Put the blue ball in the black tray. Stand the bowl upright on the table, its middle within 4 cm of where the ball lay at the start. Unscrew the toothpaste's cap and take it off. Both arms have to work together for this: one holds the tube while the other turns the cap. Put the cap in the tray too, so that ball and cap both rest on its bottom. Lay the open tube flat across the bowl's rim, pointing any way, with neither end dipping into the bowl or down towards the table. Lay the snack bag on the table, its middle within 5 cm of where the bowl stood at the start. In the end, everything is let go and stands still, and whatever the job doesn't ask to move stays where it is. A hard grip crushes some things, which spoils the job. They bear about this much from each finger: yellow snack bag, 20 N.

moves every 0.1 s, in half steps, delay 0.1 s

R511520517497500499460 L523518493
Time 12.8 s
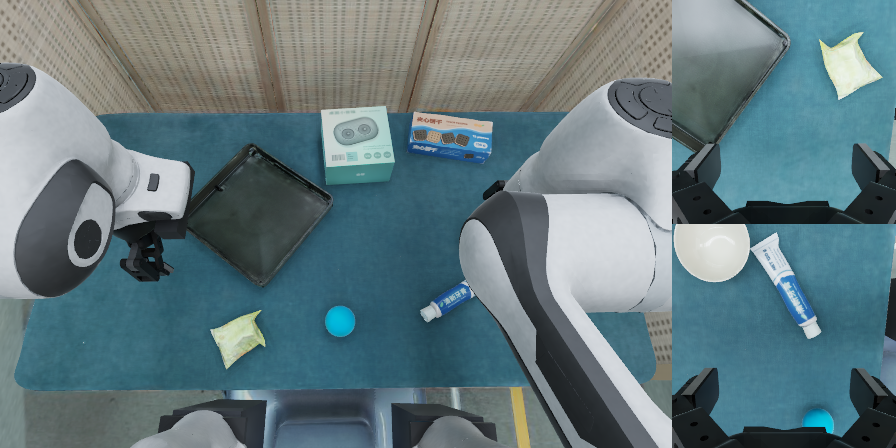C568 R561637292502600499500499400085e560551175 L438637294501600500501500400085e436552176

R523540535496500500460 L546536485
R534558548491500500461 L566554479
R545572556489500501470 L580566472
R550576562487498500480 L583572469
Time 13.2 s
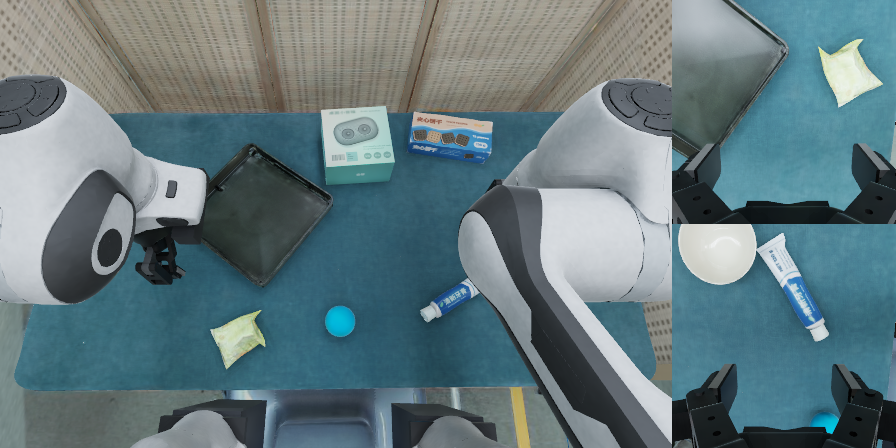C568 R563642296501600498499498400052e560549182 L445642293500600500500500400085e435552176

R551574564486498498490 L580570468
R550572566486496498500 L578570469
R548572567486496498500 L577570470
R548570567487496500500 L577570471
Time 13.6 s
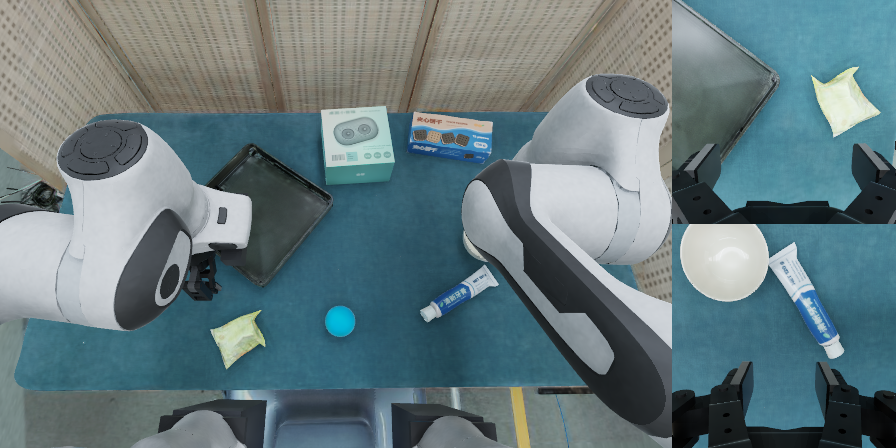C568 R569652304501600493499493400042e561545197 L456650289500600501499501400085e435552176

R548572567488496499500 L577570471
R550574566488498499500 L579572470
R550574566487498497500 L577572471
R550574566487496497500 L577574471
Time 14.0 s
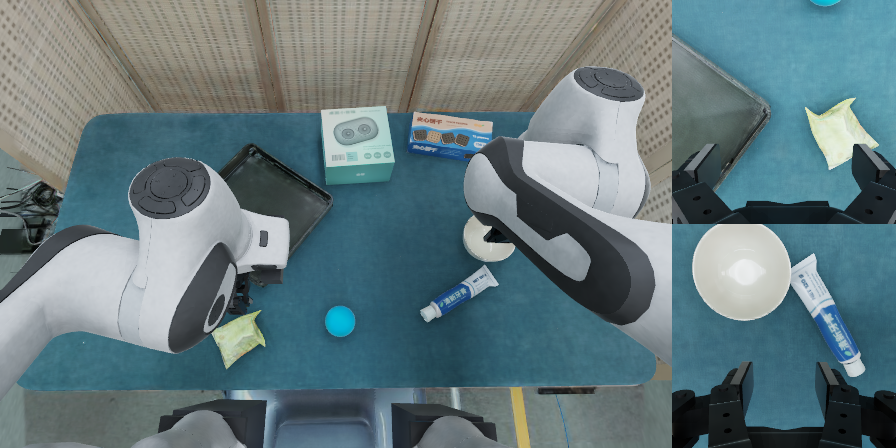C568 R575662313500599489498489401042e562544214 L467659285500600501499501400085e435550179

R550574566487496497500 L577574471
R550574566488496499500 L577574471
R550576566488496499500 L579574470
R551576568487496500500 L579574470
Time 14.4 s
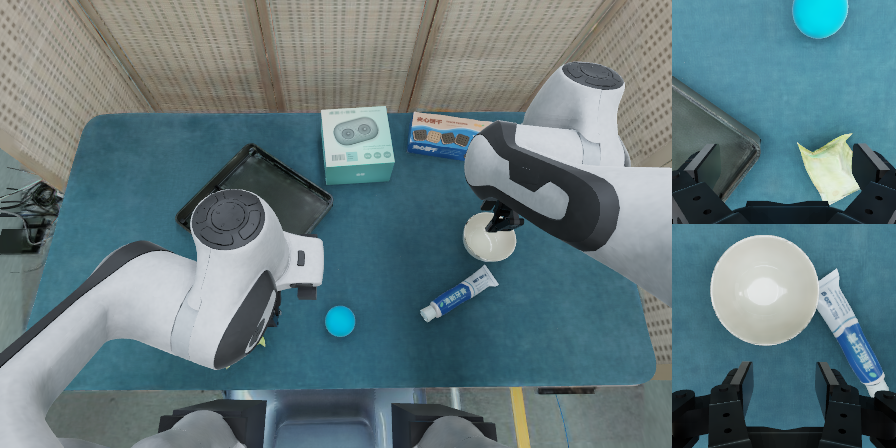C568 R580671321500599485499485401042e564547230 L478668282500600502499502400085e436548186

R548576567487496500500 L579574470
R546578568487496500500 L579574470496496500500
R546578567488498502500 L579574470496496500500
R542574564489498501500 L577570471496496500500
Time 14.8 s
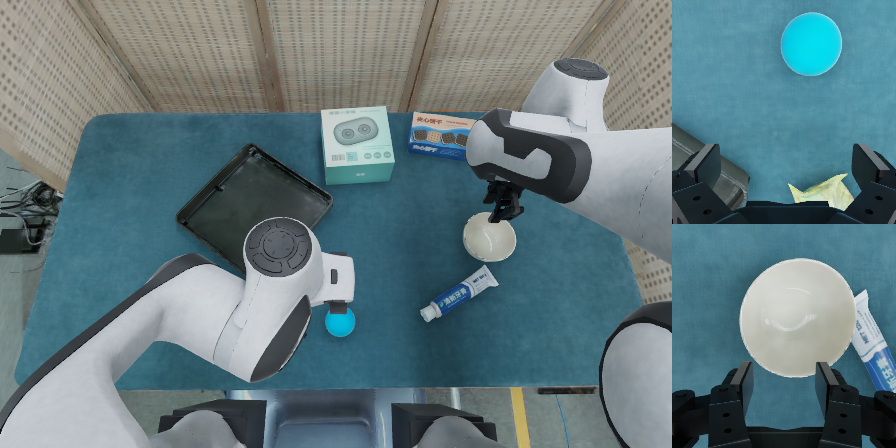C568 R587681329501598480499480402042e566552244 L489677278499600503499503400085e440546195

R534558548490498503500 L563554479495496498500
R521538532492498502500 L556546482495496498500
R511520517495498503500 L549540486495496498500
R504508507495498503500 L544536489
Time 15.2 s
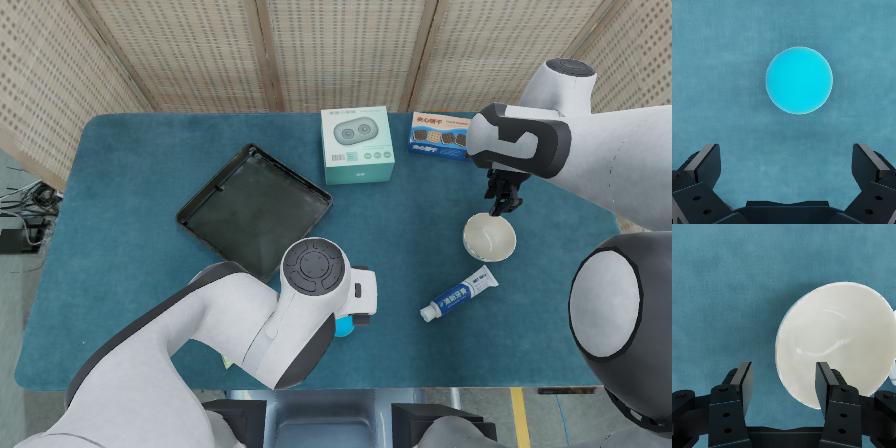C568 R590688335502598478499478402042e567557253 L497684276500600502500502400085e444544203

L539534489
R501502497495498503500 L531530491
R501504497495498503500 L526528493
R501504497 L522526495
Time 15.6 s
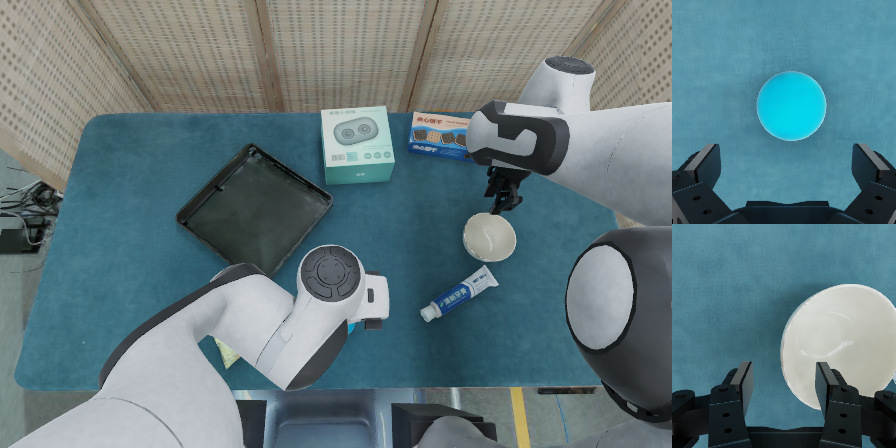C568 R591687336501597477500477403042e568558254 L501687274501600501500501400085e446544209

R500506500 L521524496
R500504500 L521522496
L519522497
L514518497
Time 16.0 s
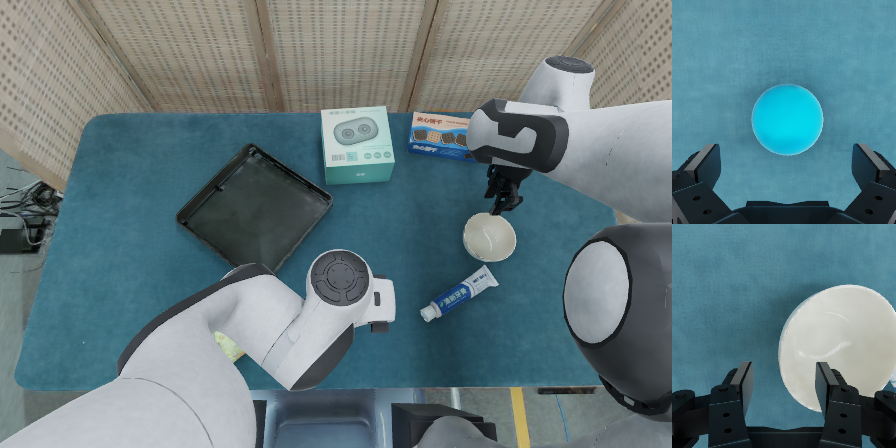C568 R591688335501597476500476403042e568558255 L504689273500600501500501400085e448544212

L509514500
L504512500
L503510501
L503510501
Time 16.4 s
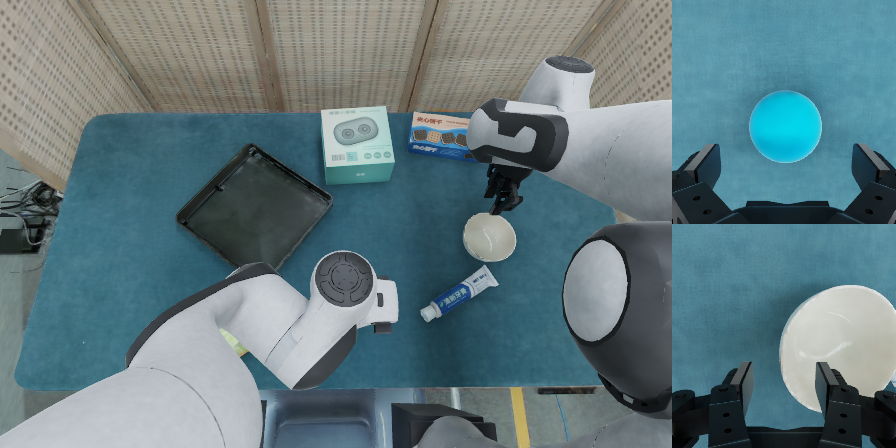C568 R591688336501597476500476403042e568558255 L504689273501600500501500400085e448545214

L504510500
L504508500
L504506500
hold
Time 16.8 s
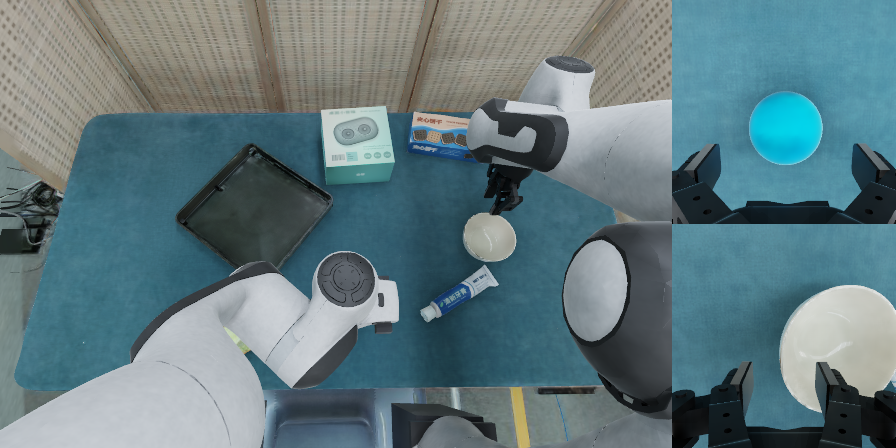C568 R591688336501597476500476403042e568558255 L505690273500600500501500400085e449545215

hold
hold
hold
hold
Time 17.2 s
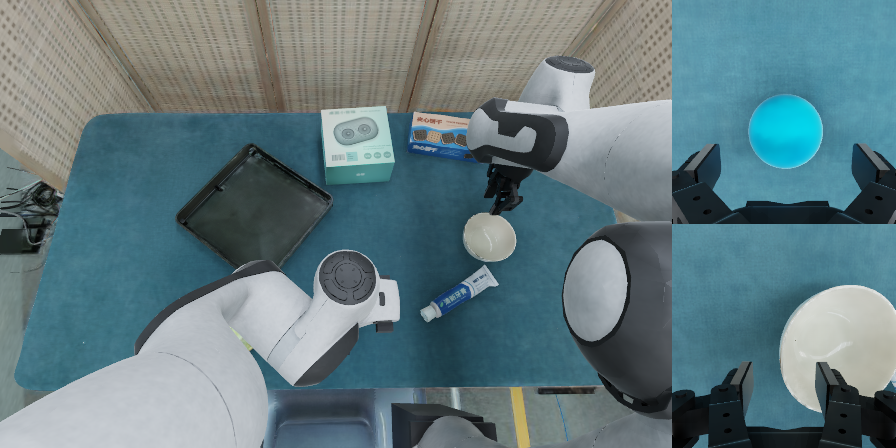C568 R591688336501597476500476403042e568558256 L505691273500600500501500400085e449545217

hold
R502520495 L498522501
R503536492 L498540501
R503550489 L499556498
R503548494 L497550495
R503548496 L498548492
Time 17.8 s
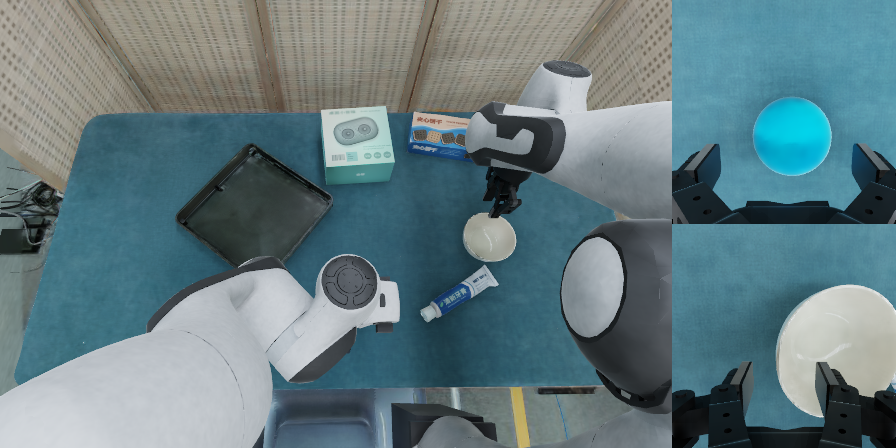C568 R591692334500597474500474403042e568559257 L505696274500600502501502400085e450546222

R504542498 L499540494
R502538499 L500534496
R502536499 L499530498
R502532499 L498528501
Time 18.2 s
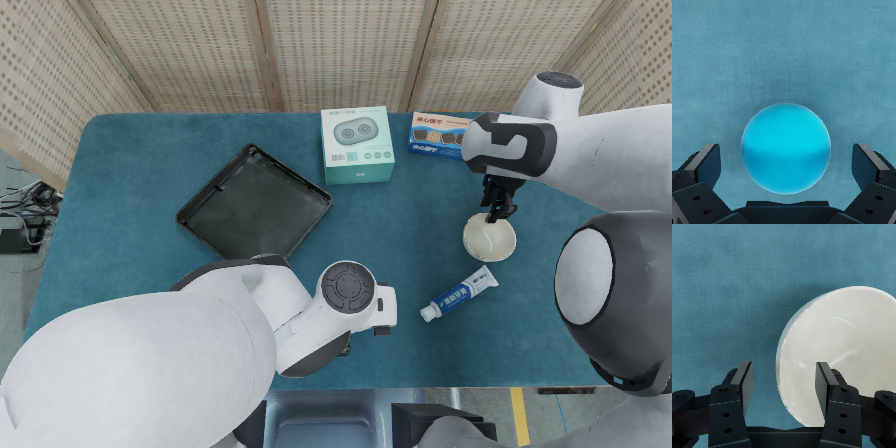C568 R591696333500597474500474403042e568561259 L505701273500600501501501400085e452547230

R502532499 L497526504
R502530499 L499524503
R504532498 L500524500
R502526499 L502518499
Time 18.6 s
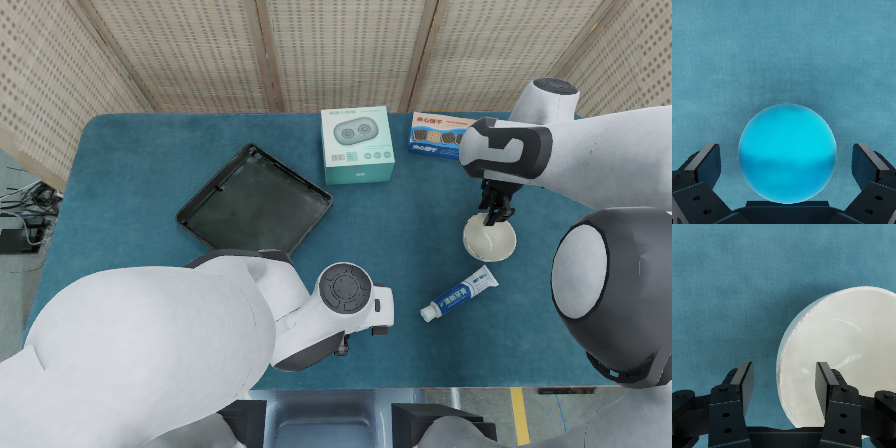C568 R591698333501597474500474403042e568562260 L505704273500600501501501400085e452549235

R503522501 L504512498
R503516501 L502508499
R502514504 L503504501
R502512504
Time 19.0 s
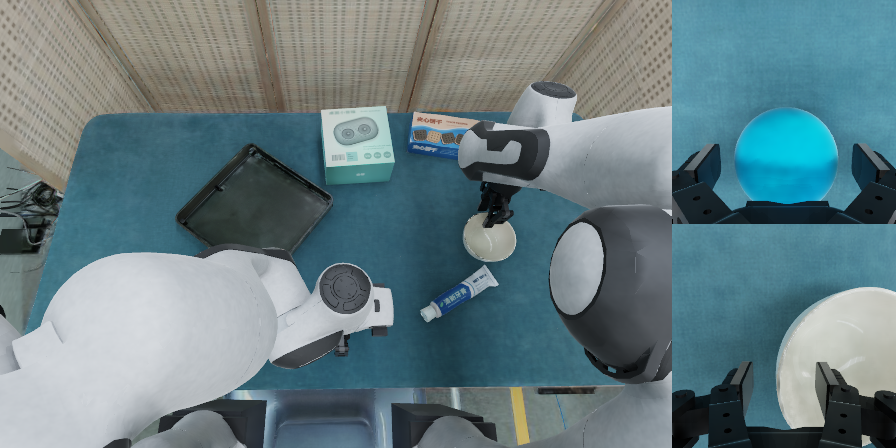C568 R591699332501597474500474403042e568562260 L505705273500600500501500400085e452549237

R501512502
R503512501
R502510499
R502506499
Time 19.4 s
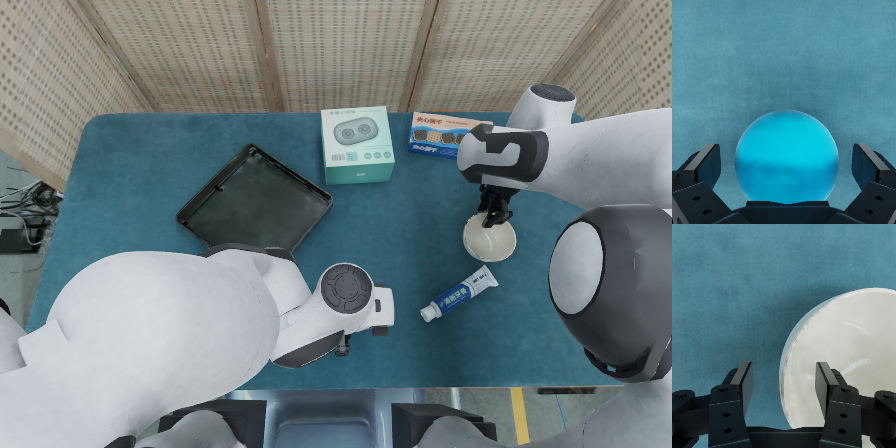C568 R591701333501597476500476403042e568562260 L505705273500600500501500400085e453550237

hold
hold
hold
hold
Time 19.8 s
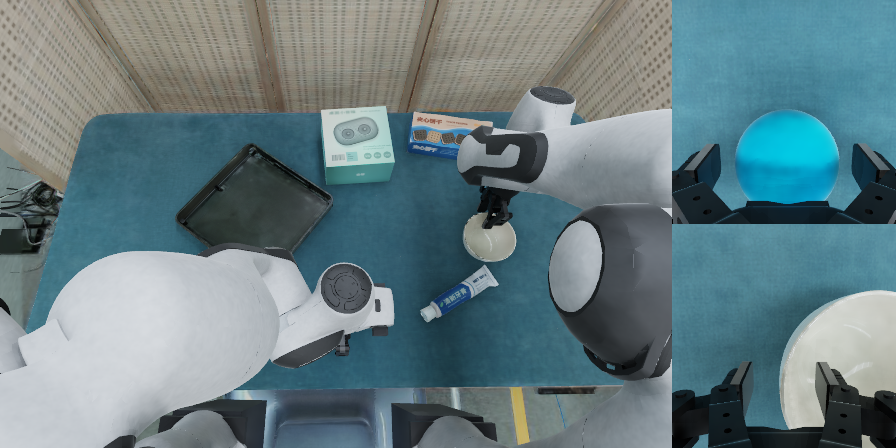C568 R591701333501597476500476403042e569562261 L505705273500600500501500400085e453550237

hold
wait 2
R498498501501500502460 L497500499501500502460
R498496501501500502460 L497500499501500502460
R498496501500500500462 L499498498500500500460
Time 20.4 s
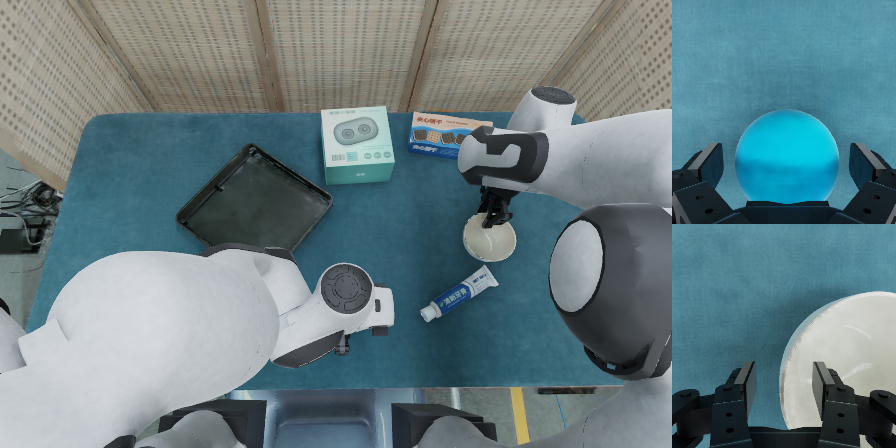C568 R591701333500597476500476403028e569562261 L505705273500600500501500400073e453550237

R498496501500500500472 L499498498500500500460
R498496501500500500481 L499498498500500500460
R498494501500500500491 L499498498500500500460
R500496500500500500495 L499498498500500500460
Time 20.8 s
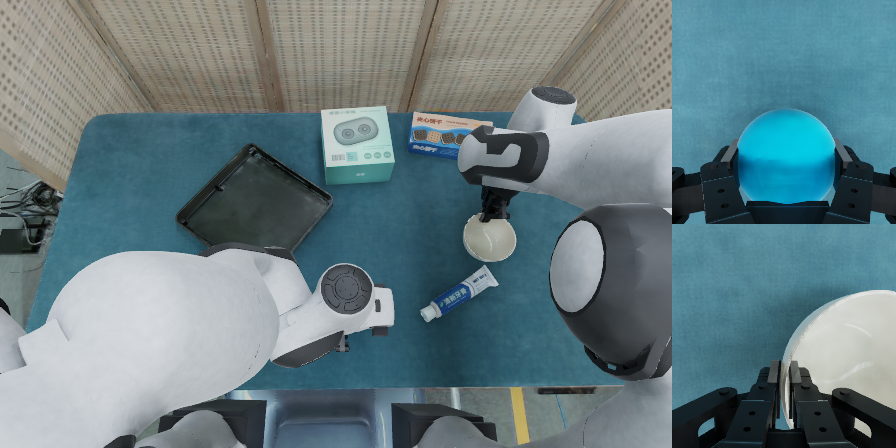C568 R591701333500597476500476403005e569562260 L505705273500600500501500400052e453550237

R500494500500500500495 L499496498500500500460
R500446500500500500495 L499448498500500500460
R500398500 L499398498
R501402497 L494402501e480466348
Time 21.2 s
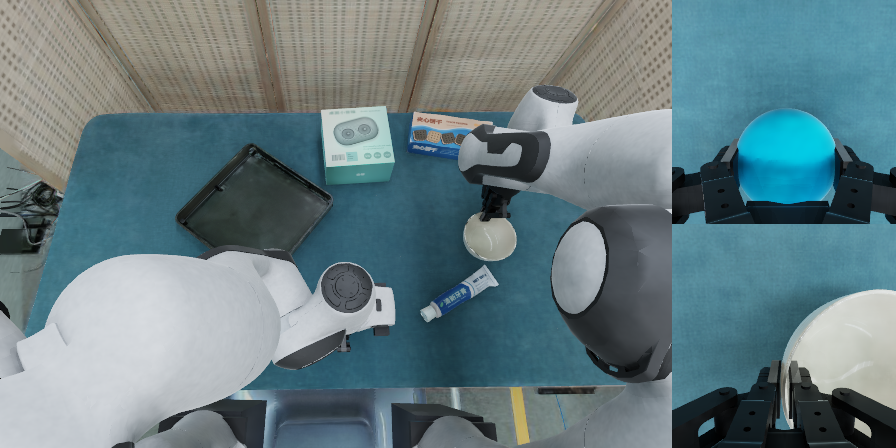C568 R591698333500597477500477403005e569561258 L507703272501600498503497400052e452548233

R502424495 L486418507506506503490e482474370
R502460490 L480448508507506505490
R502490486 L475476504505504504490
R503506487 L478494500
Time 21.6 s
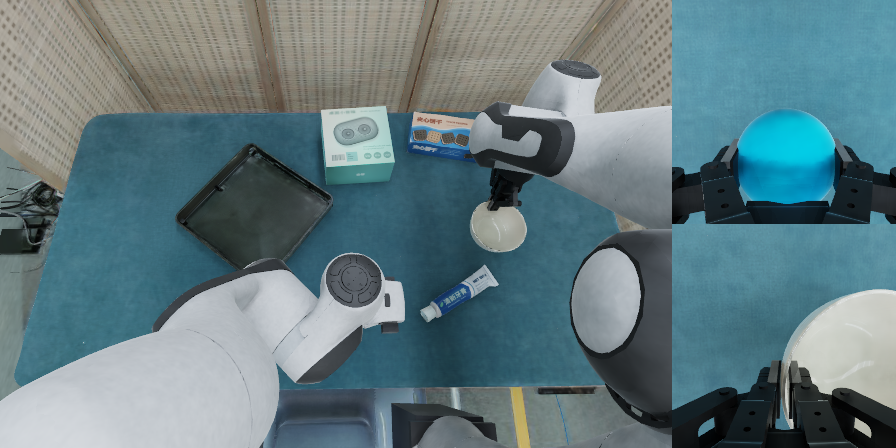C568 R591687334499597477500477403005e568557253 L507693273501600501502501400052e451545220

R504510491 L479500499
R504506495 L483500498
R505504502 L487498500
R505502504 L491496500
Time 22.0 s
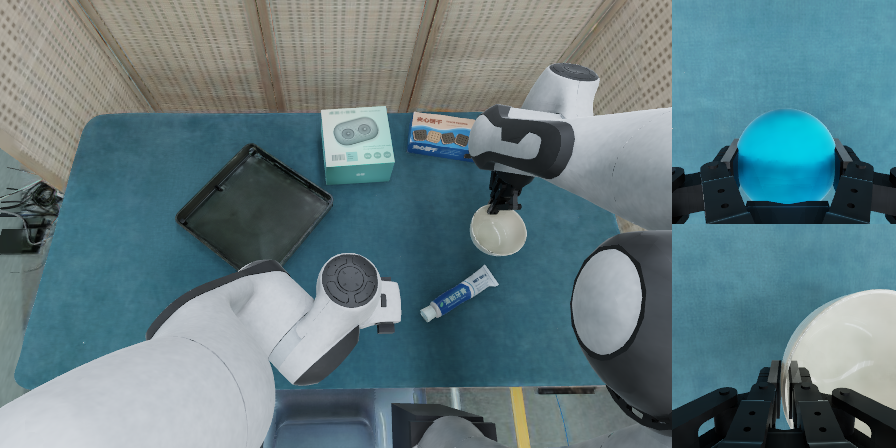C568 R591688332500597476501476403005e568557253 L505693273500600500501500400052e450545219

R505502504 L496496500
R503502505
R503500505
R503500505
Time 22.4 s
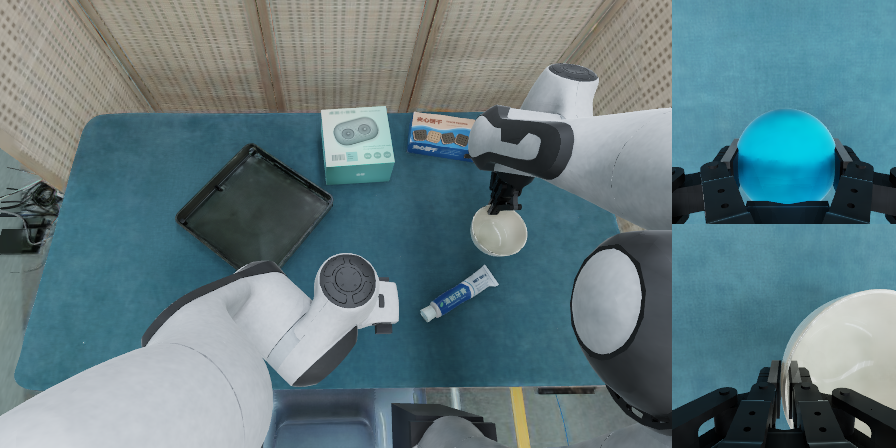C568 R591688332500597476501476403005e568557253 L505693273500600501501501400052e450545218

R503500505
R501500506
R501500506
R500500504
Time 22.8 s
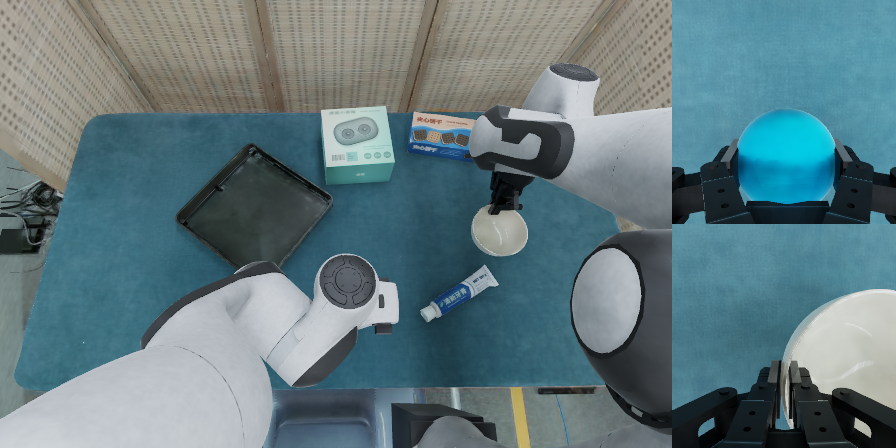C568 R591688332500597476501476403005e568557253 L505693273500600501501501400052e450545217

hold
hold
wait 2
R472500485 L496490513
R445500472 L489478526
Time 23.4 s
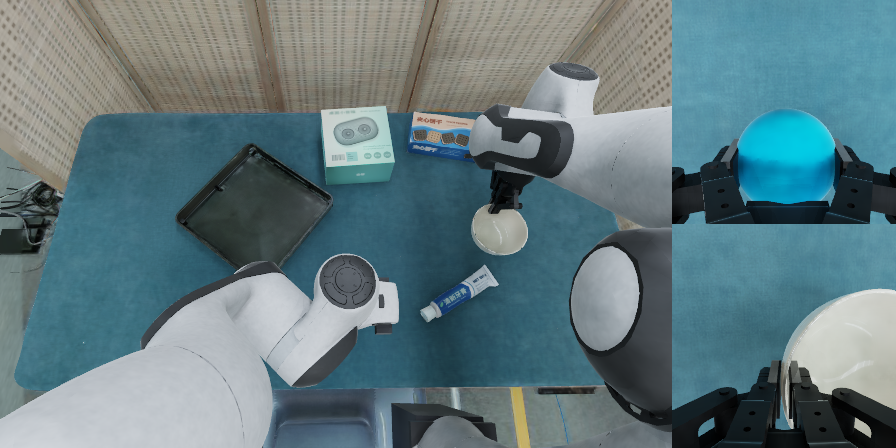C568 R591688333500597476501476403005e567557254 L505693273500600501501501400052e450545217

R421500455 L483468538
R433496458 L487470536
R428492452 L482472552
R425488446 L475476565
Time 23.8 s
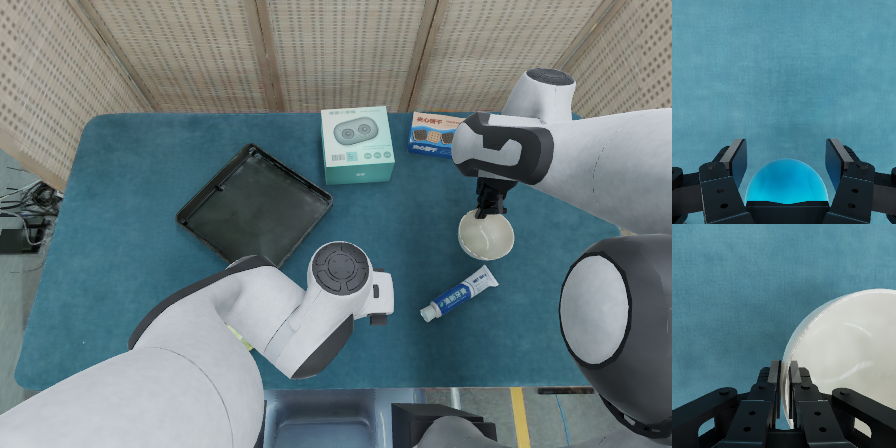C568 R582690329501597474501474404005e565556252 L502689277500600501501501400043e449545216

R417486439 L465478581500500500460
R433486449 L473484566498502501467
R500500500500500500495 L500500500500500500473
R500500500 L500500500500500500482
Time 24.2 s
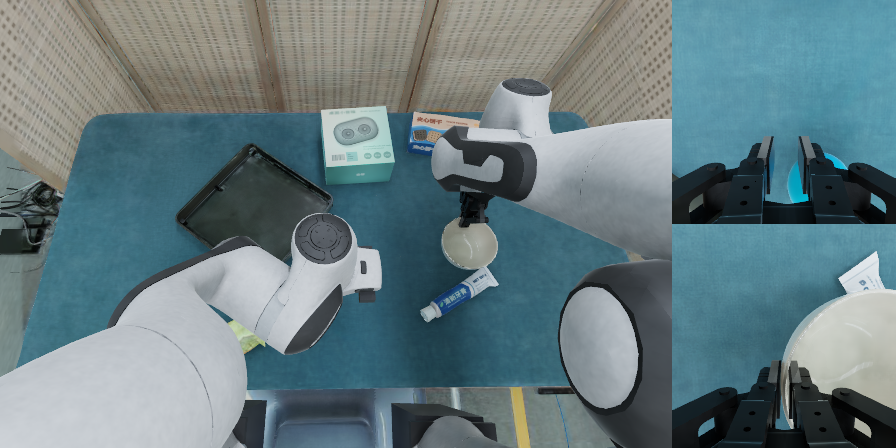C568 R573690325501596474502474404005e563554249 L497687286500600501503501400009e448545216

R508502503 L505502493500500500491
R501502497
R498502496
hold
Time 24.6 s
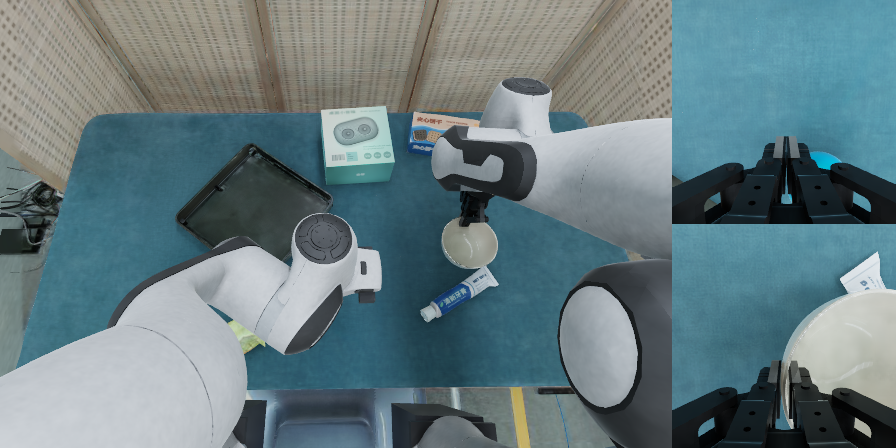C568 R574690325501597474501474403005e563554249 L498687284500600500502500400002e448545216

hold
L476504488500498500540
L457508477500498500540
L444510470503500501540
L454504476503502501540
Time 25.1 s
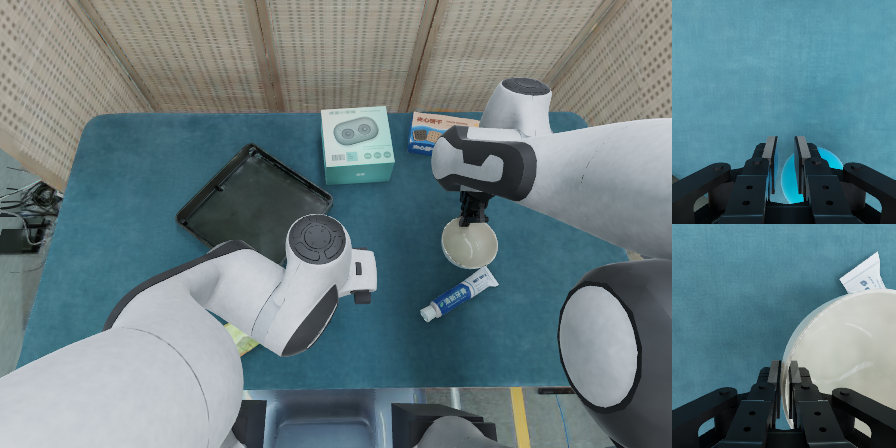C568 R574690325501597474501474403005e563554249 L494689282500600498504498400022e448545214

L459500481504504500540
L465498484506504499540
L468500485506504499540
L470502486506504499538
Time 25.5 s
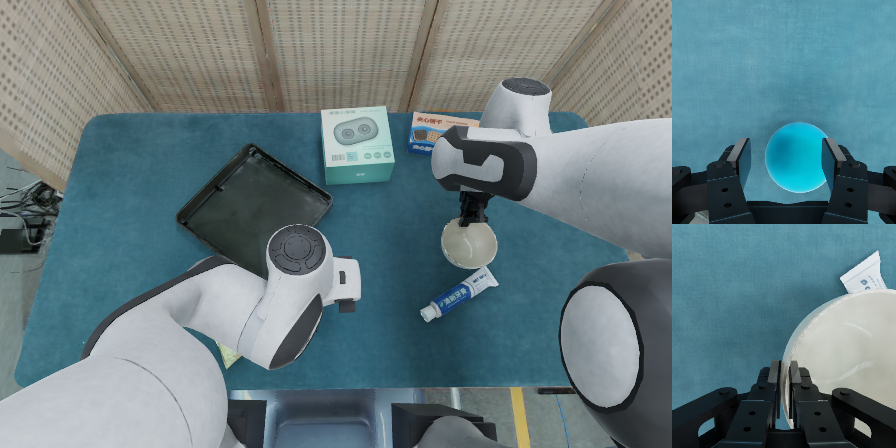C568 R574690325501597474501474403005e563554249 L488689279500600498505498400056e446544210

L474500489506506499529
L478500491506506499521
L480500492504504500512
L481500494504504500500
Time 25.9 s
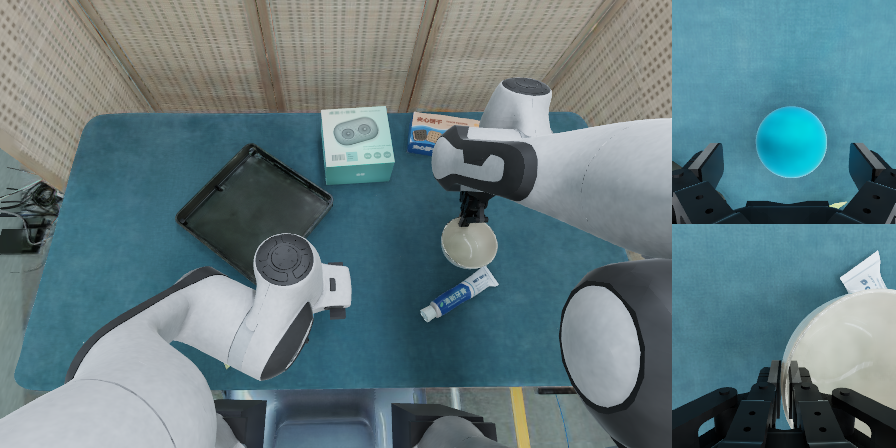C568 R574690325501597474501474403005e563554249 L485690277499600499504499400085e446544207

L483500493504504498500
L487500496504504498500
L493498499504504498500
L496498502506504499500
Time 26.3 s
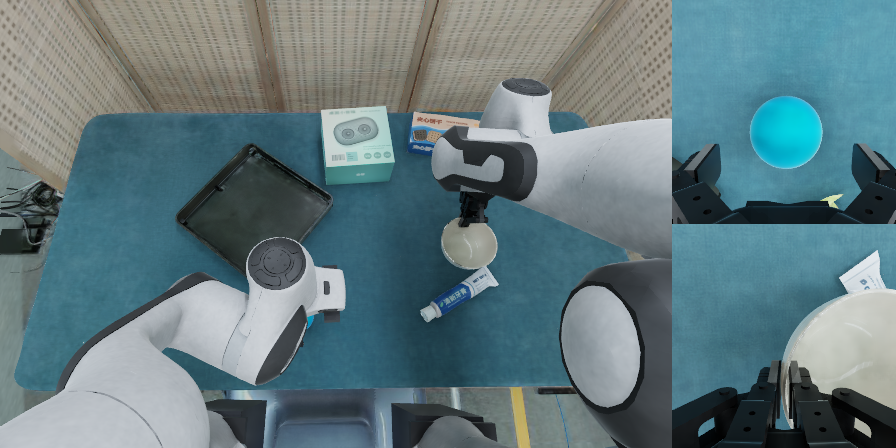C568 R574690325501596474501474404005e563554249 L483690276499600499505499400085e445544206

L499498503505506497500
L499498503504504498500
L498500501504504498500
hold
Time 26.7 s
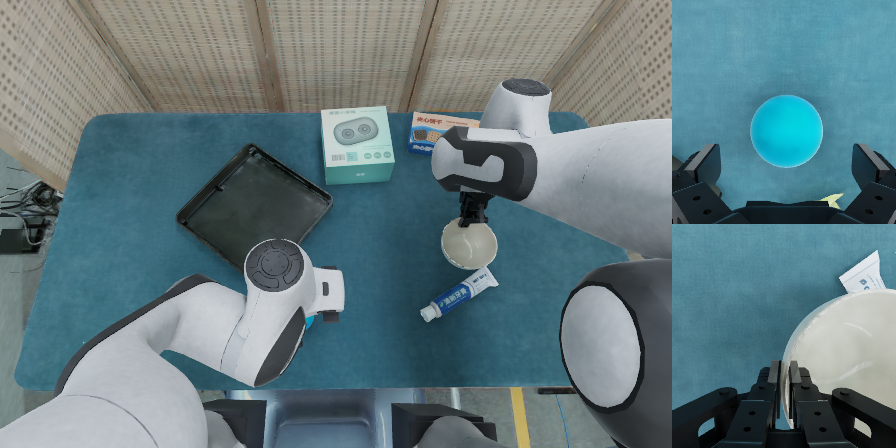C568 R574690325501596474501474404005e563554249 L483690276500600500504500400085e445544206

L497524499
L497546499
L498560496
L503554496
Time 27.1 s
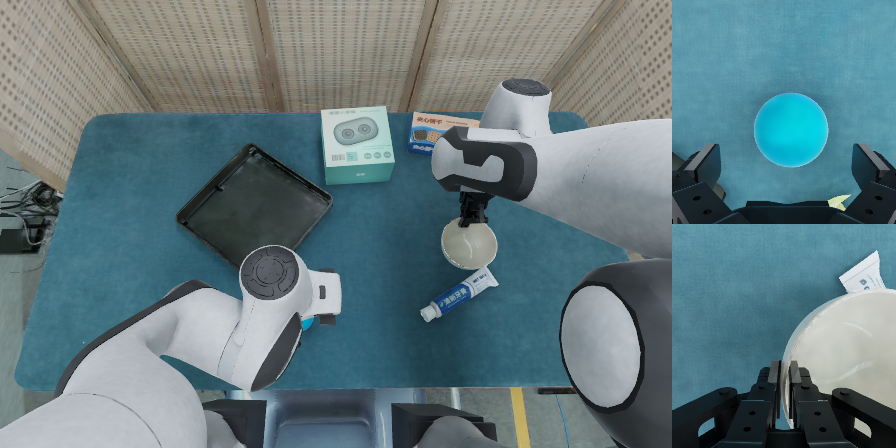C568 R574690325501596474501474404005e563554249 L482693276501600503503503400085e445544208

L505554497
L508548503
L510544502
L512542501
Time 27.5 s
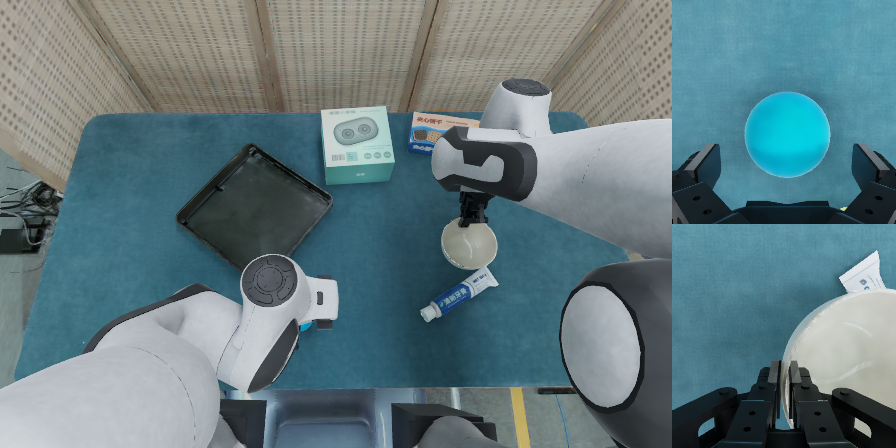C568 R574690325501596474501474404005e563554249 L481699276500600502501502400085e447545217

L513538503
L514534502
L515532503
L517530502
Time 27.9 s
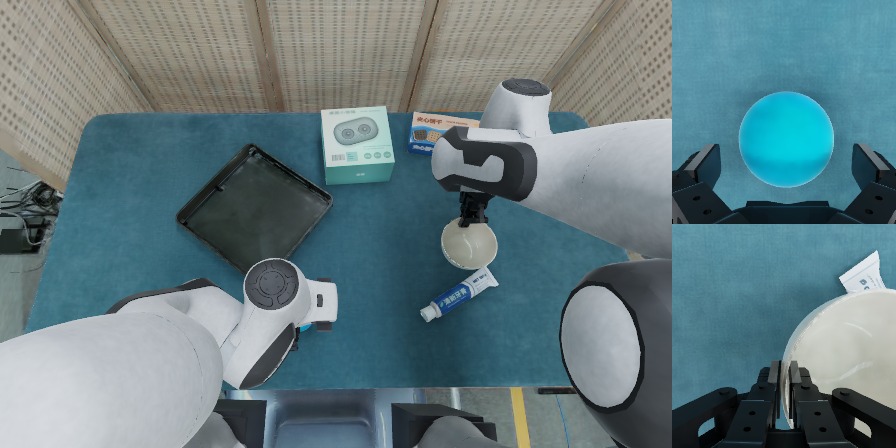C568 R574690325501596474501474404005e563554249 L480702275499600502501502400085e448545224

L518526504
L516522505496496497500
L515516508496496497500
L514512509496496497500
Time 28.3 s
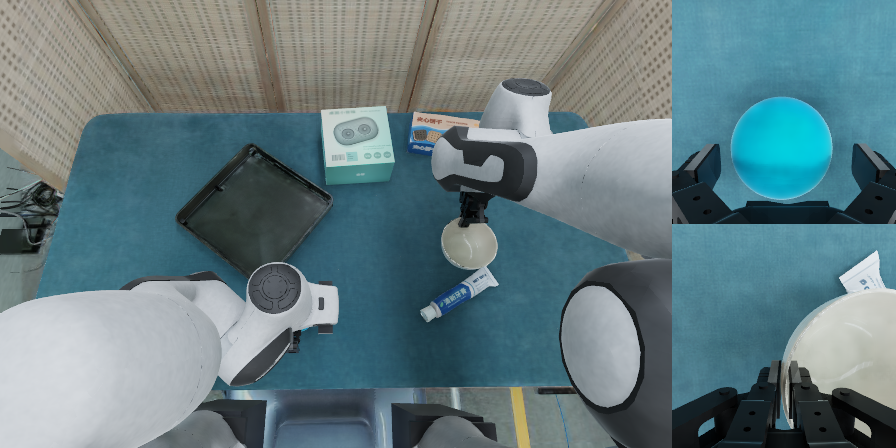C568 R574690325501596474501474404005e563554249 L481705275499600502501502400085e447546228

L514510509
L512510510
L511508508
L509508504
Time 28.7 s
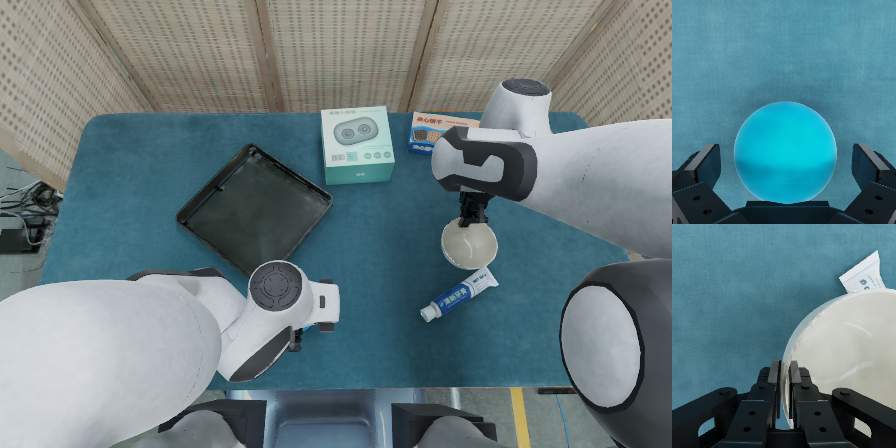C568 R574690325501596474501474404005e563554249 L482705276500600502502502400085e447547230

L504506500
hold
hold
hold
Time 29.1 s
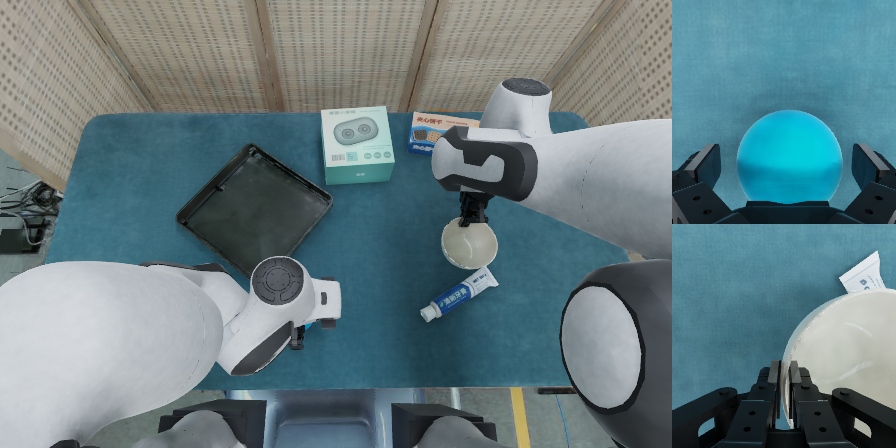C568 R574690325501596474501474404005e563554249 L483706276500600500503500400085e447547233

L498496501
L498496501
L498496501
L498496501
L498496501
L498496501
L498496501
L497496499
L497498499
L496498497
L496500497
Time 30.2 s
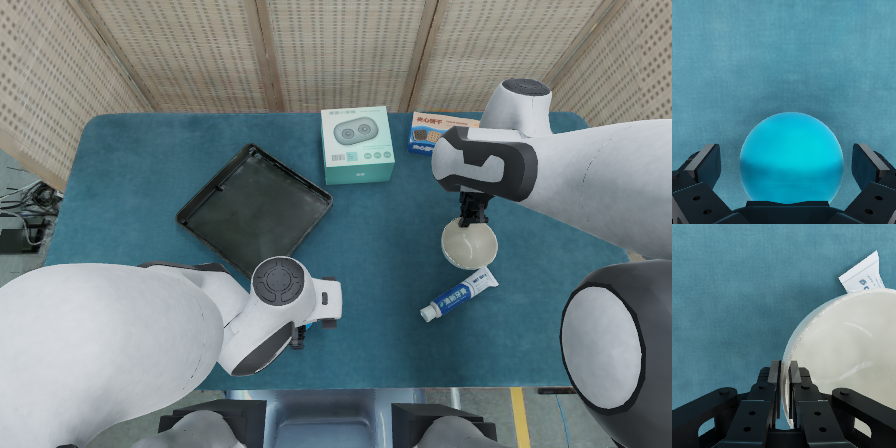C568 R574690325501596474501474404005e563554249 L483706276501600501502501400085e447547233

L495500496
L495500496
L495500496
hold
hold
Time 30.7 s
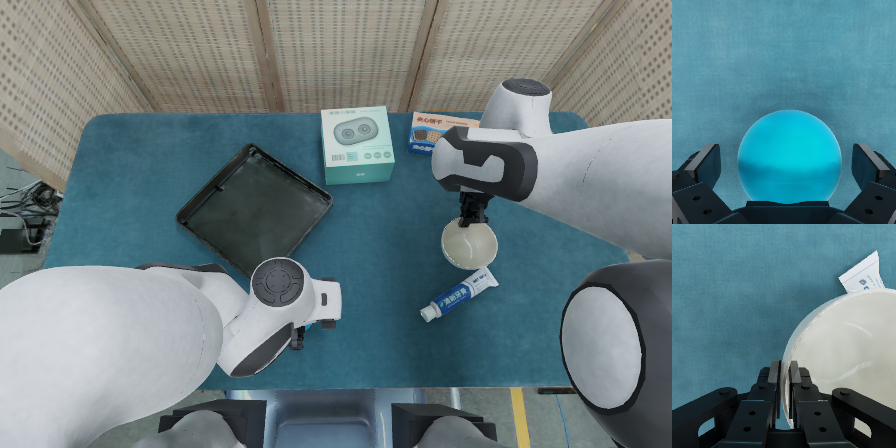C568 R574690325501596474501474404005e563554249 L482706276500600501502501400085e447547232

L500500500498500501460
L500500500498500501460
L500500500498502501460
L499500503498502501460
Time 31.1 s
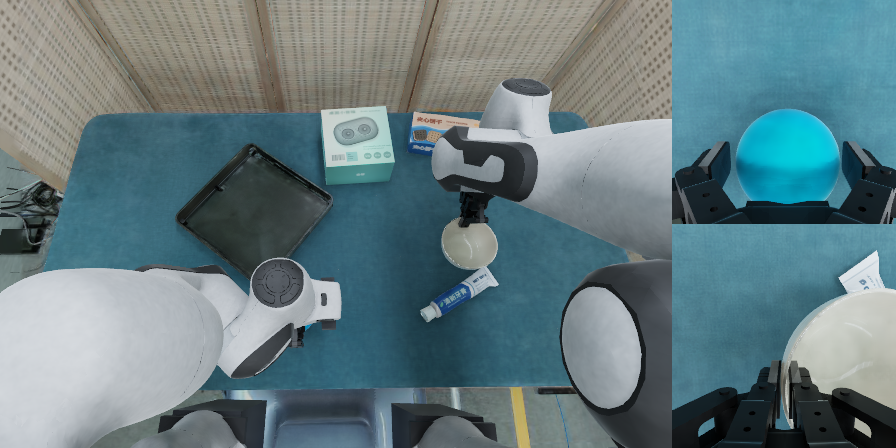C568 R574690325501596474501474404005e563554249 L482706276500600501503501400064e447547232

L499498503500502500460
L501498502500502500460
L501498502500500500460
L501498502500500500460
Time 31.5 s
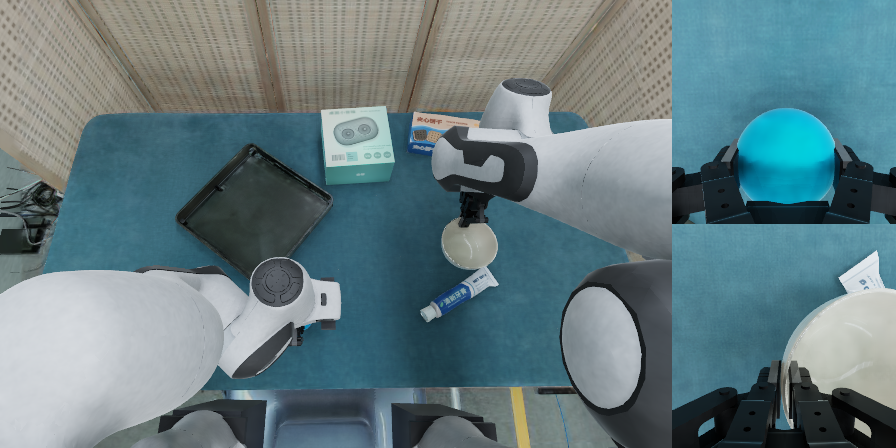C568 R574690325501596474501474404005e563554249 L482705276500600501503501400052e447547231

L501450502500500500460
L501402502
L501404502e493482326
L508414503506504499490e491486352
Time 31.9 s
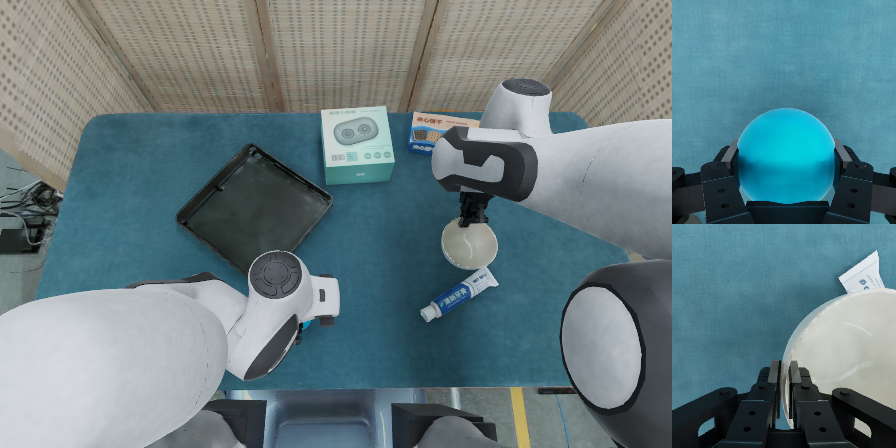C568 R574690325501596474501474404005e563554249 L481700276500600497504497400052e448546223

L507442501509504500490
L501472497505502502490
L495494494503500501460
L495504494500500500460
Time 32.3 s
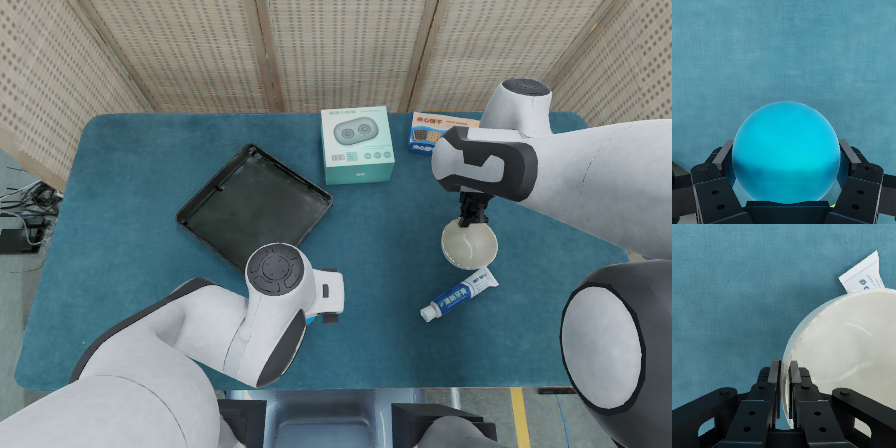C568 R574690325501596474501474404005e563554249 L483692277500600501502501400049e447544209

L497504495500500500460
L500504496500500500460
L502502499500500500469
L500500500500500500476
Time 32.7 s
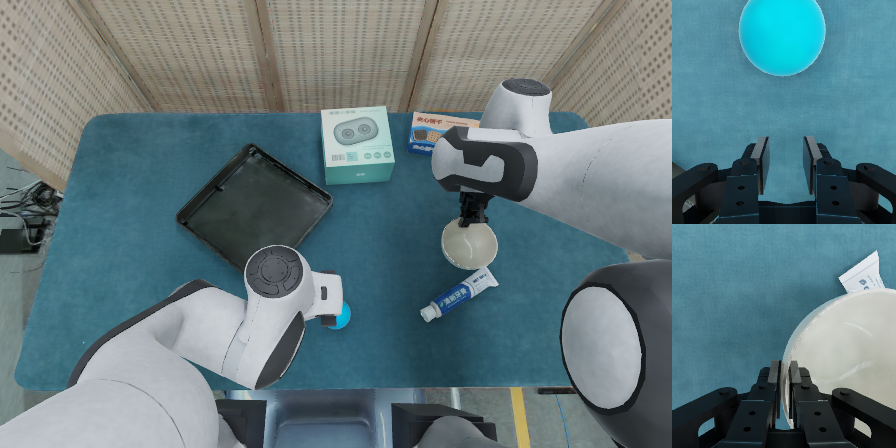C568 R574690325501596474501474404005e563554249 L482693276499600500502500400015e447544208

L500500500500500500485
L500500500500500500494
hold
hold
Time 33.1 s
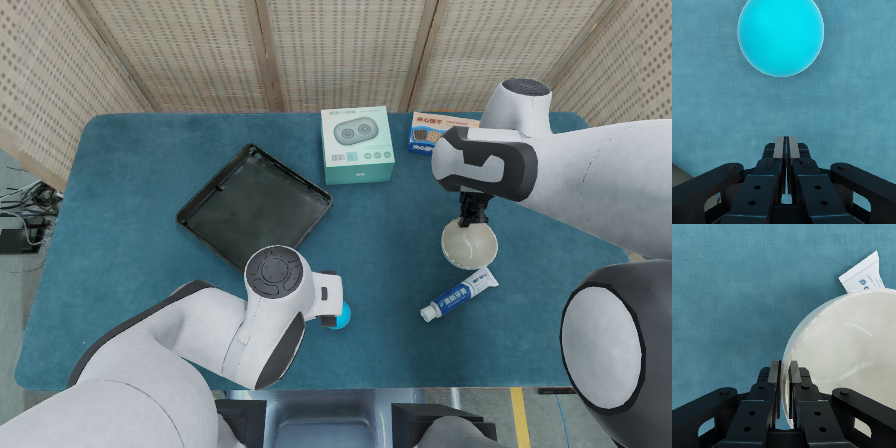C568 R574690325501596474501474404005e563554249 L482693276499600500502500400002e447544208

L529498503500500500540
L554496504500500500540
L573494507500500500540
L568496505498500501540
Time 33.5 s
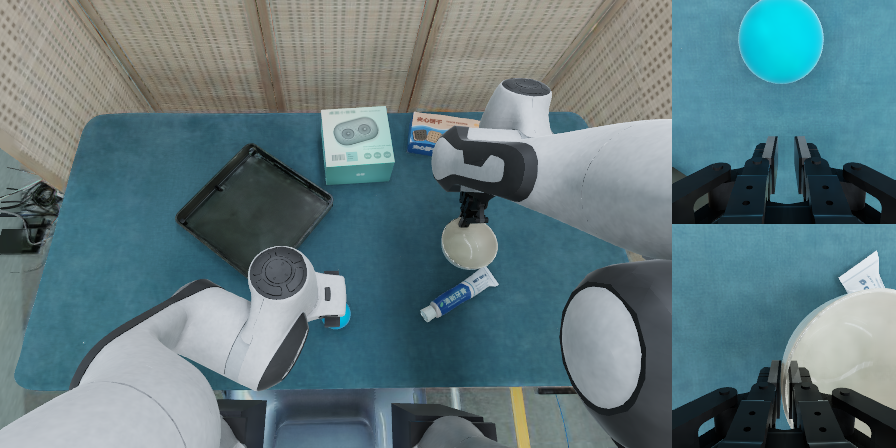C568 R574690325501596474501474404005e563554249 L486692276500600501501501400022e447544209

L564498505498500501540
L554500504496498502540
L549502504496498502540
L545502504496498502538
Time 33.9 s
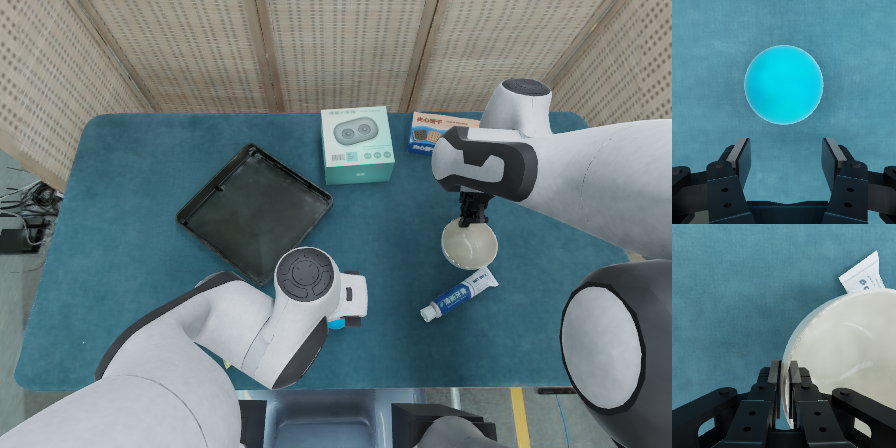C568 R574690325501596474501474404005e563554249 L494691276500600502501502400056e448545211

L539502505496498502529
L532502506495498503521
L529502508495498503512
L527500509
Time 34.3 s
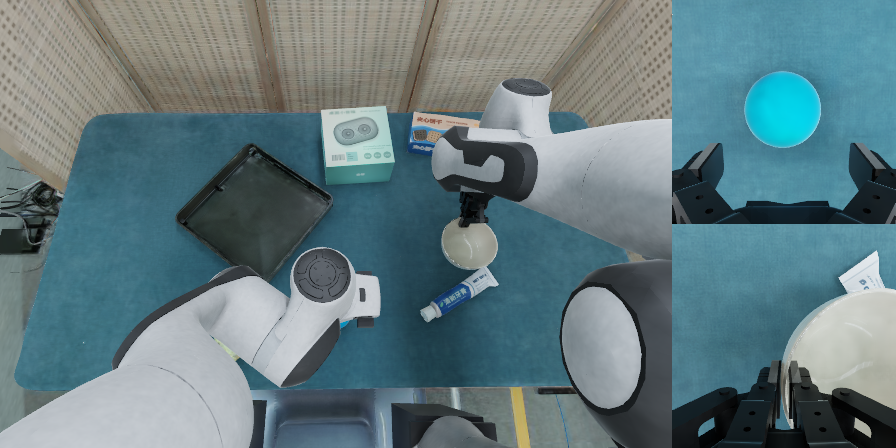C568 R574690325501596474501474404005e563554249 L498691276500600502501502400085e449545213

L527500509
L523502506
L518502504
L512502505
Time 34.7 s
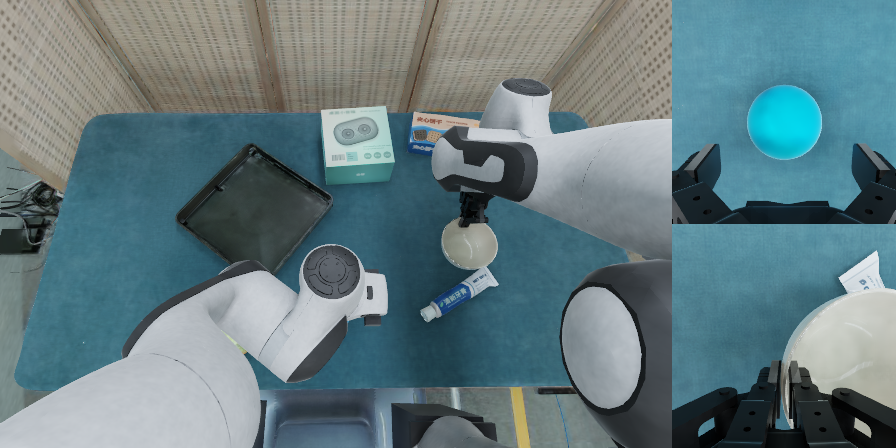C568 R574690325501596474501474404005e563554249 L501691276500600502501502400085e449545215

L509502504
L507502505
L507502505
L507502505
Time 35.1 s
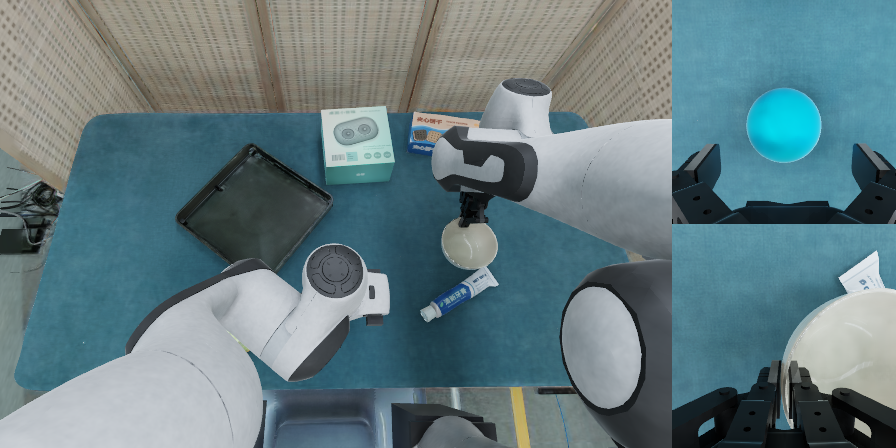C568 R574690325501596474501474404005e563554249 L501691277500600501501501400085e450545216

L506502503
hold
hold
hold
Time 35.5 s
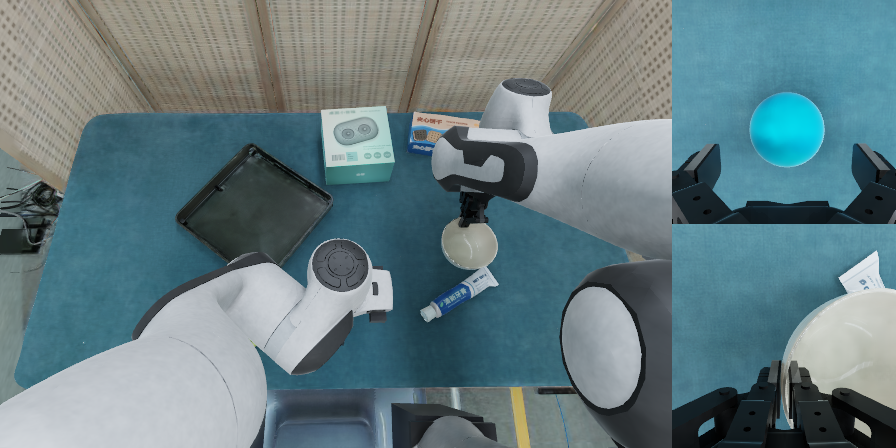C568 R574690325501596474501474404005e563554249 L502691277499600500502500400085e450545217

hold
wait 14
L497524499
L499544498
L502558499
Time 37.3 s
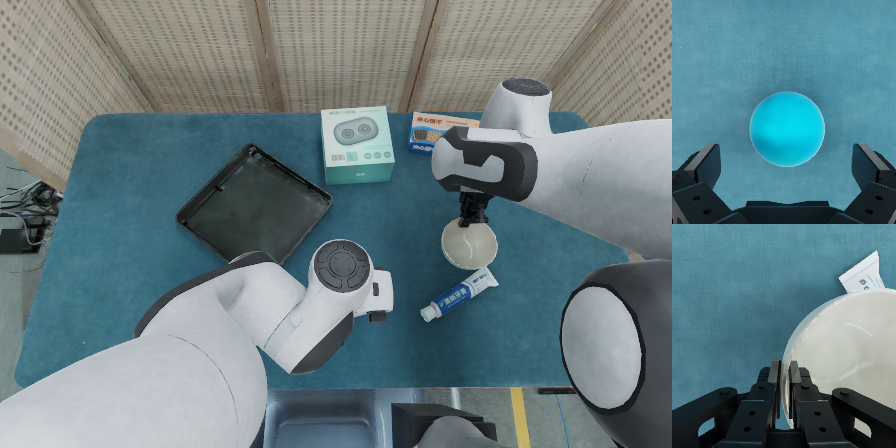C568 R574690325501596474501474404005e563554249 L501692277497600501501501400085e450545220

L508554498497498495500
L513554495495498491500
L514548497495498491500
L513544500496496493500
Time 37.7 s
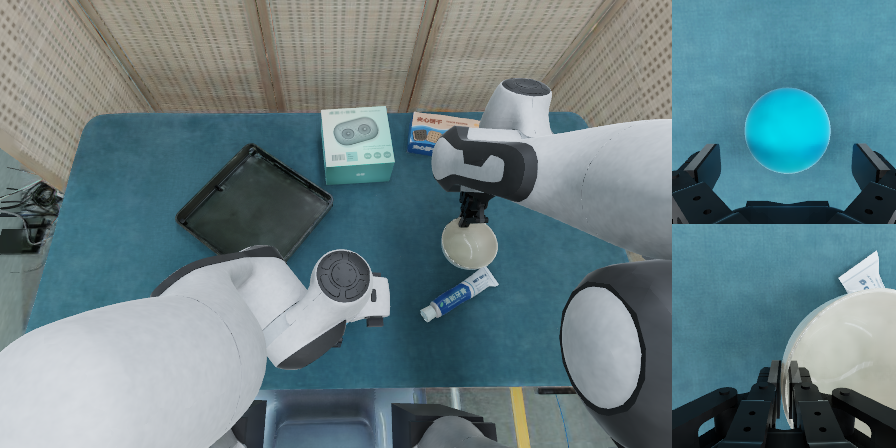C568 R574690325501596474501474404005e563554249 L501698277496600502500502400085e450546227

L513540500496496493500
L516538501496496493500
L521534501495498491500
L522532500495498494500
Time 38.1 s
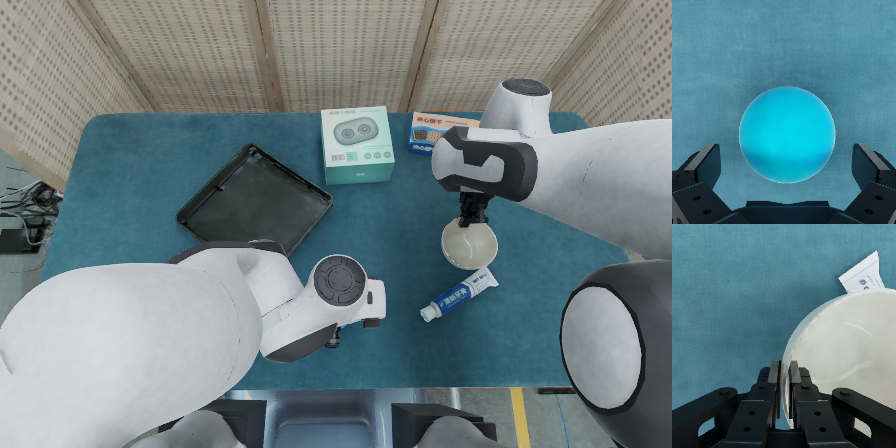C568 R574690325501596474501474404005e563554249 L500703277497600502501503400085e450548234

L521532501495498494500
L521528501496498493500
L521522501496498493500
L519518502496498493500
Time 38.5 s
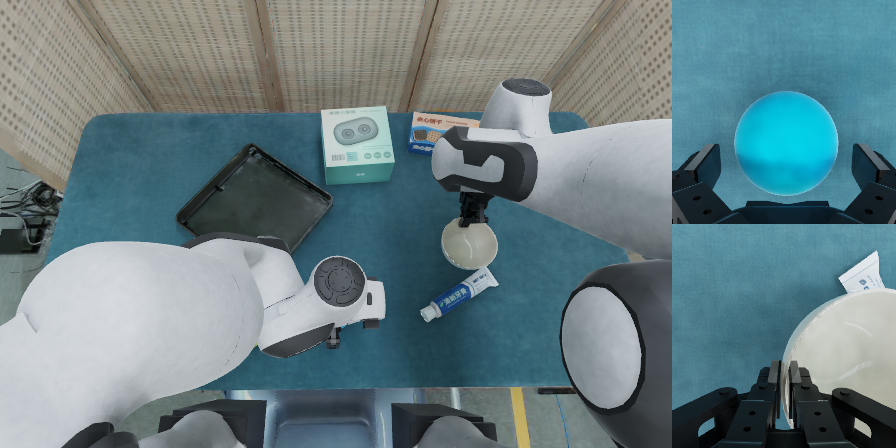C568 R574690325501596474501474404005e563554249 L500705277497600502501502400085e450549238

L519514502496498493500
L519512502497500495500
L517512502497500495500
L514510502
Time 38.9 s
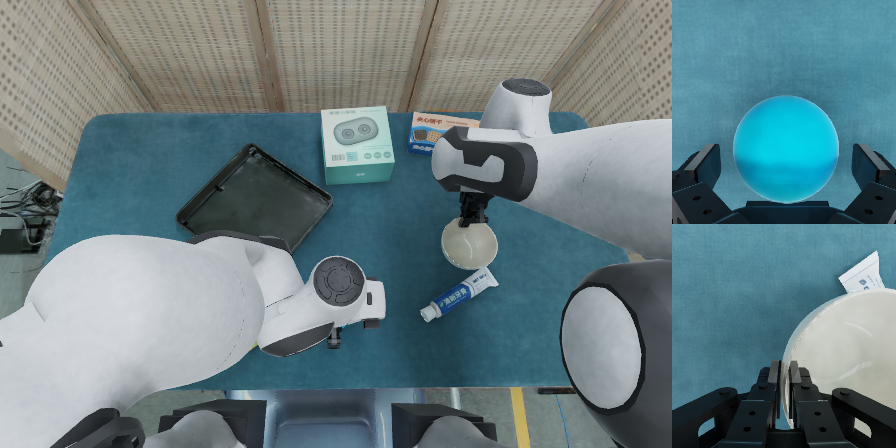C568 R574690325501596474501474404005e563554249 L501706277498600502501502400085e450550240

L512508501
L505506502
hold
hold
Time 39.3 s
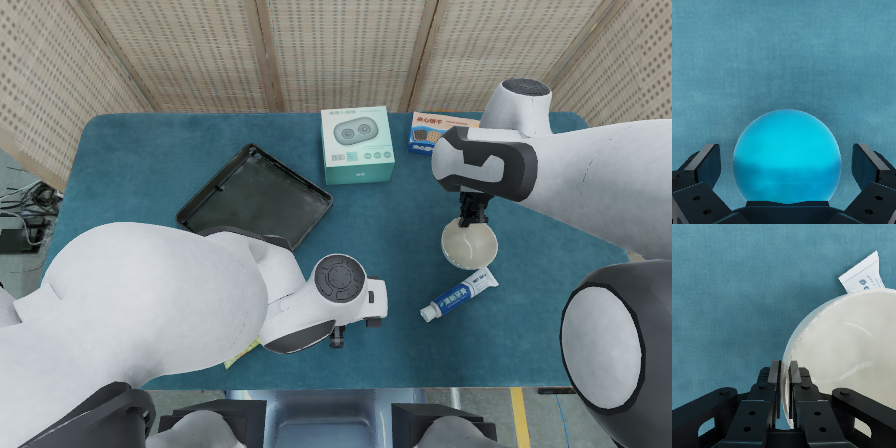C568 R574690325501596474501474404005e563554249 L502707277500600500502500400085e451551242

hold
L499496498
L497496499
L497496499
L498496501
L498496501
L498496501
L498496501
L498496501
L497496499
hold
L496498497
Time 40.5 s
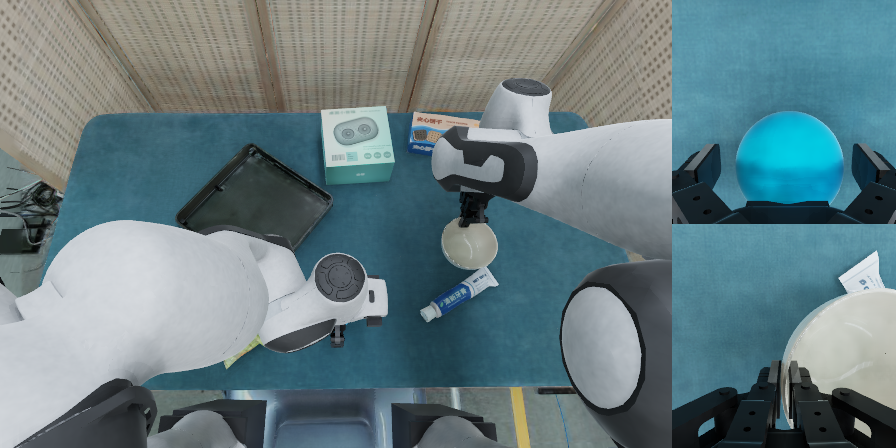C568 R574690325501596474501474404005e563554249 L503707277500600500502500400085e451551242

L498500496
L497500495
L497502495
L496500497
L497500499
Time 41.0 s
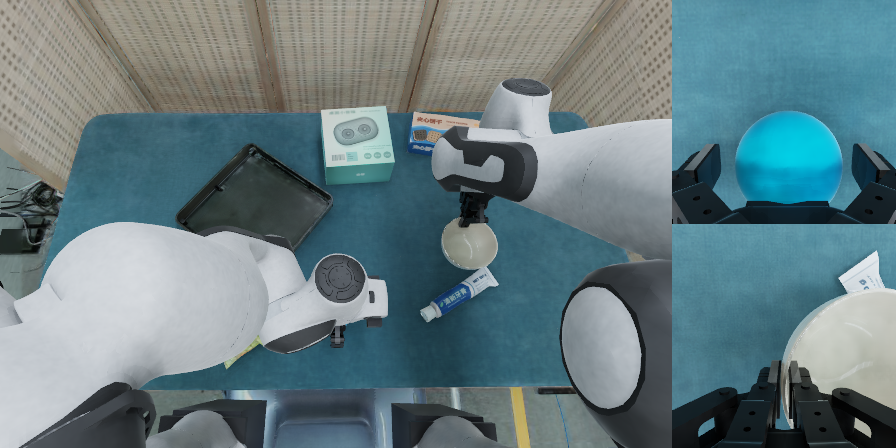C568 R574690325501596474501474404005e563554249 L503707277500600500502500400085e451551242

L498500501500498500472
L498500501500498500472
L500500500500498500475
L500498500500498500484
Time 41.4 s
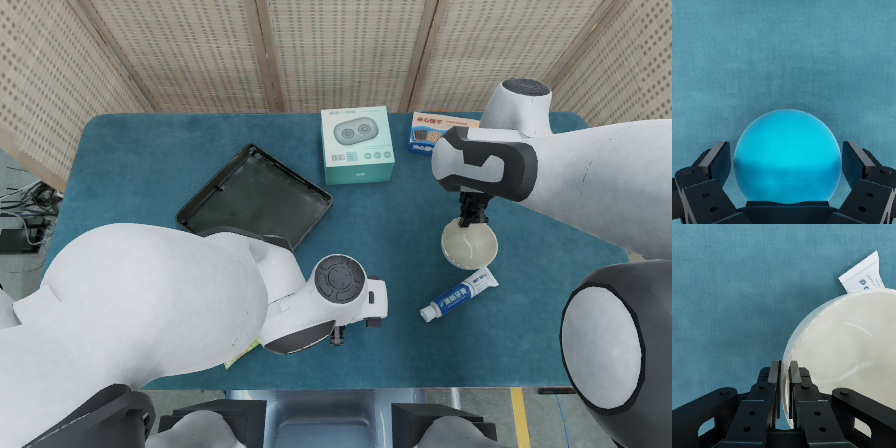C568 R574690325501596474501474404005e563554249 L502707277499600501501501400064e451551241

L500498500500498500493
hold
L500450500
L500402500
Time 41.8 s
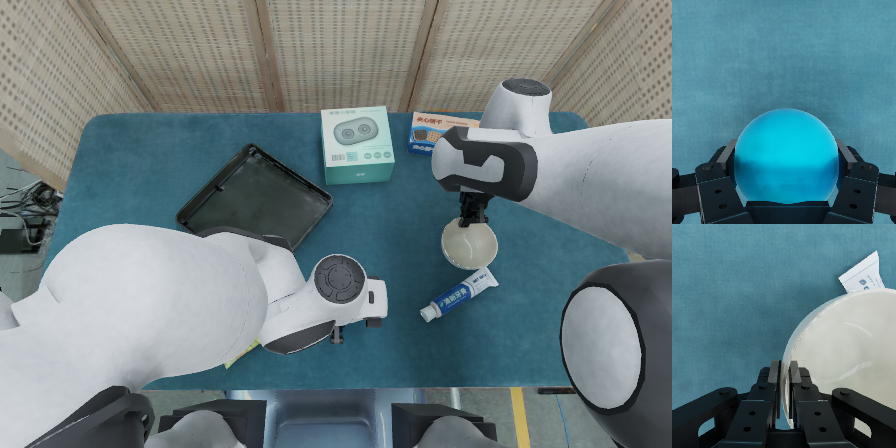C568 R574690325501596474501474404005e563554249 L503706277500600500503500400057e451550238

L494406501e502462342
L485424506505506504500e502470364
L479450504506508503500
L481478503505506504500
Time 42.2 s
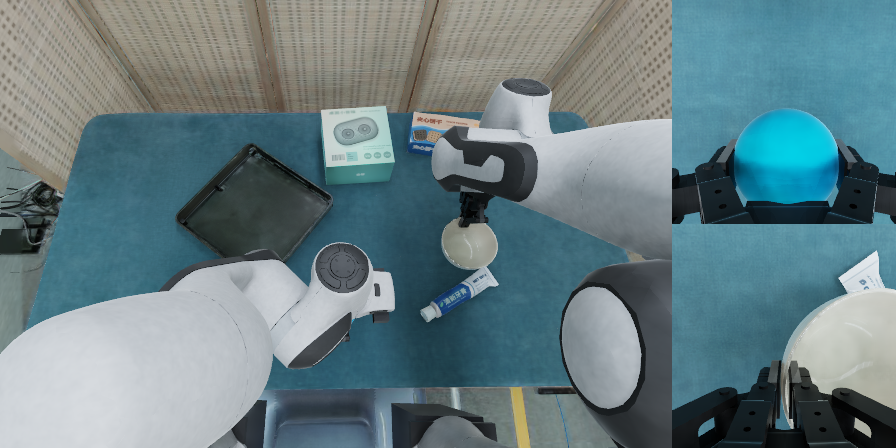C568 R574690325501596474501474404005e563554249 L504695277501600500504500400057e451546225

L486494503
L492502502
L496502502
hold
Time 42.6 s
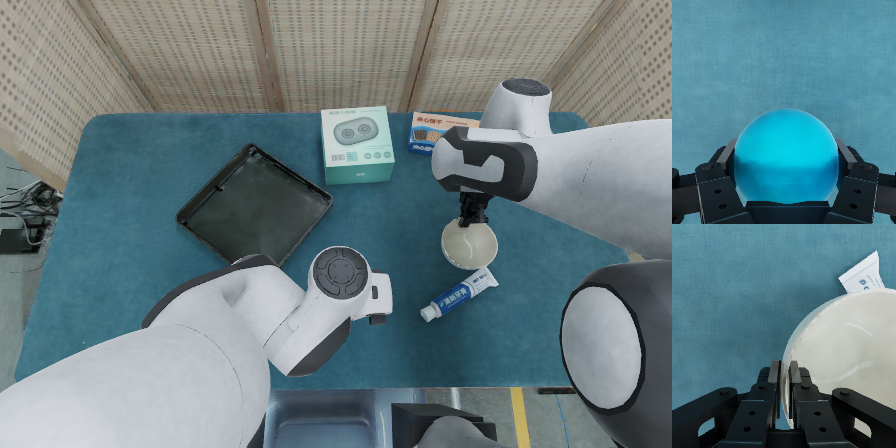C568 R574690325501596474501474404005e563554249 L502694277499600501503501400057e451545220

hold
L506500499
L506500499
L507500501
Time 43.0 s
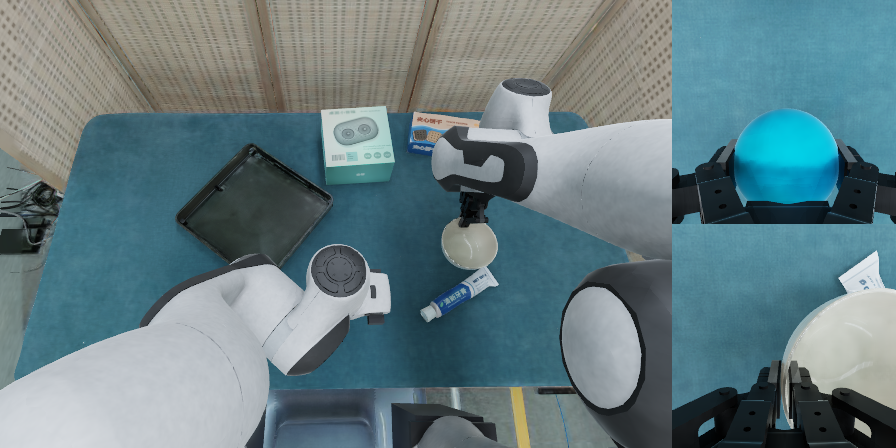C568 R574690325501596474501474404005e563554249 L502694277499600501502501400057e451545220

L505500502
L505500502
L505500502
L503502501
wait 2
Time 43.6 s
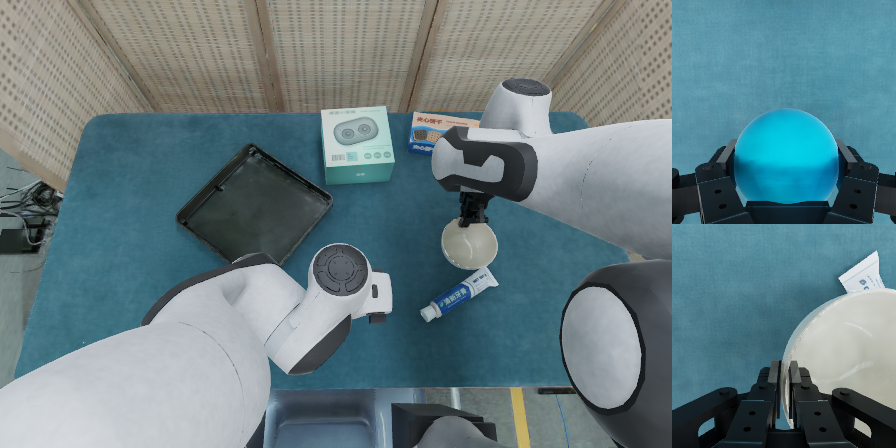C568 R574690325501596474501474404005e563554249 L502694277499600501502501400057e451545221

hold
hold
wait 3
R474500484 L493488513
R449498470 L488478524
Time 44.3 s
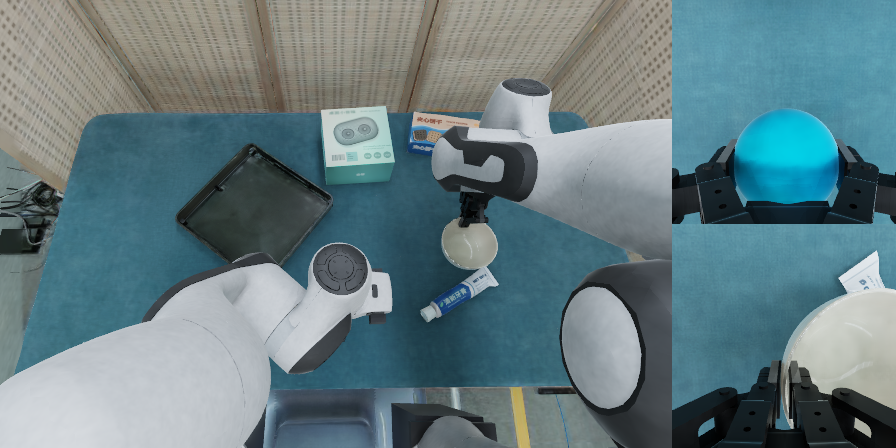C568 R574690325501596474501474404005e563554249 L502694277500600500502500400057e451546221

R425498455 L482468534
R432496461 L482470530
R427494459 L475472542
R423494456504504500495 L467474553
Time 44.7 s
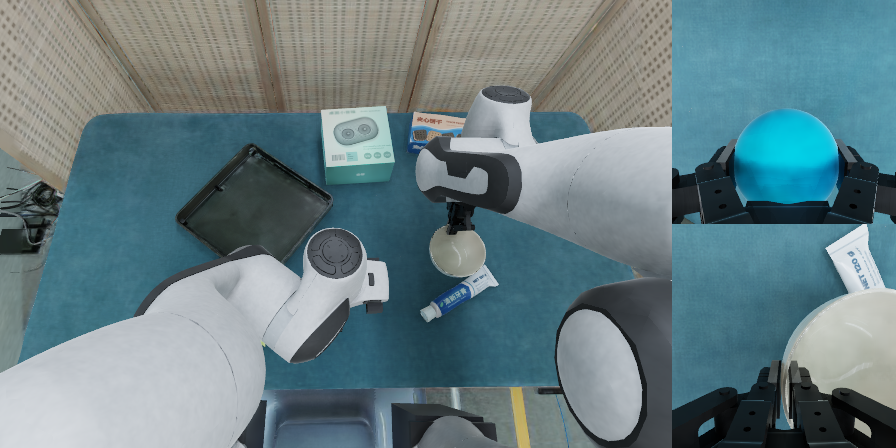C568 R564690320502596472503472404005e561552246 L501691282500600500503499400057e450545221

R416494451505506502495 L461476568
R432496461504506500495 L466482556
R431496457504506500495 L464488561
R428496456504506500495 L463494564
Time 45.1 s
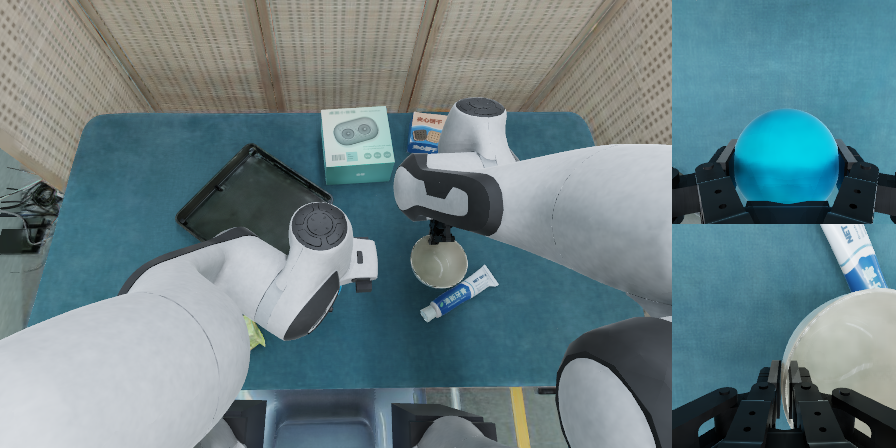C568 R554690314502596473503473404005e558550242 L496688291500600500504500400057e449545222

R419496452504506503495 L462498574
R433496462504506503495 L471500558
R432494461504504500495 L471504562
R429494458504506500495 L470504565
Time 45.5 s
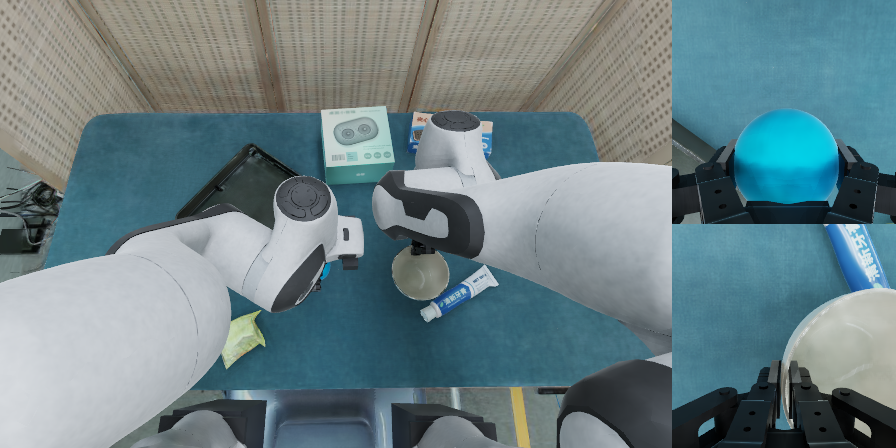C568 R544690308502596473503473404005e556549238 L490688301500600501504501400057e447546227

R419496452504506500495 L467504576
R432496461504506500495 L475504560
R431496459504504500495 L474504563
R429494458504506500495 L473506566
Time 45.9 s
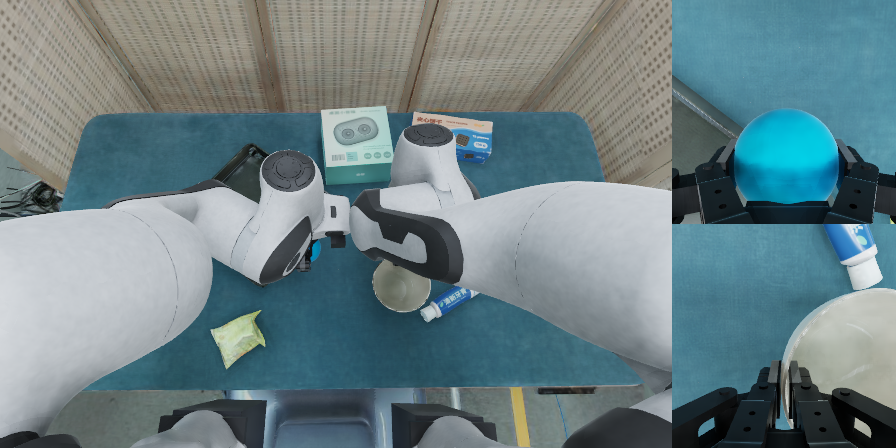C568 R534690302502596473503473404005e554548234 L485688310500600501504501400057e444547234

R420496454504506503495 L468504577
R436496463503506501495 L476504562
R433498462503506501495 L473506566
R430500460504506500495 L472506568
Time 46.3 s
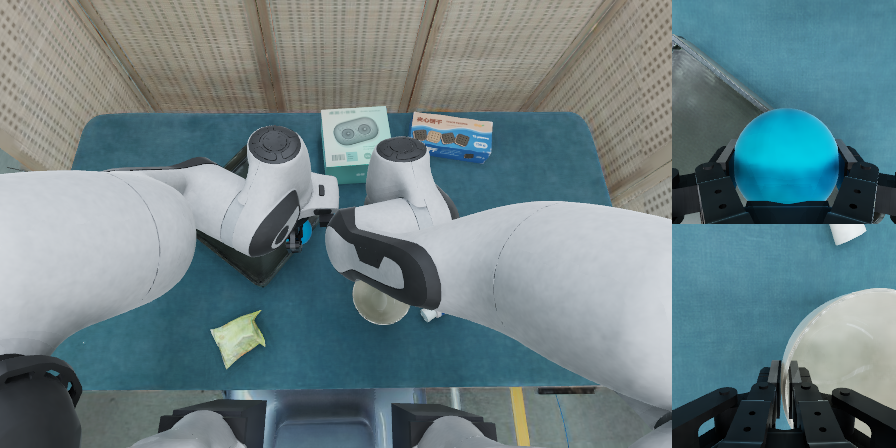C568 R523689296502596473503473404005e552547231 L480688320500600501504501400057e441549240

R420502454504506500495 L468506577
R435500461504504500495 L477506564
R438510462503504501495 L474514567
R440518466503506501495 L474522572
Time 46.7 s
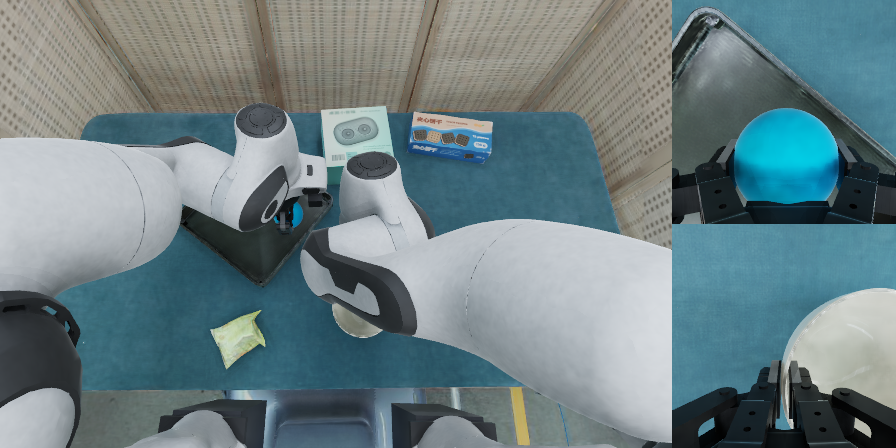C568 R513690290502597474503474404005e550547230 L475688330500600501504501400057e438552247

R450520472503506501495 L478522563
R457538477503506501495 L481536559
R464550483503506501495 L485546550
R472548490501506502495 L492540538
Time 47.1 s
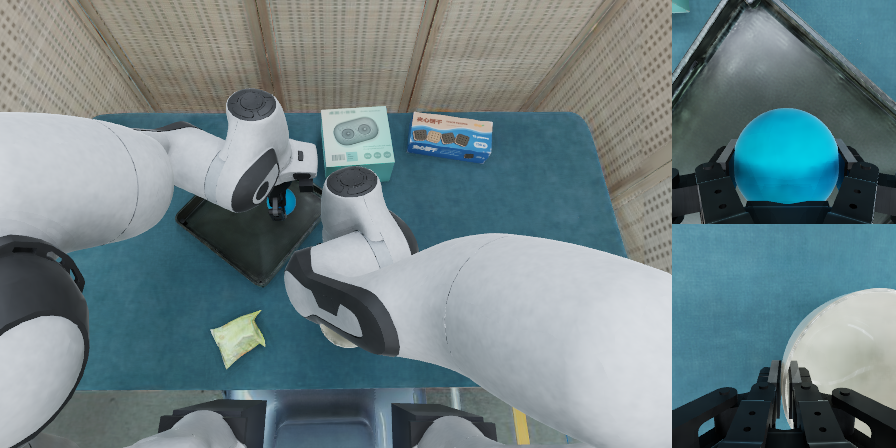C568 R508693286502597476503476403005e549547230 L471692338500600500504500400057e435555254

R480546492 L499544528
R483540498 L504542521
R485536501 L509538518503504501500
R485530501 L511534517505504502500
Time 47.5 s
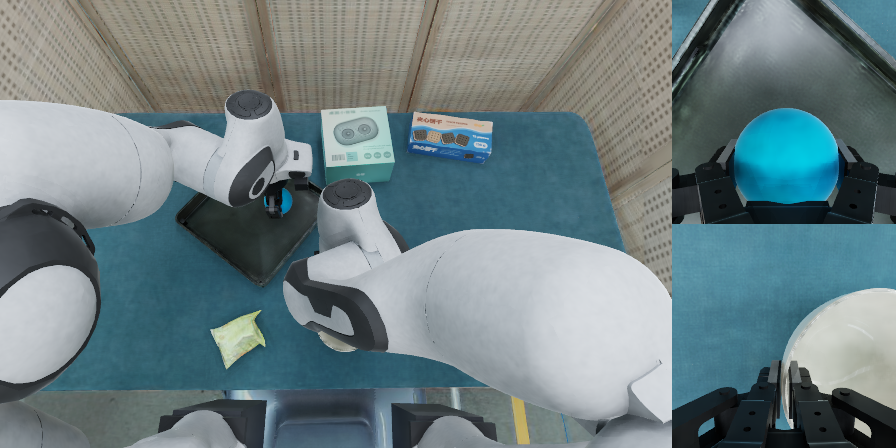C568 R507698285502597475503475403005e547549234 L469698340500600498503498400057e434559260

R488526502 L513526516505502502500
R488518502 L512522514507502501500
R486514503 L514518513507500501500
R486510503 L513518511505500502500
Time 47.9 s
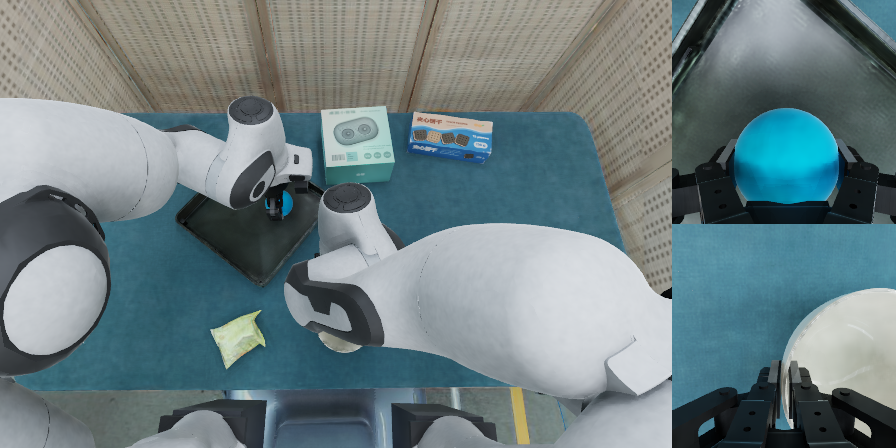C568 R507700285501597475502475403005e546549236 L469702341500600498501498400057e433561263

R487508505 L512520510
R487508505 L513518511505500502500
R487508505 L513512511507500501500
R488508502 L513508511507498501500
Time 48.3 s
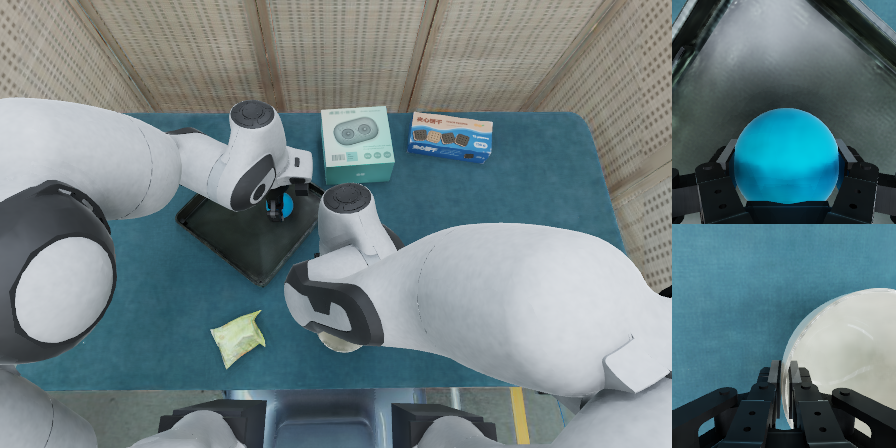C568 R506700285501597476502476403005e546550236 L469705341500600498501498400057e433563264

R490506503 L510502511507498501500
R493504504 L510500511505500502500
R497502504 L512500510505500502500
L512500510505500502500e516500501
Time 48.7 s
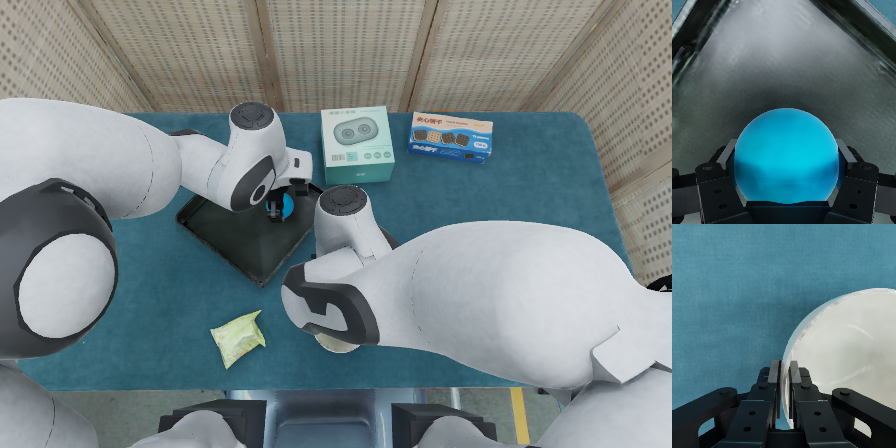C568 R505701285501597476501476403005e546550237 L469705341500600498501498400057e434563265

L511500508
L507500505
L504500503
hold
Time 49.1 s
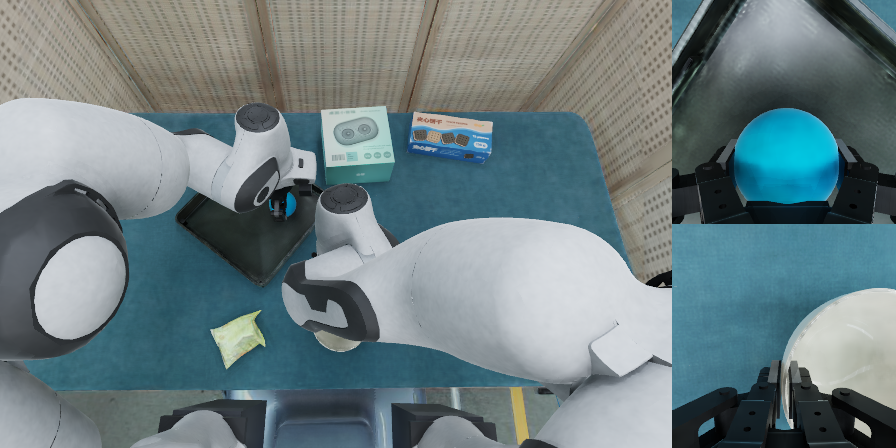C568 R505701285501597476500476403005e546550238 L471705342500600500501500400057e435563265

hold
hold
hold
hold
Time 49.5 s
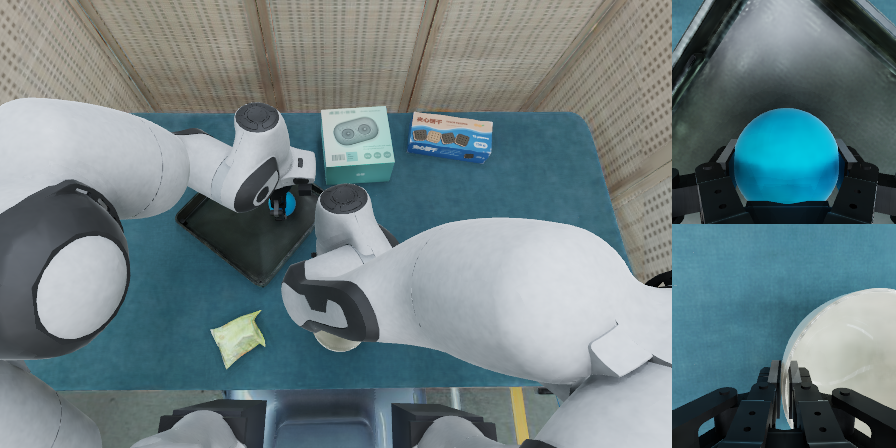C568 R505701285500597475500475403005e546550238 L470705342500600500502500400057e435563265

hold
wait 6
R502498499500500500540 L501498497500500500528
R502498499500500500540 L501498497500500500528
R501468506500498500540 L501498497500500500525
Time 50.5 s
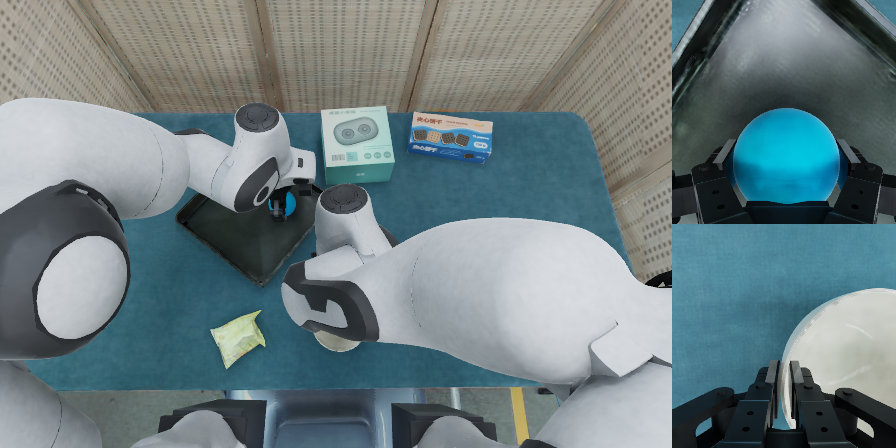C568 R505701285500597475500475403017e546550237 L470705342500600500502500400068e435563265

R500440513500498500540 L501498497500500500517
R499426516500498500540 L499498498500500500508
R490428512501498502540 L499468498
R483440502501496506540 L499438498
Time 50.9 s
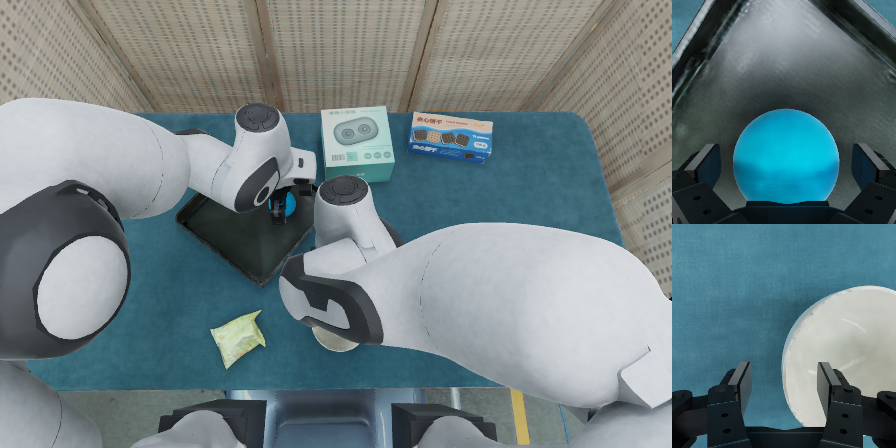C568 R504694287500597476501476403053e547549233 L470705342500600500502500400085e435562264

R477456494499494507532 L499412498
R461474482501490511523 L495394494
R447488471501486515514 L488386490
R437498465502484517505 L485390485
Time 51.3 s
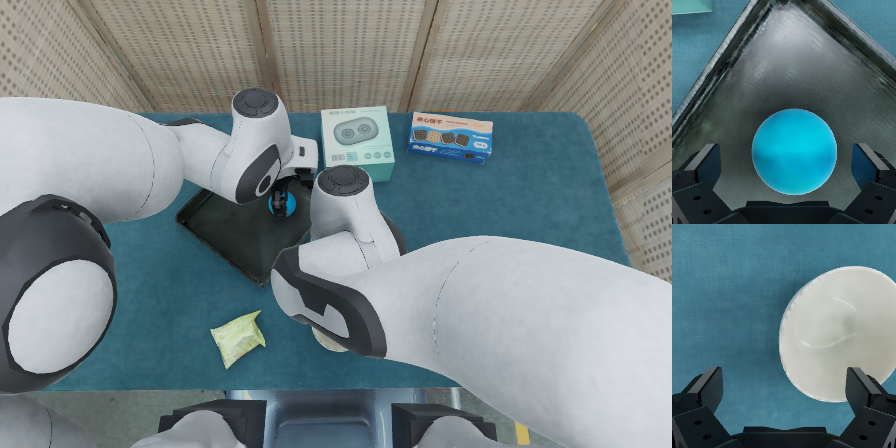C568 R499689286495597476507477403085e548547229 L472693344501600502503502400085e436558258

R428506461504482521500 L485394483
R423512459507482521500 L485398481
R417516457507480523500 L486400482
R441514469506486517500 L487428484
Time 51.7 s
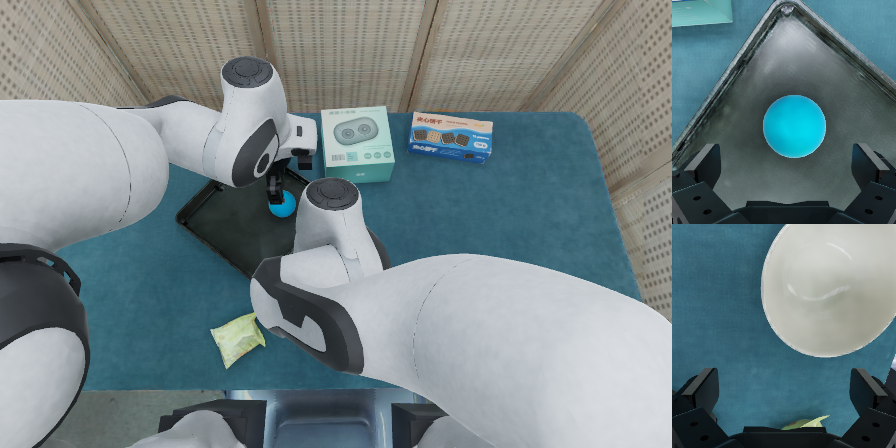C568 R487689281485596477518480404085e546547227 L472678344501600502502502400085e437553249

R441518469506486517500 L488456486
R435520470506484520500 L488482486
R423522463505482522500 L491496487
R441522472504486516500 L492500488
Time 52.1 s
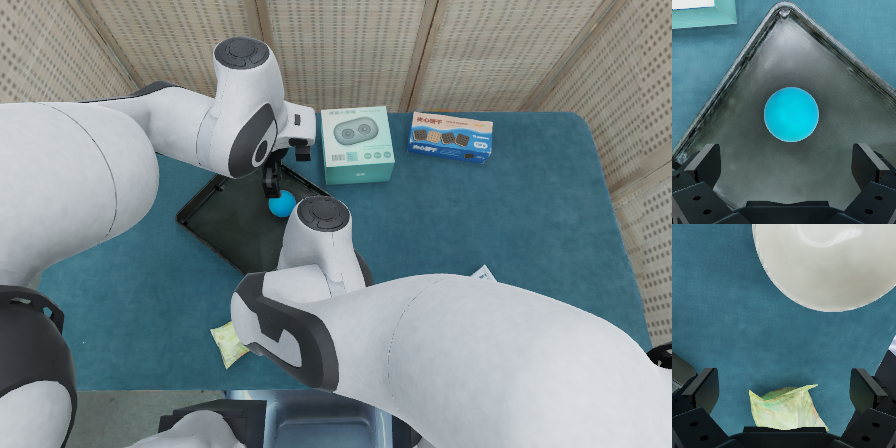C568 R477690276477595478527485405085e544547227 L471672343500600501502501400085e438550244

R435522470504484516500 L495500494
R427522472506484520500 L498498496
R417520471505482522500
R432518477505486518500
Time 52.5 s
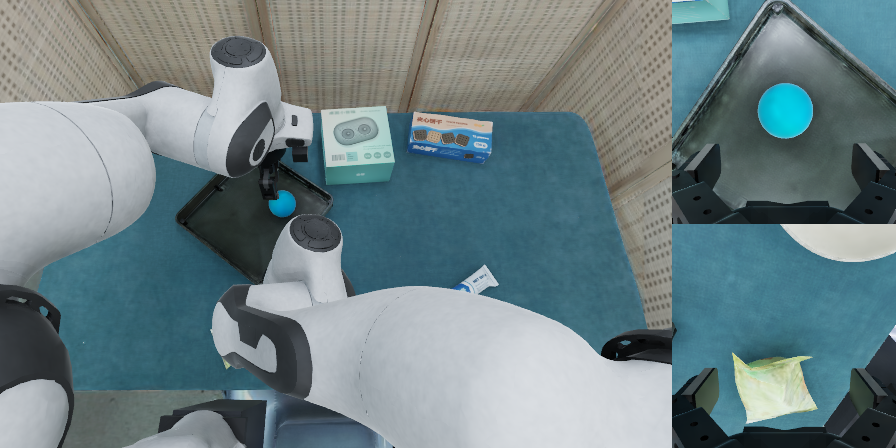C568 R468691270469593478536490407085e542548229 L470673342500600500501500400085e438550244

R436518481504488516500
R443518486503490514500
R446516487502490512500
R452516489503492510500
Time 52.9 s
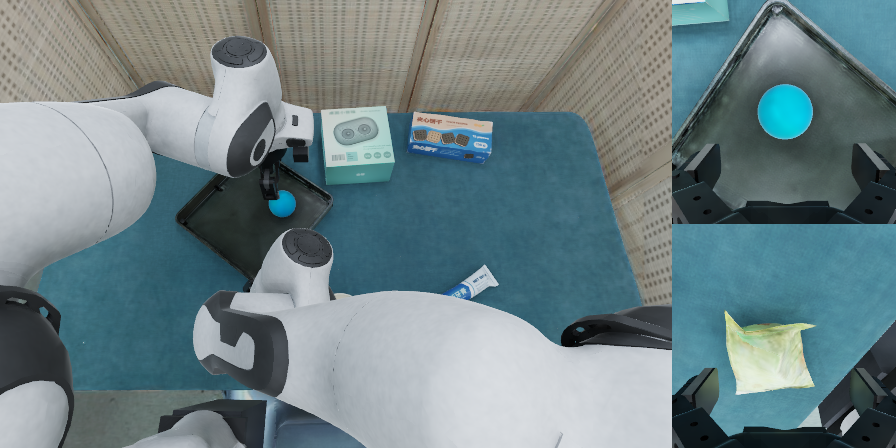C568 R460692267463590477543495410085e539550231 L470672342500600500501500400085e438550244

R457516491502494508500
R462514492502494508500
R466514495501496506500
R469514496501496506500
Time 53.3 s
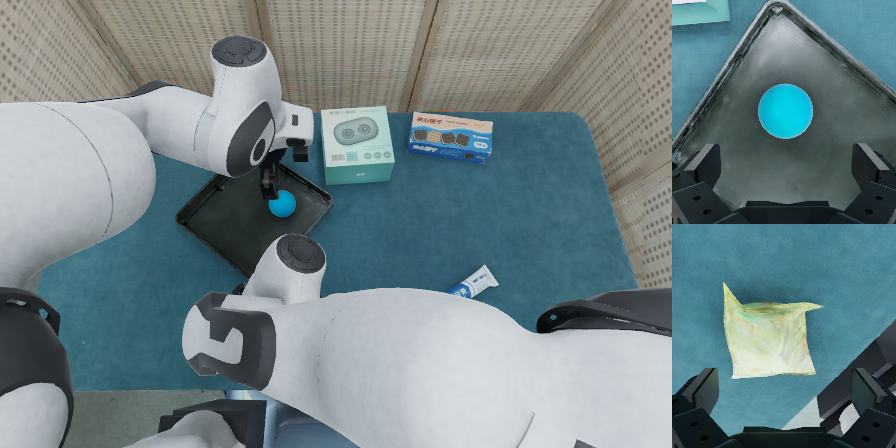C568 R456693265460589477546497411085e537551233 L470672342500600500501500400085e438550244

R469514496501496506500
R470514495503496505500
R476512497
R481510498
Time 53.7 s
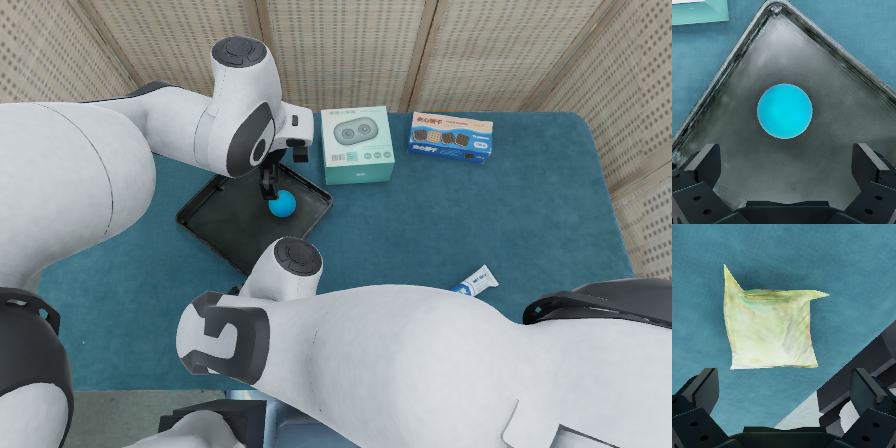C568 R454694264459588476548499412085e537551235 L470672342500600500501500400085e438550244

R485510501
R488510502
R488510504
R488510502
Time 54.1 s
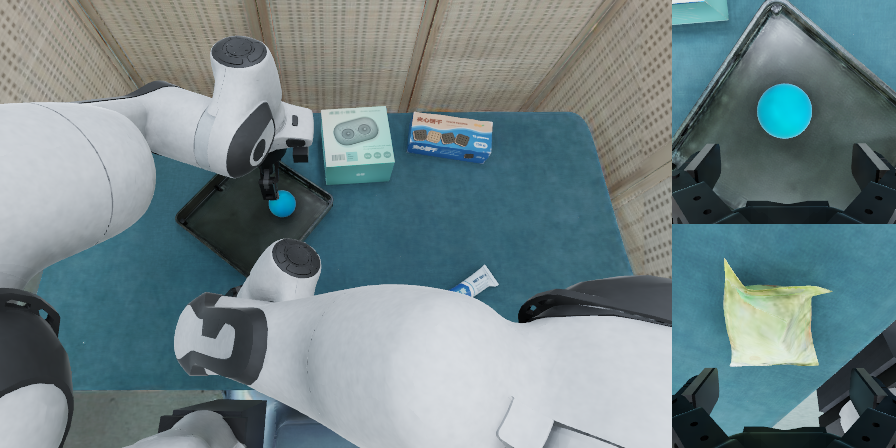C568 R453694264458588477548499412085e536552235 L470672342500600500501500400085e438550244

R489508501
R491506500
R496504500
hold
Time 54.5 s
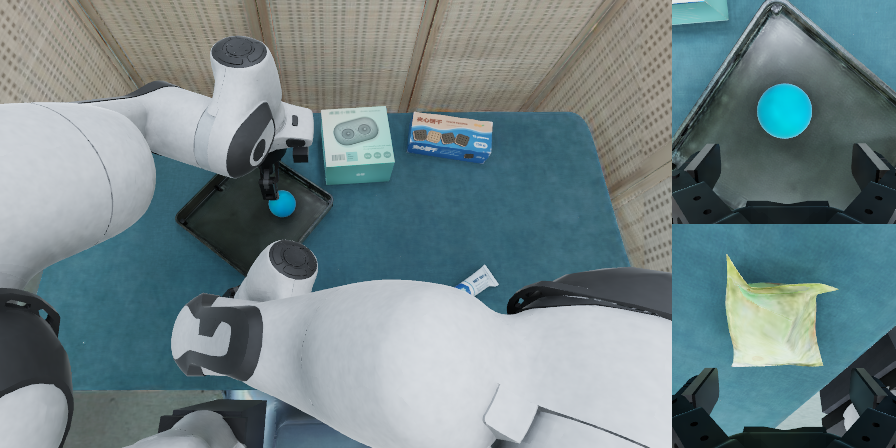C568 R452695264458588477548499412085e535553236 L470672342500600500501500400085e438550244

hold
hold
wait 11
R501518502
R502538504
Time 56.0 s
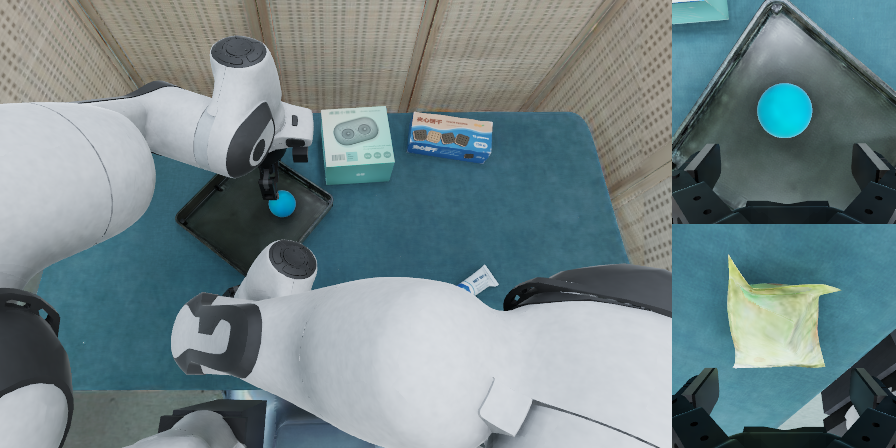C568 R452695264458588477548500412085e535553238 L470672342500600500501500400085e438550244

R502554504
R501564502
R496564502
R490548503
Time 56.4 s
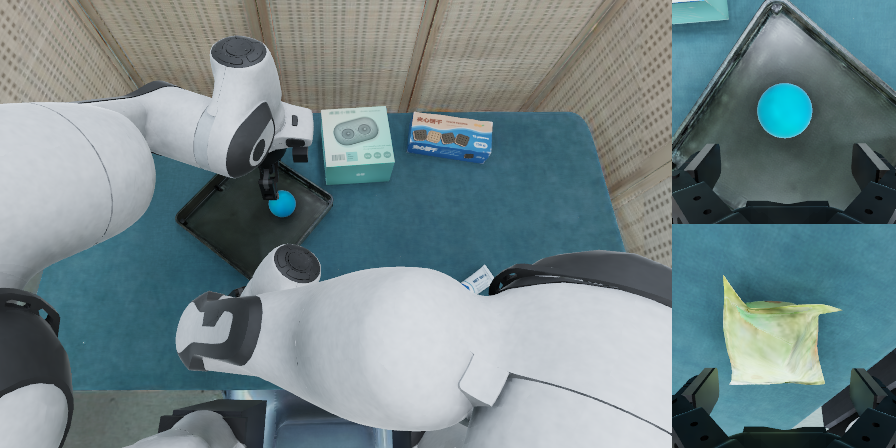C568 R453701264459588478548500412085e533555241 L470672342500600500501500400085e438550244

R488540504
R487534505
R488532504
R488532504
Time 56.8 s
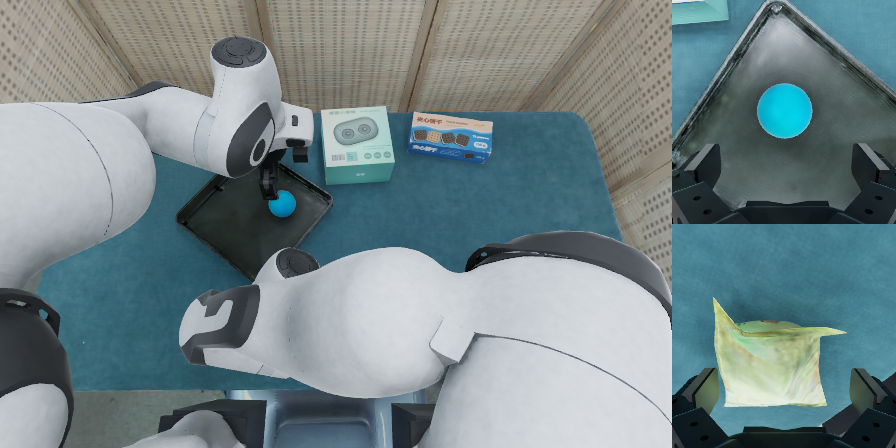C568 R453705264459588477548500412085e531558245 L470672342500600500501500400085e438550244

R490532503
R488530502
R489526501
R489522501
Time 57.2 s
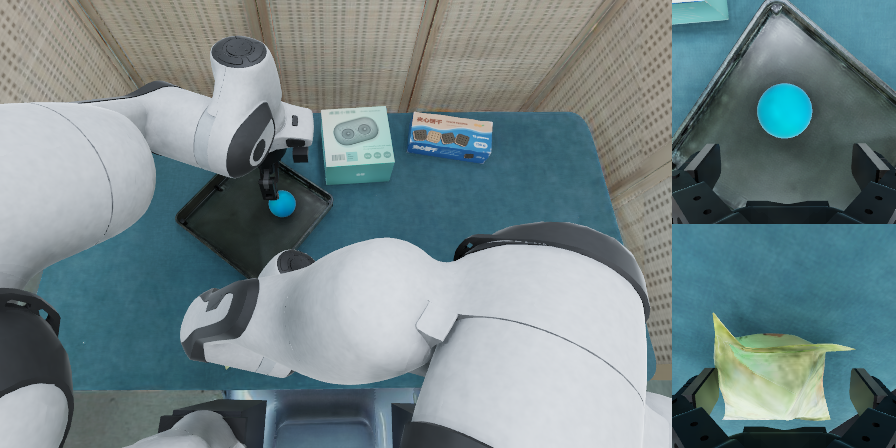C568 R453708265459588477548500412085e530560248 L470672342500600500501500400085e438550244

R489516501
R489512501
R489510501
R489508501
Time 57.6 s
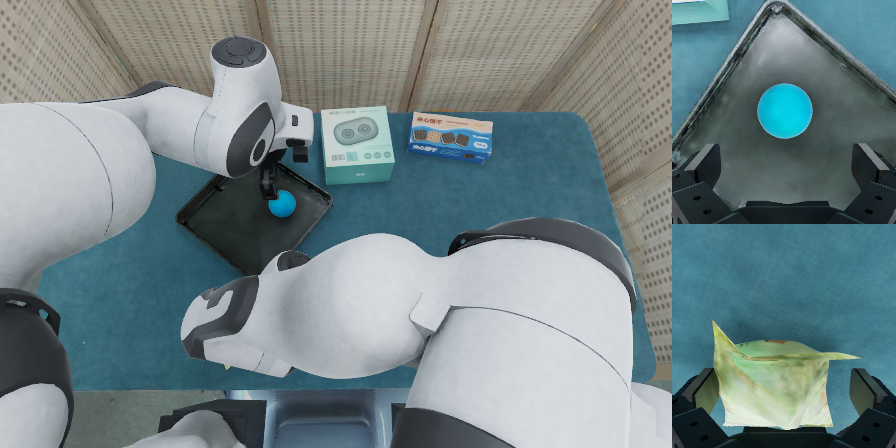C568 R453709265459588477548500412085e529561249 L470672342500600500502500400085e438550244

R489508501
R491508500
R493506499
R496504500
hold
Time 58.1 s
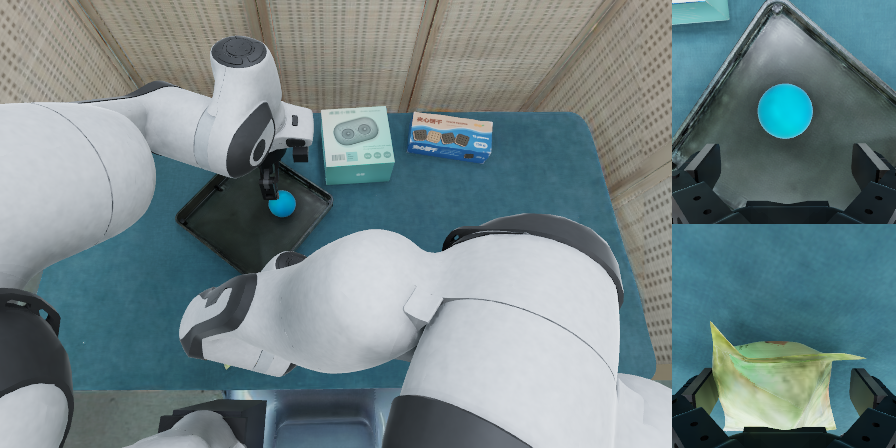C568 R452711265459588477548500412085e529562251 L470672342500600500502500400085e438550244

hold
hold
hold
hold
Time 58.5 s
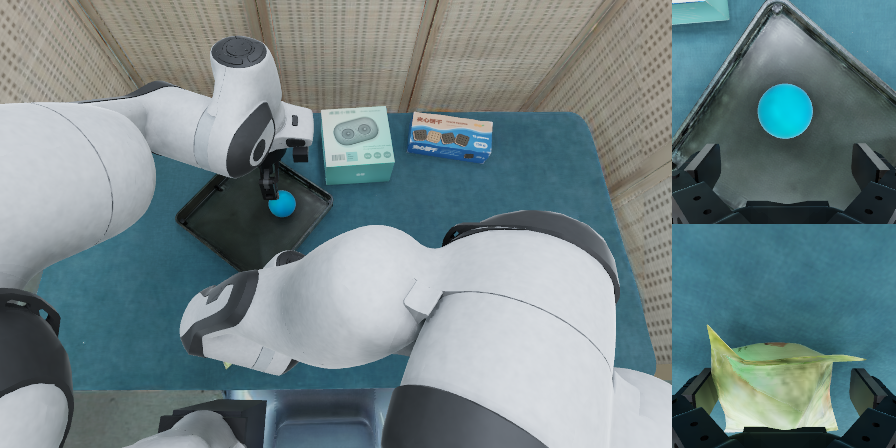C568 R452711265458588477548500412085e529563251 L470672342500600500502500400085e438550244

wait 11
R502496499500502500492
R502496499500502500492
R502496499500502500494
R504498498
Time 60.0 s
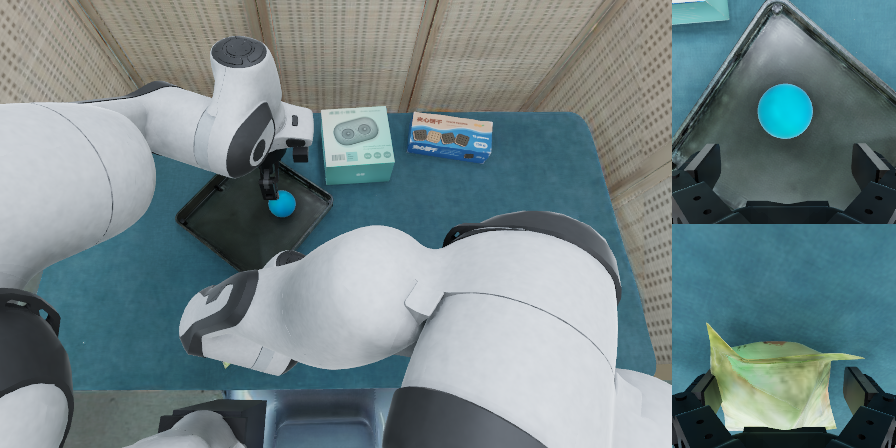C568 R451710265458588477547500412077e530562251 L470672342500600500502500400085e438550244

R504450498
R504400498
R503404496
R508424494
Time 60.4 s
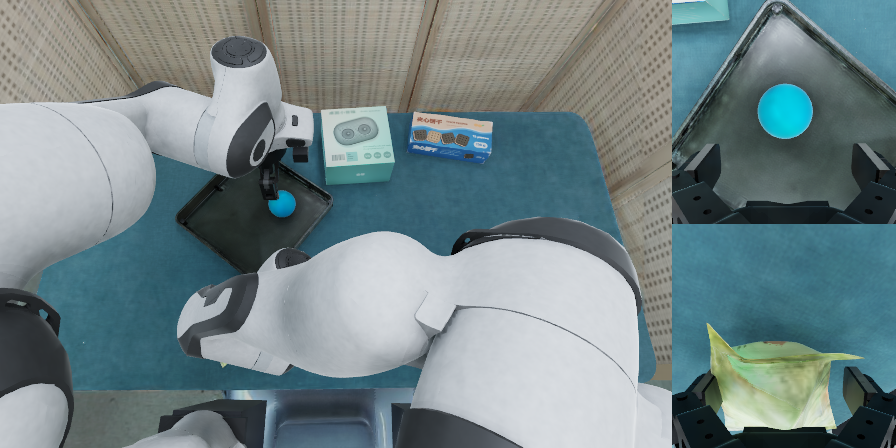C568 R450703266457587478547501412076e531559247 L470672342500600500502500400085e438550244

R513460491
R514488488495498496500
R511500487495498496500
R506504490495498496500
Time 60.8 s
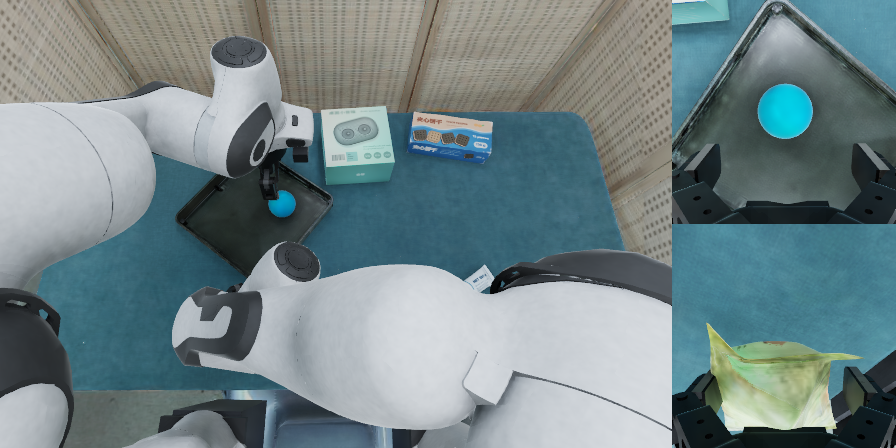C568 R451698265457588478547502412076e534554240 L470672342500600500502500400085e438550244

R503500494
hold
hold
R499498503
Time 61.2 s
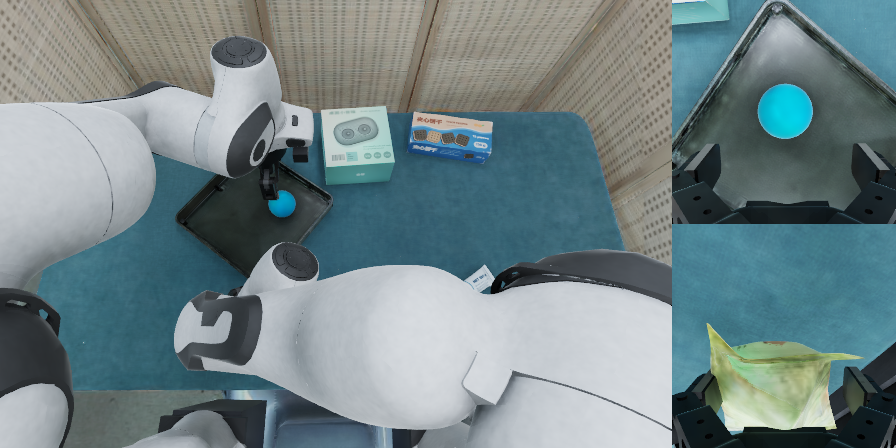C568 R452698264458588477547499412076e534554240 L470672342500600500502500400085e438550244

R499496503
R498498501
hold
hold
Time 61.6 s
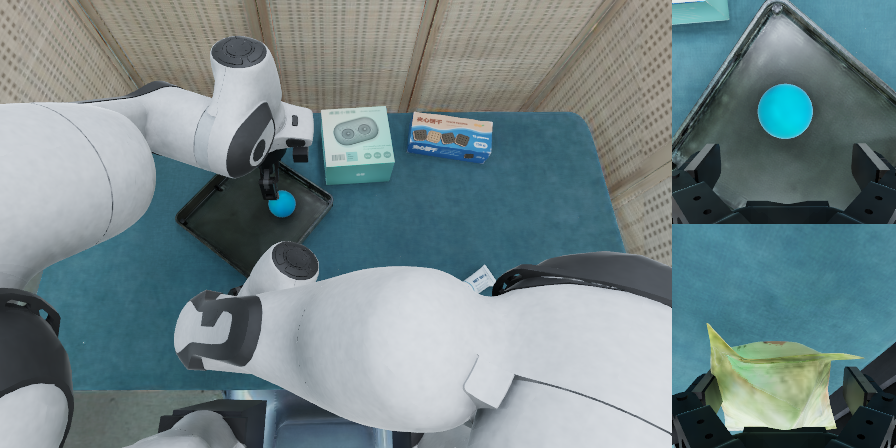C568 R452698265458588477548500412076e534554239 L470672342500600500502500400085e438550244

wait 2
R522478511
R542454521
R567448530
R586450536
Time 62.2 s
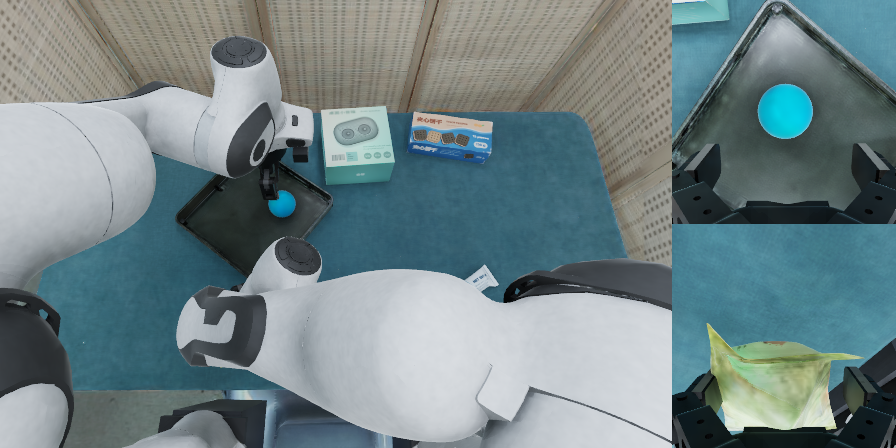C568 R455694267458587476548499412076e537552236 L470672342500600500502500400085e438550244

R594460535
R600474532
R600486532
R601494534
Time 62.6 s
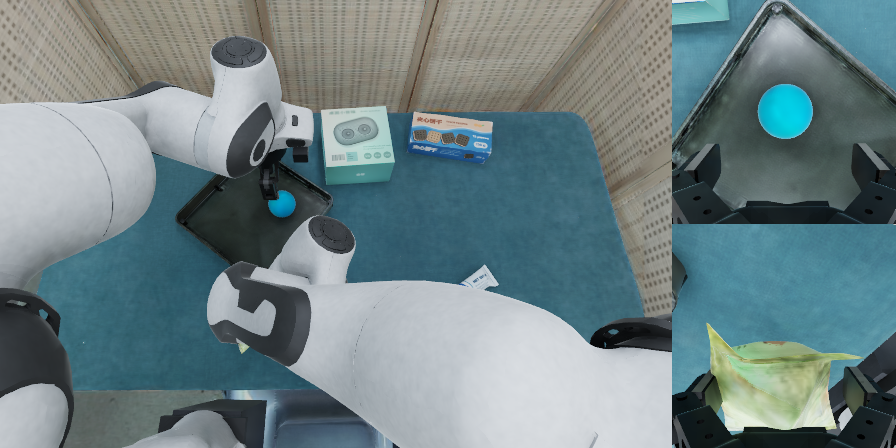C568 R468689273458588477546499411076e543548229 L470672342500600500502500400085e438550244

R578498525501494502500
R576500526501494502500
R578500529501494502500
R587500534503494501500
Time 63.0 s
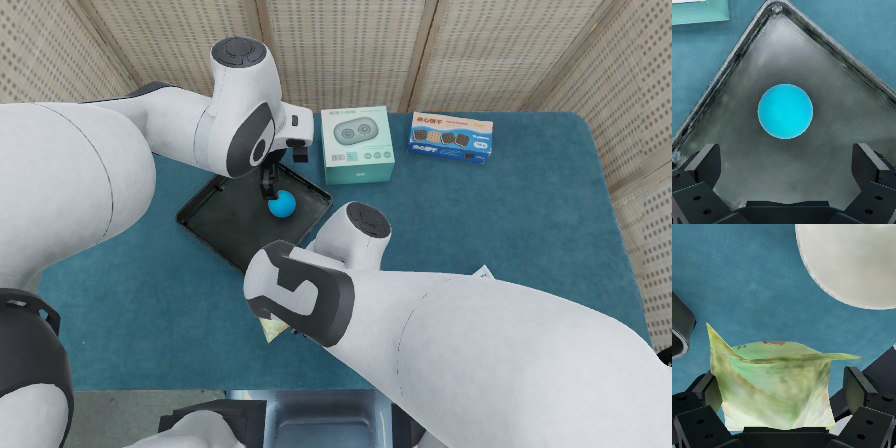C568 R480689277458588476546498411076e546547227 L470672342500600500502500400085e438550244

R573500528503494501500
R575500529504494503500
R578500529504494503500
R586500532503494501500
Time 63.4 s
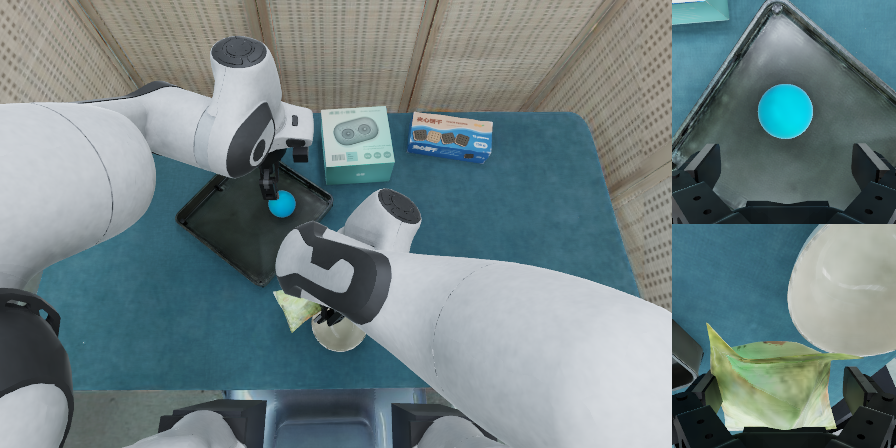C568 R491689282458588476547498412076e549546226 L470672342500600500502500400085e438550244

R572500526
R573500528
R576500530
R585502535502494504500
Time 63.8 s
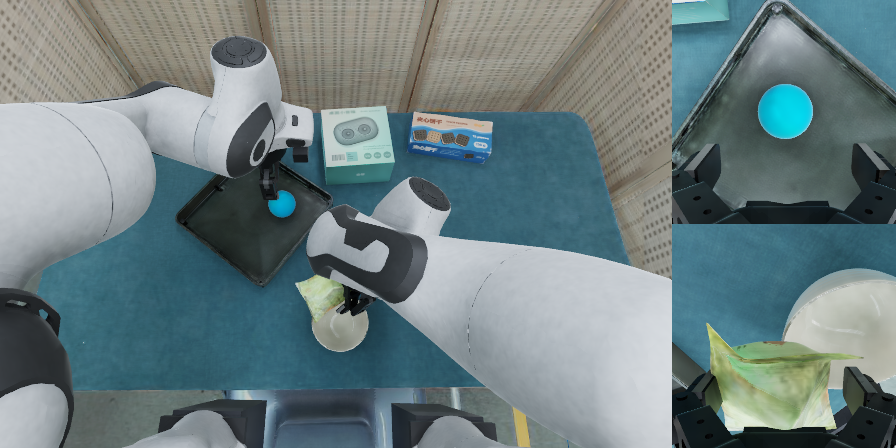C568 R502689286459588476547498412076e552546227 L470672342500600500502500400085e438550244

R571502529502496504500
R572502530502496504500
R574500534502494504500
R581500539502494504500
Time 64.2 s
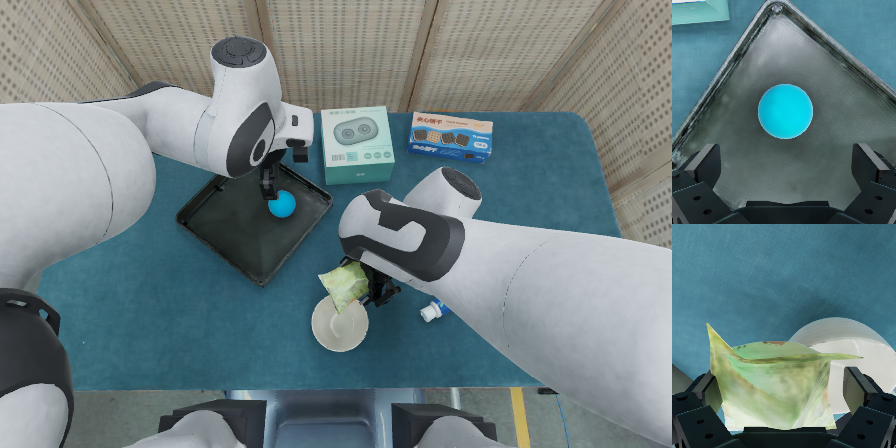C568 R514689290459588476547498412076e554546227 L470672342500600500502500400085e438550244

R564500537502494504500
R566500540502496504500
R569504541502494504500
R578506546502494504500
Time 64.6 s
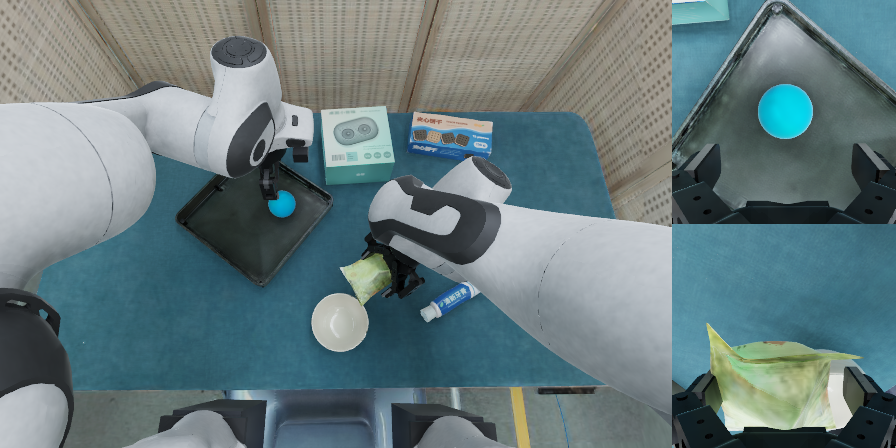C568 R525688294459588476547498412076e557546228 L470672342500600500502500400085e438550244

R564508541502494504500
R568510544500494504500
R572514544500494504500
R581514548500494504500
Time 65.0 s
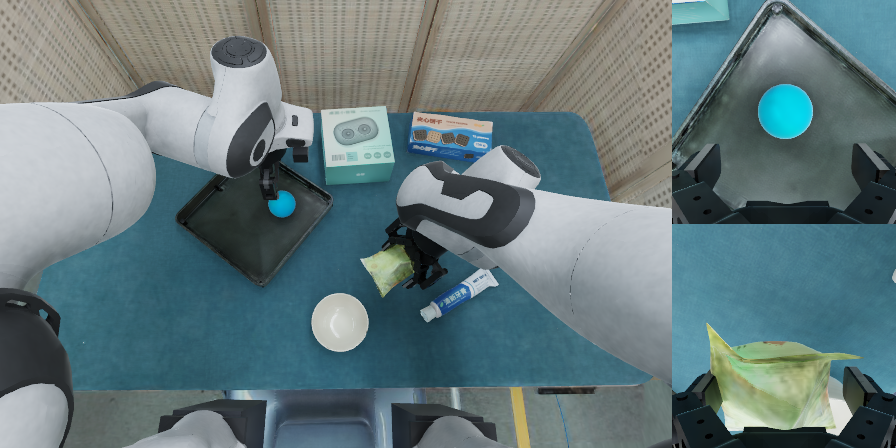C568 R535687299460588477547498412076e559546230 L470672342500600500502500400085e438550244

R565516543500494504500
R569516546500494504500
R571516547500494504500
R580516551500494504500
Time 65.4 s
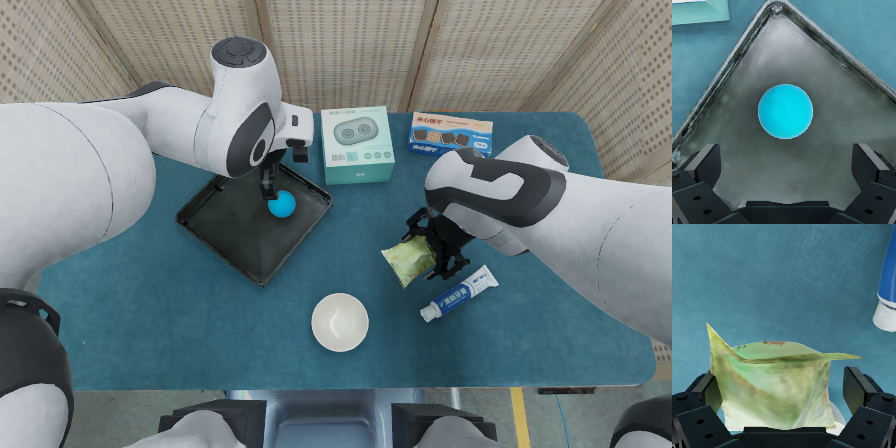C568 R546687303459588477547498412076e562547234 L470672342500600500502500400085e438550244

R568516544500494504500
R570516545500494504500
R574516547500492504500
R583516552500492504500
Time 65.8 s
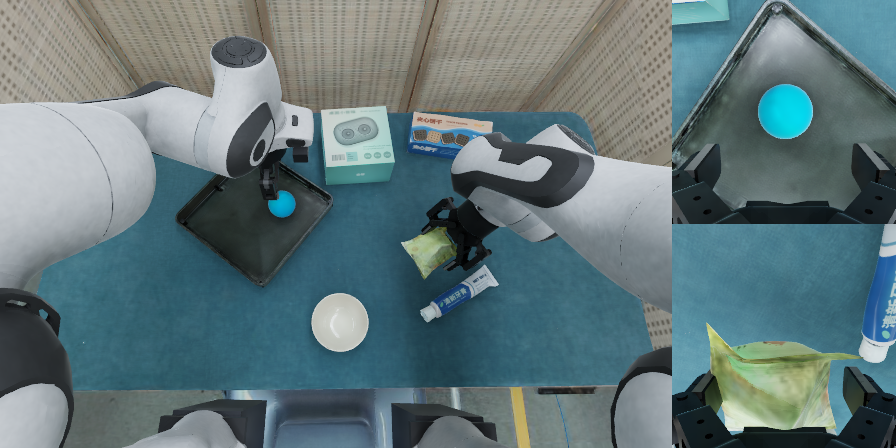C568 R557687308459588477547498412076e565549237 L470672342500600500502500400085e438550244

R569516546500494504500
R573520546500494504500
R576522546500494504500
R585522551500492504500
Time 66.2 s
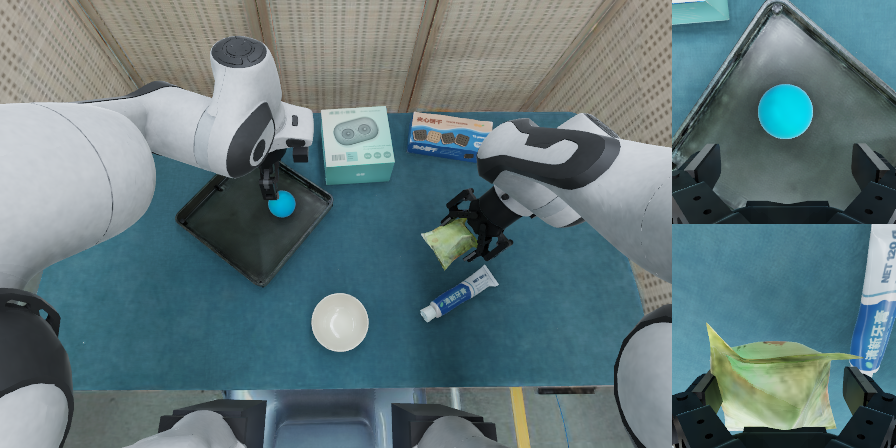C568 R568686313459588477547498412076e568551242 L470672342500600500502500400085e438550244

R568522544500492504500
R569534546500492504500
R570546545500492504500
R557546540500494504500
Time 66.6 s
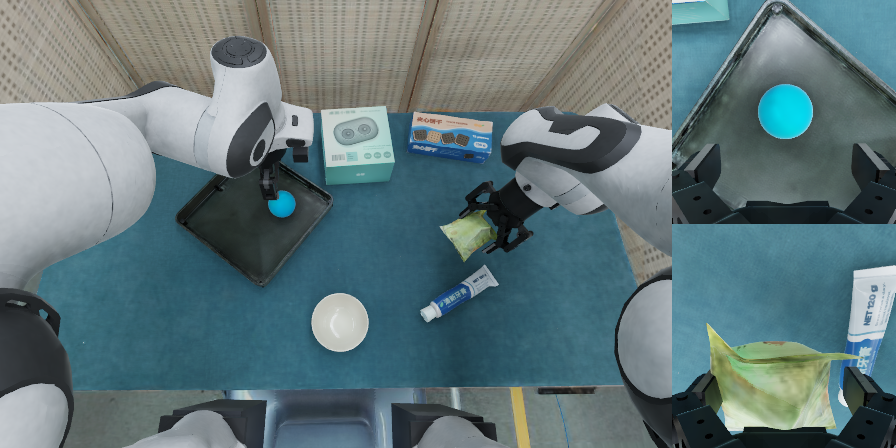C568 R578688317460588476547498412076e571554247 L470672342500600500502500400085e438550244

R553564538500494504500
R547576534500494504500
R535570529500492504500
R527574526502492504500
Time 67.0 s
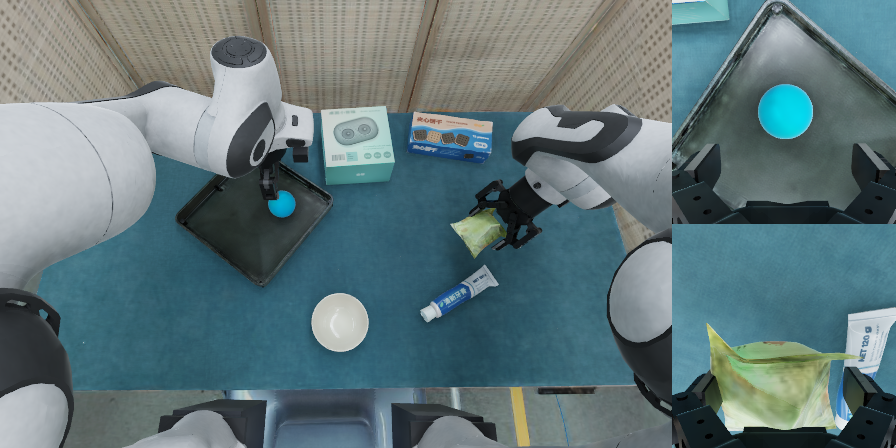C568 R585694320459588475547497412076e575558253 L470672342500600500502500400085e438550244

R519572524504494503500
R515570524504494503500
R511564521506494503500
R511558521506494503500
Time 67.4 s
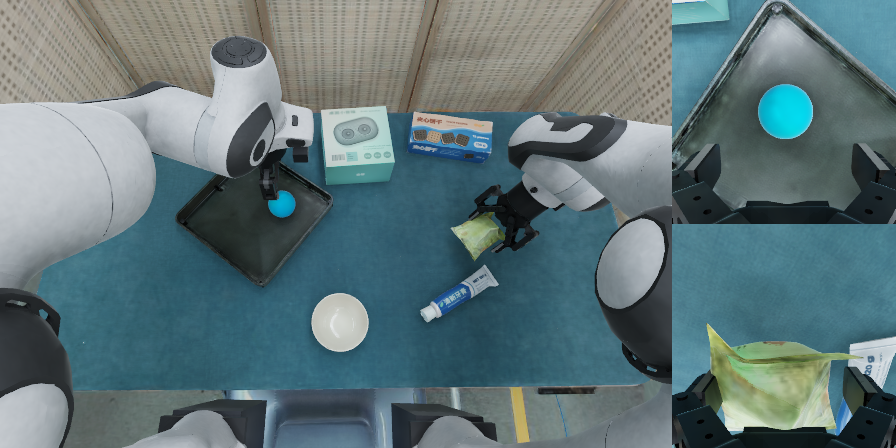C568 R586701320460588474548496413076e576562258 L470672342500600500502500400085e438550244

R509552522506496503500
R507546521506496503500
R505544522506496503500
R503544523507498505500
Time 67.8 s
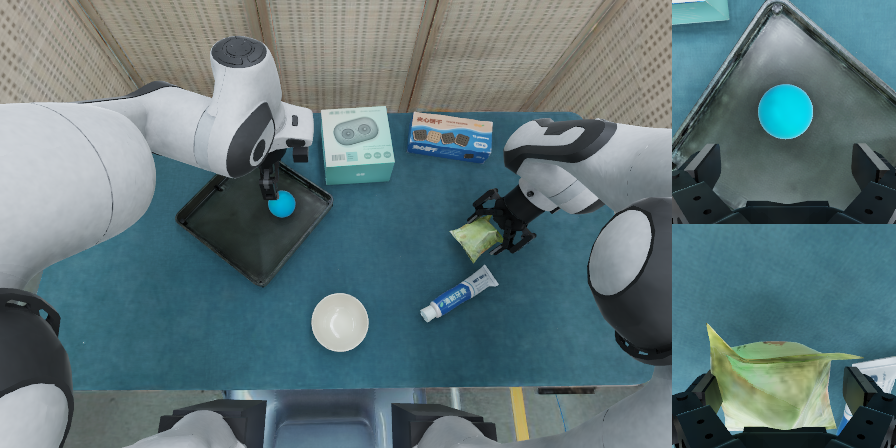C568 R587704320460588473549495413076e577564260 L470672342500600500502500400085e438550244

R502546521507498505500
R502542521507498505500
R500536522507498505500
R499530523507498505500
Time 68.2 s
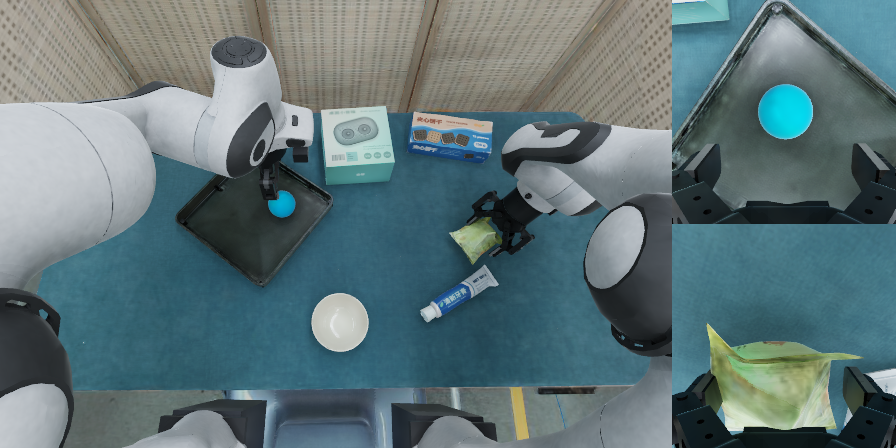C568 R588707320460588473549495413076e578565262 L470672342500600500502500400085e438550244

R499526523507498505500
R499524523507498505500
R498524521507498505500
R498524519507498505500
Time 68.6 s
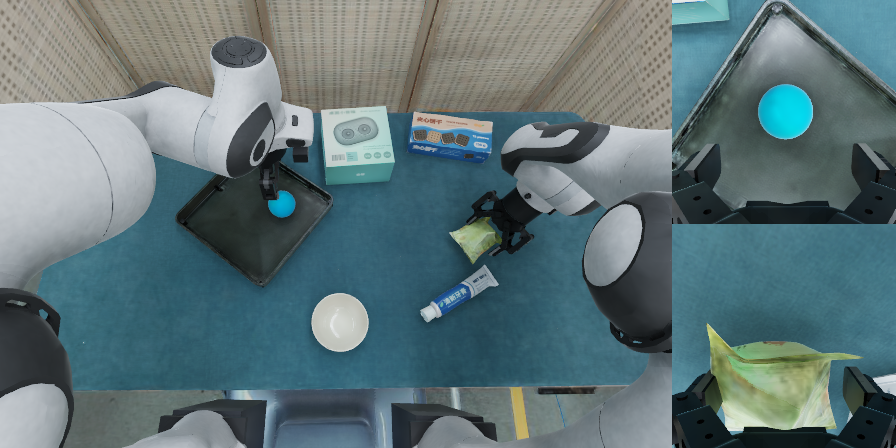C568 R588708321460588474550496413076e578566263 L470672342500600500502500400085e438550244

R497518513505500504500
R499510507
R499502503
R499496503
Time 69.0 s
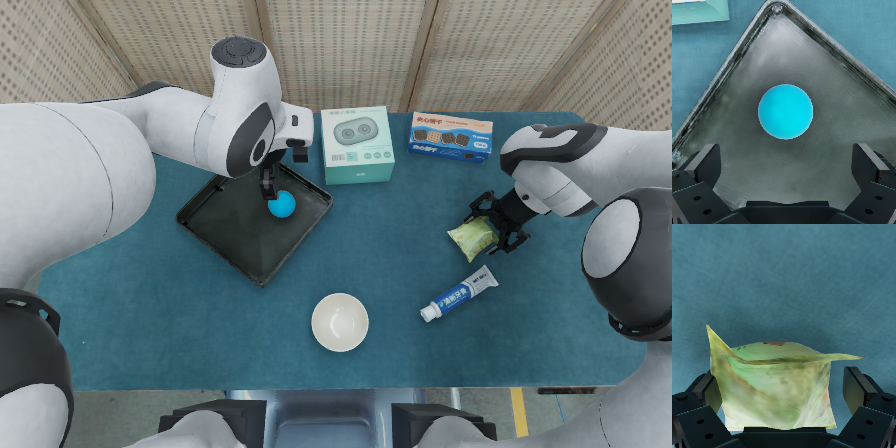C568 R588711323458587475550499413076e579568264 L470672342500600500502500400085e438550244

R498496501
R497496499
R498498496
R500498496
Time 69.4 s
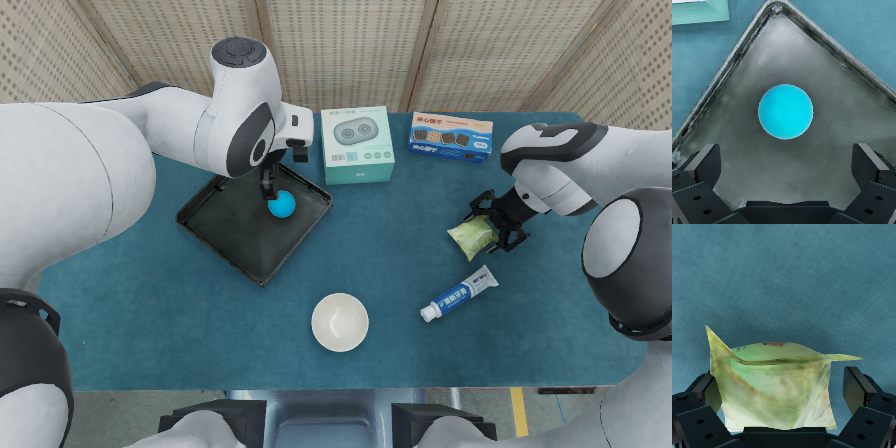C568 R587710323458587475550499413076e580568264 L470672342500600500502500400085e438550244

R500498496
R500498496
R500498496
R500498496
R500498496
R500498496
R500498496
R500498496
R501498497
R499496498
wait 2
R500496500500500500509
R500496500500500500509
R500496500500500500506
hold
R501452497
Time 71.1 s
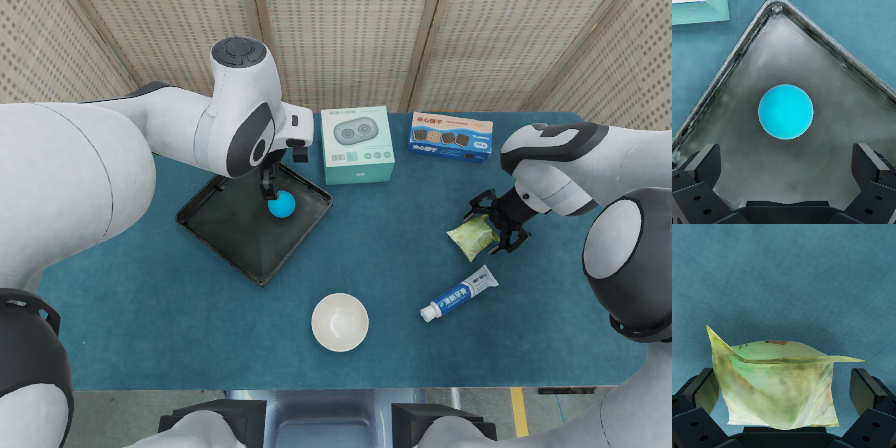C568 R588710323458588476550500413085e579567263 L470672342500600500502500400085e438550244

R501406497
R494392488501500497500
R490394476502500495500
R477426447503498487500
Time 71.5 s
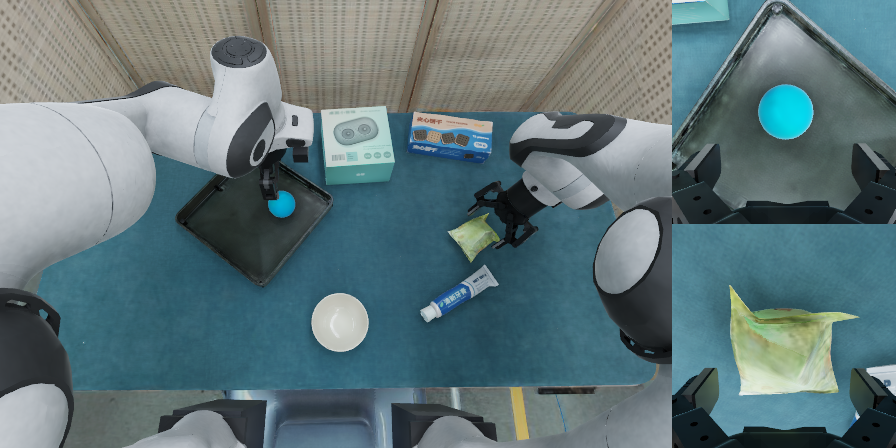C568 R587698324458588478549502413085e577562257 L470672342500600500502500400085e438550244

R463456420502496483500
R470482430501496484500
R466496425504496482500
R467500423508496480500
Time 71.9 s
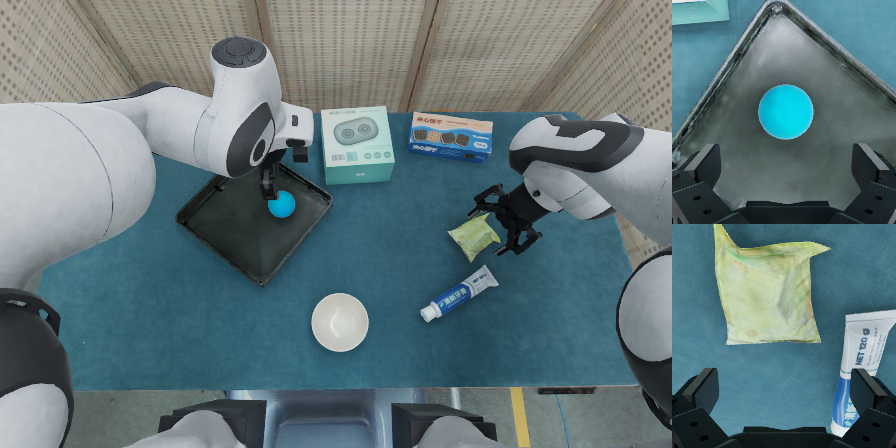C568 R582692315462590480549501413085e572554246 L470672342500600500502500400085e438550244

R462502414509496478500
R467498427508496480500
R464494426508496480500
R461492425510496479500
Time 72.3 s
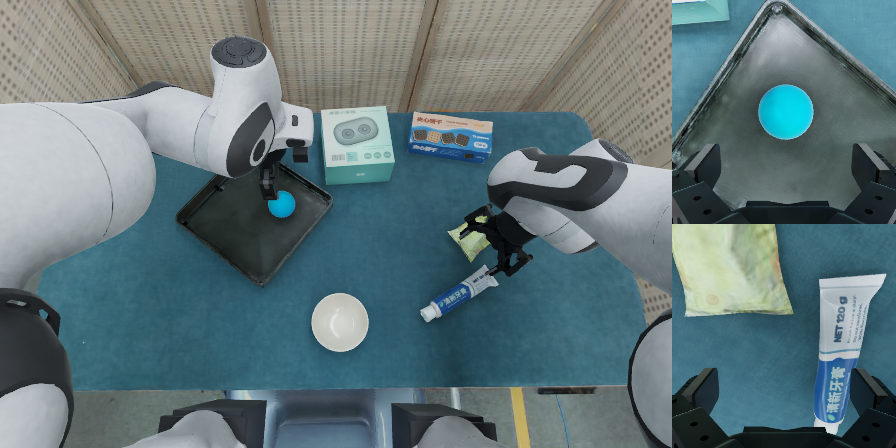C568 R576693304469593483550500413085e568549237 L470672342500600500502500400085e438550244

R460492422510496477500
R463492433510496479500
R467490440509496482500
R473490451510498484500
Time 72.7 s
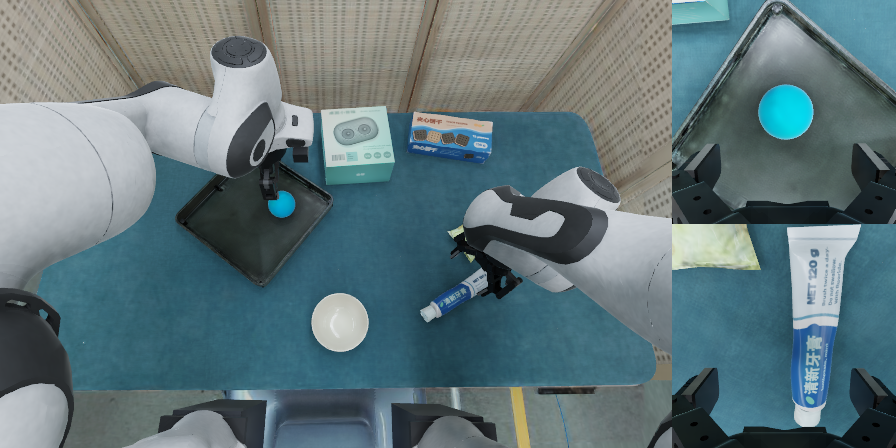C568 R571693294477596486551500414085e564546227 L470672342500600500502500400085e438550244

R479490459508498485500
R482492464509496486500
R484492472507496487500
R485492481505496488500
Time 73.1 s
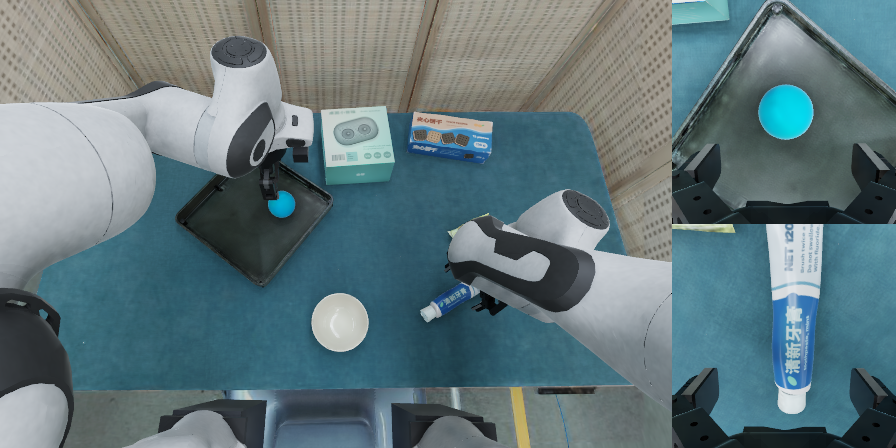C568 R568693287481598489551500414085e562544219 L470672342500600500502500400085e438550244

R488492486504498491500
R490494489504498491500
R490494489504498491500
R488496490504496491500
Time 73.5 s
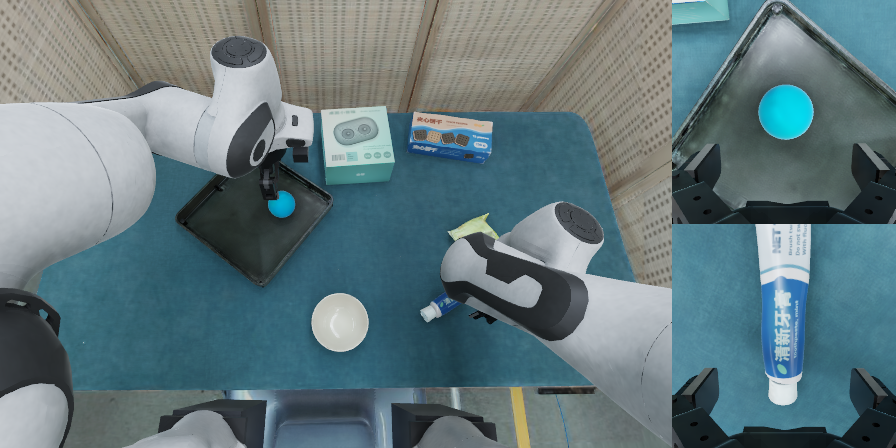C568 R566693284484598490550500414085e561544214 L470672342500600500502500400085e438550244

R490496494504496491500
R493494499503496494500
R496494505502496495500
R499494507502498495500
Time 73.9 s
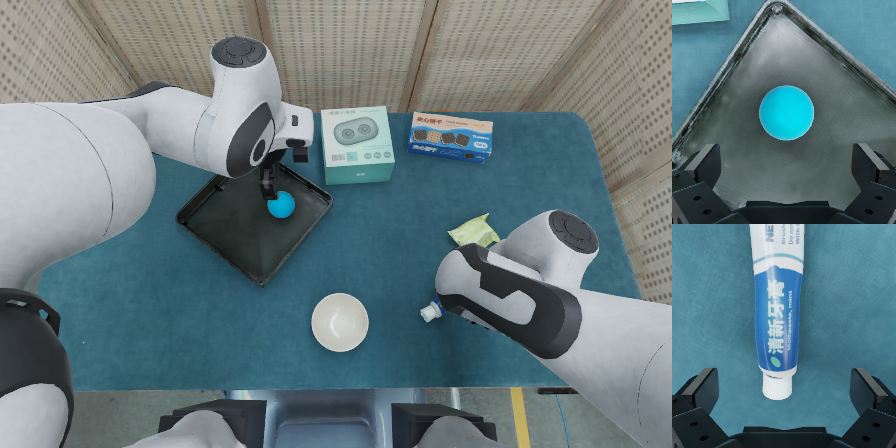C568 R565693282485598491551500414085e560544212 L470672342500600500502500400085e438550244

R497496508502498495500
R497496508
R497498508
R498498505
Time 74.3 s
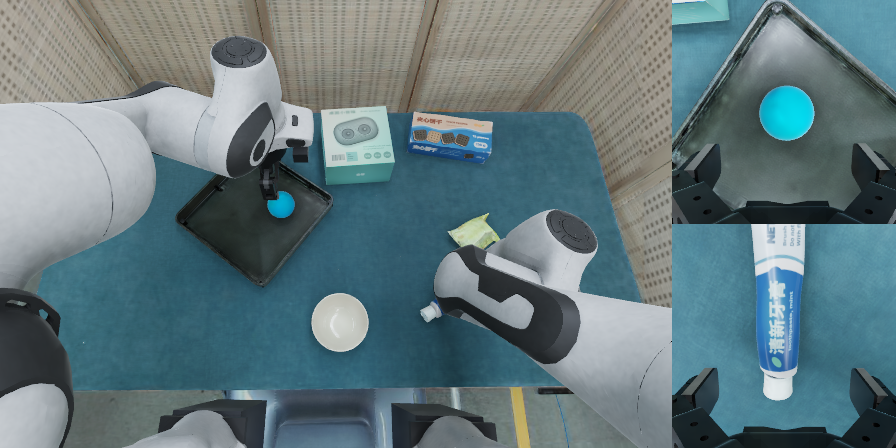C568 R565692283487599492551500414085e560544211 L470672342500600500502500400085e438550244

hold
hold
hold
hold
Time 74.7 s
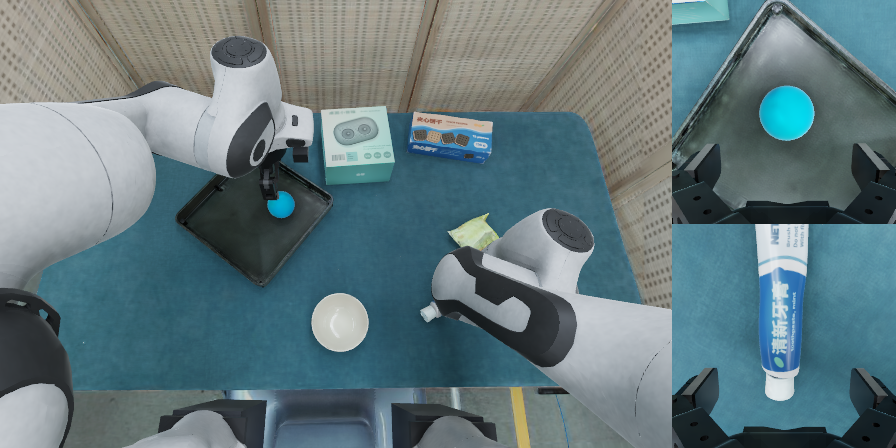C568 R565692283488599492552499414085e560544211 L470672342500600500502500400085e438550244

R503528501500500500477
R504548503500500500477
R503566501498500501481
R501560497496500502490
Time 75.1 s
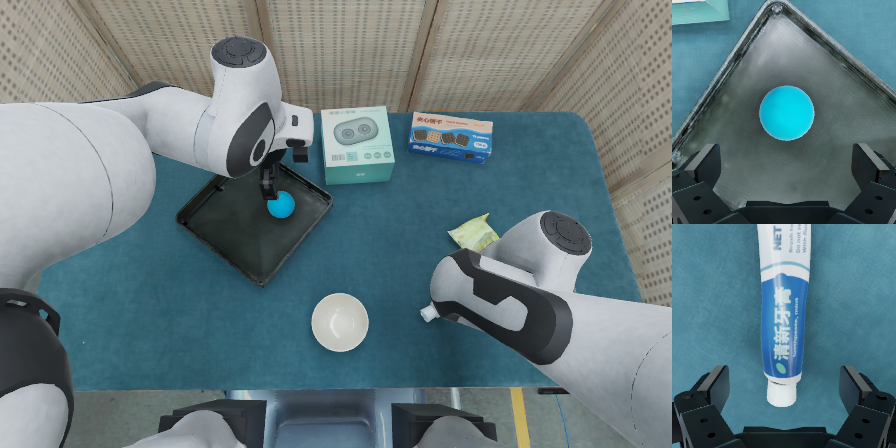C568 R565695284489599494551500414062e560544215 L470672342500600500502500400085e438550244

R501560497
R503554501
R502548504
R503544505
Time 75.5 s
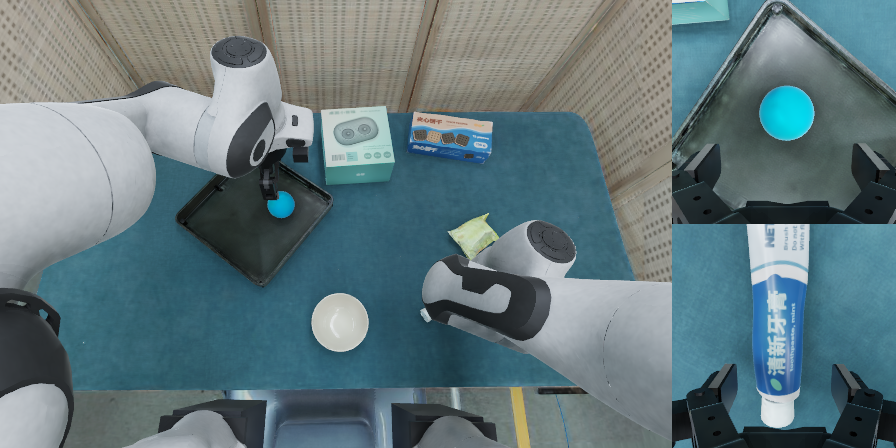C568 R565701282489599493551499414062e561545223 L470672342500600500502500400085e438550244

R502540508
R502536508
R502534508
R502534508
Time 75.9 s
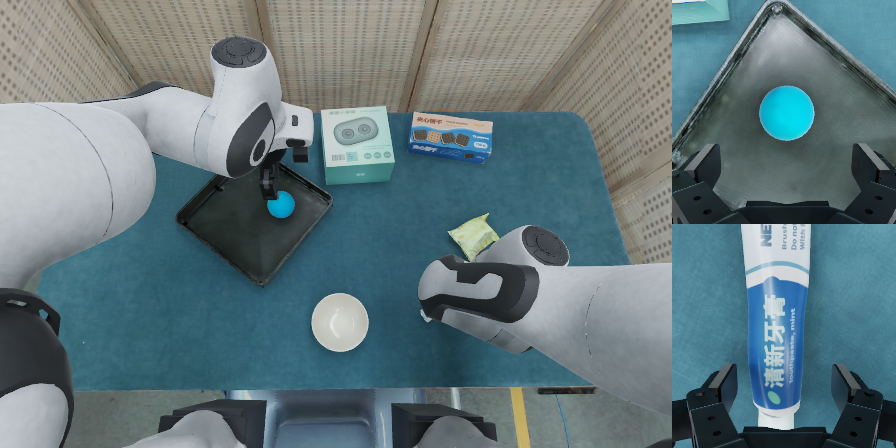C568 R565705282489599493551499414062e561546229 L470672342500600500502500400085e438550244

R502532508
R502528508
R501522506
R499518507
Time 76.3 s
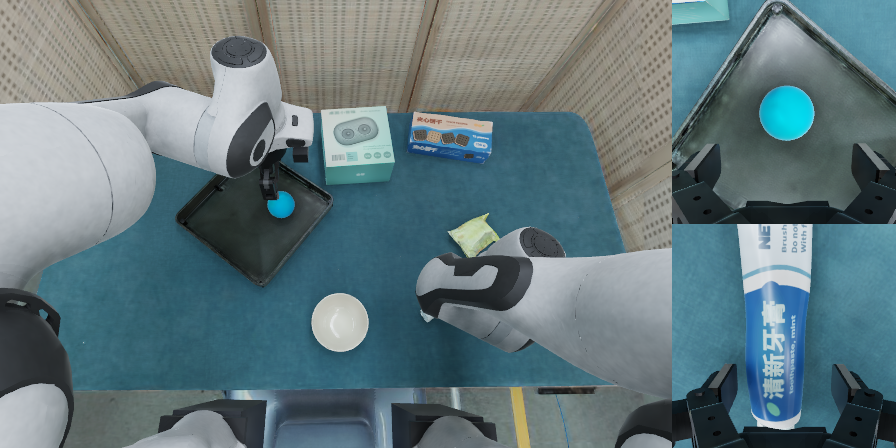C568 R565707283489599492551499414062e562547232 L470672342500600500502500400085e438550244

R499514507
R499514507
R501512506
R500512504
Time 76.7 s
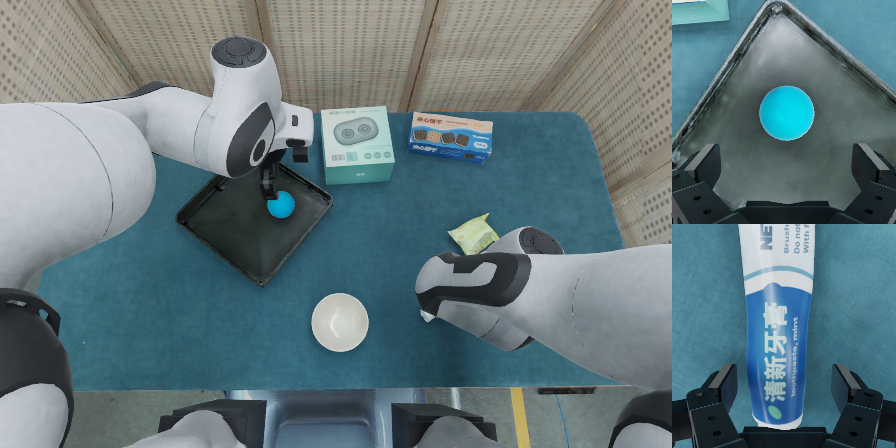C568 R565708283488599492551499414062e562547234 L470672342500600500502500400085e438550244

R502510504
R501506502
hold
hold
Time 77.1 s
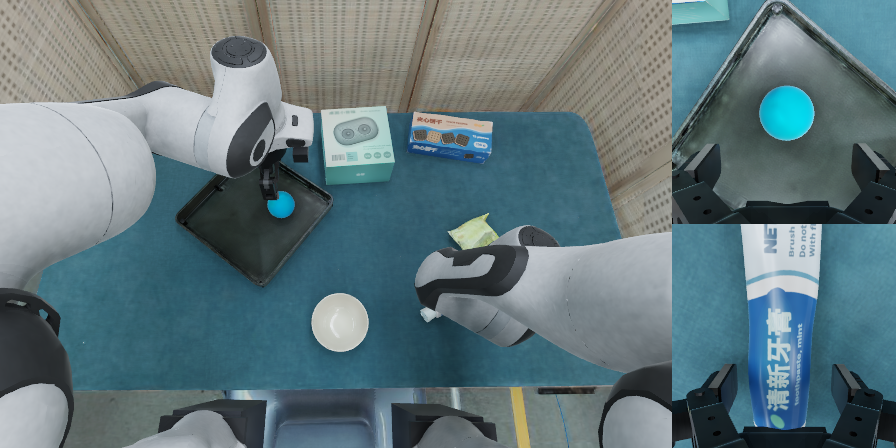C568 R565709283488599492552499414062e562548236 L470672342500600500502500400085e438550244

hold
hold
hold
hold
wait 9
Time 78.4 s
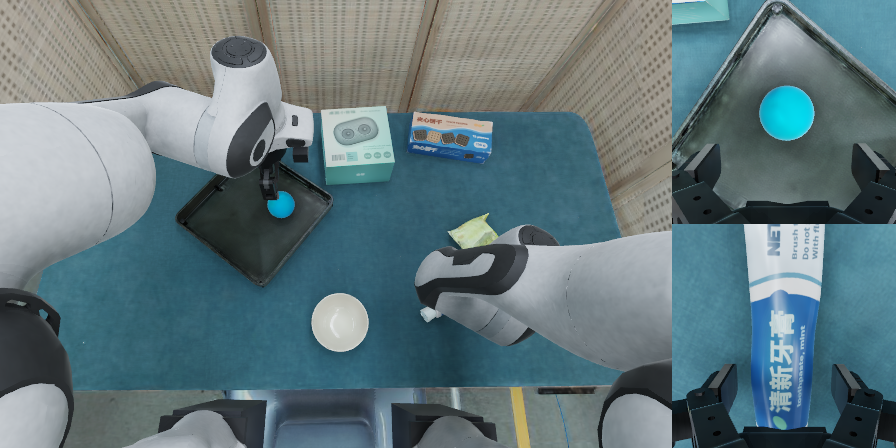C568 R565709284488599492552500414062e562548236 L470672342500600500502500400085e438550244

R500500496
R500500496
hold
hold
hold
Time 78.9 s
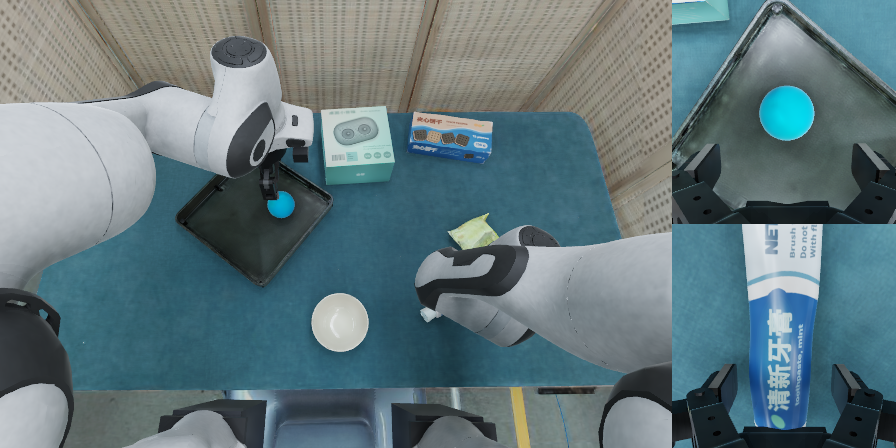C568 R565709283488599492552499414062e562548236 L470672342500600500502500400085e438550244

R500500500500500500460
R500500500500500500460
R500500500500500500460
R500498500500500500460
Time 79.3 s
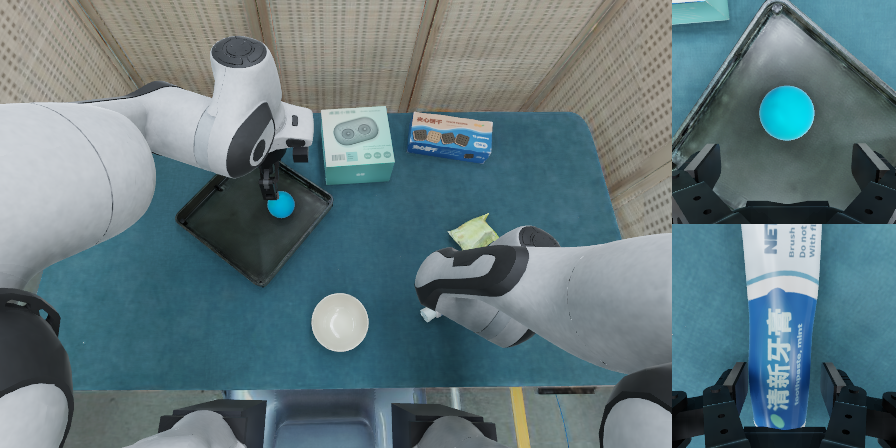C568 R565709283488599492552499414039e562548236 L470672342500600500502500400085e438550244

R500498500498500501461
R500500500498500501466
R500450500498500501466
R500402500498500501466
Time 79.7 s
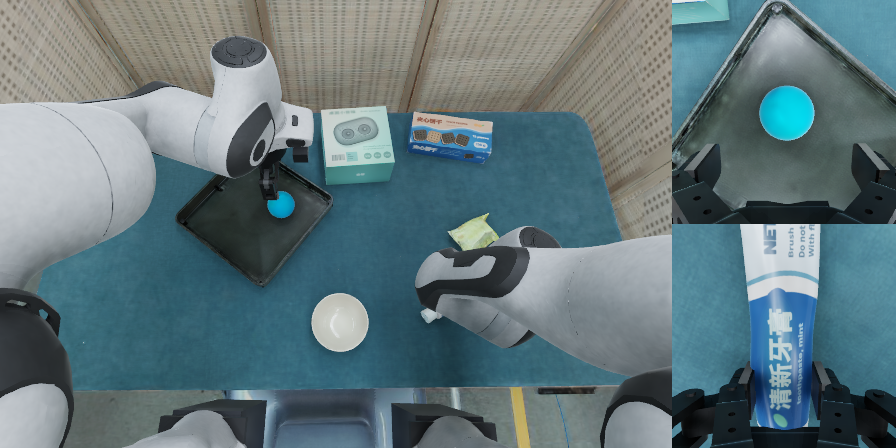C568 R565708283487599491552499415034e562547232 L470672342500600500502500400085e438550244

R502404504
R502424504
R503456496
R505484488
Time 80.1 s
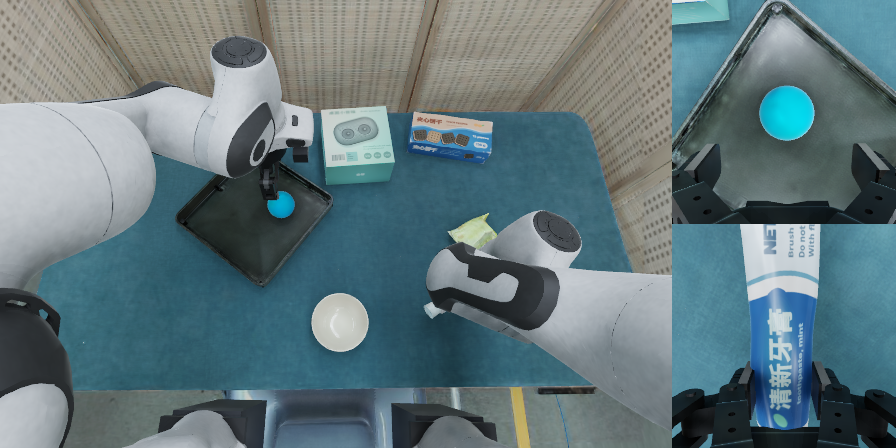C568 R565697285486599492552501415034e561544221 L470672342500600500502500400085e438550244

R506496490
R508500494
R506498499
R505498502
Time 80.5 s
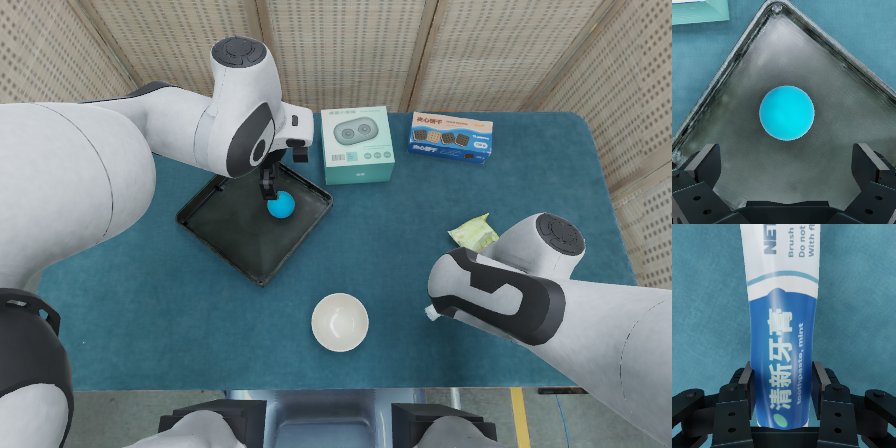C568 R565697283487599491552499415034e561544218 L470672342500600500502500400085e438550244

R504498503
R502498504
R501498502
hold
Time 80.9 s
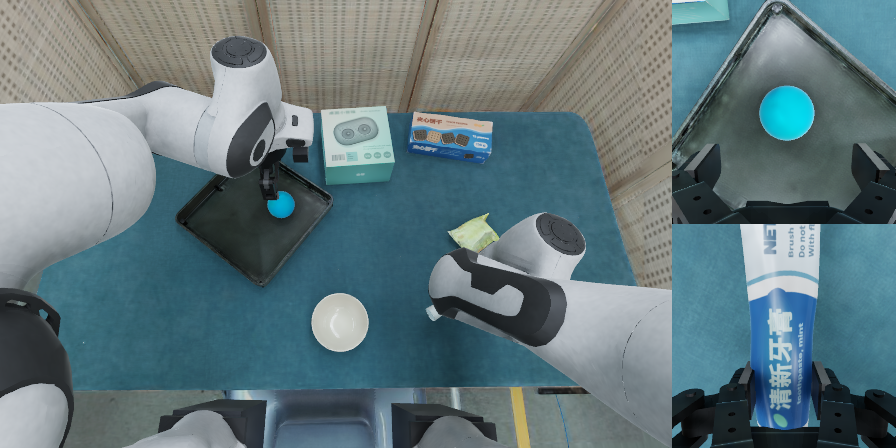C568 R565697283487599491552499414034e561544218 L470672342500600500502500400085e438550244

hold
R471490508498508510490 L509494478498500488467
R442484514498518519490 L516486453493500474467
R435482518499518521490 L516484449494500471470
R417478523500520527490 L513476433494502467479
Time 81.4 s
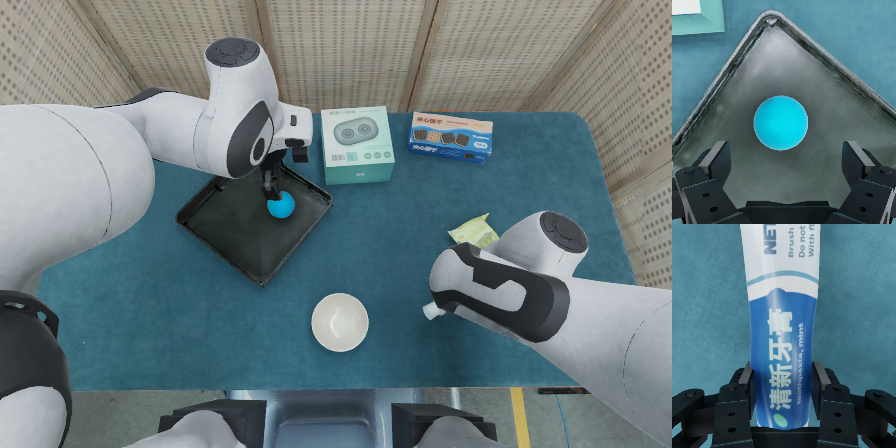C568 R561695284482598491546500411034e561544217 L473672339508600497502497400064e438550242

R408478523498522530490 L512470424495502464489
R422482520499518528490 L511472429496502471500
R419480522499520528490 L512470422495502469500
R415480523499522530490 L517468415493502465500
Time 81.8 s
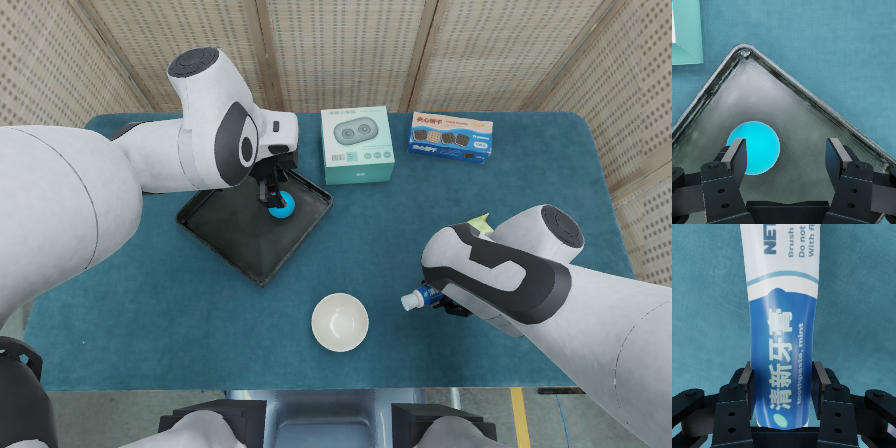C568 R550692286468595492535504406034e560544216 L475670332525597495502494400052e439547236

R425484521500518527490 L515470425493502470500
R421482521500520527490 L516468422494502467500
R415480523499522530490 L517466419492502463500
R427484520499520525490 L515470429494502467500
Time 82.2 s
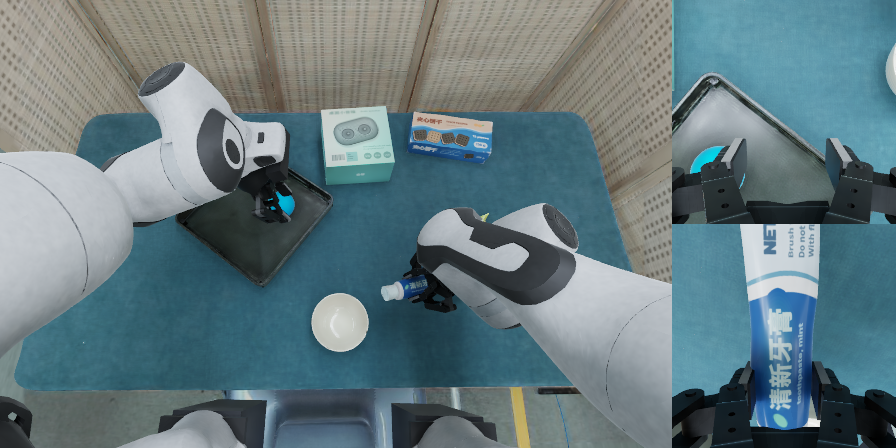C568 R538689288455589495523506403034e560544216 L478667322540591490500489401052e441546229

R423484522500520527490 L514468427495502464500
R417484523499524530490 L519466423496502462500
R427488520499520525490 L519468432496502466500
R423488522499522525490 L520466429497500463500
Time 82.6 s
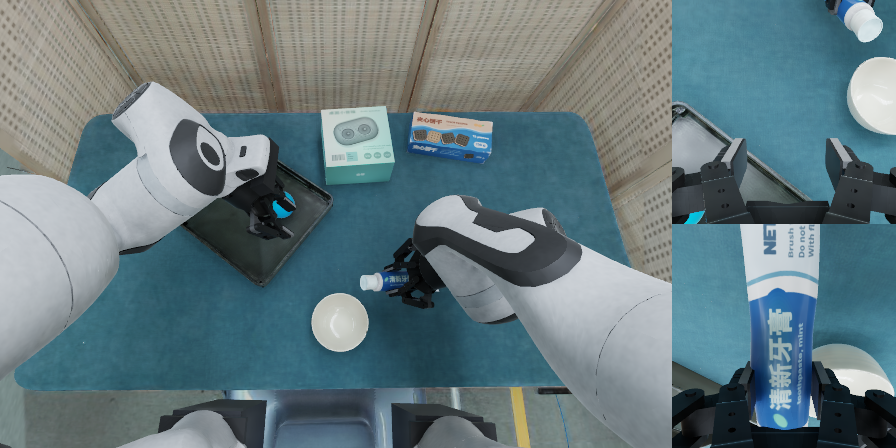C568 R527685291443582500510507401034e560544216 L480664313554583485498484401052e442545223

R417488523499524528490 L524462425497500459500
R430494521499520523490 L522466434498500465500
R427496520498520521490 L515474454501500475500
R429498519498520521490 L511478474503500485500
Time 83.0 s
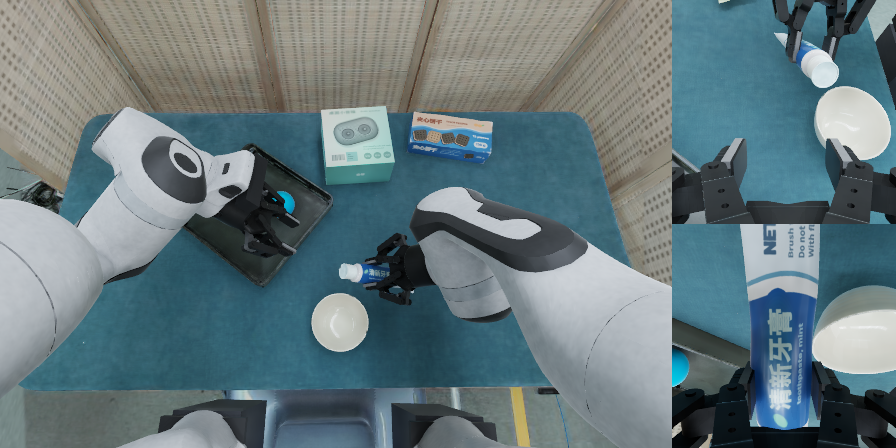C568 R516680293433574506498506400034e559544216 L482662304565574482495480402052e442544220

R429502519498520521490 L511480486505500488500
R448510513497514513490 L511480490506500490500
R459514512498512510490 L512482492504500491500
R463514512497510508490 L511482490504500491500
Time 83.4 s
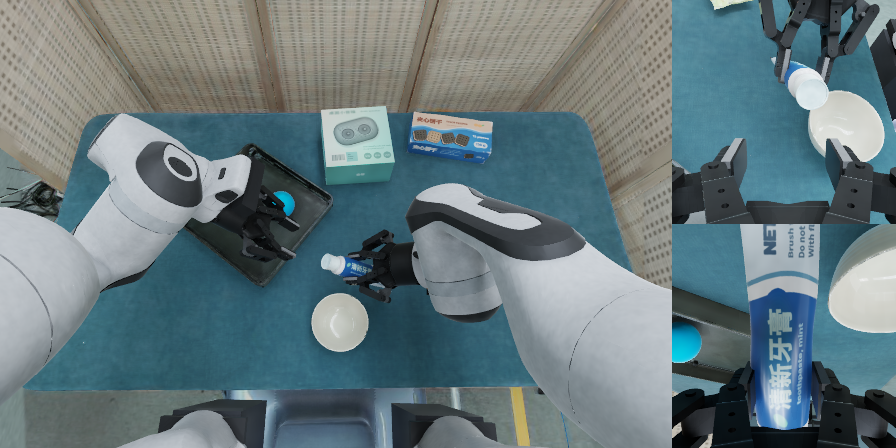C568 R508678295426567511489504401034e558544216 L483661303567572483495481402052e443544218

R463514510498510510490 L507486492503500494500
R464516509499510507490 L503490494
R468518508498508505490 L503496496
R471520506500508504490
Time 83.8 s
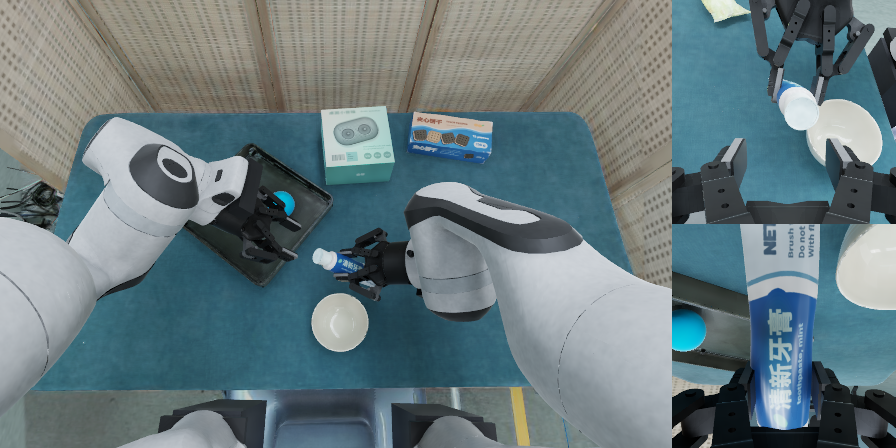C568 R503676297423562514484503401034e558544217 L483659302569571484495483402052e443544216

R474520507499508503490
R474520507499508503490
R478520505499506503490
R482522505
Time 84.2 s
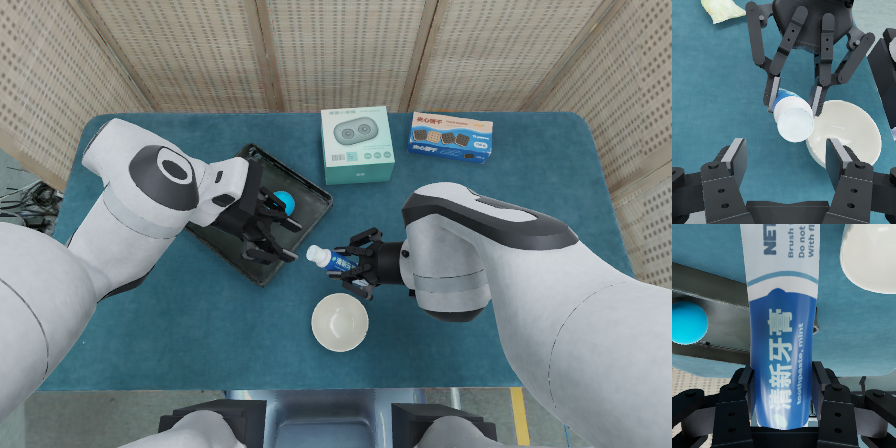C568 R500675297421560517481502402034e557544218 L484659302569571484494483402052e443544215

R488524502
R492526502
R492526502
R492526502
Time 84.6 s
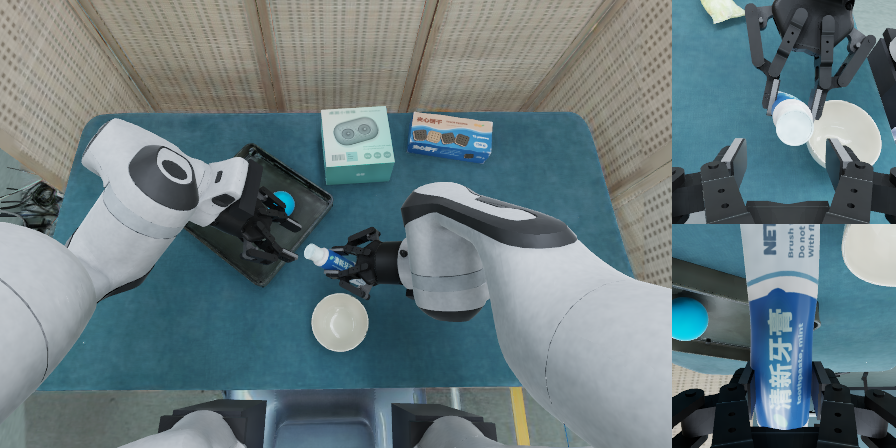C568 R500675298421559517480502402034e557544219 L484659302569571484494483402052e443544215

R494526501
R496524500
R498520501
R501512502
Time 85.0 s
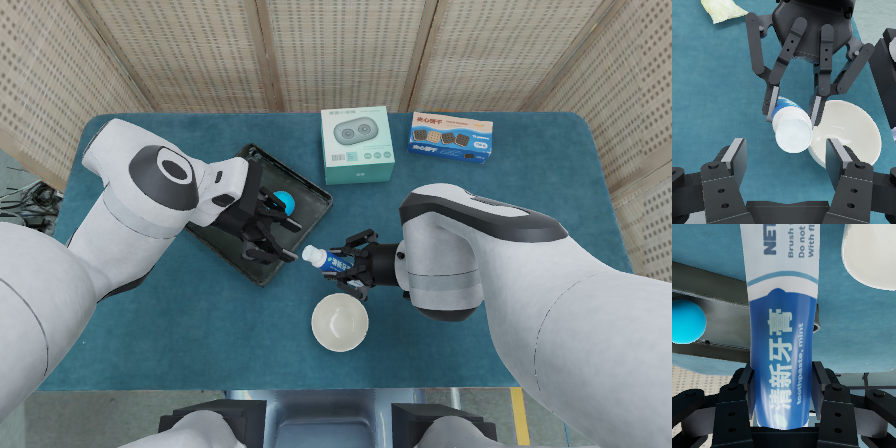C568 R498678297421559517480501402034e556545221 L484659302569571484494483402052e443544216

R502504504
hold
R503496501
R502496499 L500498504
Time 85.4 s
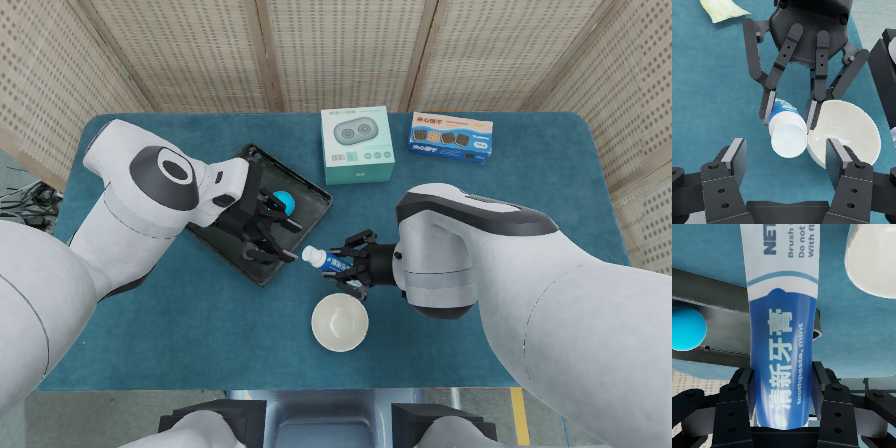C568 R499679298422560517480502402034e556545222 L484660302569571483494482402052e443544216

R501496497 L500498504
R501496497
R501496497
R501496497
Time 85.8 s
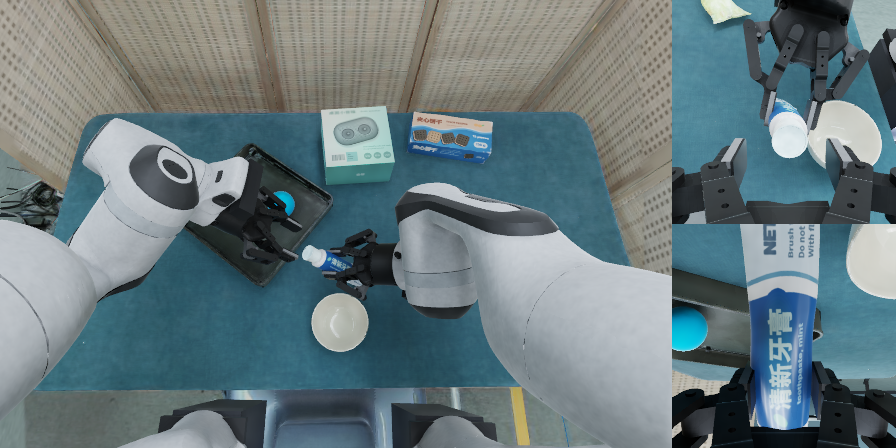C568 R499679298422560517480502402034e556545222 L484659302569571484494483402052e443544216

R501496497
R501496497
R501496497
R501496497
R501498497
R502498495
R502500495
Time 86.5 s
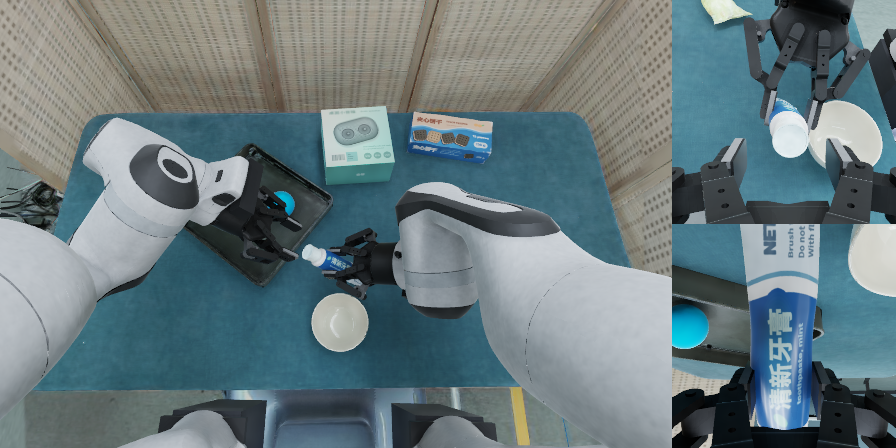C568 R499678298422560518480502402034e556545222 L484659303569571484494483402052e443544216

R502500495
hold
hold
hold
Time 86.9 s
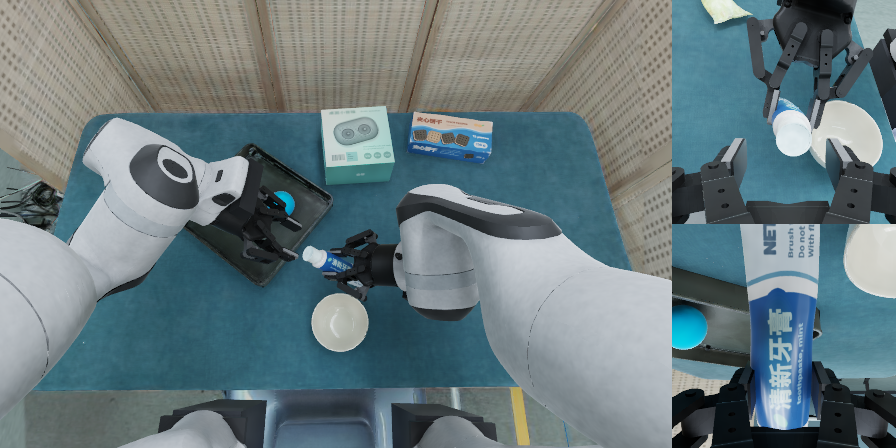C568 R499678298422560518480502402034e556545221 L484659303569571484494483402052e443544216

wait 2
L510514493
L519526485500498500500
L527532482
L524528481
L521526485
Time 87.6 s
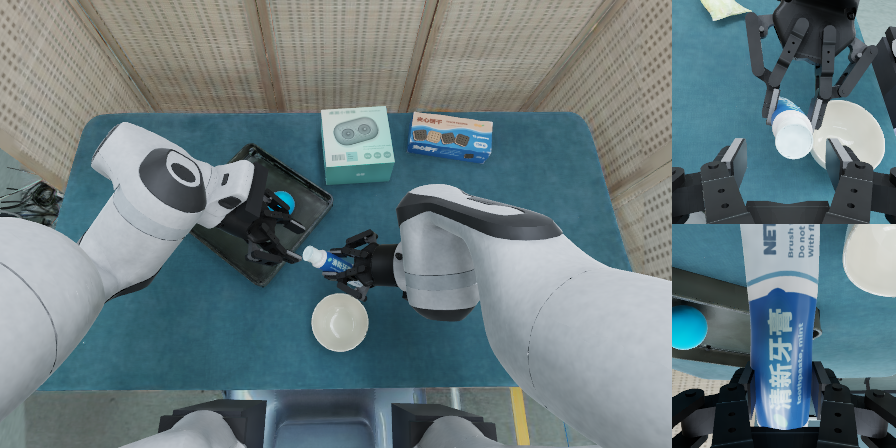C568 R499678298422560518479502402034e556545221 L486663301568571483495482402052e443544217

L519522488
L518520491
L519520488
L519520488504498498500
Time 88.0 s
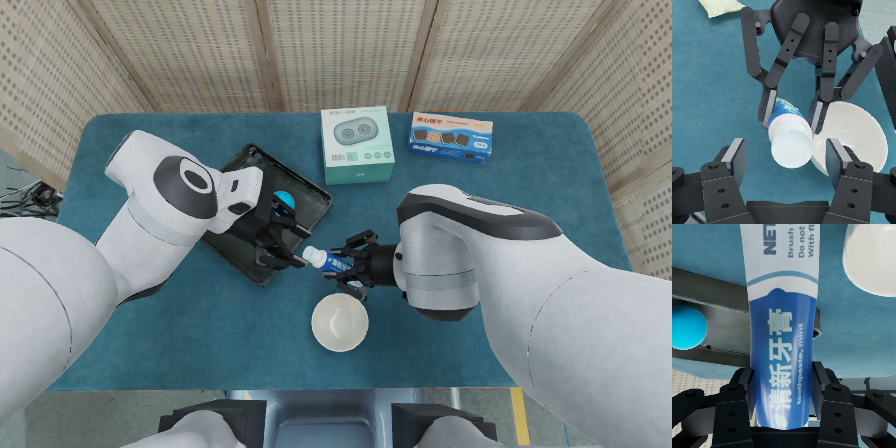C568 R499678298422560518479502402034e556545221 L488665301568571483495482402052e443544219

L517518489
L517518489
L513514491
L507510492
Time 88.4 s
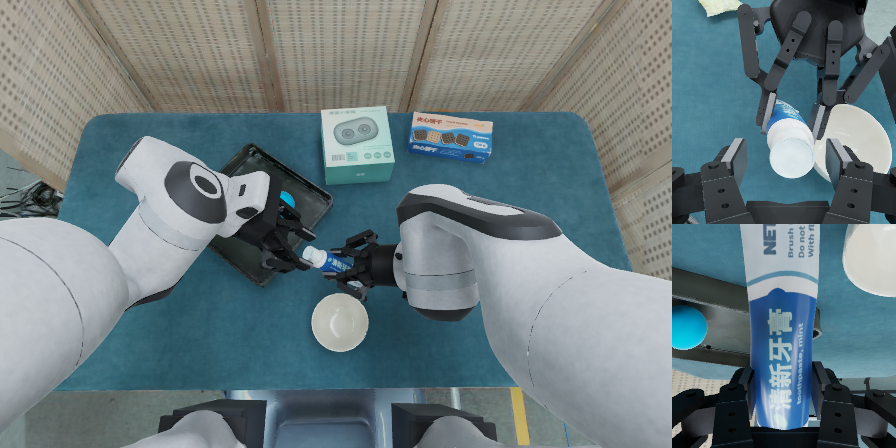C568 R499678298422560518479502402034e556545221 L490667300568571484496482402052e443544220

L505508493
L503506494
L503506494
L503504494
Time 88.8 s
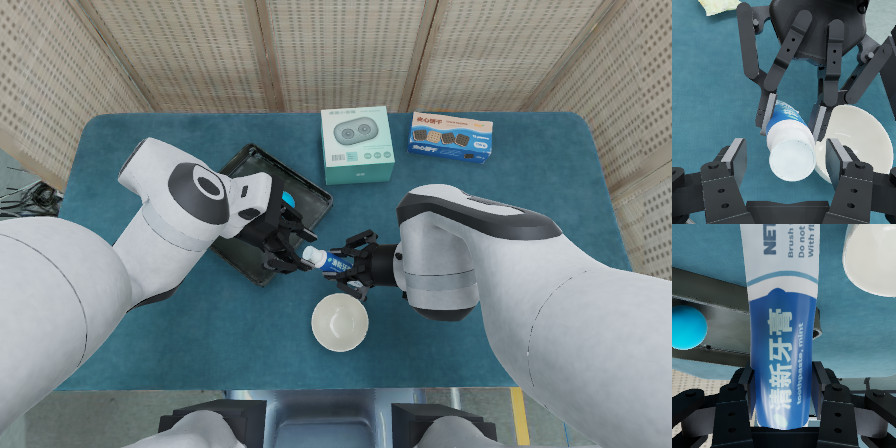C568 R499678298422560518479502402034e556545221 L491667300568571484496482402052e443544220

L501504493
L499502494
hold
hold
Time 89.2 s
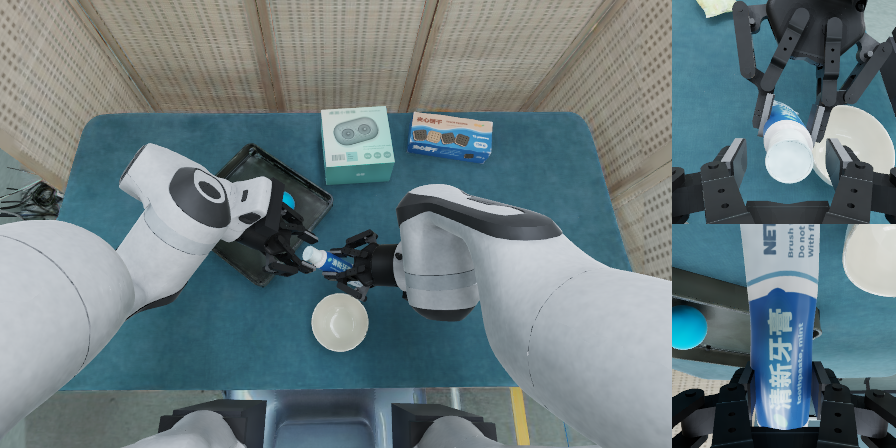C568 R499678298422560518479502402034e556545221 L491668299569571485496483402052e443544220

hold
L498496501
L500496500
hold
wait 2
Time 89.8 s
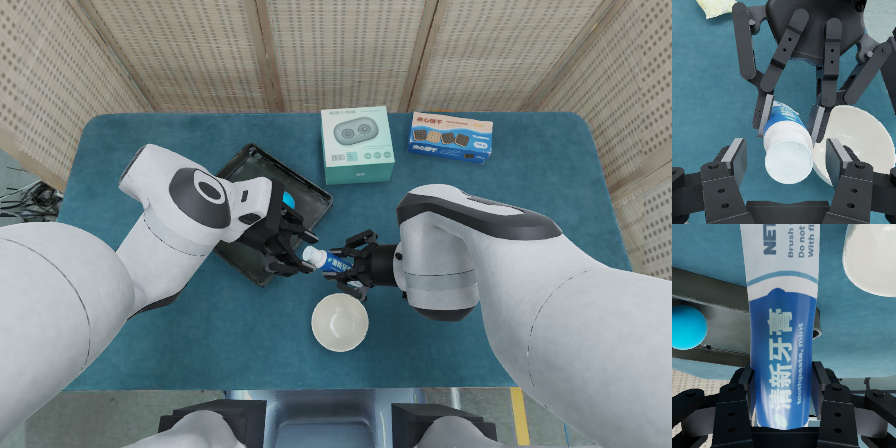C568 R499678298422560518479502402034e556545221 L491668299569571485495484401052e443544220

hold
hold
hold
hold
L500498500500500500460
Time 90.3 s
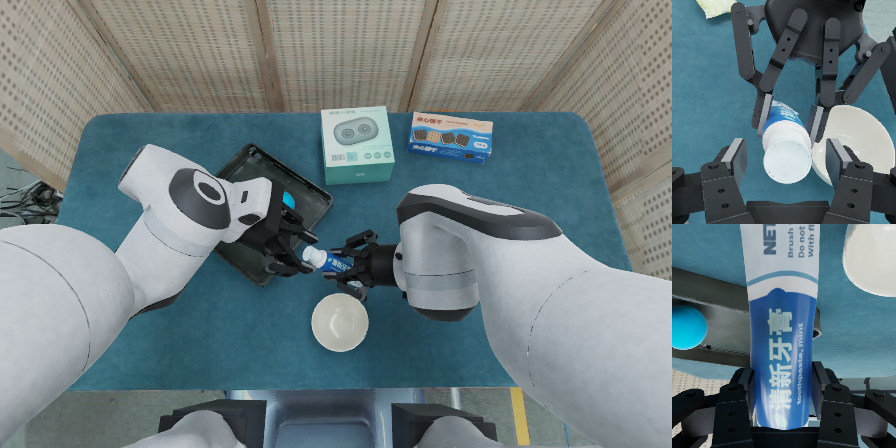C568 R499678298422560518479502402034e556545221 L491668299569571485496484401052e443544219

L501496497500500500460
L501496497500500500460
L501496497500500500460
L501498497500500500469
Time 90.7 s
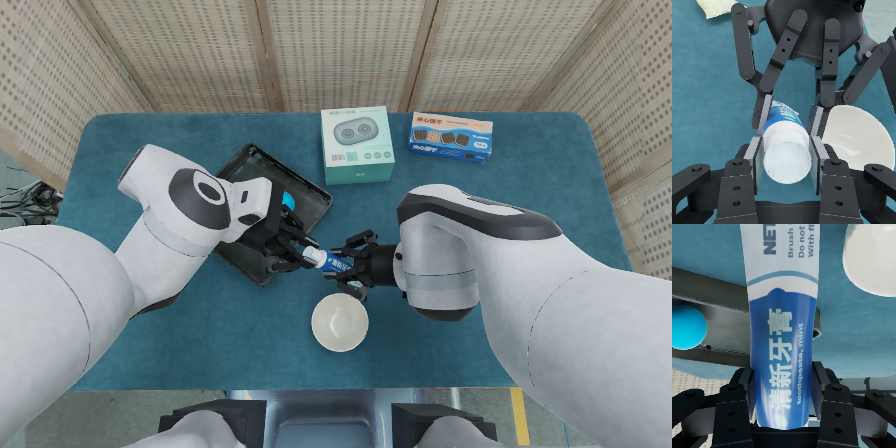C568 R499678298422560518479502402034e556545221 L491668299569571485496484401027e443544219

L502498499500500500473
L502498499467468506473
L502498499435434513473
L500498500413412518490
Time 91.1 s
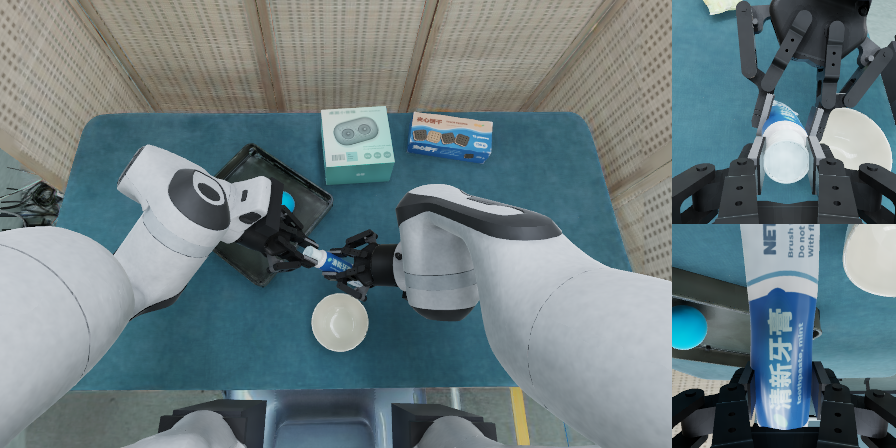C568 R499678298422560518479502402034e556545221 L491668299569571485508472404027e444544219

L500498500429430514490
L500498500422424515490
L500496500413412518490
L500496500405404520490
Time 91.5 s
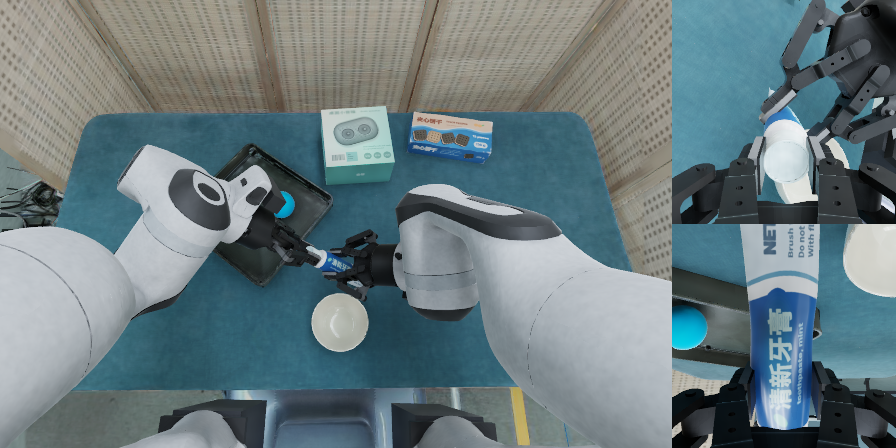C568 R499678298422560518480502402034e556545221 L491668299569571485547441435027e444544219

L500496500426426513490
R501502502 L501496497422422515490
R503504501 L501496497412412516490
R504506500 L501496497402402519490
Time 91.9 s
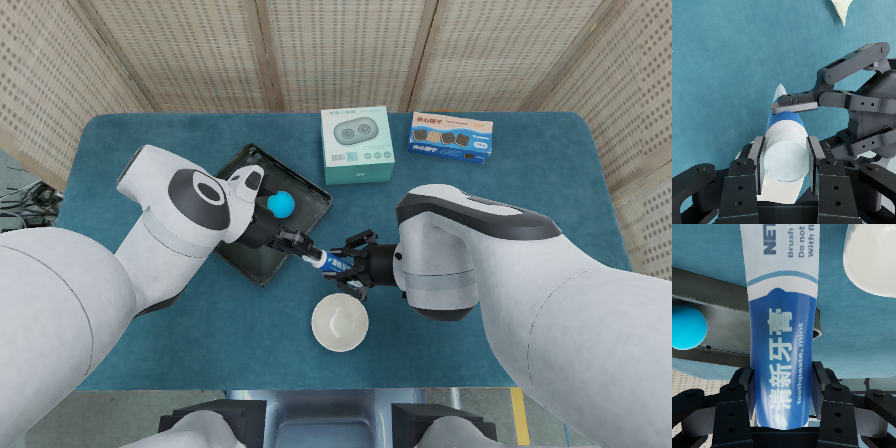C568 R499678298422560518479502402034e556545221 L491668299569571486570430488027e444544218

R504504500 L501496497424426514490
R504506500 L504498498420422514490
R504504500 L505498497442444510490
R504504500 L505498497463466506490
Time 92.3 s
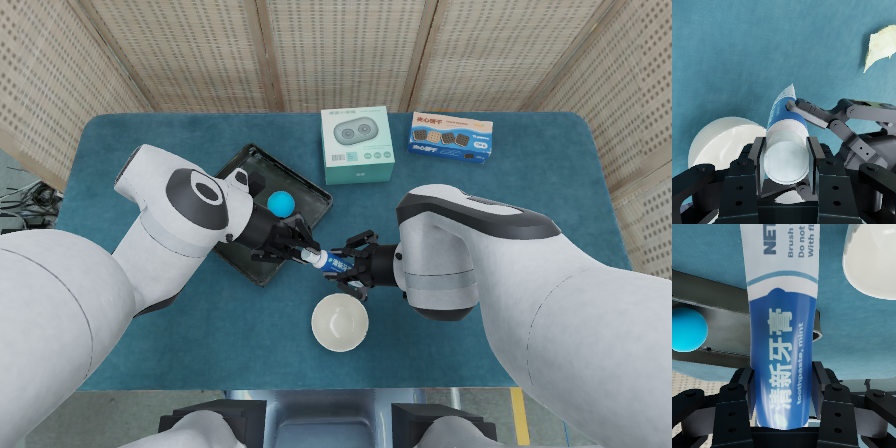C568 R499679298422560518479502402034e556545222 L490668299568571486569442543027e444544218

R504504500 L505498497480484501490
R504504500 L505498497488494499490
R504504500 L505498497493496499490
R504504500 L505498497
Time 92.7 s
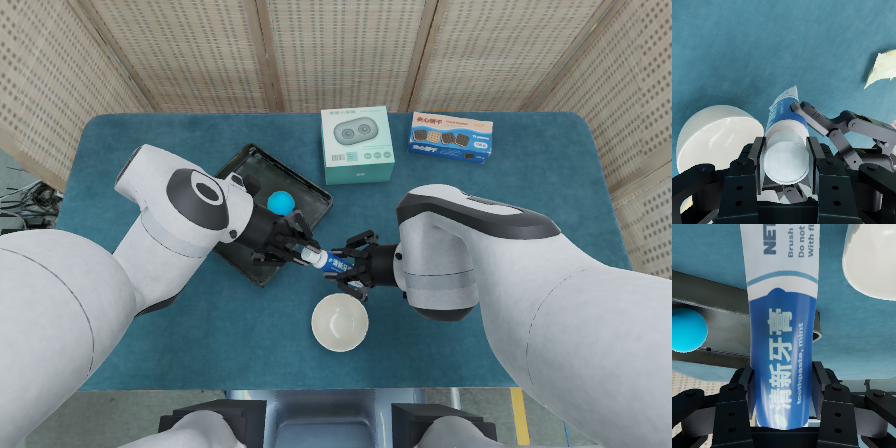C568 R499679298422560517479502402034e556545222 L490668299568571486567446552027e445544218

R503504501 L505498497
R503502501 L504498498
L504498498
L504498498
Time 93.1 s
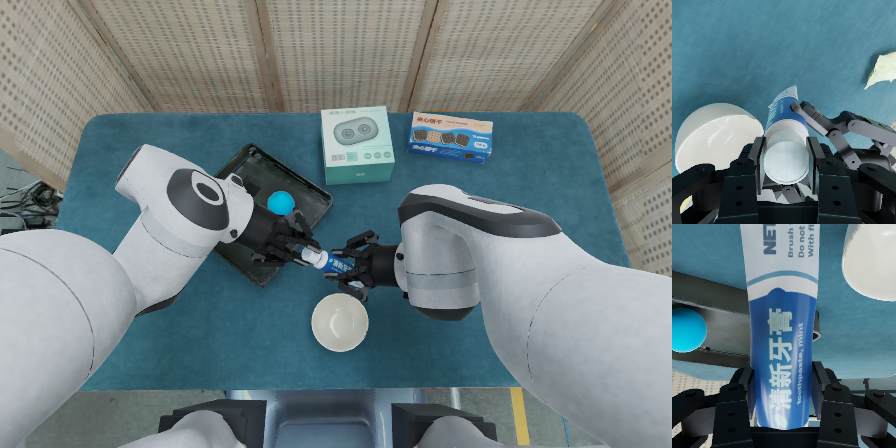C568 R499679297422560517480502402034e556545222 L490668299569571485566447553027e445544218

L504498498
L504498498
L504498498
L504498500
L504498500
L504498500
R501502502 L482478505
R503504501 L460458509
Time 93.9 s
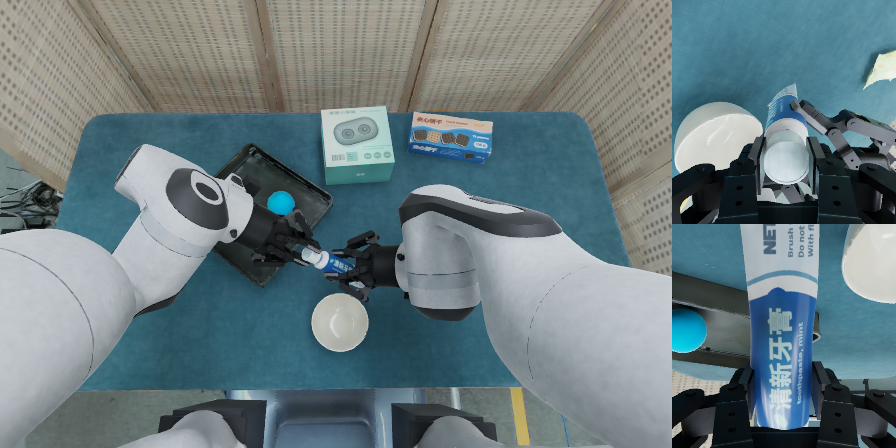C568 R500679297422560517480502402034e556545222 L490667299569571485566447553027e445544217

R503504501 L451454510
R497506481496500484490 L438466516504502512490
R490510463492500468490 L431486522507502521490
R483510446488498455490 L426520531509500536490
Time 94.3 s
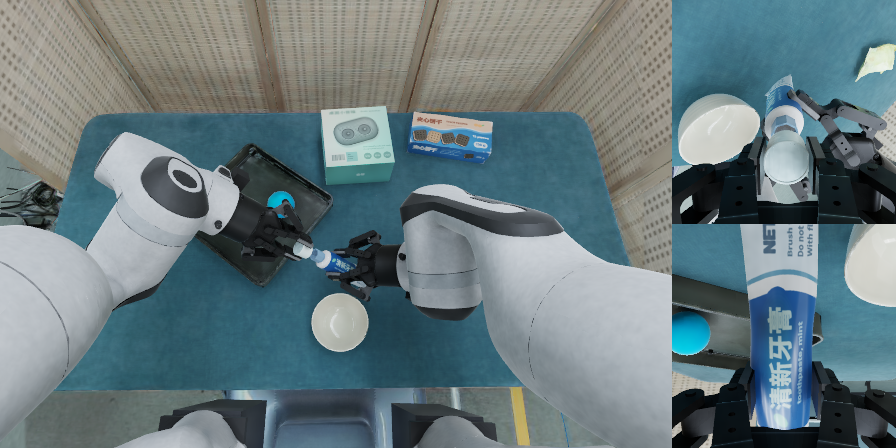C568 R501681297425564517479502402034e555545221 L485662301569570484567447552027e444544216

R474500432487498448490 L423546538511498544490
R475492430490498449490 L423568547513498552490
R483490432492500450490 L426580549514498553490
R493490447496502462490 L442568541513500543490
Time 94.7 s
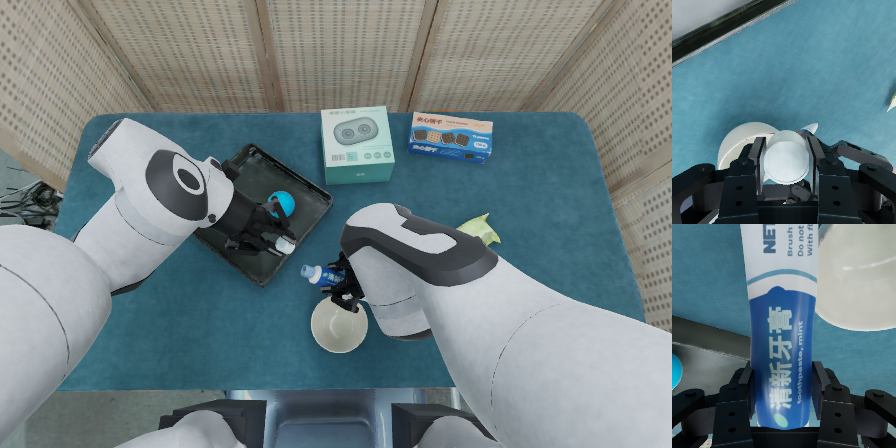C568 R497683289443582509483499402034e553544216 L476668304553584486576460551027e445544217

R498496449496504462490 L443570543512500541490
R500502448497504459490 L437576548514498545490
R502500456498504465490 L443564543513498538490
R497504454500504464490 L444568545513498538490
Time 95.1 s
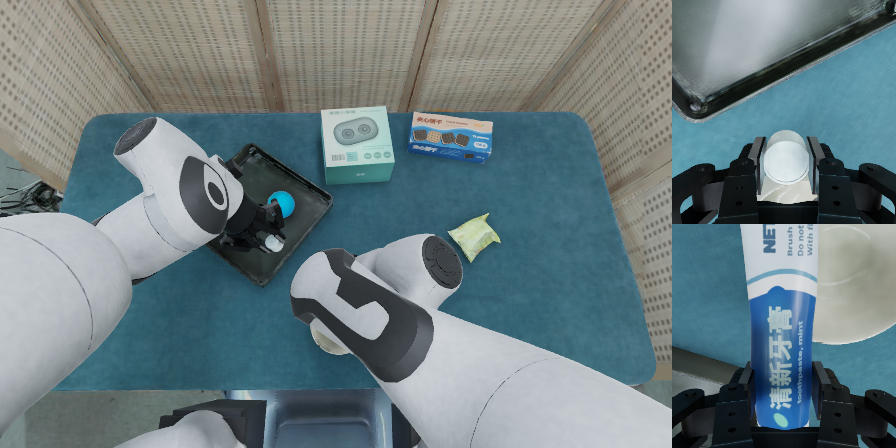C568 R496684282460591504483497401034e552544211 L469677309536593489583474549027e443545223

R496508453499504462490 L441574546515500542490
R499508462500506466490 L448564543514500536490
R500516469501506472490 L454572542515500533490
R503522476503506476490 L457578543515500533490
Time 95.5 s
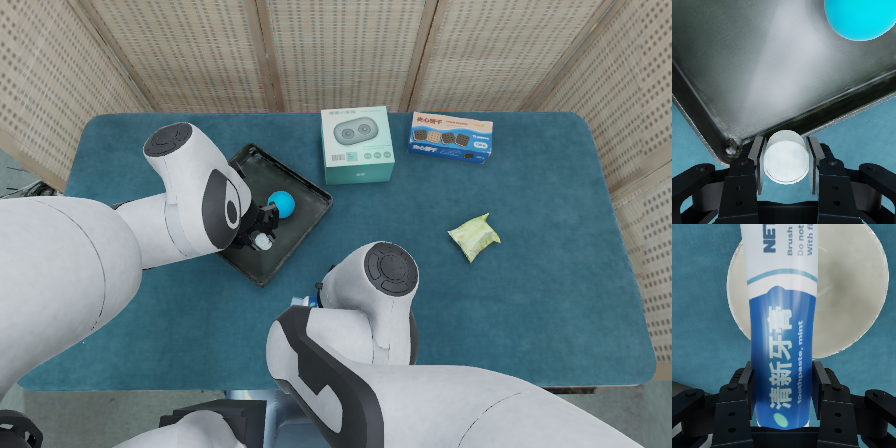C568 R494687276476597501483496401034e550544209 L462686312518598492587488548027e440546231

R503528480502504479490 L459580543516500530490
R503522487503504485490 L474560536514500518490
R499524494504504491490 L487556531512500510490
R497522499505504497490 L494548532510500506490
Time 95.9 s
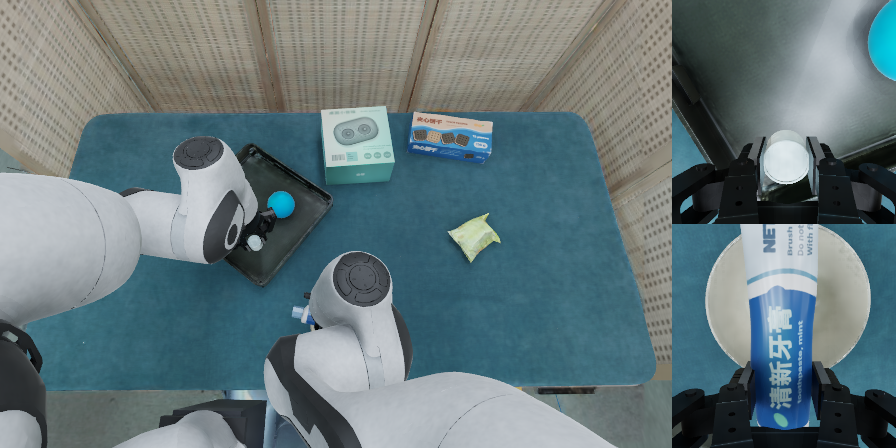C568 R495690273485599500482497402034e548545211 L456696314504600494587499548027e435549241

R496522502505502497490 L499544532512502505490
R496520502 L501540533511502503490
R494518501 L504534529511502503490
R492510502504502500490 L506530529510502502490
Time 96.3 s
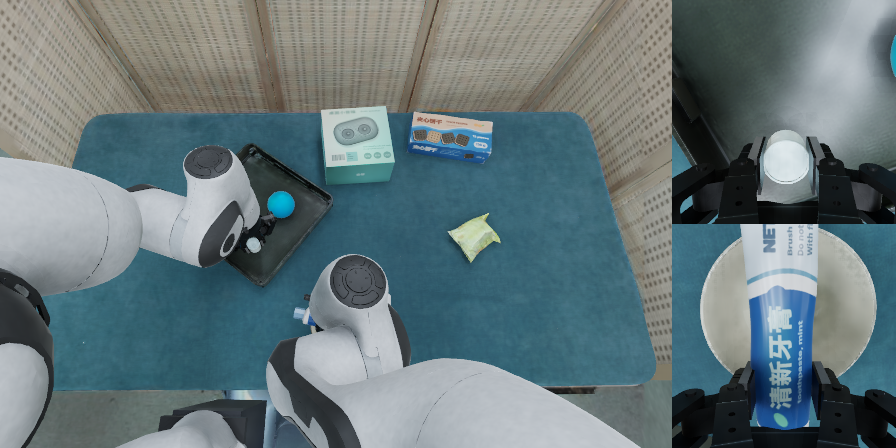C568 R496693273486599500482497402034e547545214 L455702315500600495587502549027e433551247

R491506500 L508526528509502500490
R491506500 L508524525510502497490
R492506502 L507524526510504497490
R492504502 L506524524510504497490
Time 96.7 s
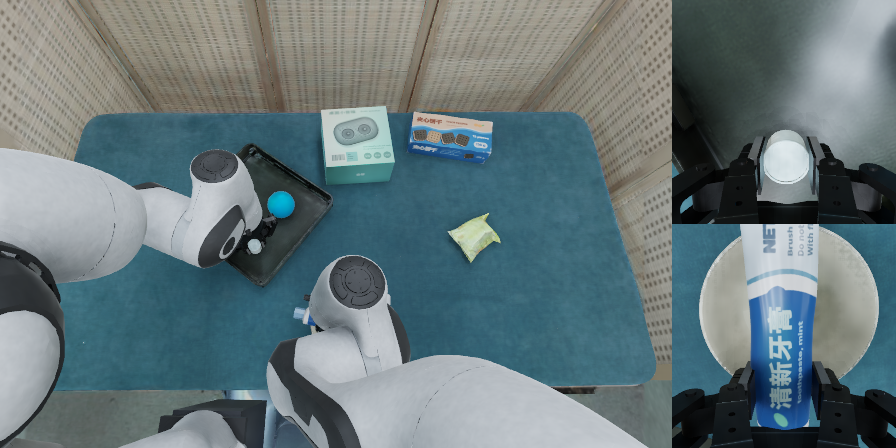C568 R496694273486599500482497402034e547545215 L455705316499600495587503549027e433553250

R494504501 L507518523510504497490
R494504501 L510512524510502497490
R493504499 L510506524510502497490
R493504499 L508504525510502497490
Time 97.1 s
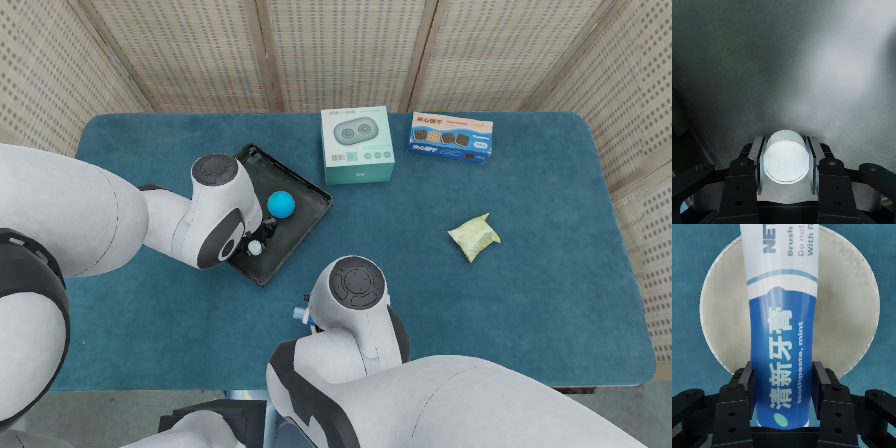C568 R496694273486599500482498402034e547545215 L455707316499600495587503549027e432554252

R493504499 L507502523511504499490
R495504498 L507502523511504499490
R495504498 L507502519508502498490
R495504498 L506502512
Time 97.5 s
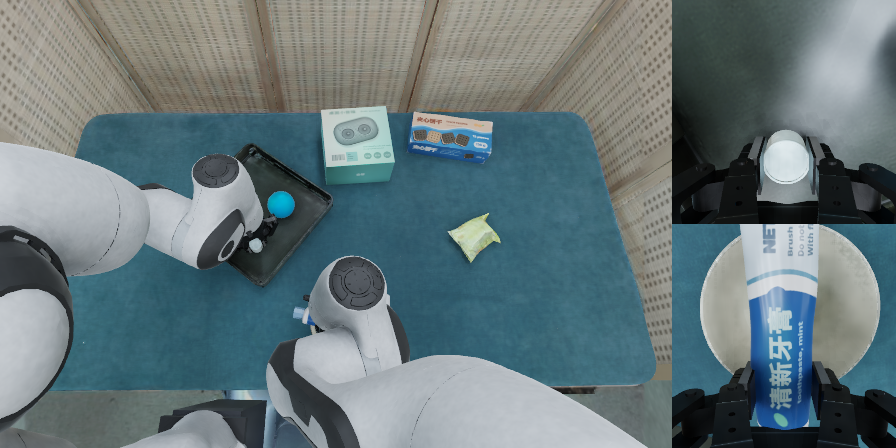C568 R495694273486599500482498402034e547545215 L455707318500600499588501548027e432555252

R495504498 L504502507
R495504498
R496504497
R496504497
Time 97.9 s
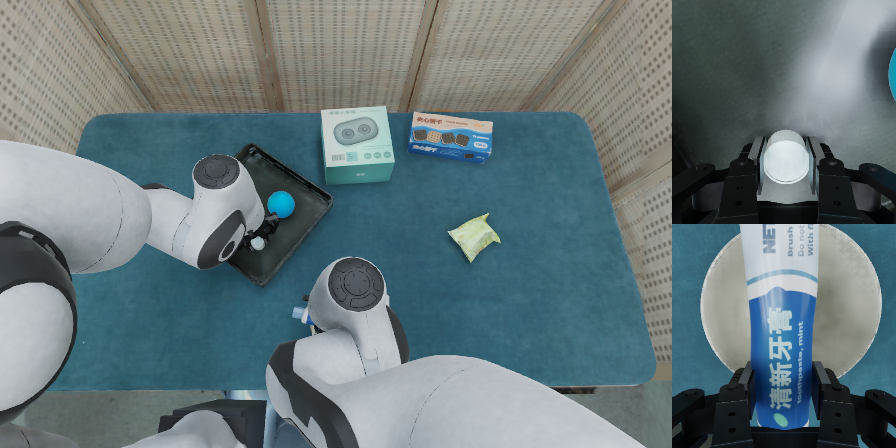C568 R495694273485599501482498402034e547545215 L456708319500600500588500548027e432555253

R496504497
R496504497
R496504497502502499532 L499498498498500501529
R496504497502502499532 L499498498498500501529
R498504496502502499532 L499498498498500501529
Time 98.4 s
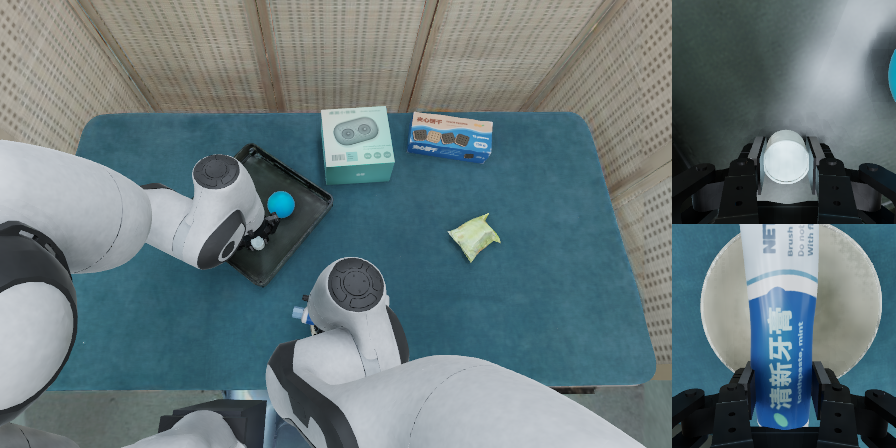C568 R495694273485599501481498402042e547545216 L456708319500600500588500548035e432555253

R499502498503500501524 L499498498498500501522
R500450500503500501515 L499450498498500501513
R502400499502500499506 L499400498
R502352499 L496356497
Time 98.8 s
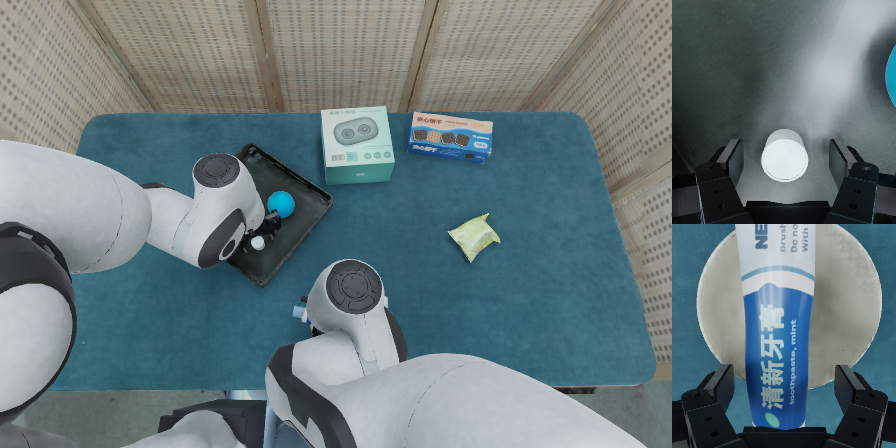C568 R494692273486599500482498402066e548545211 L457705319501600499587500549056e434553249

R503318501 L490326494
R507352501 L484364486502504504500
R512400496 L484414481502506504500
R514450488 L485462476
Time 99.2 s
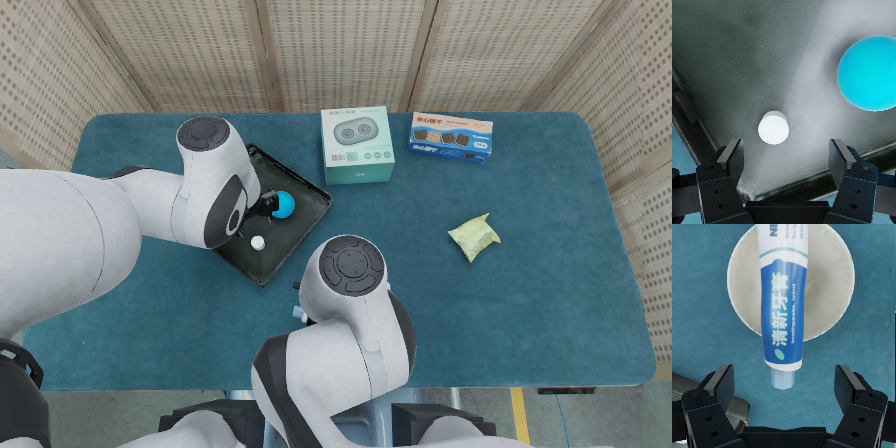C568 R493672275486599503481500402066e553546193 L457683322500600501587500549056e438547235

R513480486 L488496472
R511492486 L489506474
R508494489 L491506478
R503492492 L494502485
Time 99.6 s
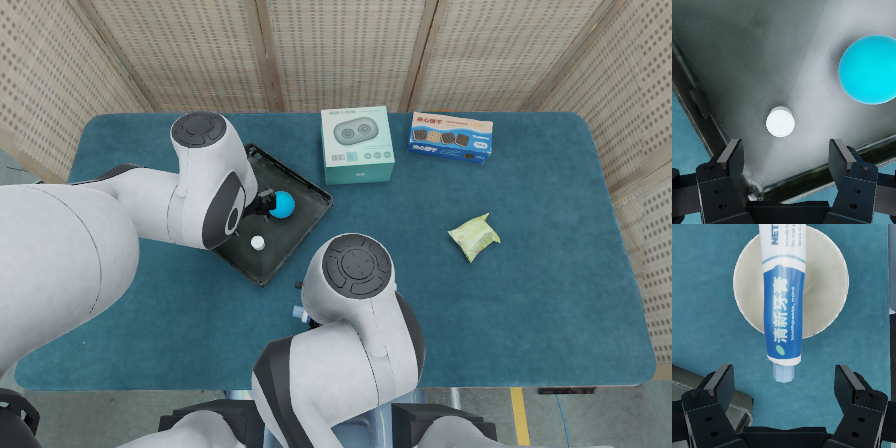C568 R495671274486599502481499402066e555547187 L456683320500600499588500548056e440546231

R499492494 L496496493
R498494496 L498494496
R499496498 L500492500
L500494500
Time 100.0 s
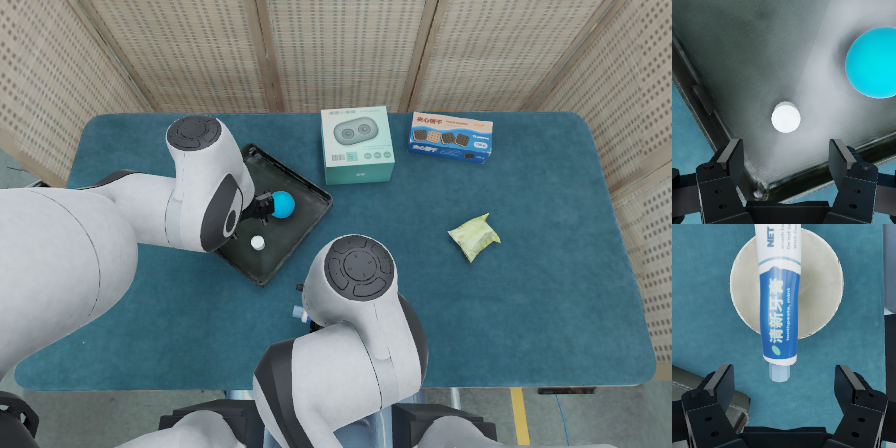C568 R495670273486599502482500402066e556547186 L456683319501600499588500547056e440546230

hold
hold
hold
hold
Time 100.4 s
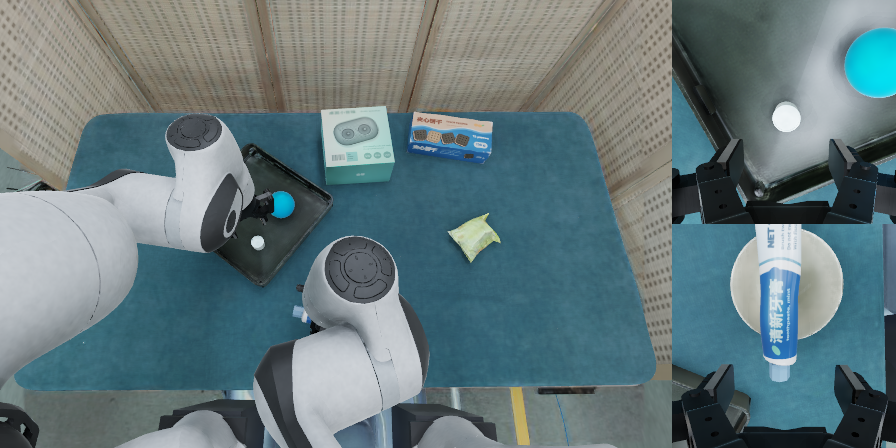C568 R495670273486599502482500402066e556547185 L456683319500600499588500547056e441546229

hold
hold
hold
hold
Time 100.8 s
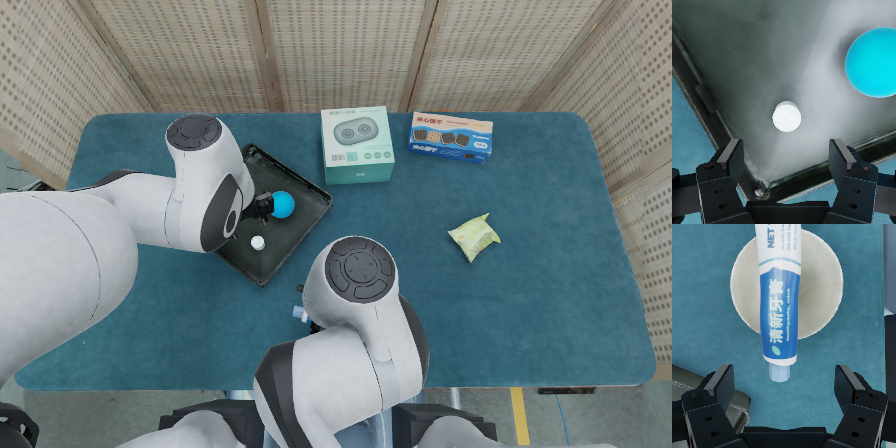C568 R495670273486599502481500402066e556547185 L456683319500600499588500547056e441546229

hold
hold
hold
hold
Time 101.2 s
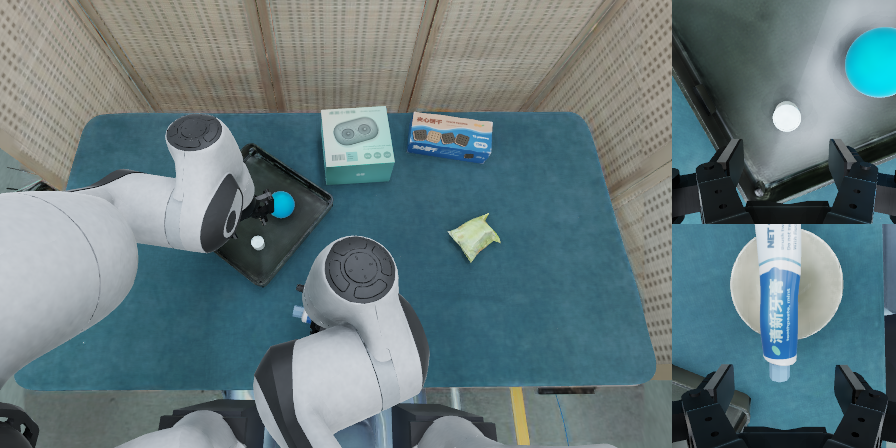C568 R495670273486599502481500402066e556547185 L456683319500600499588500547056e441546229

hold
hold
hold
hold
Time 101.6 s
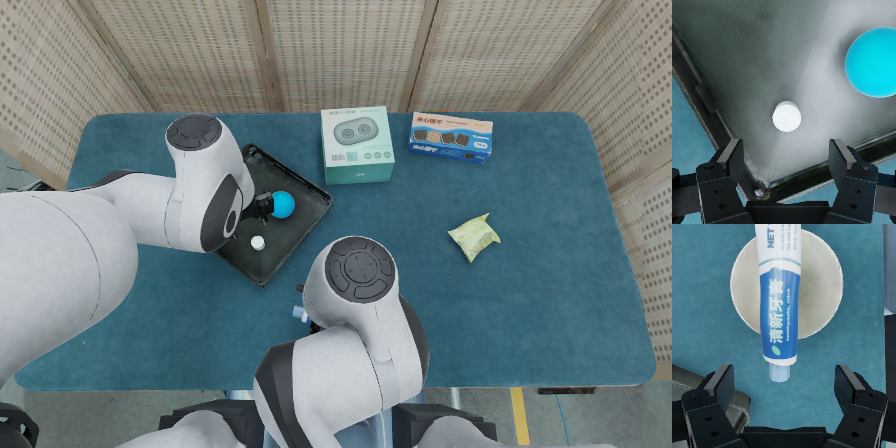C568 R495670273486599502481500402066e556547185 L456683319500600499588500547056e441546229

done
